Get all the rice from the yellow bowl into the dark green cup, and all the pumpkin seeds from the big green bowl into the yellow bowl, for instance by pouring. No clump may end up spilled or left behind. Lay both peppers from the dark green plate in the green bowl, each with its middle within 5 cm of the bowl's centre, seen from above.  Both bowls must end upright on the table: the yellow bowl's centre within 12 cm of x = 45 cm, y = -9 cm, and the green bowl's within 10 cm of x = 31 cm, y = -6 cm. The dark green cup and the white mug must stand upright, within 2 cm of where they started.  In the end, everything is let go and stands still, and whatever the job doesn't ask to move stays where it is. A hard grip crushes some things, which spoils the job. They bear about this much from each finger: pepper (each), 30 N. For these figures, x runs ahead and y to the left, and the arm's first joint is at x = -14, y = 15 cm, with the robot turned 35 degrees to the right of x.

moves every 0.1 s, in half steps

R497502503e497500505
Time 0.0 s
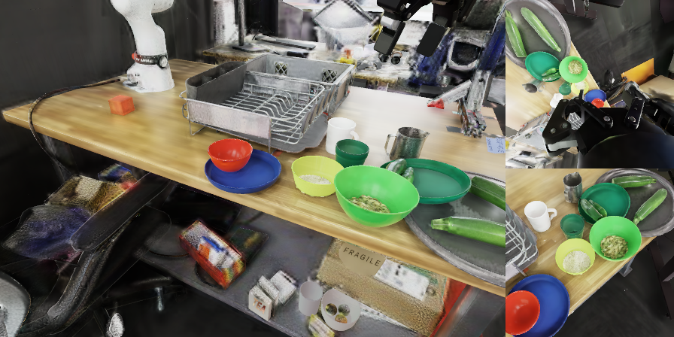C532 R546523350480598509415488448089e636423261

R490508506496494495500e487498522
R478518514492490491500e472498547
R462530524488482486500e451498578
R453544537483476480500e427504609
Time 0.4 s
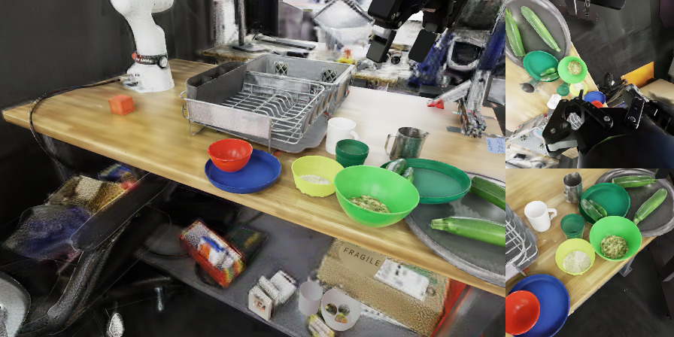C532 R543525351483598506417489445089e632423265

R447564552480470473500e402514632
R445584565479466466500e378530650
R445608575479464460500e357550656
R449628582480462454500e340572655
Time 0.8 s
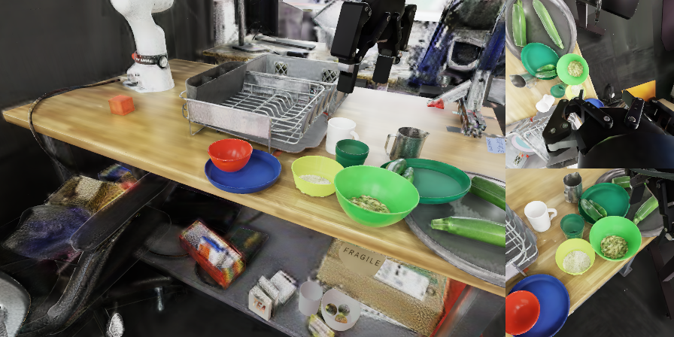C532 R537537357498600496426496433089e618426282

R457644586480462449500e328598644
R468652587484462443500e323620628
R477656585488460442500e324640608
R487652581492460441500e334654585
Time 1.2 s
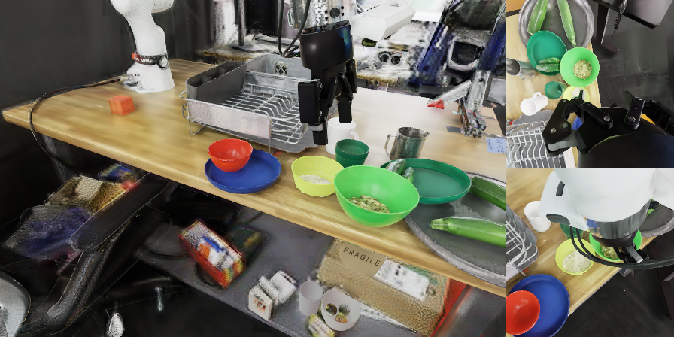C532 R534560366526596490440508420089e596440299

R495640575495462441500e347660563
R500624568498464444500e365660545
R502604561500468448500e385654528
R501582554501472455500e408638517
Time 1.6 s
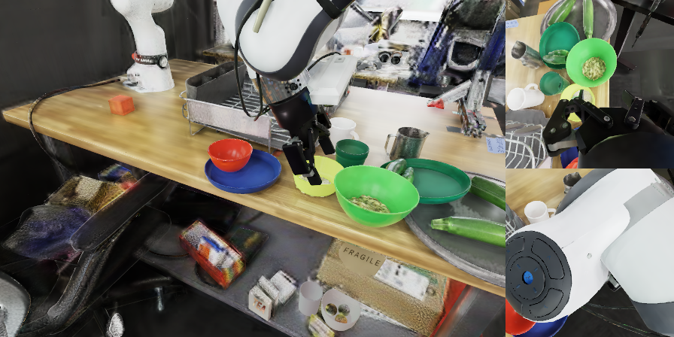C532 R536581372551586495458520412089e578460306

R500558544502476462500e430616509
R500532537502482472500e451586504
R498510528501490483500e471554503
R496494524501494489500
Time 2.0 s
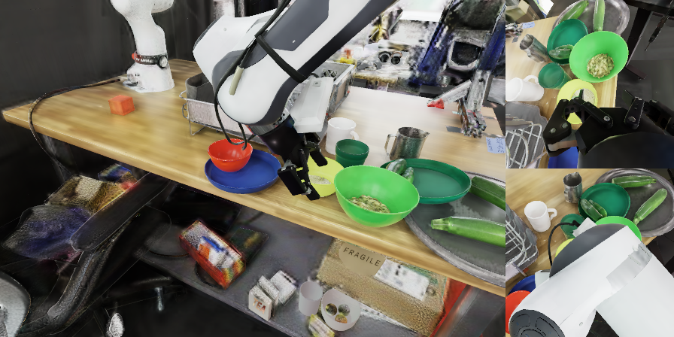C532 R536588375561579500467525409089e570471307

R498486520500496494500
R500486516500496494500
R502488512
R505490509499498496500
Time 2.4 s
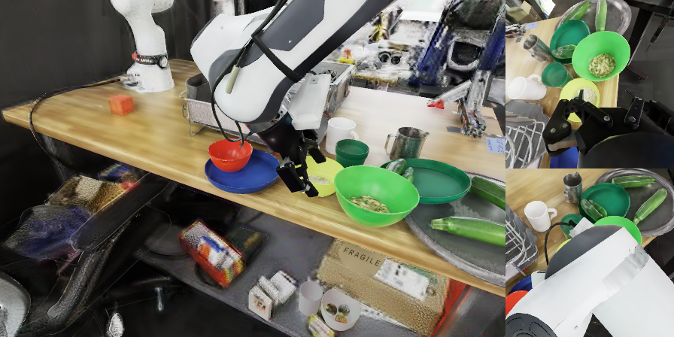C532 R535587377562579501468526409089e570472307

R502494509
R502498506
hold
hold
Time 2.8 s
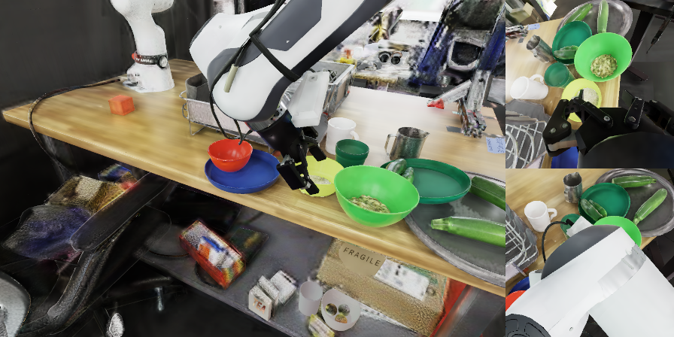C532 R536586378563578501469526409089e570473307

hold
hold
hold
hold
R495508504500500500460
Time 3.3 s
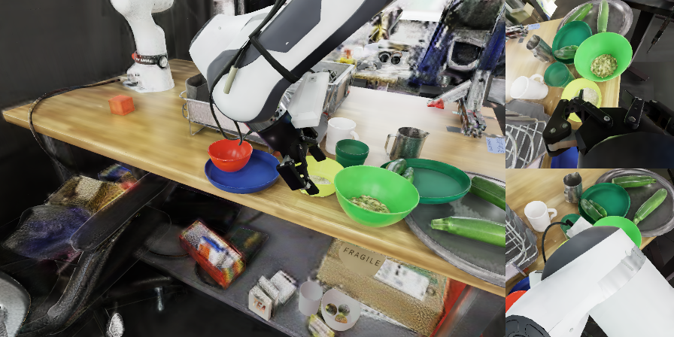C532 R536587378563578501469526409088e569474307

R494518508500500500460
R492534512500500500460
R494548515500500500460
R497548515500500500468
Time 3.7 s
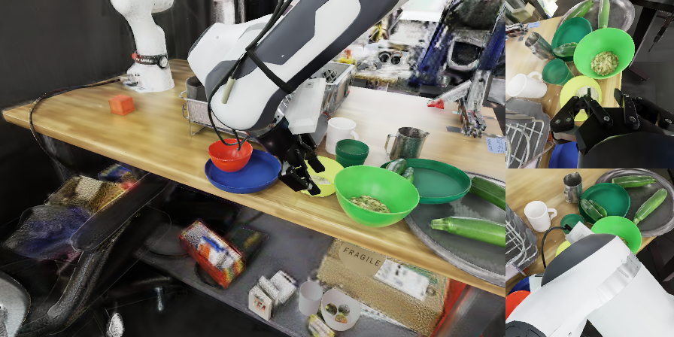C532 R535590379564577502470527408053e569477308

R497546515498500501477
R496534514500502503486
R496526514
R495516509
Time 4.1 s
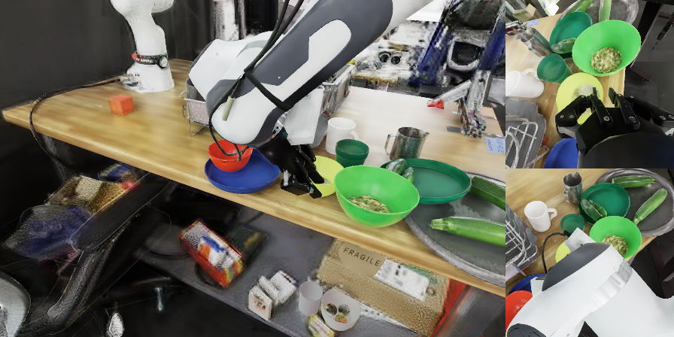C532 R536595380565576502470527408035e568481309

R494510508
R494508505500502506465
R494508505498502504465
R495508504498502504468
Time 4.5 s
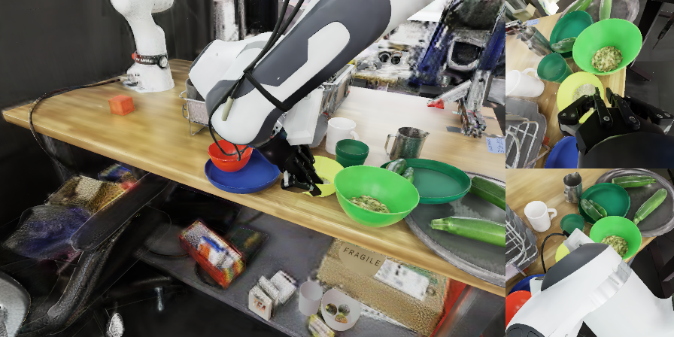C532 R536595380564576502470527408023e568481309

R497508503498502504477
R496508501498502504487
R496506498498500504495
R489500496498500504495
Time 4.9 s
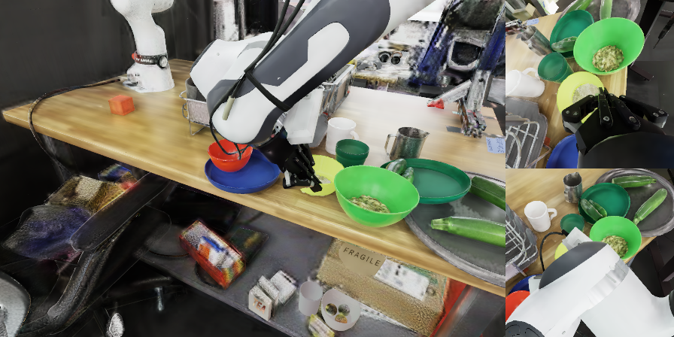C532 R536595381564577502470527409005e568482310

R483494496498500504495
R472474495498500507495
R465454496499500508495
R473428496498500523495
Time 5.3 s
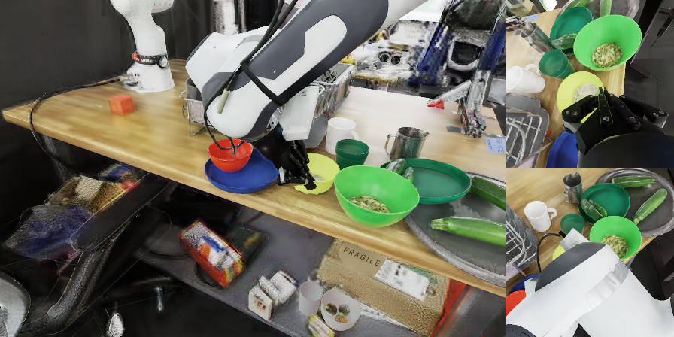C532 R532593382561579502470526408005e568480310

R485406494496498535495
R503392495495498546495
R524386488494498552495
R543392482493498553495
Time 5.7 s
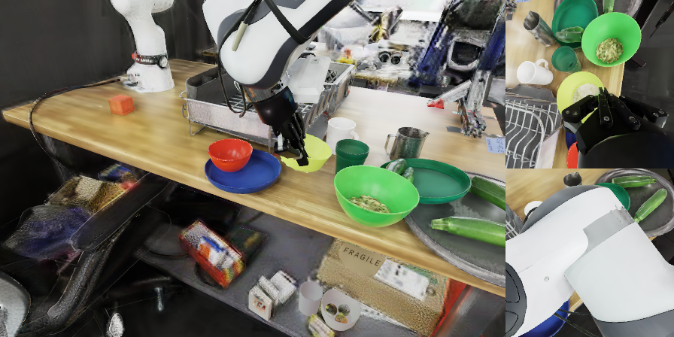C532 R528580387543590503466519408005e576466309

R553402473493496553495
R559420471494496555495
R561432470494496555495
R562446471494494555495
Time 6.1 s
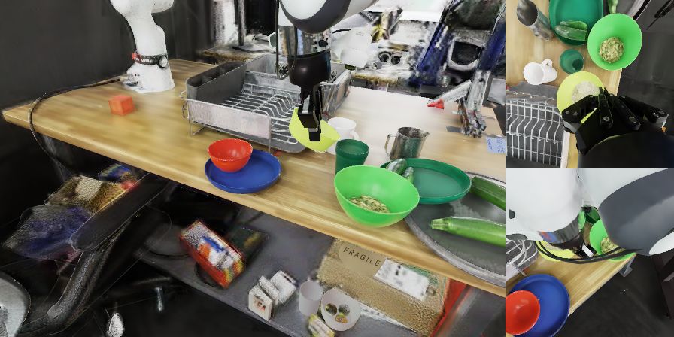C532 R534569390517598500464507407005e590449308

R558456472496494551495
R548468470498496538495
R541478471498496535495
R530484470499496533495
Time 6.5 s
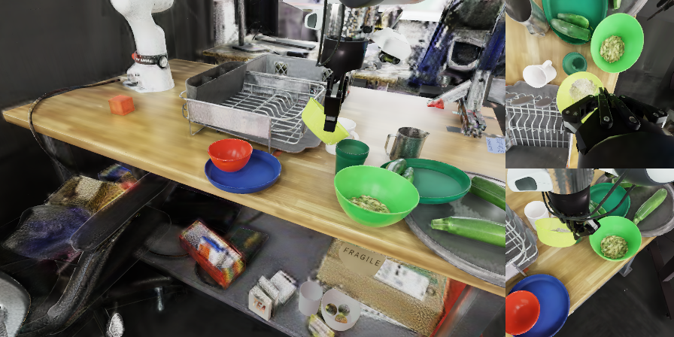C532 R540565391496600498465497406005e600441307

R527486473499496533495
R525488477499496524495
R525490477501496526495
R520492478500498528495
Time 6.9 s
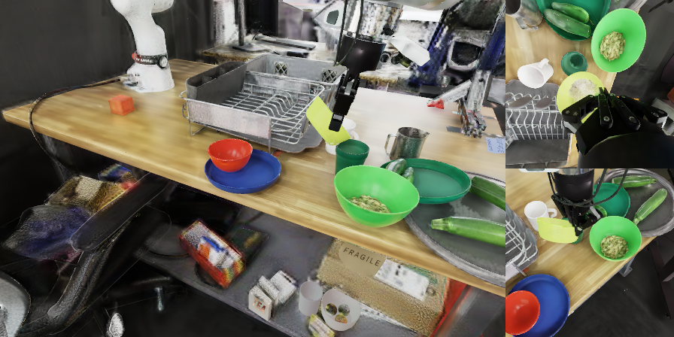C532 R542565391482598496467491406005e605439307

R522494479501498533495
R523496478502498530495
R523496478502498527495
R516494476503498519495
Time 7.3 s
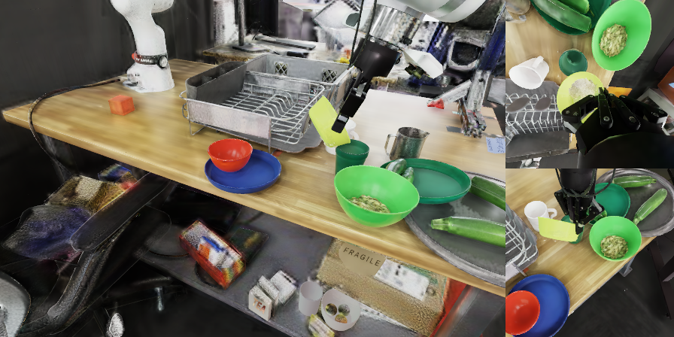C532 R543566392468595495469485406005e609438309

R512492474503498510495
R508490475
R508488475
R508488475
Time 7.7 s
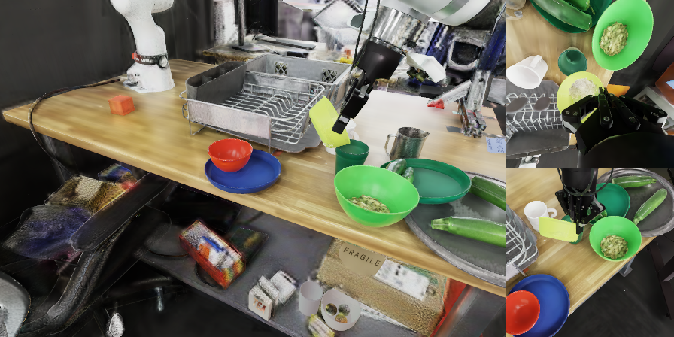C532 R543566392464593495471484406005e610438309

R512488477
R512492477
R511496483
R508500488
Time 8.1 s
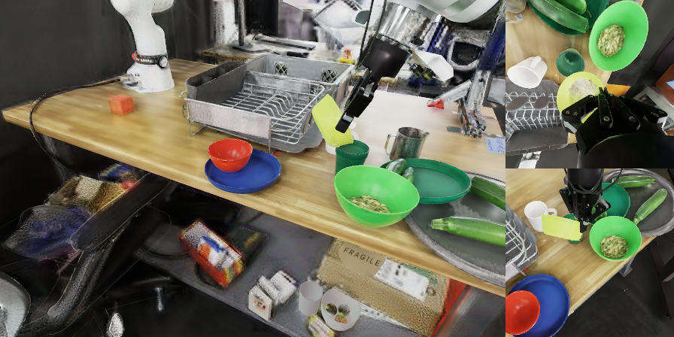C532 R545565389464593496471485406005e611436307

R503502495
hold
R498502504
R497502505
R497502505
R497502505
R497502505
R497502505
R497502505
R497502505
R501502504499500508495
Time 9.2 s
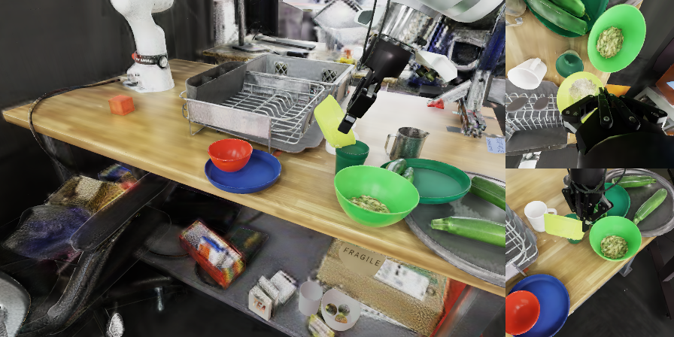C532 R545565388464593496471485406005e612436306

R505502506499498517495
R518504506499496530495
R529504504498494538495
R537506498496494545495
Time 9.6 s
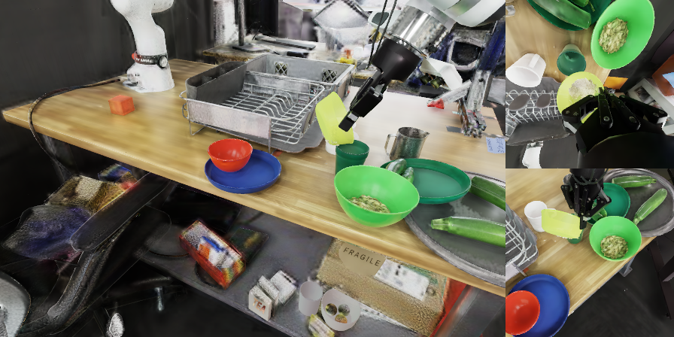C532 R546564390452588497473482405005e614436308

R536506490494494549495
R529504488495494546495
R522502486493494542495
R514502486494494536495
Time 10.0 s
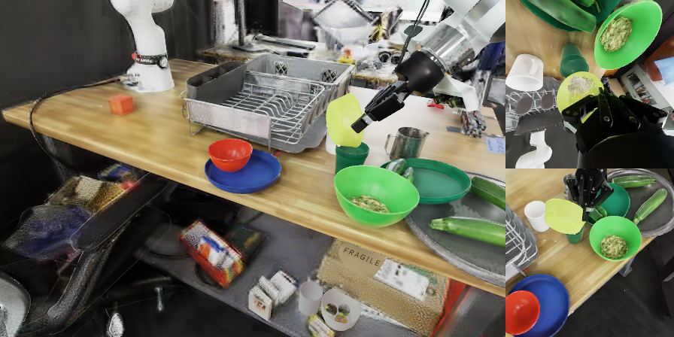C532 R553565391431572495480474405005e621437313

R508500485494496534495
R507500486494496531495
R505500488494496531495
R507500489494496531495
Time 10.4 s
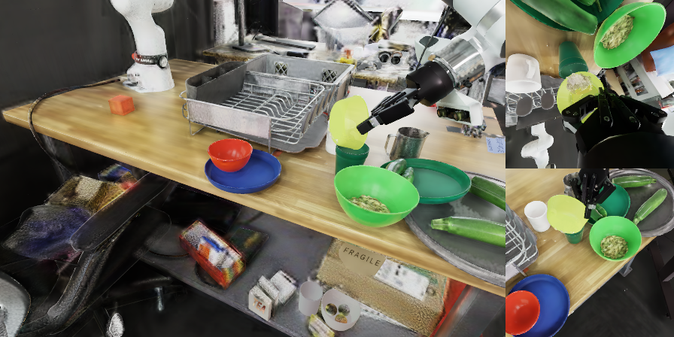C532 R555566391422563494484471406005e624439316

R508500491494496531495
R509498492494496531495
R509496495494496531495
R509496498494498531495
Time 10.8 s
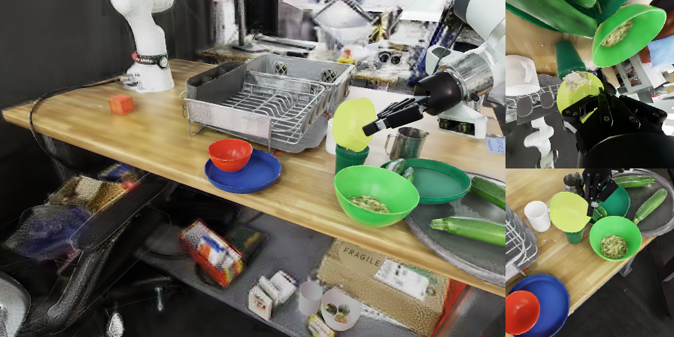C532 R558566390414550492489467406005e628442320

R507496499496498532495
R507498499496498535495
R510500499494496536495
R511502501494496539495
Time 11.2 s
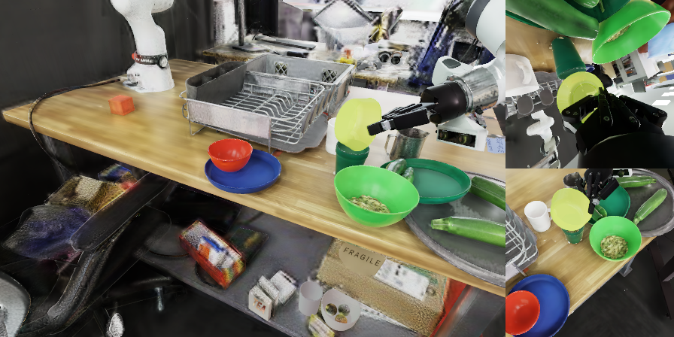C532 R560566390407535492495465407005e632446325

R513502503493496542495
R508504501494496534495
R506500500495498528495
R502494499495496525495
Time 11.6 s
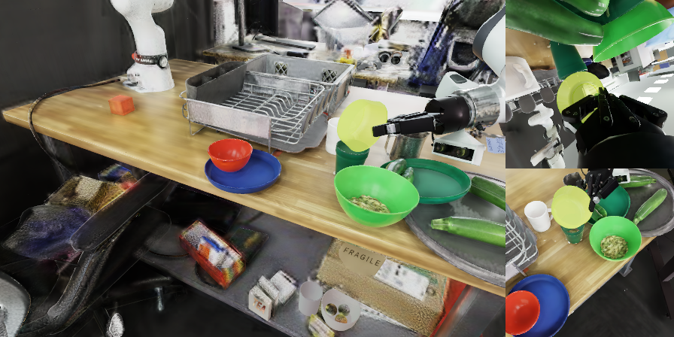C532 R562567391402520492500463407005e637453331

R497490497495496519495
R496490495497496513495
R495492494496496508495
R494492492497496505495
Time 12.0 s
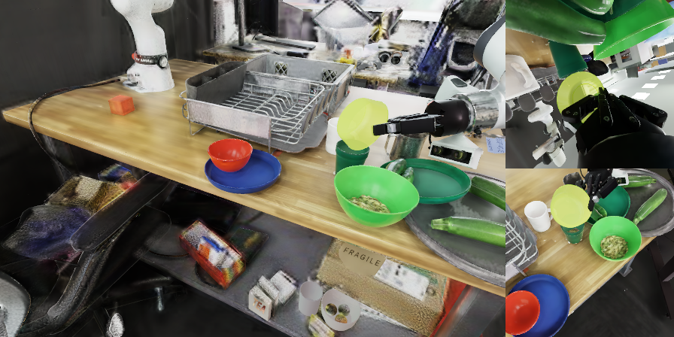C532 R562566392402516492502463407005e638455333

R495492491497496505495
R495494491497496505495
R498498491
R500500494
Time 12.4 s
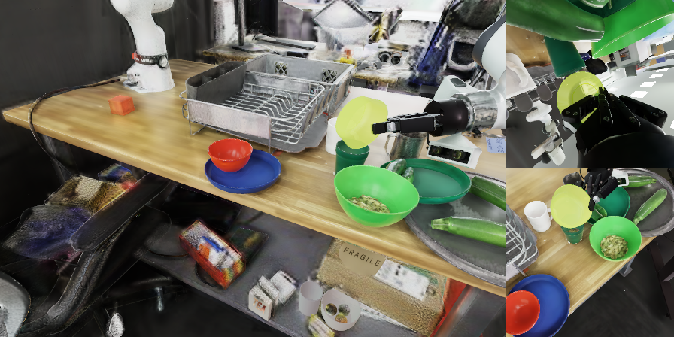C532 R561565391401513491504463407005e638455333

R502502496
hold
hold
hold
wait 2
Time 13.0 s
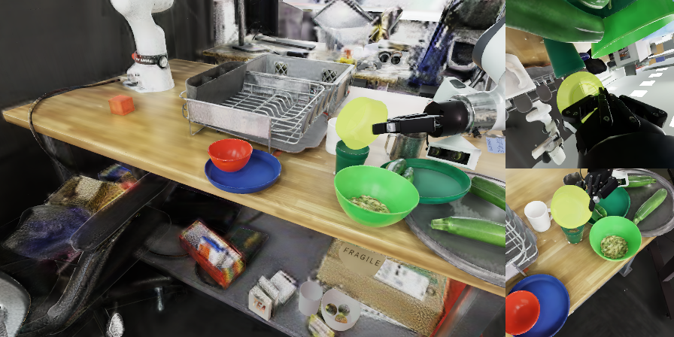C532 R562565391401513490504462407005e638456333

hold
hold
hold
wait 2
R497498500499500490495
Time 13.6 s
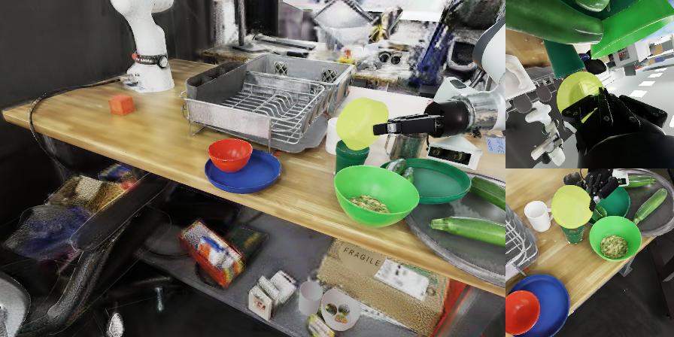C532 R562565390401513490504462408005e638455333

R497496500500500482495
R494492500503500466495
R492490499505500454495
R489484493508502444495
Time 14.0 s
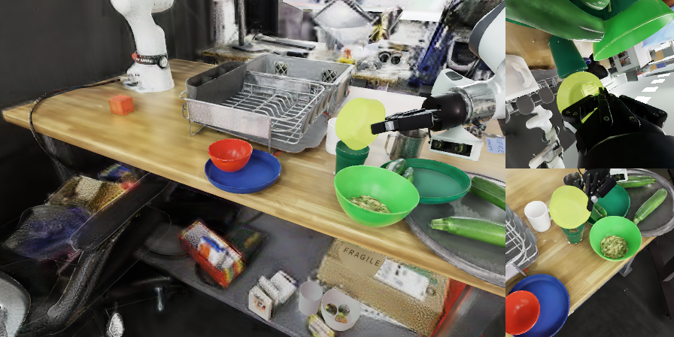C532 R561566392403522489502462408005e636453331

R490480488508502441495
R489480481508502438495
R491484476508504438495
R488488476510504440495
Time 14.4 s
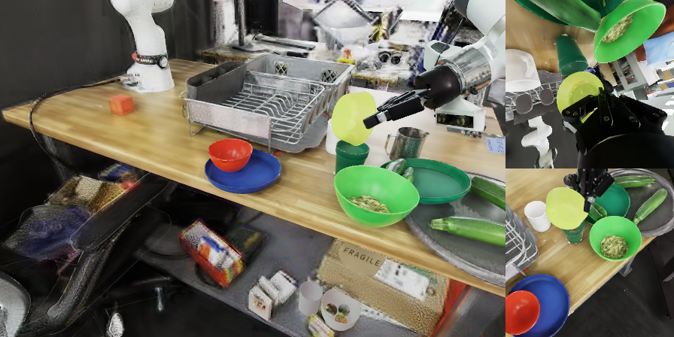C532 R557563392415551489492466406005e627442320

R487490475508504441495
R482494476508504441495
R481494477509506443495
R476496478511506444495
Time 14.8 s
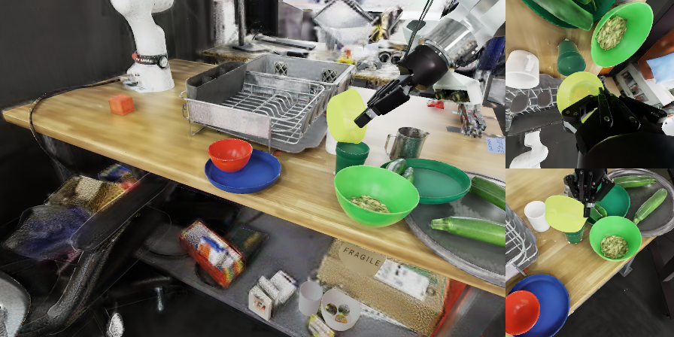C532 R552562390433574490483472405005e621437311

R474498478511506444495
R472502479511504444495
R472504482512504446495
R468506487512504446495
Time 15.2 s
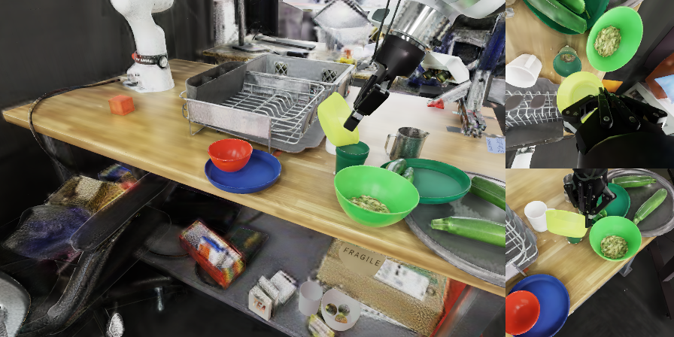C532 R547563387458590492477481404005e615435306

R464508491512506448495
R459512498513504450495
R454518502513504453495
R453530503510504453495
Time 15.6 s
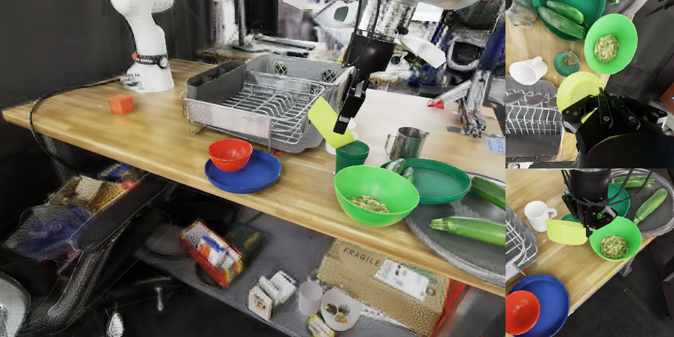C532 R541564384484599498473493404005e607436303

R454538502507502450495
R456544503506502448495
R457548505506502448495
R458552506507502450495
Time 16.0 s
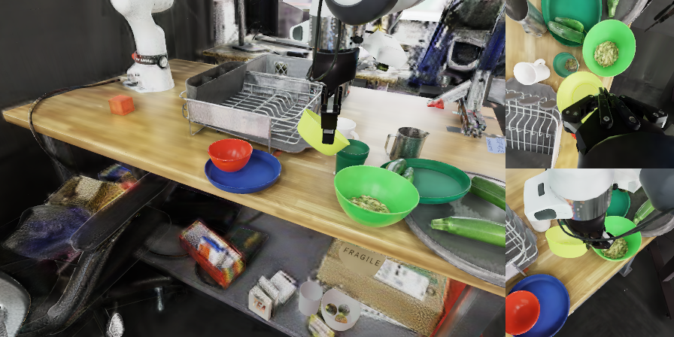C532 R537569382512599501472504404005e596442305

R462556508507500450495
R466562510506500448495
R469566510506500448495
R473572512506500448495
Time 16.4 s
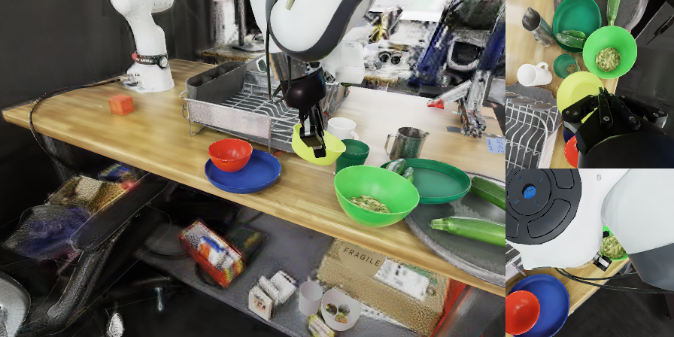C532 R535575382535594503474513404005e585452306

R476578512506500448495
R479562512506498464495
R481558511505498472495
R485552510502498477495
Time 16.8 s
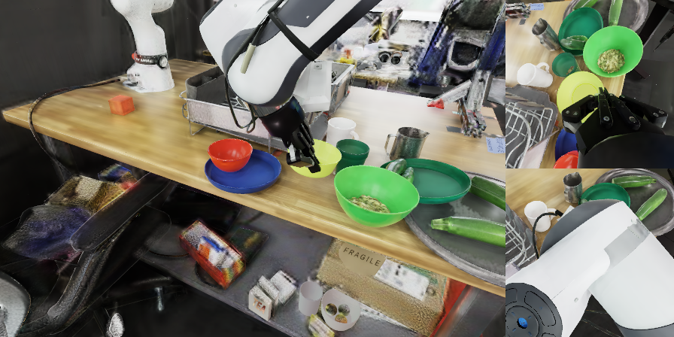C532 R534584382556583506478522405005e573468308

R488544507500500482495
R487540506500500484495
R487538503499498490495
R487534500
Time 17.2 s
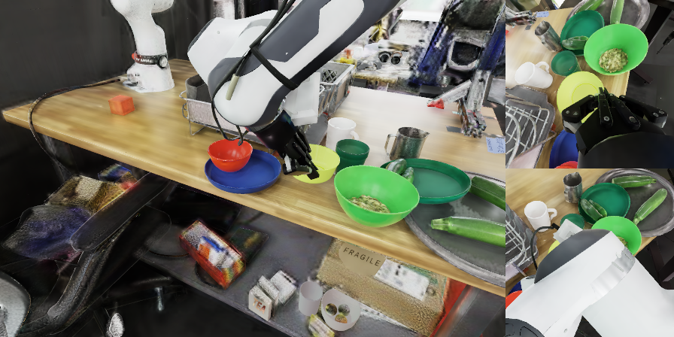C532 R534589384562578507479524405005e569477309

R487532497
R489528496
R489526493
R489526493
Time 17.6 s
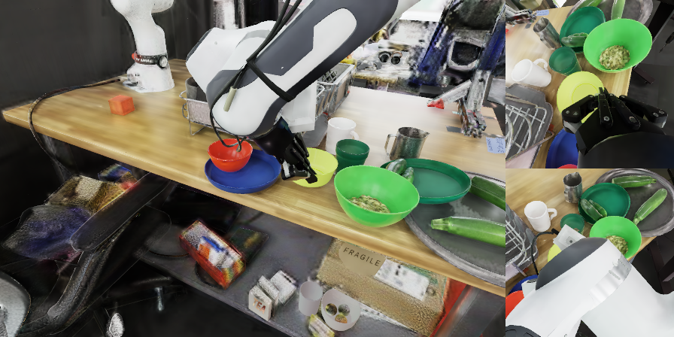C532 R533592384563578507480525405005e569480310

R491522492
R491518492
R491516492
R491514492
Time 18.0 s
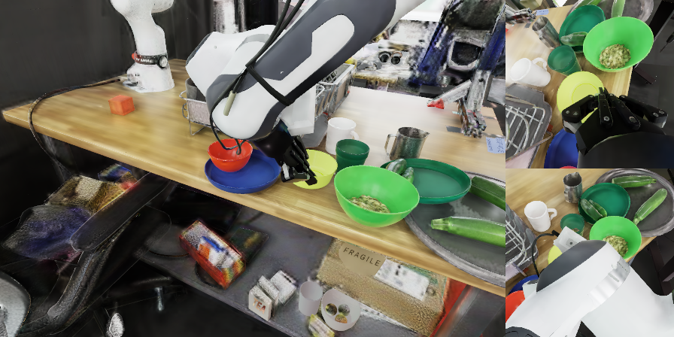C532 R533593384563577507480525405005e568480310

R491512492498500501530
R491512492498500501530
R494508492498500501528
R495506494498500501519
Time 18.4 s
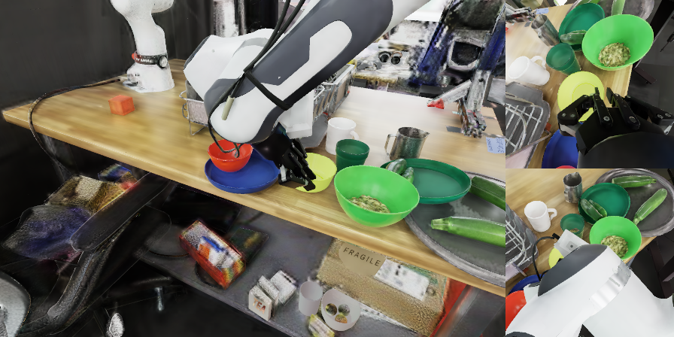C532 R532594384563577508481525405029e568482310

R496504495498502501510
R497502497
hold
hold
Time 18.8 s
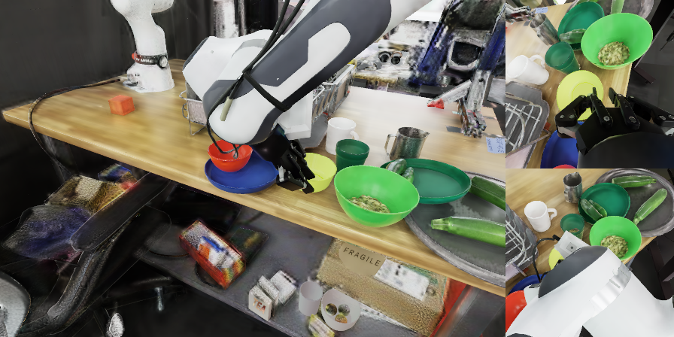C532 R532594384563578507481525405035e568482310

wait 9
R500492497
R499484496
R499458493
R499432490
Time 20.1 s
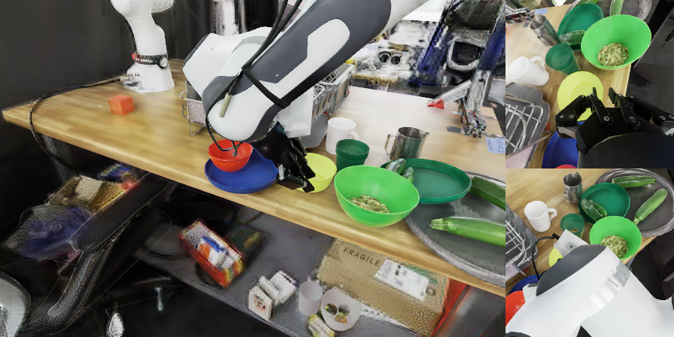C532 R532593384563578506479525405035e568481310

R513408468
R527392448
R549416425
R569444411
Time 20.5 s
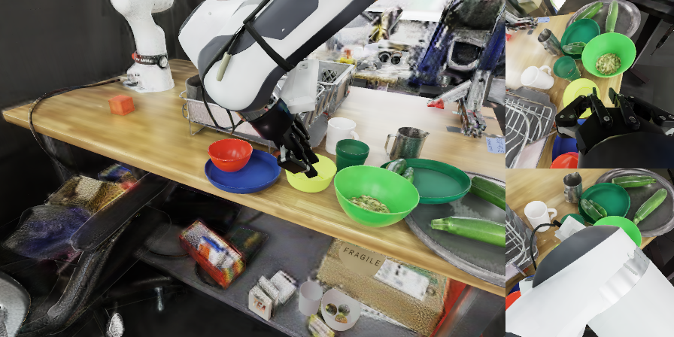C532 R532582380562578506478524405035e570473307

R580470409
R586490410503496497500
R589496413504496499500
R584496416506494500500
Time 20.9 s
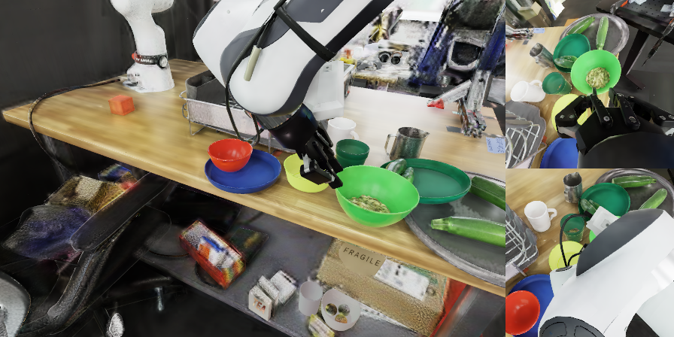C532 R542580367565576503478523405035e574460301

R578494422505494503500
R571492430505494503500
R565490438504494505500
R557490450504494505500
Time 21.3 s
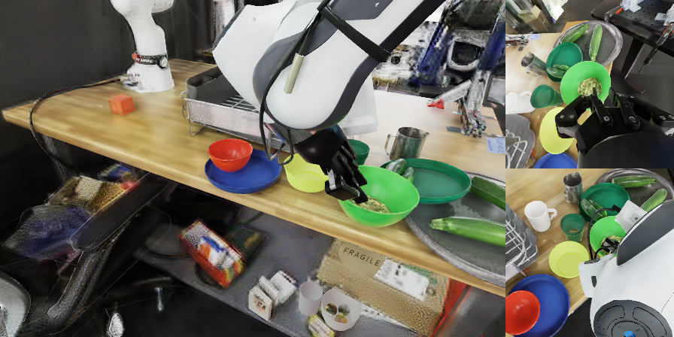C532 R550580357566575503478524405035e578453297

R549490459504494505500
R537492472505494506500
R530492477507494505500
R527494480507494505500
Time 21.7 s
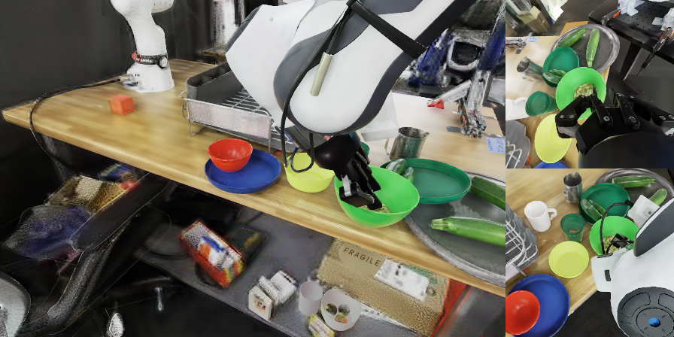C532 R553580353565576504478524406035e580449295

R527494480505494503500
R527494480504494505500
R526494481504494505500
R526494481504494505500
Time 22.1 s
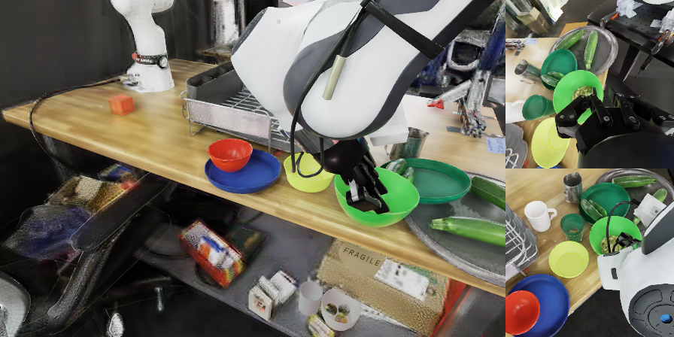C532 R555580351566575503478524406035e581448294

R523494484504494505500
R519494489505494506500
R515494493505494506500
R515494496505494506500
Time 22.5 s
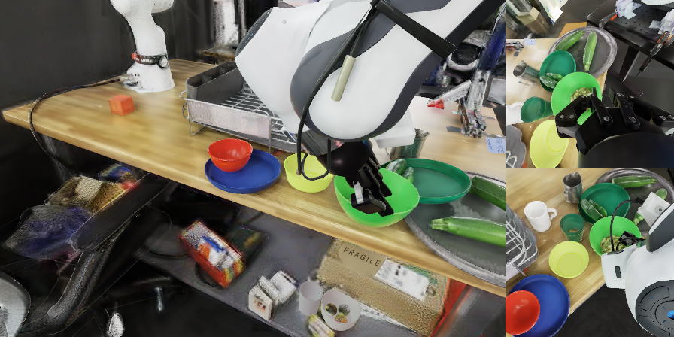C532 R556580349566575503477524406035e582447293

R513494497504494505500
R513494497505494503500
R513494494504496502500
R515496493
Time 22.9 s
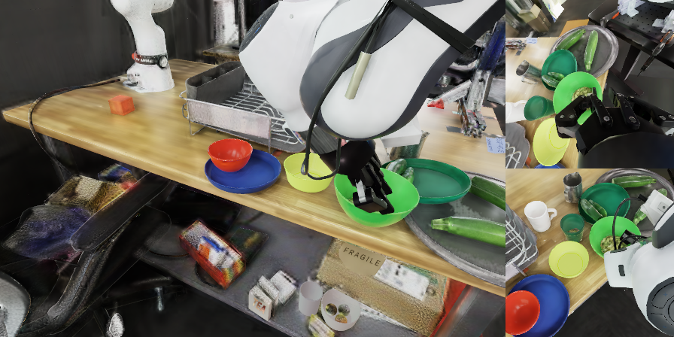C532 R557579350564576506479525406035e583445293

R513500494
R509502498
R504504502
R500502503
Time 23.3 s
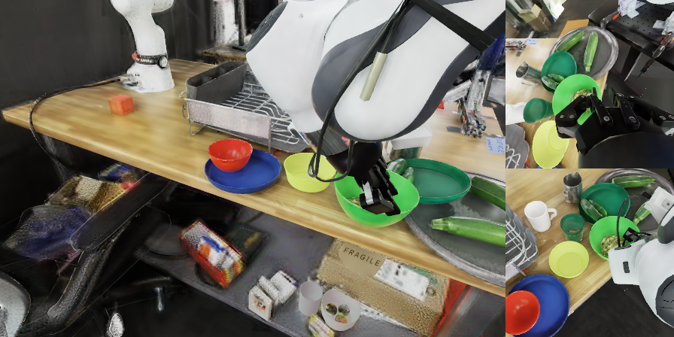C532 R558579349564577507479526406035e584444292

R497502503
R497502503
R497502503
R497502503
R497502503
R497502503
R497502503
R497502503
R494514505
R491526508
R492542512
R492556515
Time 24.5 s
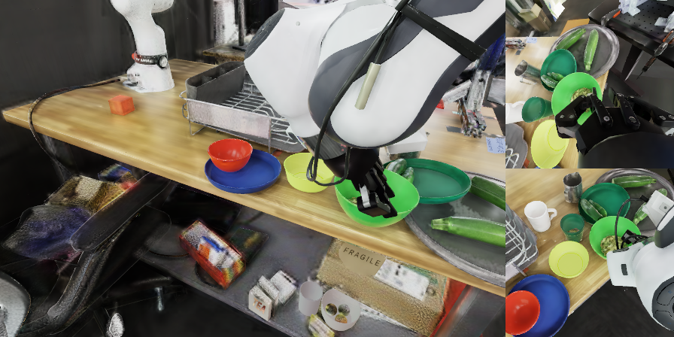C532 R558582349564576507480526406035e583446292

R494556515
R496550514
R497536513
R498526510
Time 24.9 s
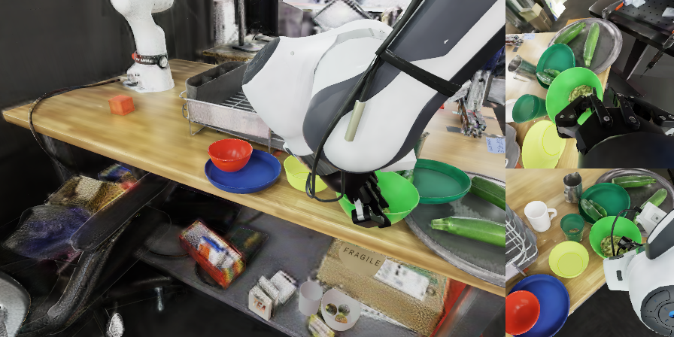C532 R558588351565576508480527406035e579450294

R498516507
R497510505
R497508503497502503465
R497506503497502503465
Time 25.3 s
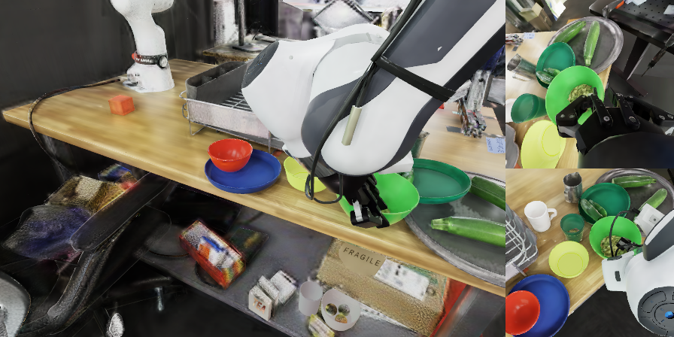C532 R557589351565576508480527406027e579451294

R498506501497502503468
R498506501497502503478
R499506498497502503487
R497506497497500503495
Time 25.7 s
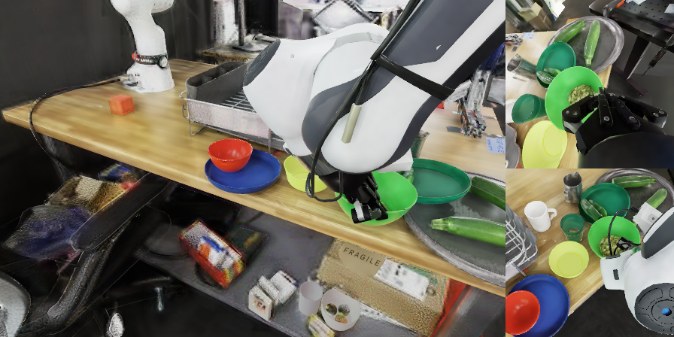C532 R558589352564576508480527406005e579451295

R493498495498500501495
R489490493498500501495
R485468494496500511495
R482446494495500519495
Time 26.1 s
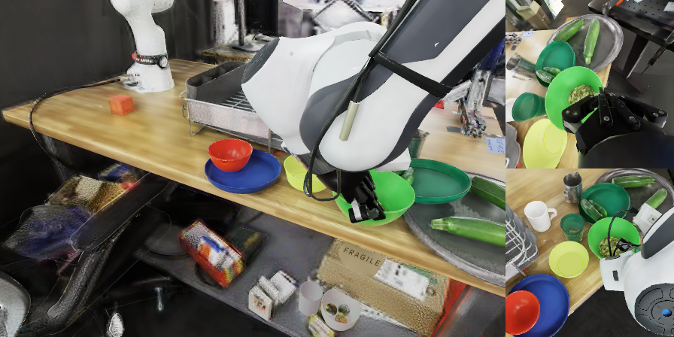C532 R556589352563578507479526406005e580450295

R476422502494500534495
R474404506493498545495
R460398515491498552495
R449398520489498556495
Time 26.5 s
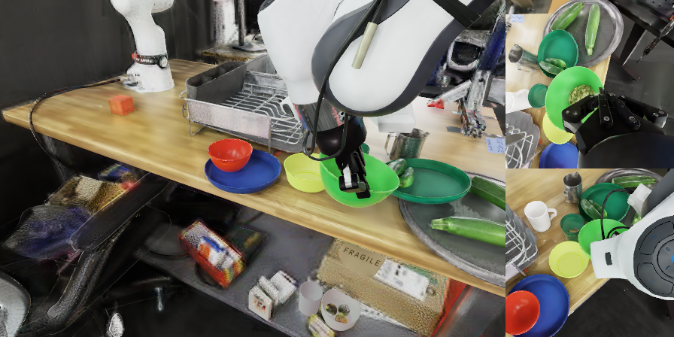C532 R549580356548587506474521406005e587443294

R441416523491496552495
R437434524492496546495
R438452523494494539495
R434468524494494536495
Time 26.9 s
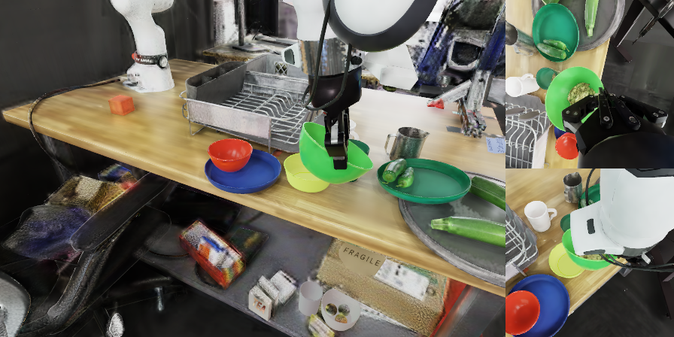C532 R539570363524597503469511405005e595438295

R426474530494494536495
R423476536496494535495
R426480539496494535495
R430488538496494532495
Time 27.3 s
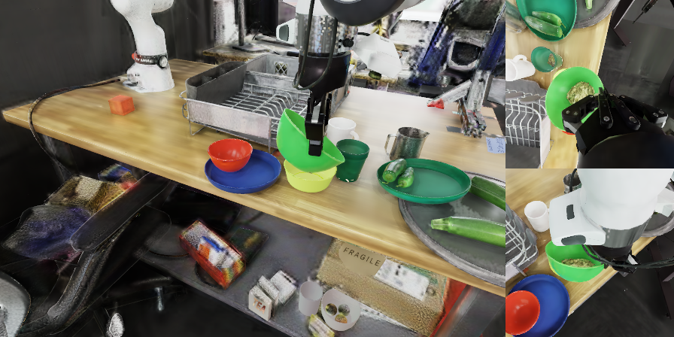C532 R527566369503600501468502405005e597438297

R439494533496494529495
R448498528496494524495
R464500517497494515495
R468500511499494517495
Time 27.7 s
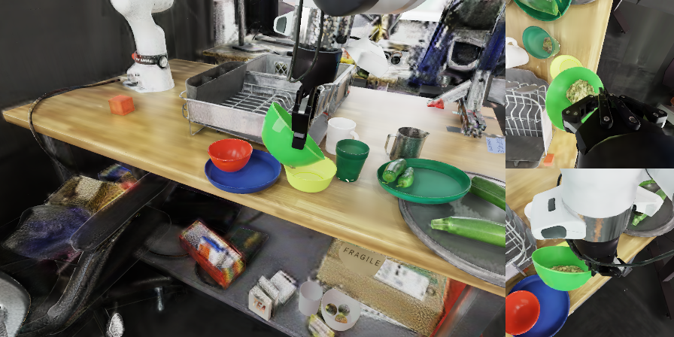C532 R520566374491600499468496405005e597440301

R468500509497494518495
R471500509498494520495
R475498508499496517495
R476498509499496517495
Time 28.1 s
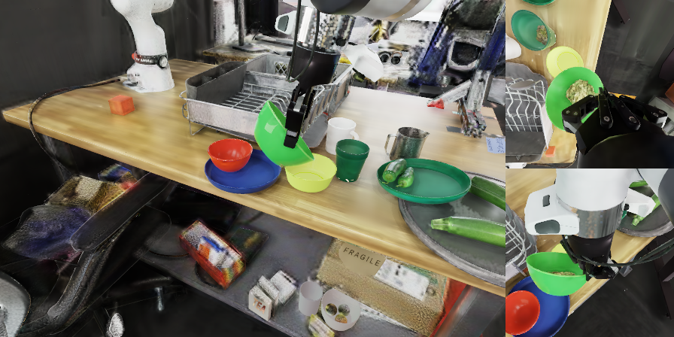C532 R517566376482598498468493405005e597441303

R477498506499494517495
R478500505500494521495
R483502504499494524495
R489502499500494518495
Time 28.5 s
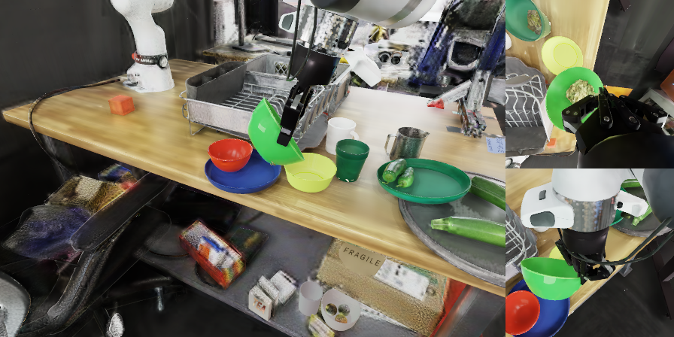C532 R514566378472596497469488406005e598441305

R498502494501494510495
R499500490501494504495
R498498486501494502495
R497498484501494502495
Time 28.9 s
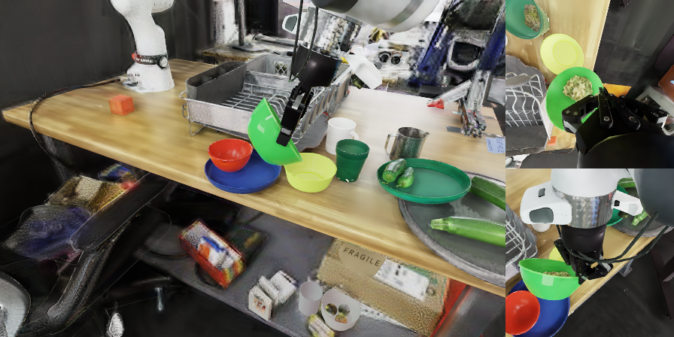C532 R514566378470595496470487406005e599442306

R498498486503494500495
R501498489
R504498492
R505496493
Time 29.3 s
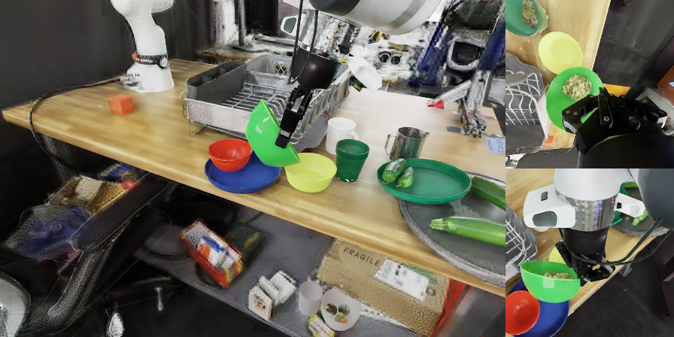C532 R513567378469595497472488405005e598442306

R503494495
R502492496
R502494496
R502496499
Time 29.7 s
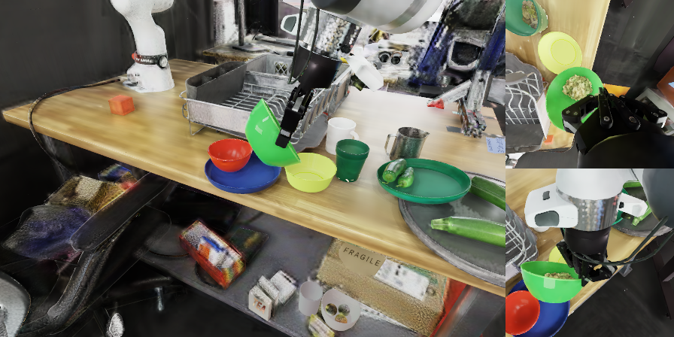C532 R513566377469595497472488405005e599441305

hold
hold
R503502503
hold
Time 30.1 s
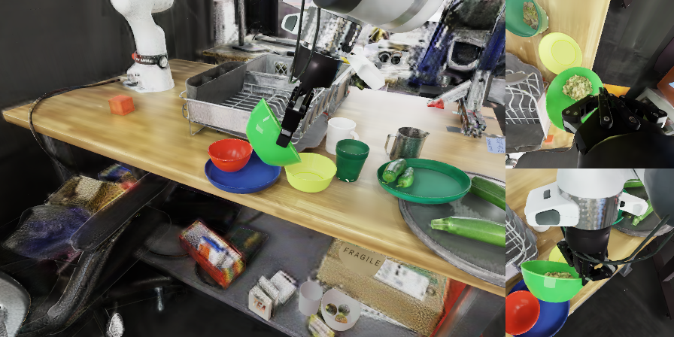C532 R514566377469595497472488405005e599441305

hold
hold
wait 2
R506500500498502510495
R513498503496502517495
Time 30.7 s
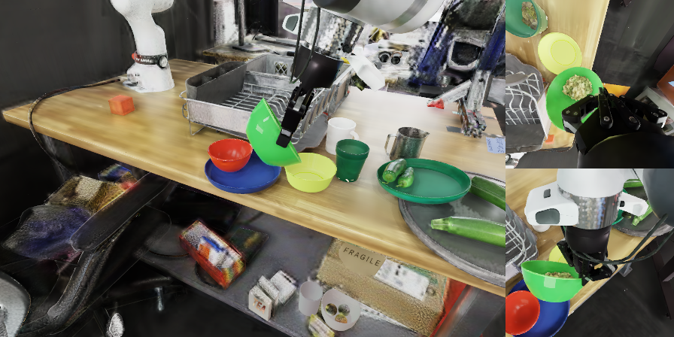C532 R514566377468595497471487405005e600441306

R526498507494502531495
R539496509495502541495
R548496507496500548495
R552494506497500552495
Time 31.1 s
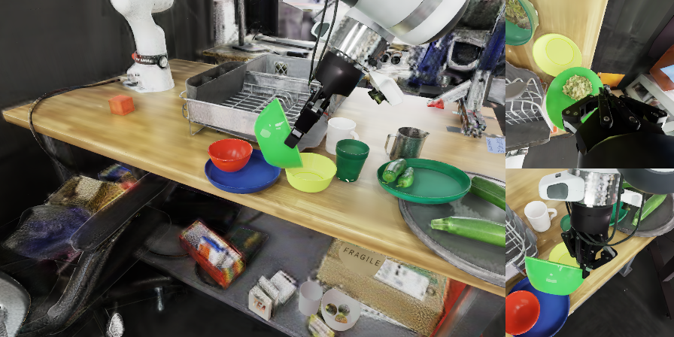C532 R518567378449586494473477407005e605440309

R544494502499498548495
R534494500499496543495
R522490495498494538495
R510488494497494537495
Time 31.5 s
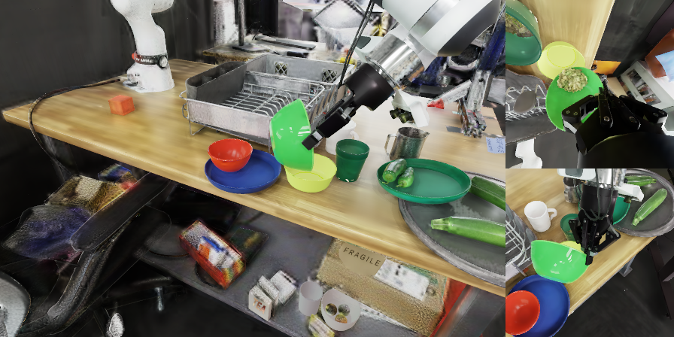C532 R526568379433574494477471407005e613440313

R507490496497494534495
R506492498497496534495
R506496500497496534495
R507498502497496534495
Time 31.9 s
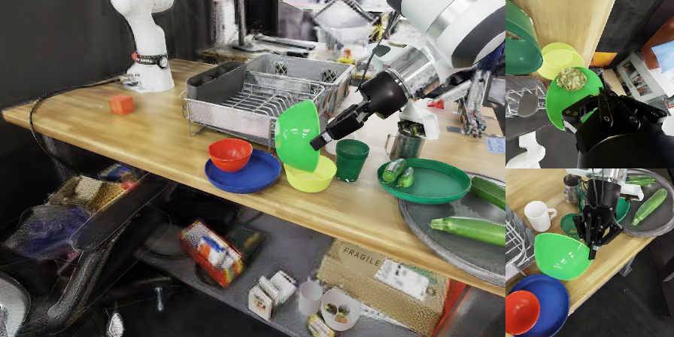C532 R529568379423564493481467407005e617440316

R508498504498496535495
R507498505498496535495
R501496504498496528495
R500494506499496527495
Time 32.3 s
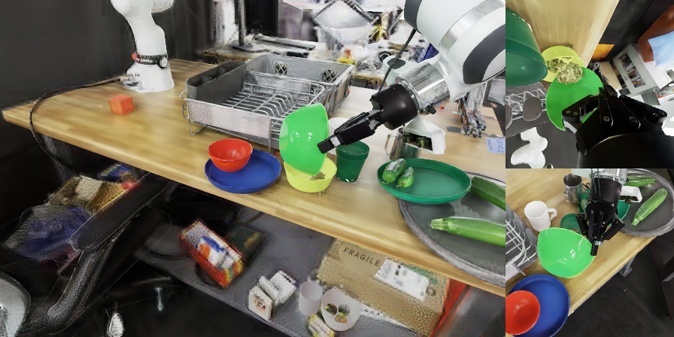C532 R533570379416554492485464408005e620442319

R497490505499496527495
R497488505498498528495
R501490507499498530495
R505492509499498530495
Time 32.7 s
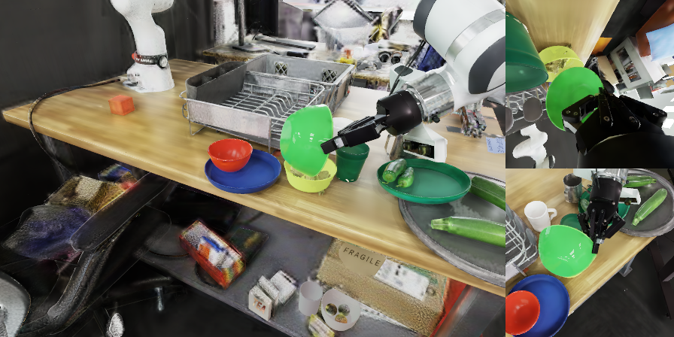C532 R534570378412546491489462408005e623444322

R502492509499498524495
R496490508500498518495
R489488509500500513495
R485486510501498510495
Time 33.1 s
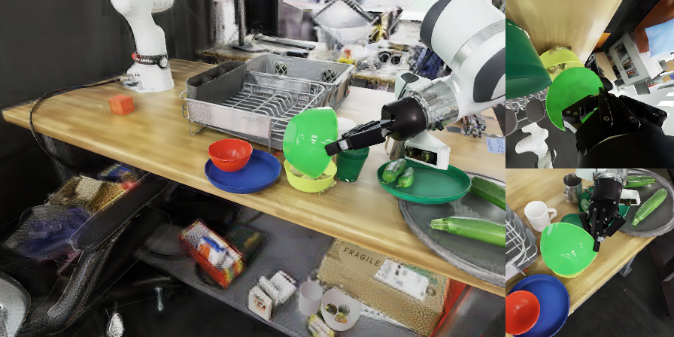C532 R536571378409541491492461408005e625446325

R485484510501498510495
R486484509501498510495
R488488510501498507495
R492494509
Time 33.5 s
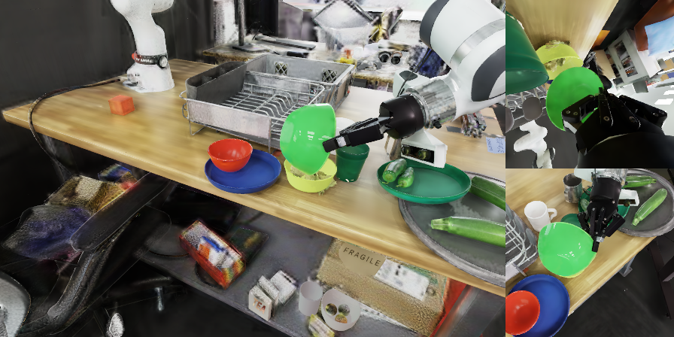C532 R534569379408538490493461408005e625447325

R495498507
hold
hold
hold
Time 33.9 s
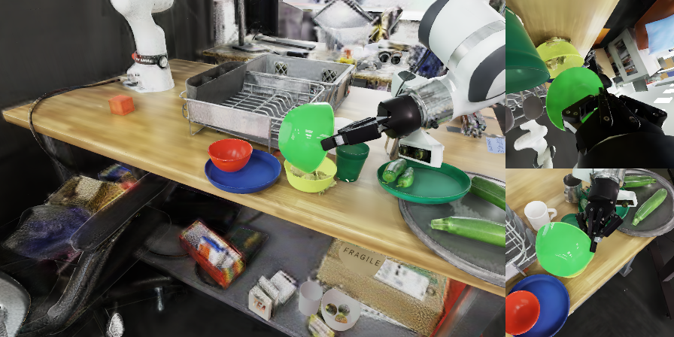C532 R534569380408537491494461408005e626447326

hold
hold
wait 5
R502482499502500493495
R500464497504498483495
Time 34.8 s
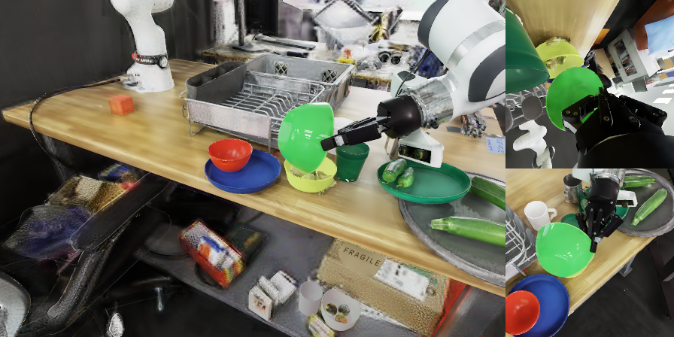C532 R534568380408537490495462408005e625447325

R500444497508498469495
R499430496510498455495
R501432489512498446495
R505440478514498442495
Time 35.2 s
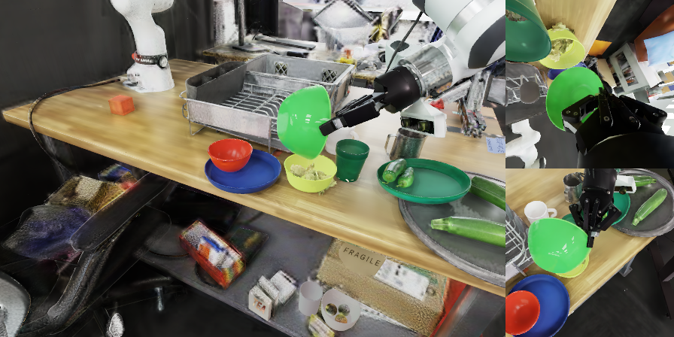C532 R532560381416553489493468405005e623440316

R516460469514500442495
R524478464515500443495
R535496460515502443495
R541506458516502445495
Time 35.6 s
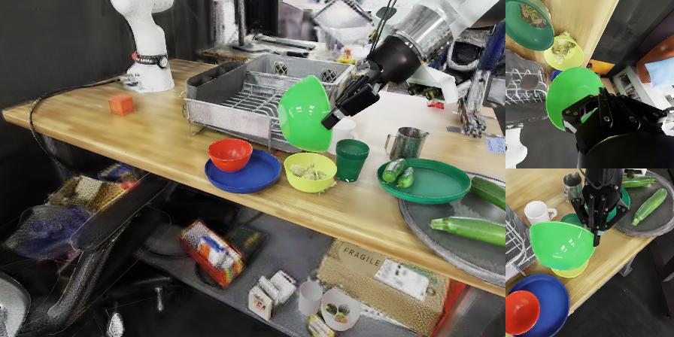C532 R533557377435575490490479403005e619433305

R544514456516502445495
R547516453516504447495
R550520450516504447495
R551520449517504449495
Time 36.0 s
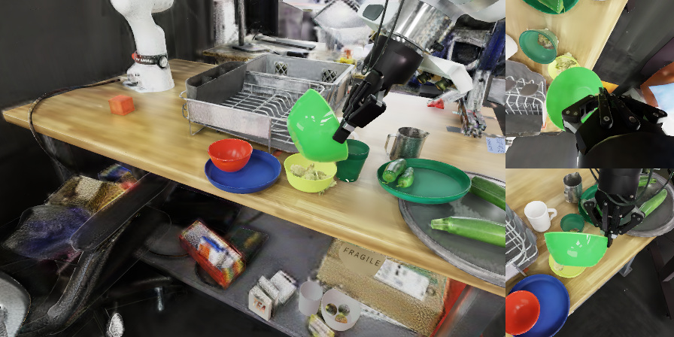C532 R538561370458591494489489401005e616431298

R553522448520504449495
R553522448521502451495
R550524448521502454495
R548524449521502454495
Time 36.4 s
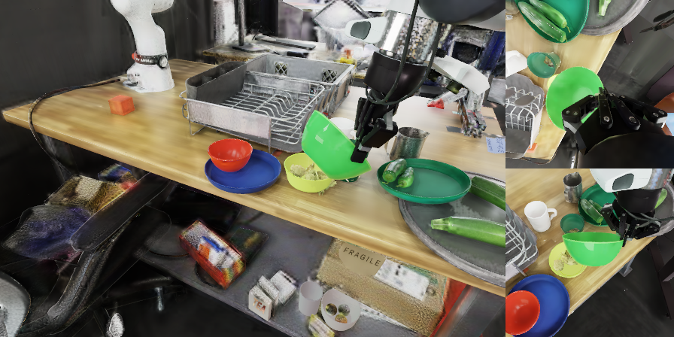C532 R545567362485599501492500400005e615429294

R545526451520502455495
R544526450520502455495
R543528451517502455495
R539530457518502453495
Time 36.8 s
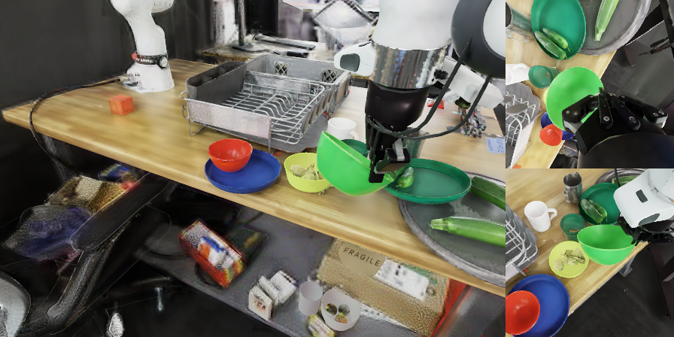C532 R552572355510599511497511401005e612430292

R533534465518502453495
R528540471518500453495
R517542483517500452495
R509546492517500452495
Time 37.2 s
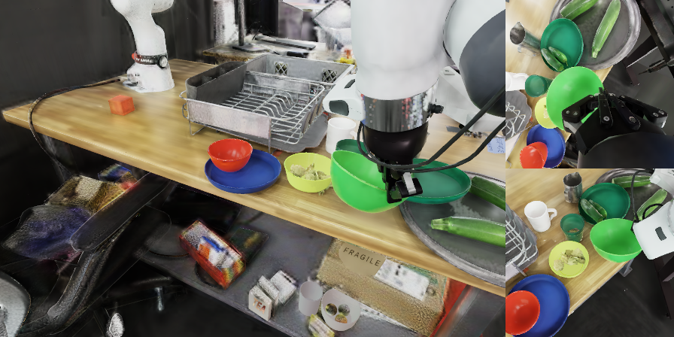C532 R559577349535592519504519402005e606432293

R501546502517500455495
R495546507516500460495
R493540511514502467495
R493534511512502477495
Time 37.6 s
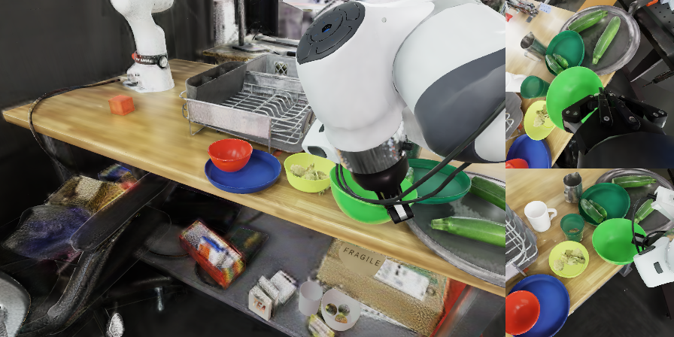C532 R560583348552582525511523403005e596438297

R492528512510504484495
R492524509507504489495
R494518508506504492495
R494516505506504495495
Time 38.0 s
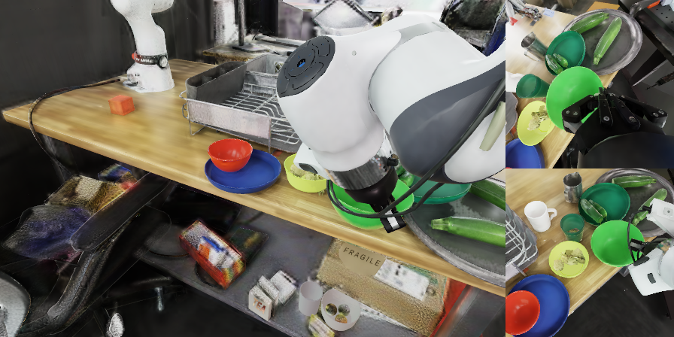C532 R560587349556578526512524404005e591442299

R493516504507502496495
R493510501506502498495
R493506501507504499495
R494506500506504500495
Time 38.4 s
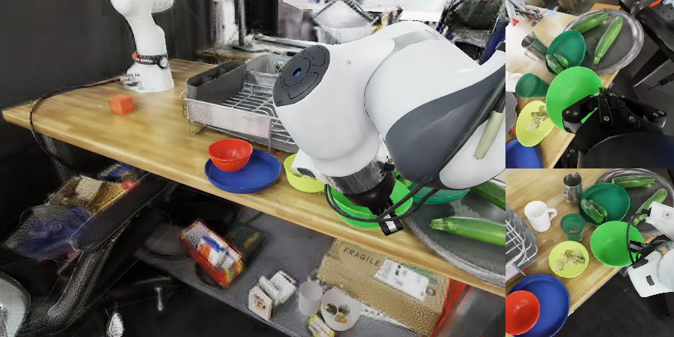C532 R560588349557578527512525404005e590443300

R494504500
R494504500504502499531
R494504500504502499531
R494504500503502500529
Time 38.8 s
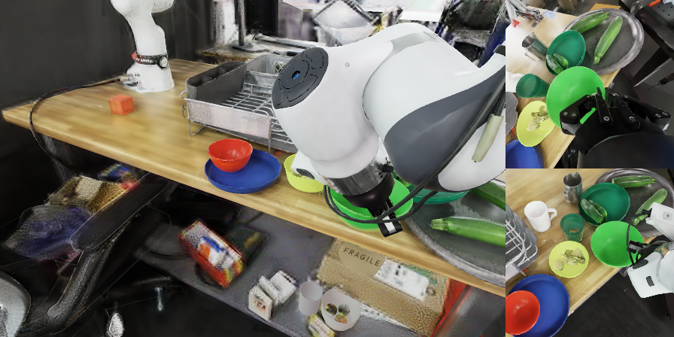C532 R559588349557577528512526404020e590444300

R496502498503502500520
R499500498502502499511
R500500500
hold
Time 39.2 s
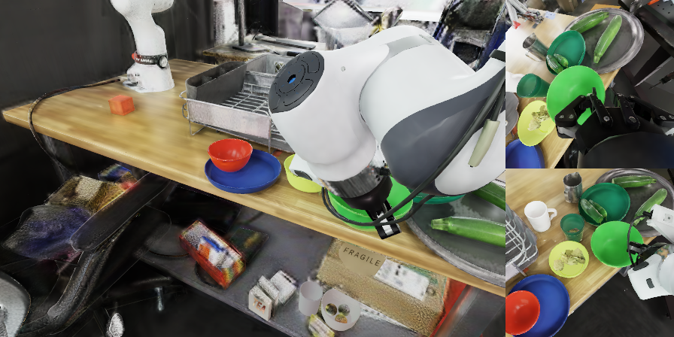C532 R559589349558577528511527404036e589444299

hold
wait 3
R500490497
R502482496
R502456496497496503500
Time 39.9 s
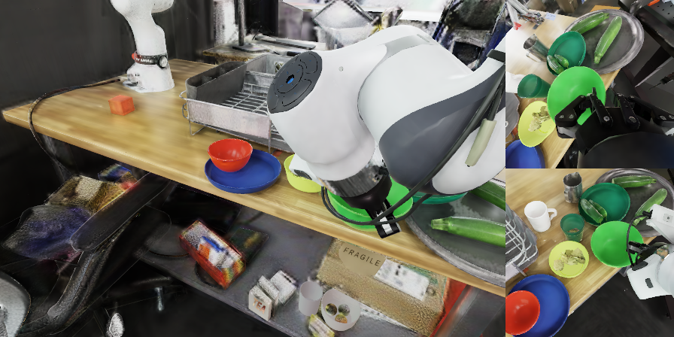C532 R559588350558576528511527404036e589444299

R503432495494494502500
R509424508486480502500
R518426519476468502500
R531448531469460503500
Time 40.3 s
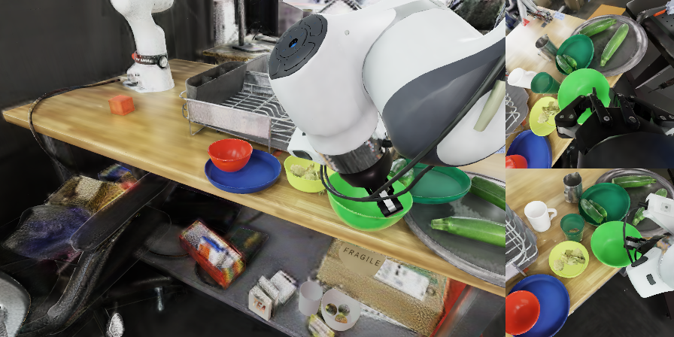C532 R558581353556577530518524405036e592441297

R539468543467458504500
R538488549464456507500
R534498553465452508500
R531500555465450508500
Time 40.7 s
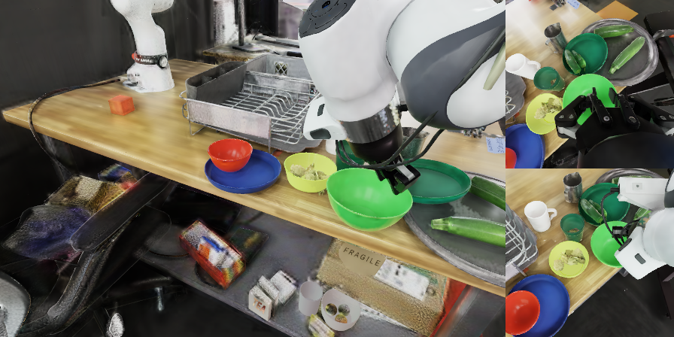C532 R563578362550582527538507408036e599438299

R528500555468448509500
R525498555468448509500
R525496555468448509500
R525496555468448509500
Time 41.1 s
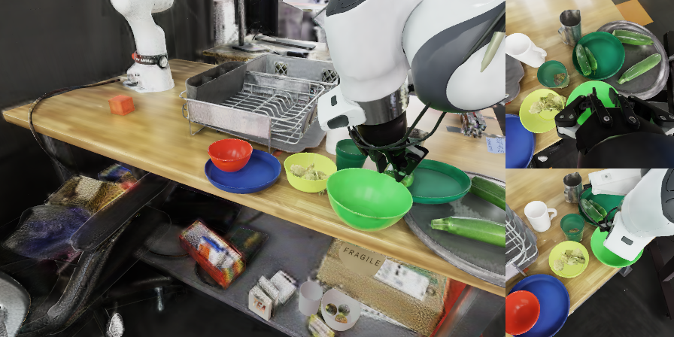C532 R567579372544587524558494419036e603437303

R522496554468450509500
R511494538476464509500
R505496535479468510500
R502500530481468508500
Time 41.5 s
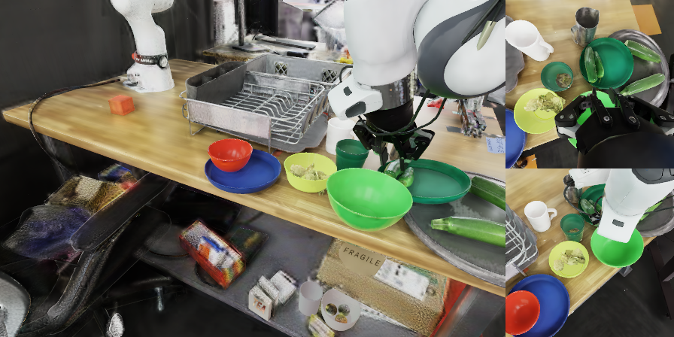C532 R571578379539590521571485431036e606437305

R499504530481468508500
R498506523484476509500
R495512519489484509500
R494518515492490509500
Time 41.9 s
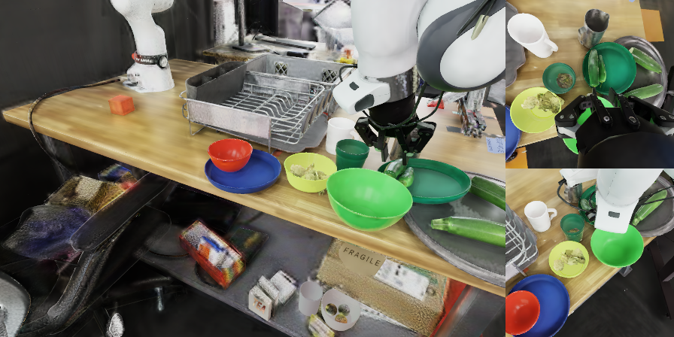C532 R573578383537591519577481439036e608438307

R492520512494492508500
R493522514495494509500
R494520515496494508500
R496520517496494508500
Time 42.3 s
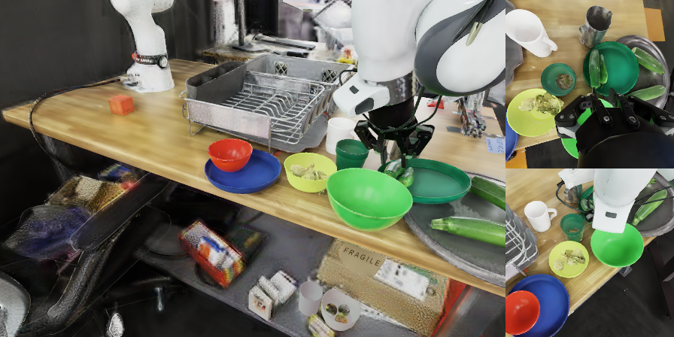C532 R574581384537591518577481439036e607439309

R494516515496494508500
R493512514498494507500
R492508509498494507500
R491506508498492507500
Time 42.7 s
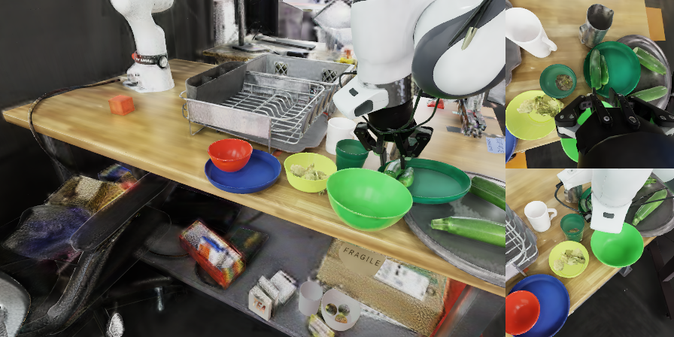C532 R574582384537591518577481439036e607440310

R492504506498492507500
R491504508498494507500
R495504507498496507500
R497504503
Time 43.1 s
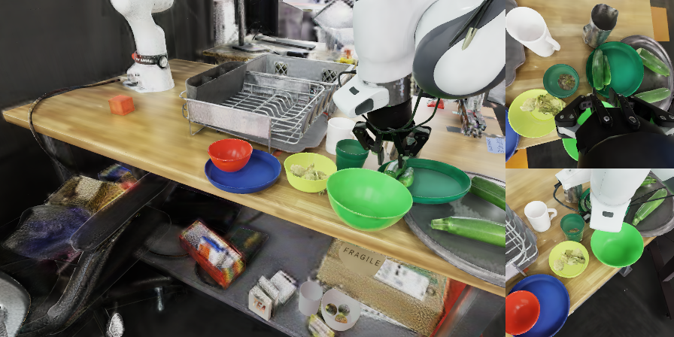C532 R573582386534592519579482441036e607440310

hold
R498502494
R499500493
R499500493
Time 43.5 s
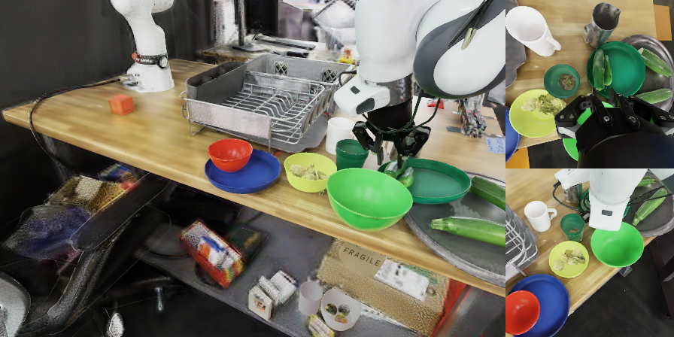C532 R573583386533593518579483442036e607440311

R499498493
R500498494
R502498496
R502498496
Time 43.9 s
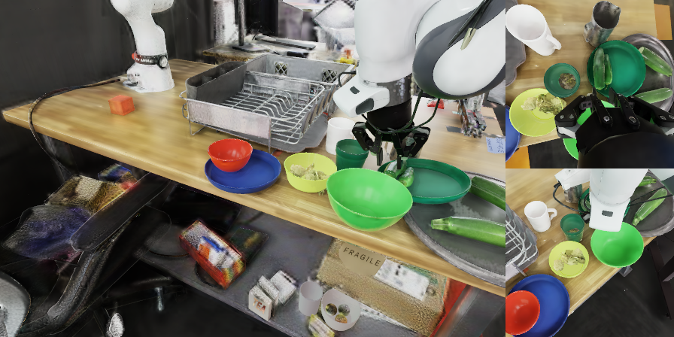C532 R573583385533593518579483442036e607440311

R503498497
R503498497
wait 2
R500496500
R500496500
R502508506500498494500
R505522512498496488500
R509534514498496488500
R511540517498496488500
R511540522499496490500
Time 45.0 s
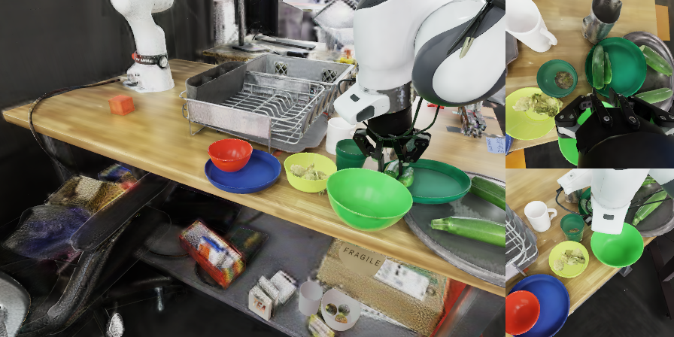C532 R574586384534593516580481443036e607441312

R509532526501498492500
R508528528502498493500
R508526528502498493500
R508526528503498495500
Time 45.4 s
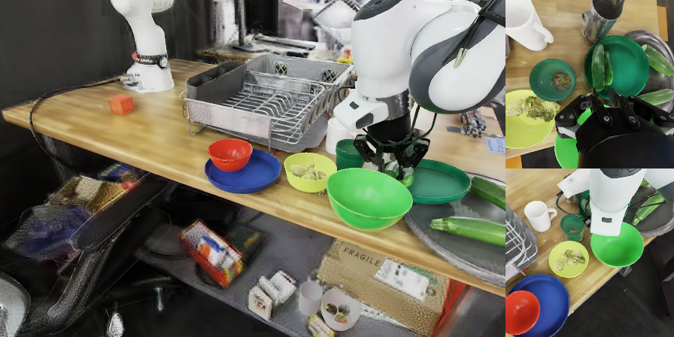C532 R575589385536592515579479443036e606443314

R506524526503498495500
R506524526503498495500
R503524526505498496500
R502522524505498496500
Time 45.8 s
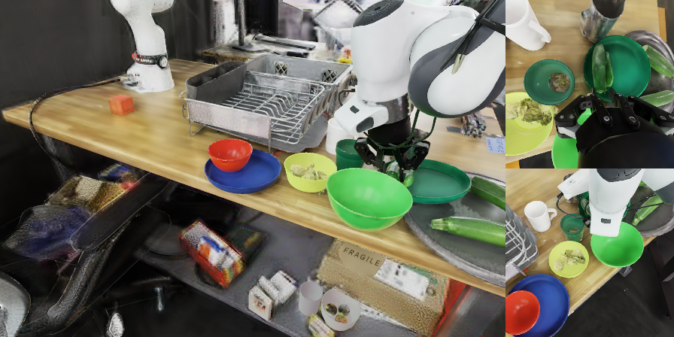C532 R576591385536592515579478443036e605444315

R501518526505498496500
R499514524505498496500
R499512524505498496500
R498512523505498496500
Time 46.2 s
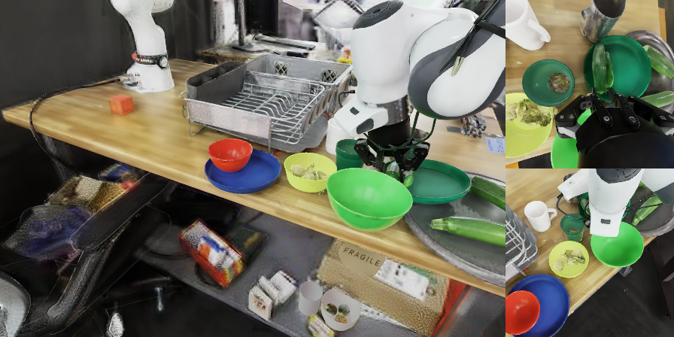C532 R577591386537592515579478443036e605445316

R498512523505498496500
R498512520
R497510513
R497506505
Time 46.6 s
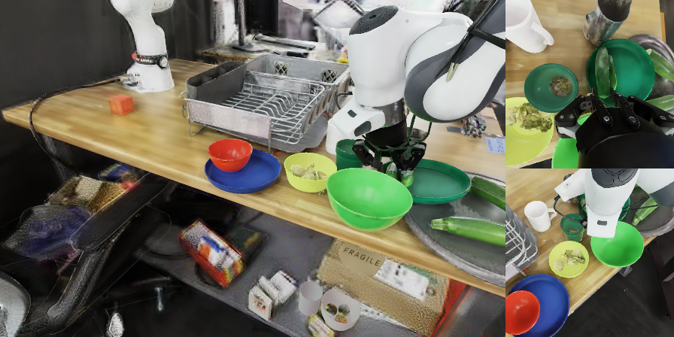C532 R577593388538591517580477444036e604446317

hold
hold
R500496500
R502496499
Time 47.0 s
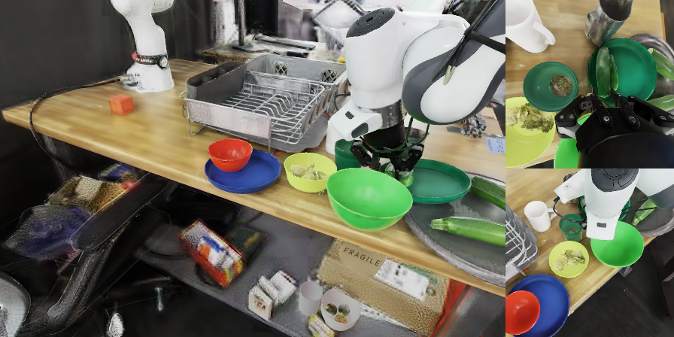C532 R576593388538591517580478444036e603447317

R503496497
R503496497
R503496497
R503496497
R503496497
R503496497
R505496496
R508496494
R508496494500500500492
R506494495500500500492
R505496493500500500494
R505496493
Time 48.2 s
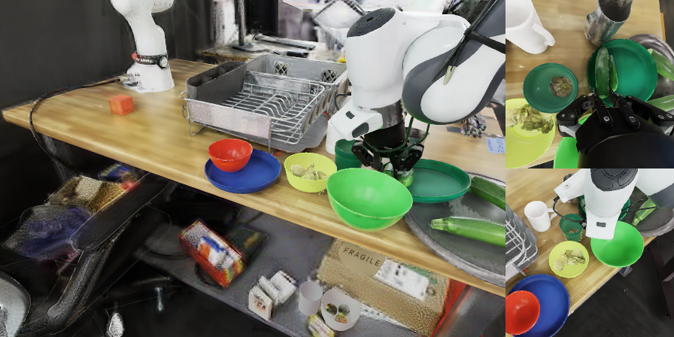C532 R576593389538591517579478443029e603447317

R505490493
R505486493
R506474492
R506464492
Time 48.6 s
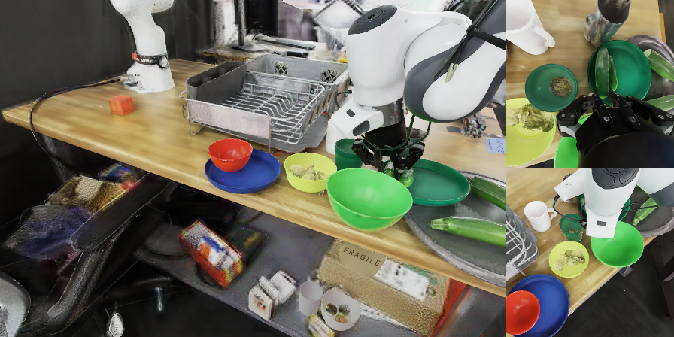C532 R577592389538591517579478443029e604446317

R506440492
R509422489
R508414488
R506416482
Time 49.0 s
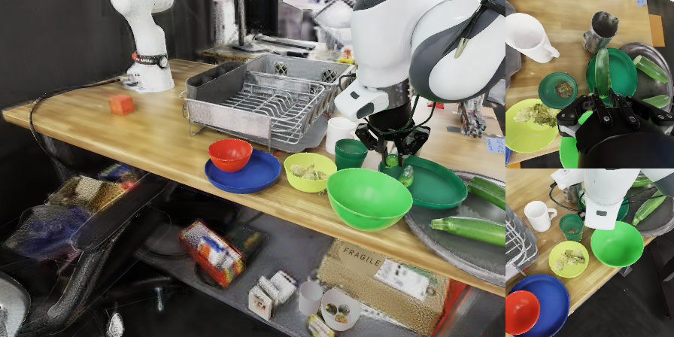C532 R577582390538590520579480442029e606442312

R506442479493498501500
R505468478492498499500
R506490479492498499500
R505500481492498499500
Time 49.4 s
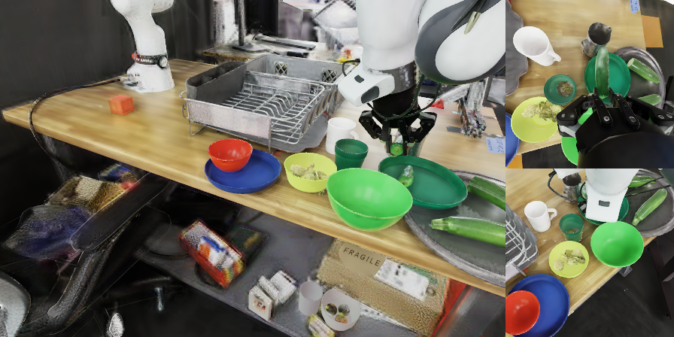C532 R577577389538590520579480442029e608438308

R504502483490498501500
R501500486492498499500
R502498490493498501500
R500496494
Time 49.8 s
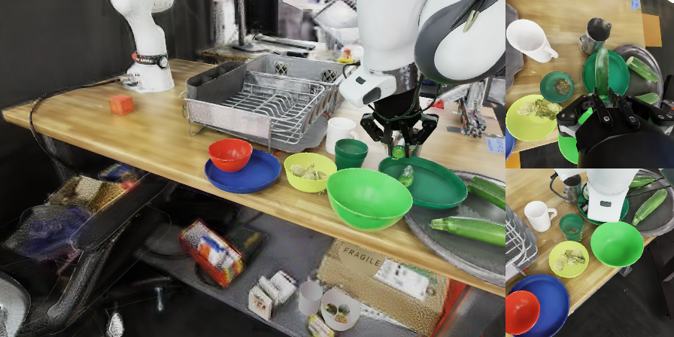C532 R578577388538591517579478443029e609438309

R500496497
R502496499
hold
hold
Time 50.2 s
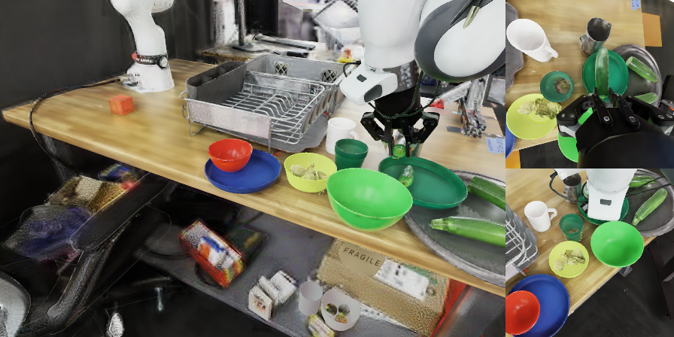C532 R578577387538591517579478444029e609438308

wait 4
R483496489
R468492475
R447486456
R434482446
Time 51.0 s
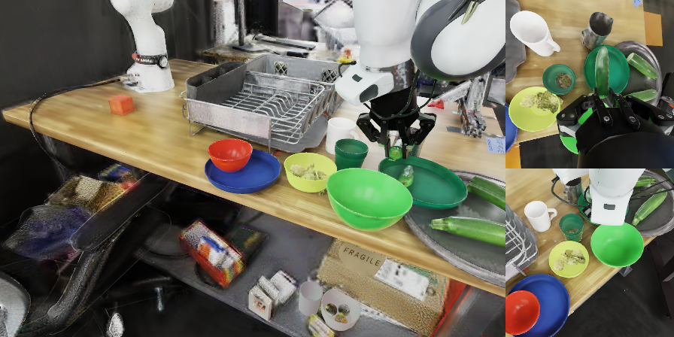C532 R573576384537592516580477445029e609437307

R430480441
R429478440503504503500
R429480440499506508500
R433480442496508511500
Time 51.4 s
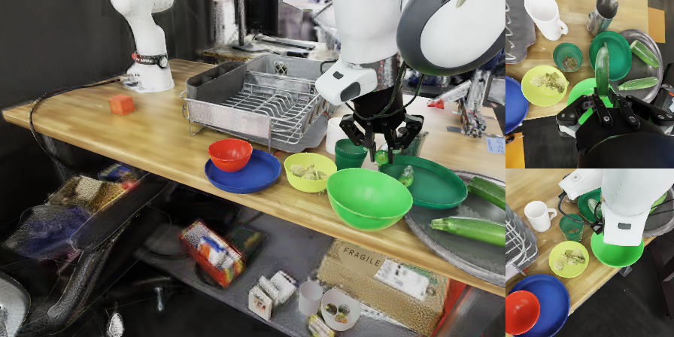C532 R563573375535592515581478446029e607436304

R433482442493508516500
R431484443490508522500
R435488447488506523500
R439508452483504530500
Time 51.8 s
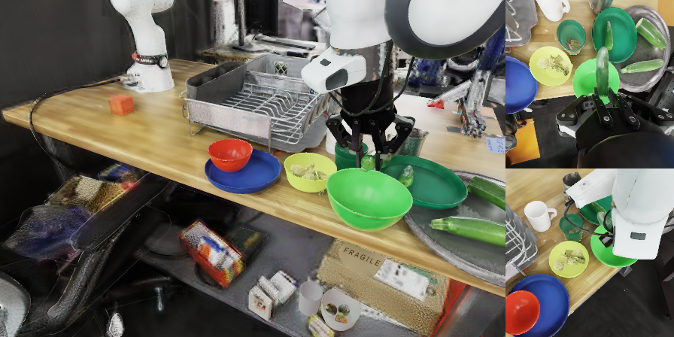C532 R551571364526596507581483444029e607435300

R442526459481504537500
R459530477486502530500
R478540492489502525500
R484546503492502522500
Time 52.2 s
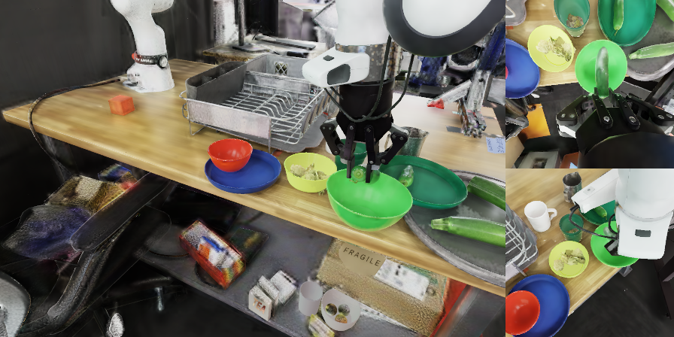C532 R546573359513599498582489444029e608434301

R485550504493502519500
R484550506494502518500
R485540507497500513500
R484536509499500508500
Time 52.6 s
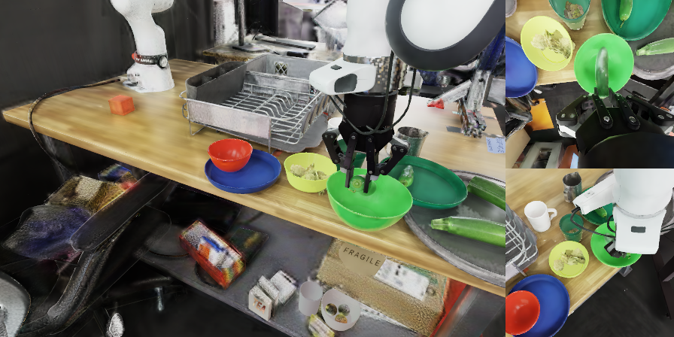C532 R546578359507600494582491443029e609435303

R484532509501500507500
R484532509501500507500
R485534510
R486534509
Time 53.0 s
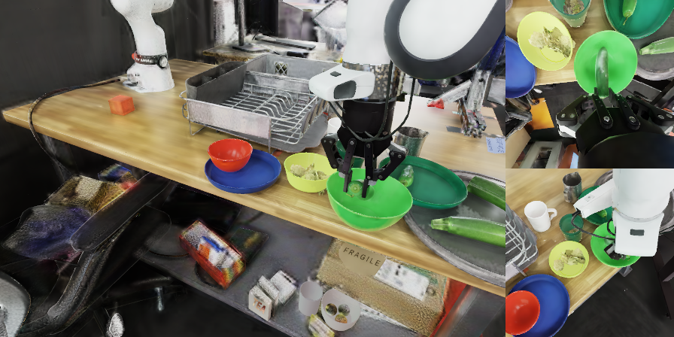C532 R546580358506600494582492444029e608436305

R488532510
R488528510
R489522512
R489518512
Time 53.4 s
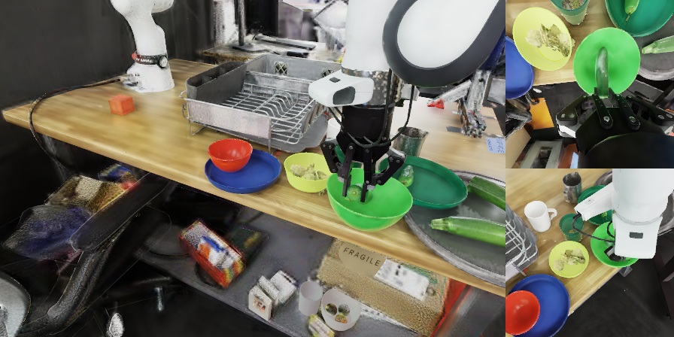C532 R546582358505600493582492444029e608437306

R487516513
R487516513503500503506
R489516512503500503506
R492514512503500503506
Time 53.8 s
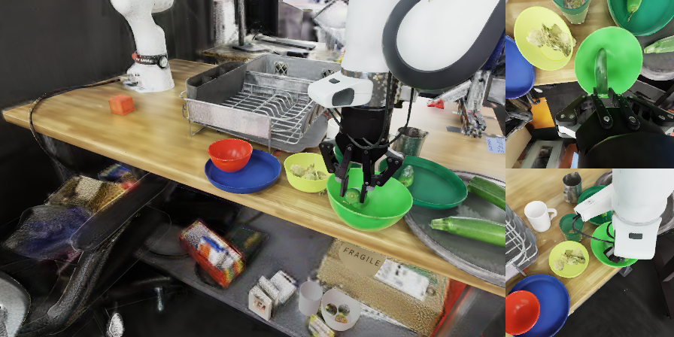C532 R545583358504600494582493444033e607438307

R493510511
R498506510
R499502508
R498500507
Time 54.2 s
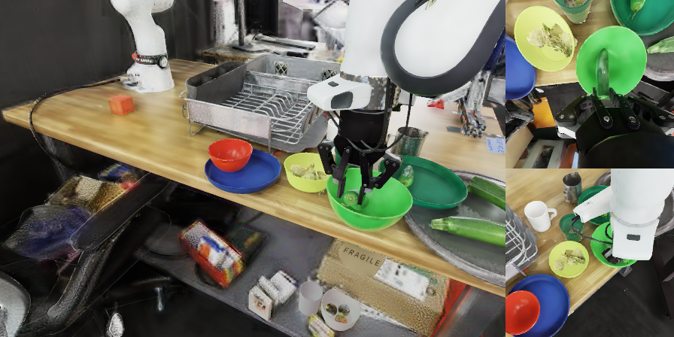C532 R544584359503600494582494443035e607438308

R498498504
hold
hold
hold
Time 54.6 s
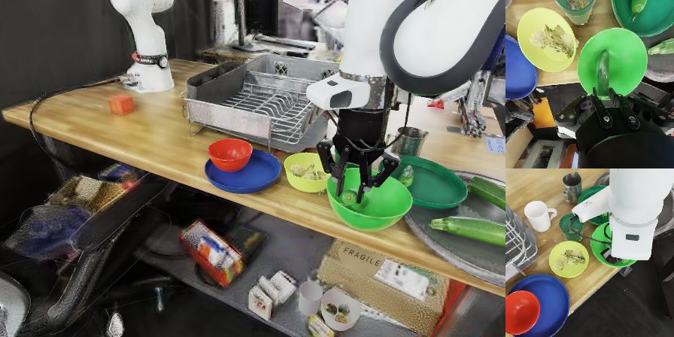C532 R544584360503600495582495444035e607438308

hold
R502490499
R502480499
R517458511
R536436522
R565442534499502498507
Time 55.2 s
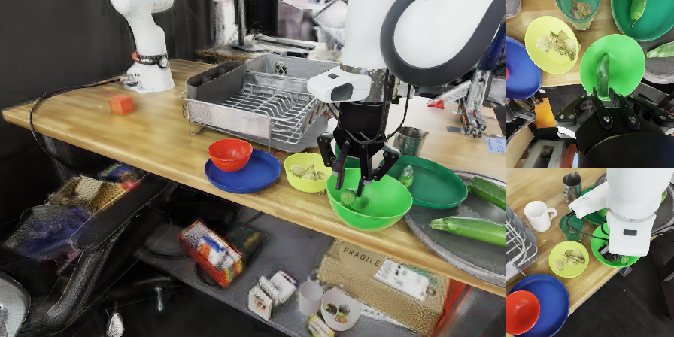C532 R544582362503600496583496444035e608438307

R583454540499502498507
R593472539500502500505
R576484519
R574490514
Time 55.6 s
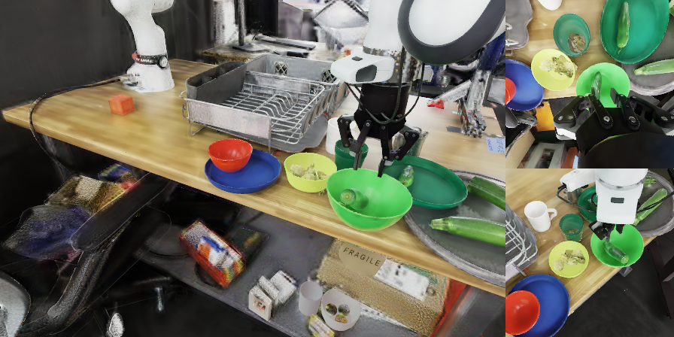C532 R556578372503600497582496443042e613436307

R574492516500502503500
R582492526
R565490518
R568490522502502506500
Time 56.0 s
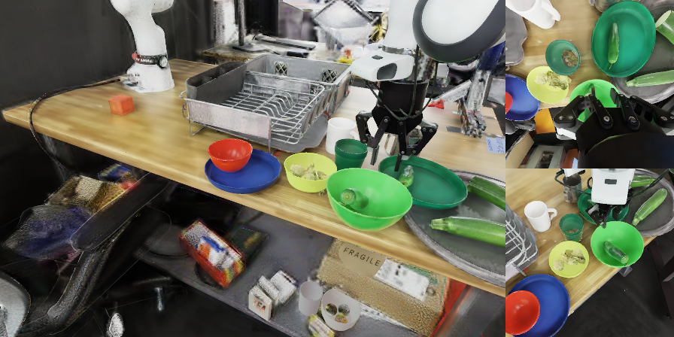C532 R567579378504600498582495443041e616436308

R567492524502502506500
R576492528502502506500
R562492518502502506500
R561498520502502506500
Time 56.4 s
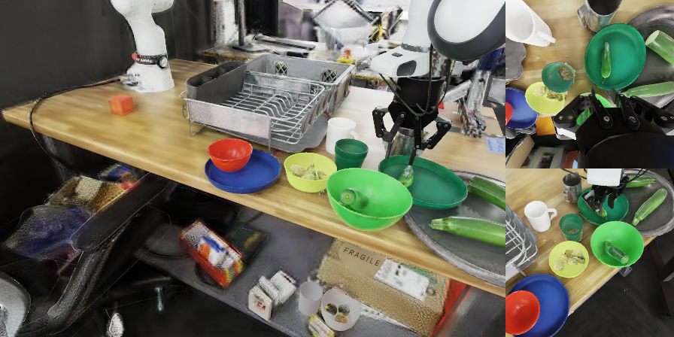C532 R577579384503600499582497442041e618436309

R555504516502502506500
R553506516502502506500
R547510515502502506500
R537510510501502507500
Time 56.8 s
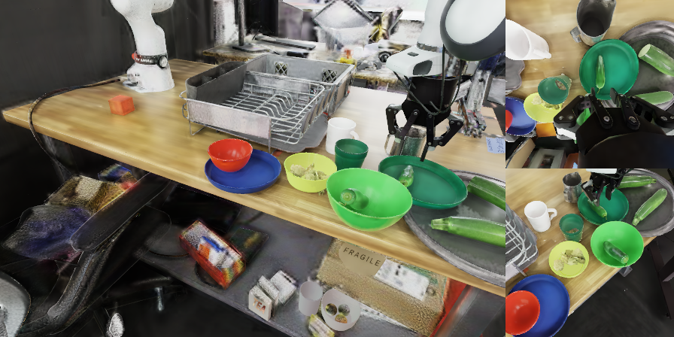C532 R585580389502600500581498442041e621436310

R523518502500502506500
R513522497
R505524493
R502524493
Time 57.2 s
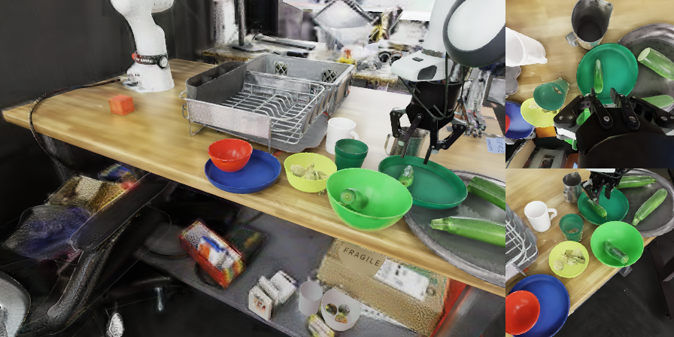C532 R587582389502600500581499442041e621437312

R502522496
R503520497
R504518499
R504514499
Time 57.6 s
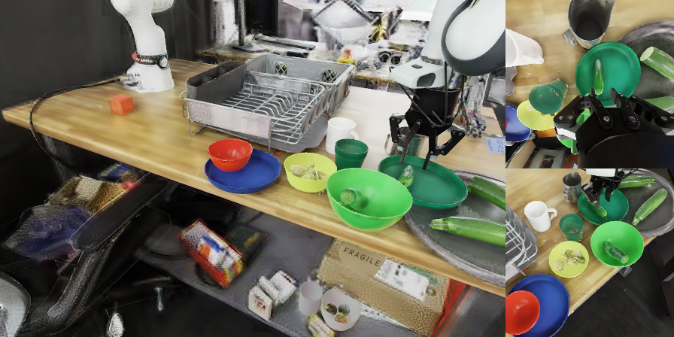C532 R588585389501600500581499441041e621438314

R502508499
hold
hold
hold
hold
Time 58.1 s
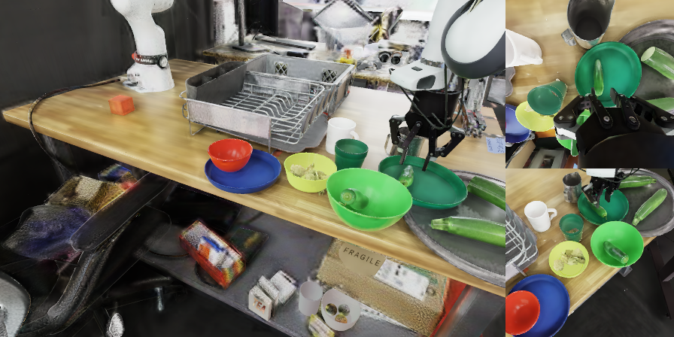C532 R588586389501600500581499442041e621439314

hold
hold
hold
R500500494
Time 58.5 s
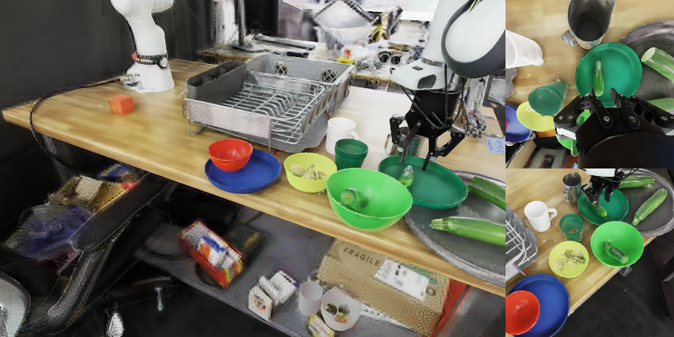C532 R588586390500600500581500441041e621439314

R499500496
R499500496
R499500496
R499500496
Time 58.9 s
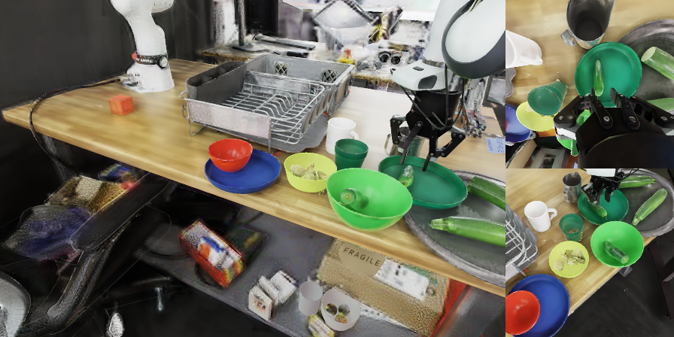C532 R588586389500600500581500441041e621439314

hold
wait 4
R496510501
R491524502500498500500
R491542502
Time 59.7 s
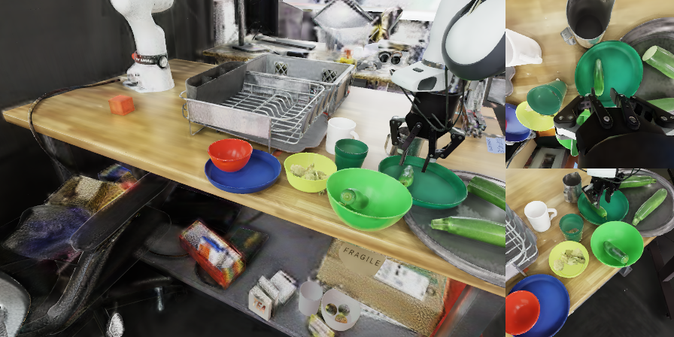C532 R588587389500600500581500441041e621439315

R491556502
R494556505
R495552507
R496540511
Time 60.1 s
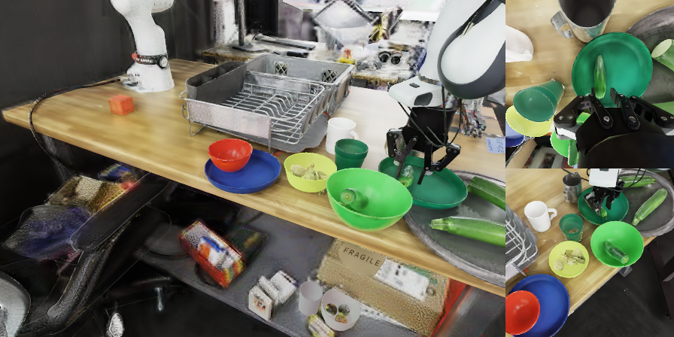C532 R587594387498600499581501441041e620442319

R497530515
R499520517
R500512518
R501510517502498496500
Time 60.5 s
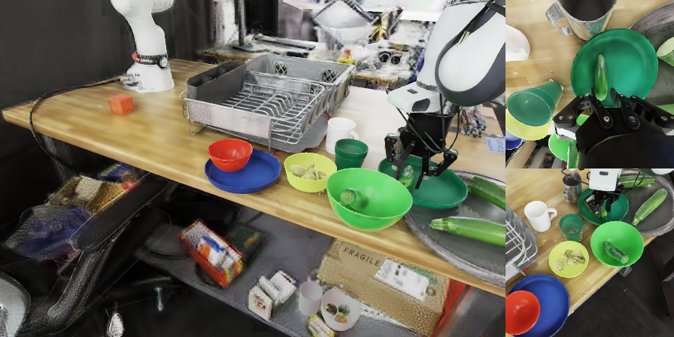C532 R586596387498600499581501441041e620444321

R501508517502498496500
R503508516502498496487
R502508514502498496487
R500508513502498496490
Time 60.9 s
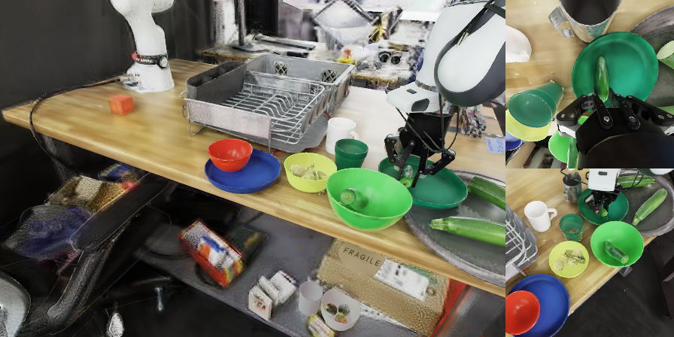C532 R587597389498600500582501442029e620444321

R499506508
R501500504
R501496502
R502484499
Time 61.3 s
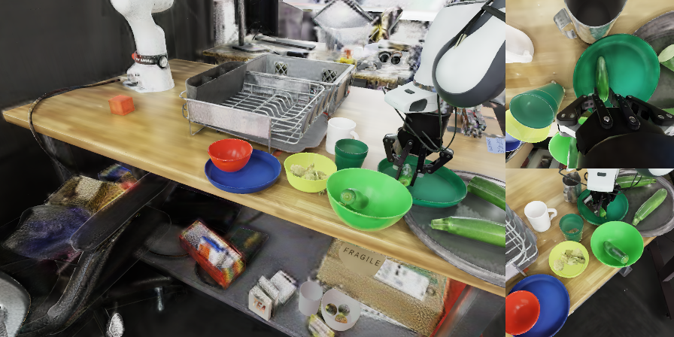C532 R586597390499600501582501443029e619444321

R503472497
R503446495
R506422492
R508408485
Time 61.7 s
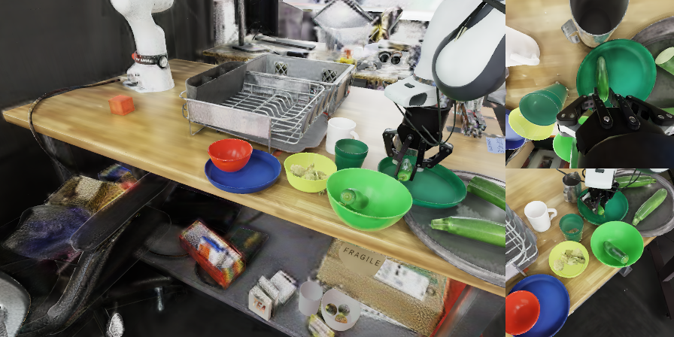C532 R586593392500600502582502443028e619443319

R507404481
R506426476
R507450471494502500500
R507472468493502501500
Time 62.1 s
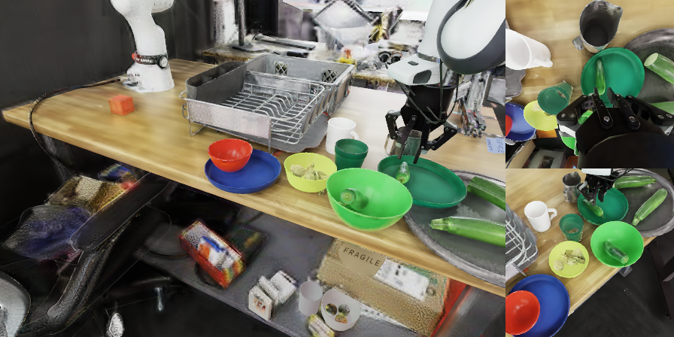C532 R586584393501600503582501443028e621439315

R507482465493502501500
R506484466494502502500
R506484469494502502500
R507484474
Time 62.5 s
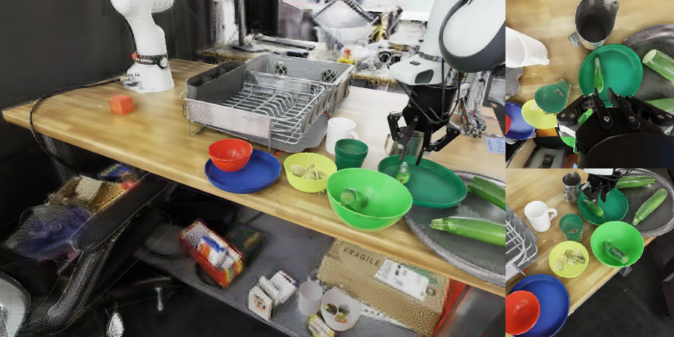C532 R587584391500600501582500442028e621438314

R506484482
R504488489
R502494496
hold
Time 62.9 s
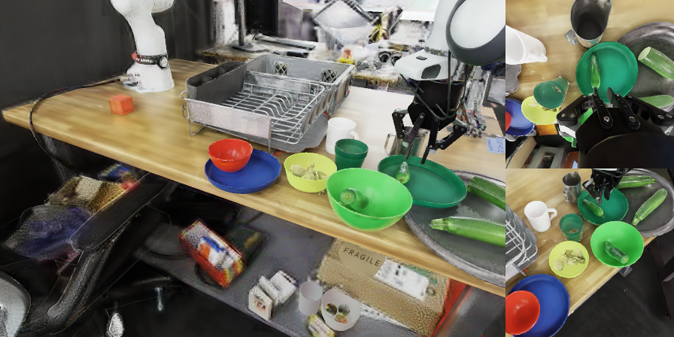C532 R587582389500600500582500442028e622436311

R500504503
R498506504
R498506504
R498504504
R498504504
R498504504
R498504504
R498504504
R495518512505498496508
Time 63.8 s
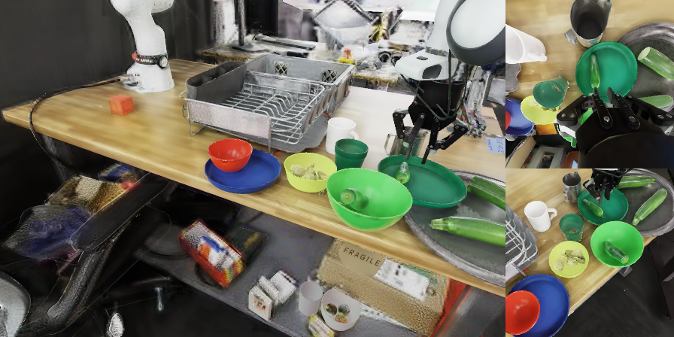C532 R587582388500600500582500443029e622436311

R493530519510496494508
R491546526514494491506
R490556529514496491500
R490556529513498494500
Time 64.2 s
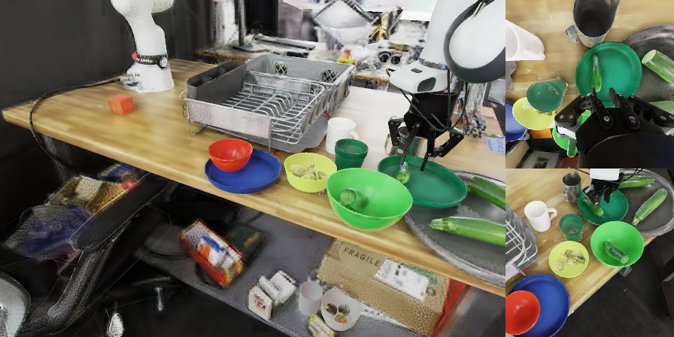C532 R587587389503600503584499446037e620439314

R492540528512500495500
R493534526510502497500
R495528522509502498500
R494524521507502499500
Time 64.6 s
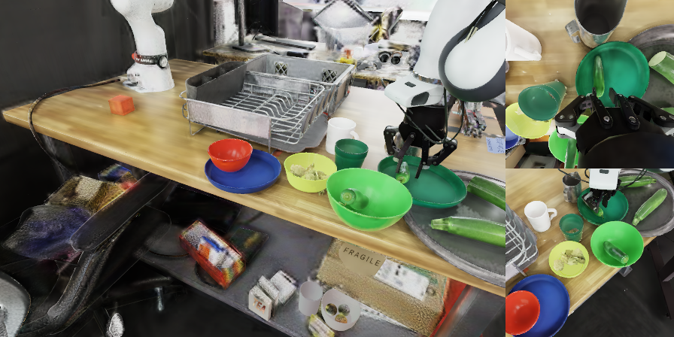C532 R587592390504600505585499447037e618442318

R495518519506504498500
R495518519506504498500
R497518518507504499500
R497522515507502499500
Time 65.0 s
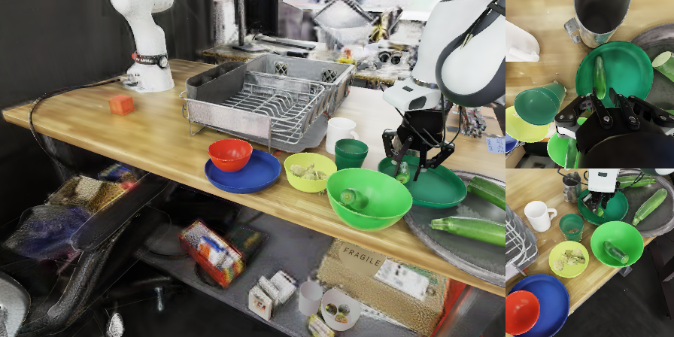C532 R587594391504600504585499447037e617443319

R497522515507502499500
R494520515506502498500
R494514515506504498500
R493508516507504499500
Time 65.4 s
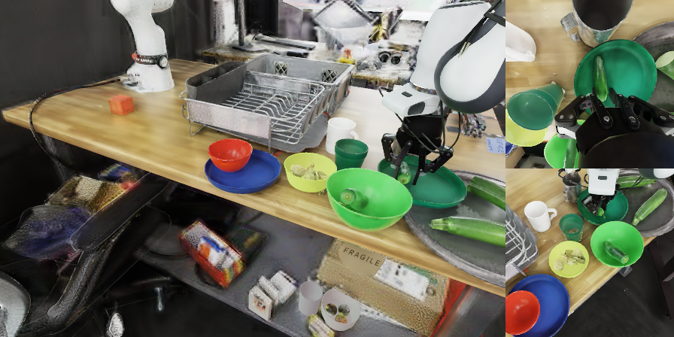C532 R587597391504600504585499447037e617445321

R494506515509504498500
R494504515509502498500
R496504514507502499500
R496502514507502499500
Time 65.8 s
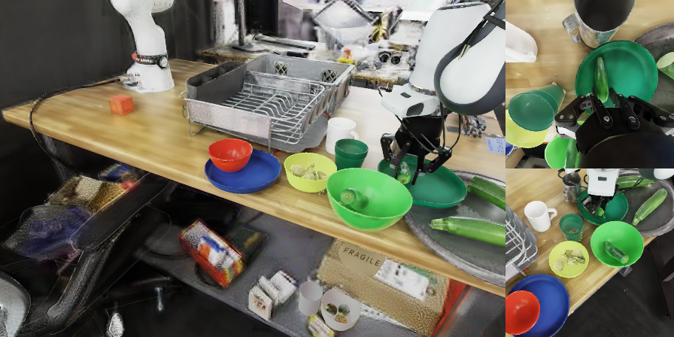C532 R587597392504600506585500447037e617445321

R496502511504504499500
R498502507
R498502504
hold
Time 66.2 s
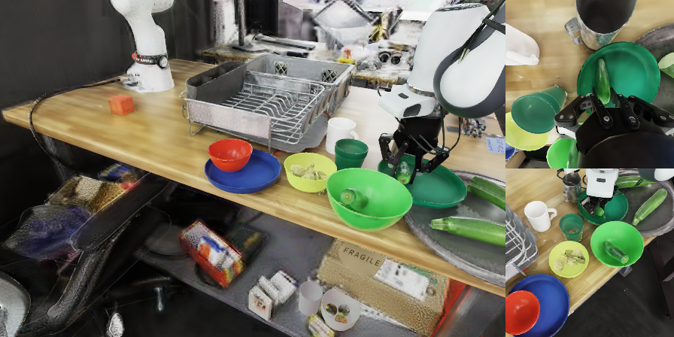C532 R586597393505600507584500446037e616445321

hold
hold
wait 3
R502500499500492500500
R503498497500484500500
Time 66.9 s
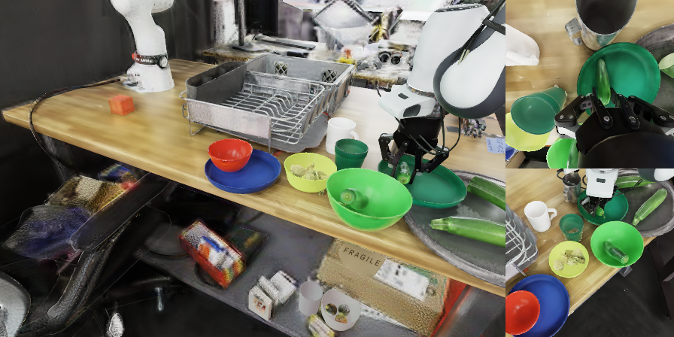C532 R586597393505600508584500446037e616446321

R503498497500486500491
R503498497500488500491
R505498496498492501494
R505500496498492501500
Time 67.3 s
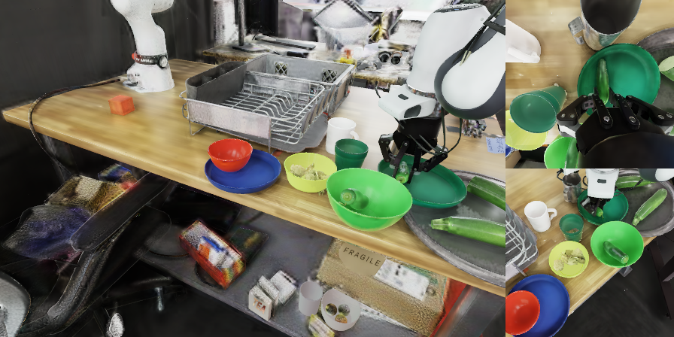C532 R586597393505600508586500449029e616446321

R505500496498494501500
R505498496498494501500
R502500496
R500500494
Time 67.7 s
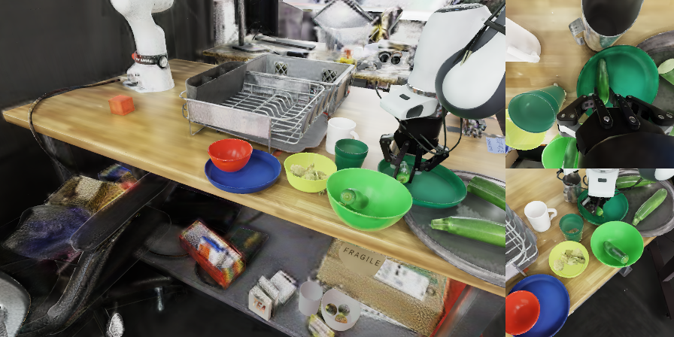C532 R587597393505600508587499451029e616446322

R498500494
R498500494
R498498494
R498498494
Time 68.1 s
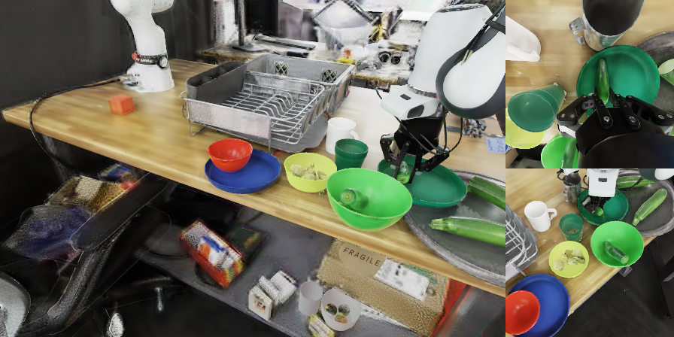C532 R587597393505600508588500452029e617445322

R499498496
R499498496
hold
hold
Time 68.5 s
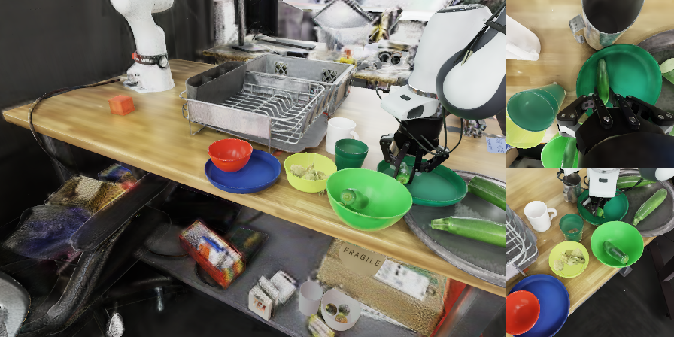C532 R587598393504600508587500451029e617445322

hold
hold
R502492499
R502488499
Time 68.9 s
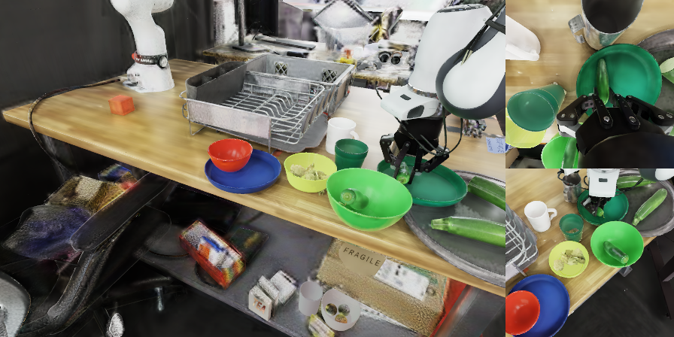C532 R587598393504600507587500451029e617445321

R500478500
R500468500
R503446500
R504428499
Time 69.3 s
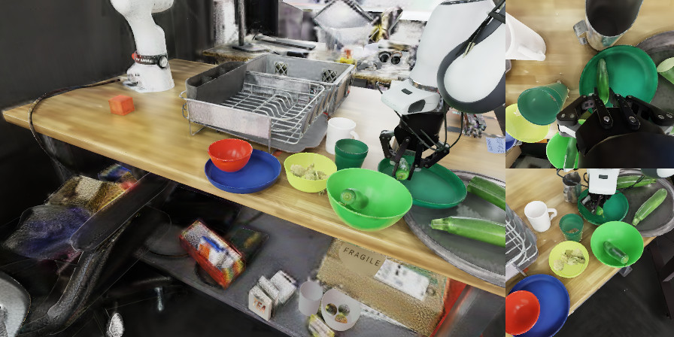C532 R586594393503600509587502451029e617443319

R507422496
R510422494
R511444491
R511466491
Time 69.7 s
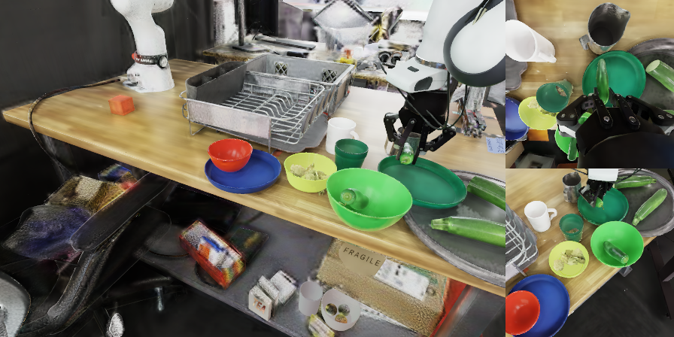C532 R586584394503600509587502451029e620439314

R511484491
R508494494
R507496496
R506494498
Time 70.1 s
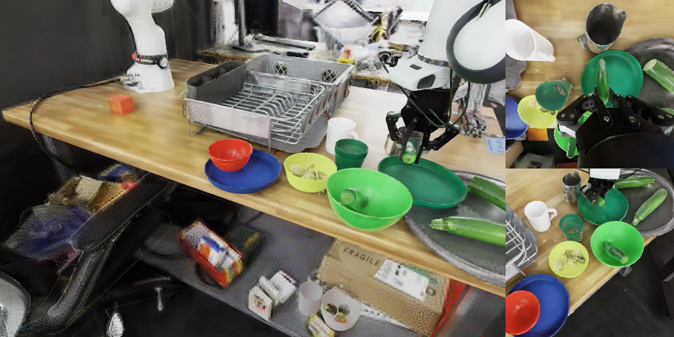C532 R586584393503600508587501451029e620438313

R506494500
R503494503
R501494504
R500498506
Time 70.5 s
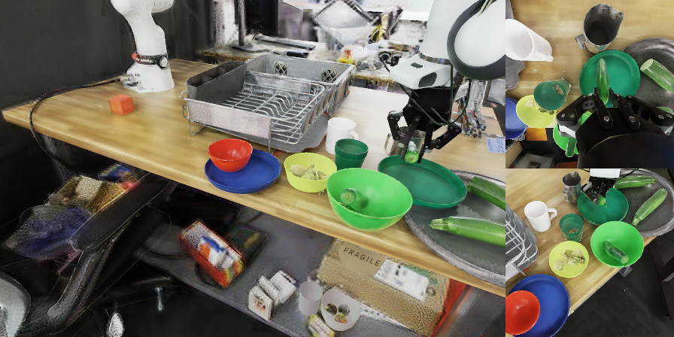C532 R587583392504600507587500451029e620437312

R498500504
R498502504
R498502504
R498502501
R498504501
R498504501
R498504501
R498504501
R498504501
R483500483
R469496466
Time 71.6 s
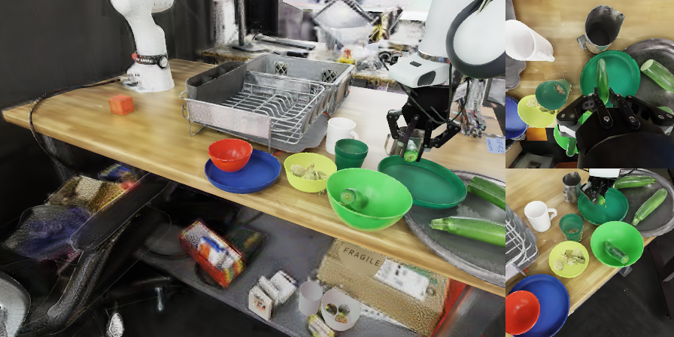C532 R586583392504600507588500452029e620437312

R452492443
R444486424
R442480413
R462476430503506500500
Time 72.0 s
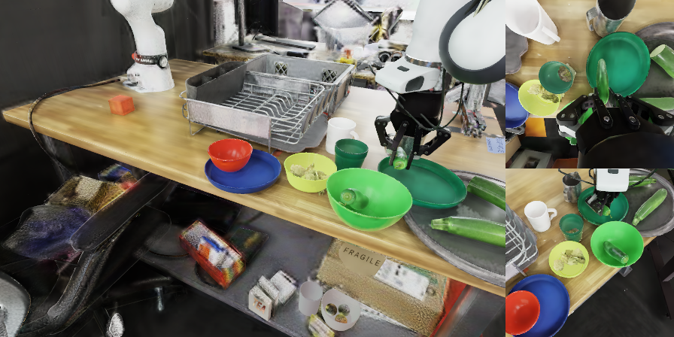C532 R577583384504600506589500454029e618436310

R465472430500502500500
R465472427496500498500
R459472417492498499500
R468476430494500500500
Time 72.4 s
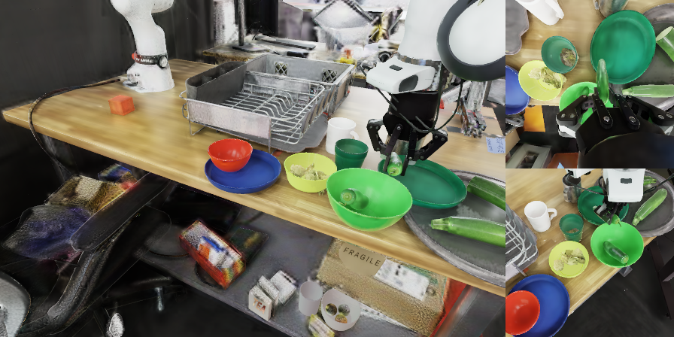C532 R570581376504600504589498455029e616434306

R466484429492496499500
R465494425487492497500
R461500423485488497500
R472500442489490499500
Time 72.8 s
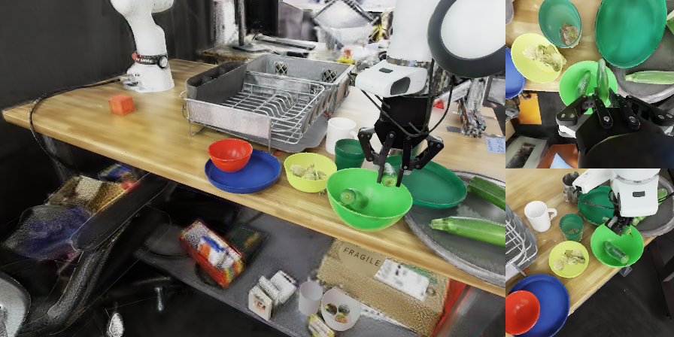C532 R563580365504600496591495460029e615434304

R485516463489492499500
R496532480492492499500
R500542487492494499500
R496546493492494499500
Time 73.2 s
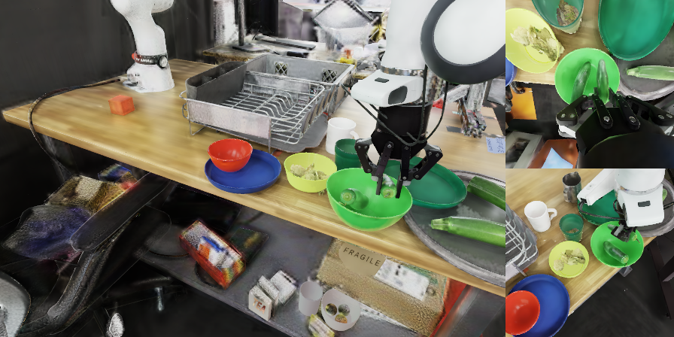C532 R561584360505599491593492464029e614435305

R494536500494496500500
R494530505
R495526507
R498524507
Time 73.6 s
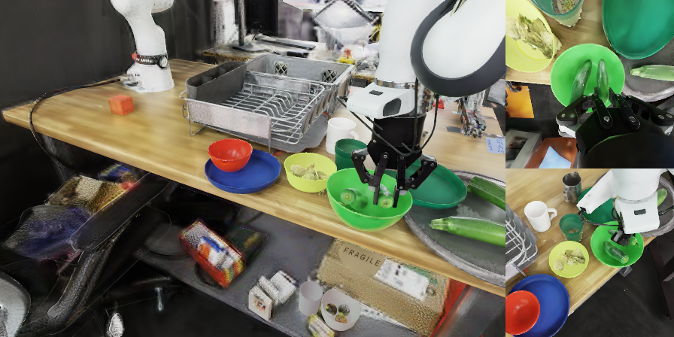C532 R561588359505599488593491465029e612437309

R498524507
R499520508
R499520511
R499522511
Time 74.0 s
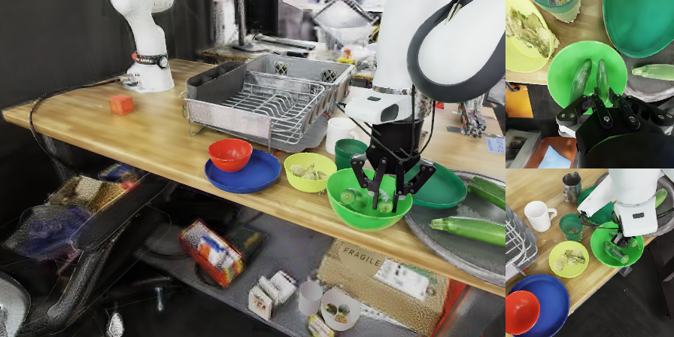C532 R561590359506599487593490465029e612438310

R499518514507500502500
R499514514507500502500
R502510514507500502500
R502508514506498500500
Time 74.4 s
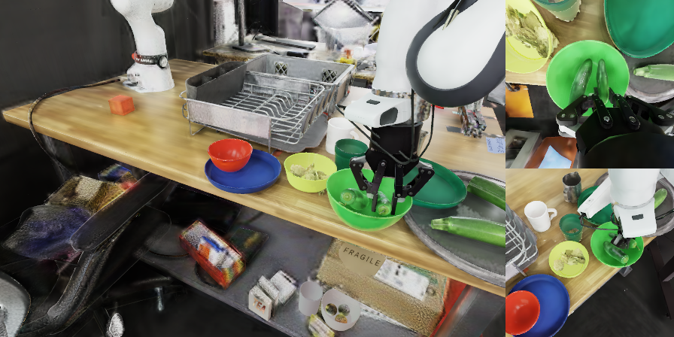C532 R561591359505599486593490465029e611439311

R500506513506498500506
R500506513506498500506
R502506512506498500500
R501506507
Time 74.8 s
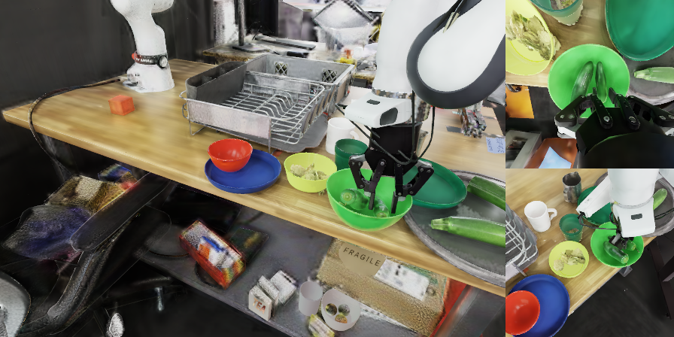C532 R561592360505599488593491465035e611439312

R500504503
hold
hold
R500492500
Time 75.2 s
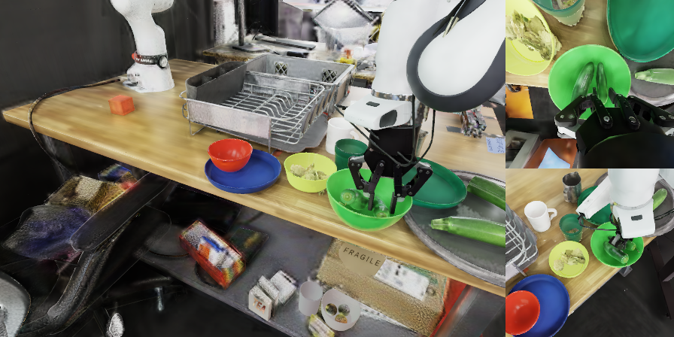C532 R561592360505599489594492466035e611439311

R500484500
R500458503
R498434504
R493398511506502500540
R487370513510502499540
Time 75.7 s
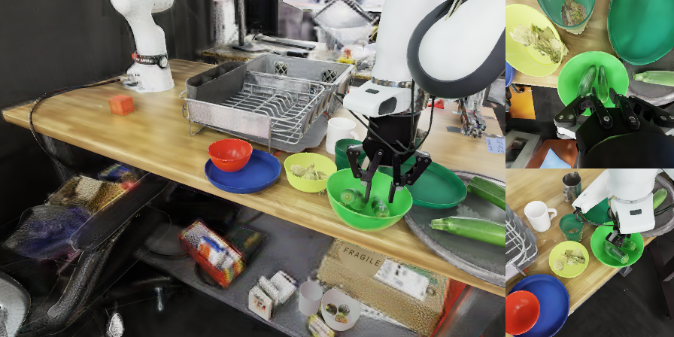C532 R559588363504600492594493466037e612438309

R479354518513502500540
R473352520516504500540
R468358524516504500534
R467368525516506500525
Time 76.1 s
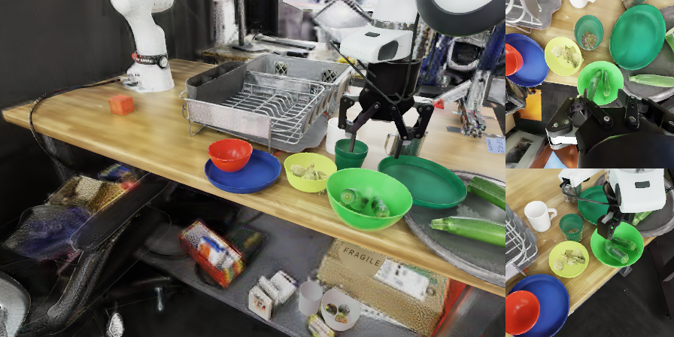C532 R553566371502600503594499467077e615431298

R473392520512506498516
R480414517509506498507
R494446505505506496500
R502470496500506494500
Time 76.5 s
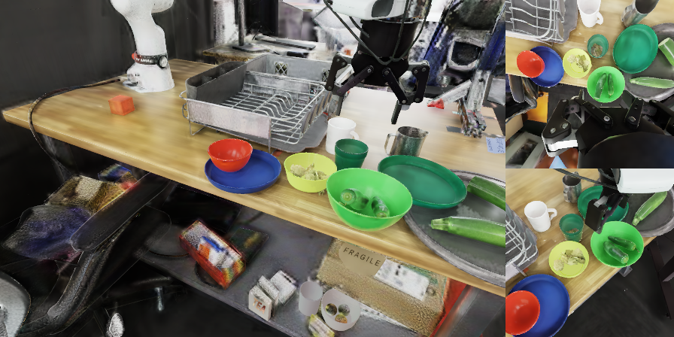C532 R549554375500600510594503466089e617429293

R509486489498504494500
R510490487496504495500
R508490488496504495500
R508490488496504495500
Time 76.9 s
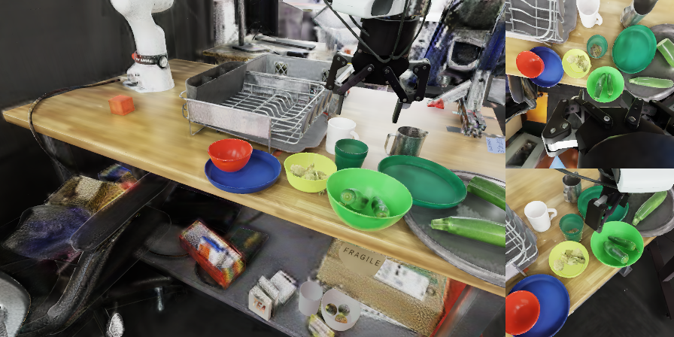C532 R549554374501600509594502466089e617429293

R507490489497504497500
R505490493
R505494496
R503498497
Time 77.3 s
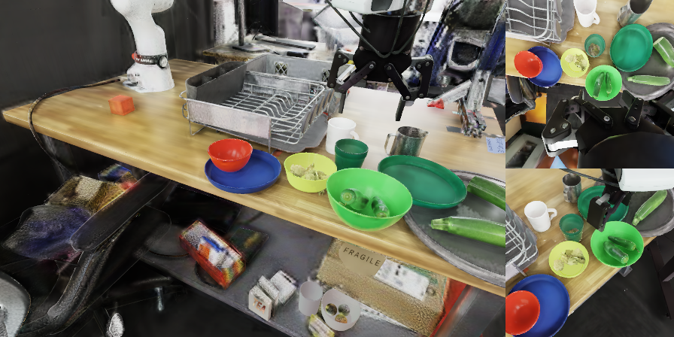C532 R550553373503600508594500465089e617428292

R503500500
hold
hold
hold
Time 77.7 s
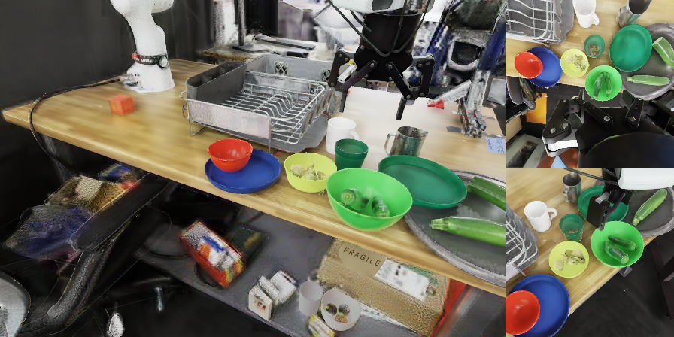C532 R550552374503600508593500464089e617428292

hold
hold
hold
hold
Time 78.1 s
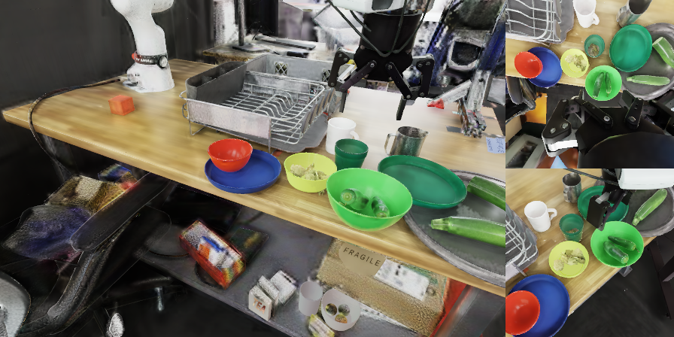C532 R550552374503600508593500464089e617428292

hold
hold
hold
hold
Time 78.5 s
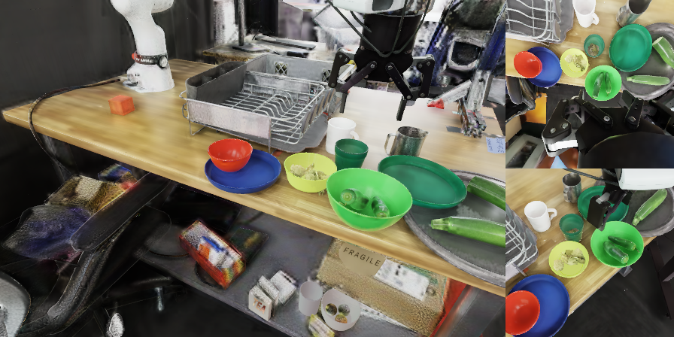C532 R550553373503600508593500465089e617428292

hold
hold
hold
hold
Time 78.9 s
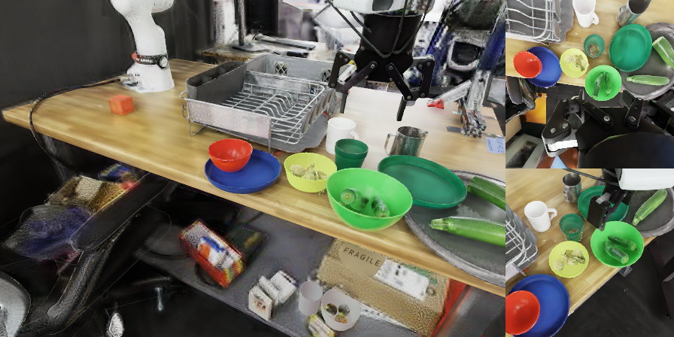C532 R550553373503600508593500465089e617428292

done
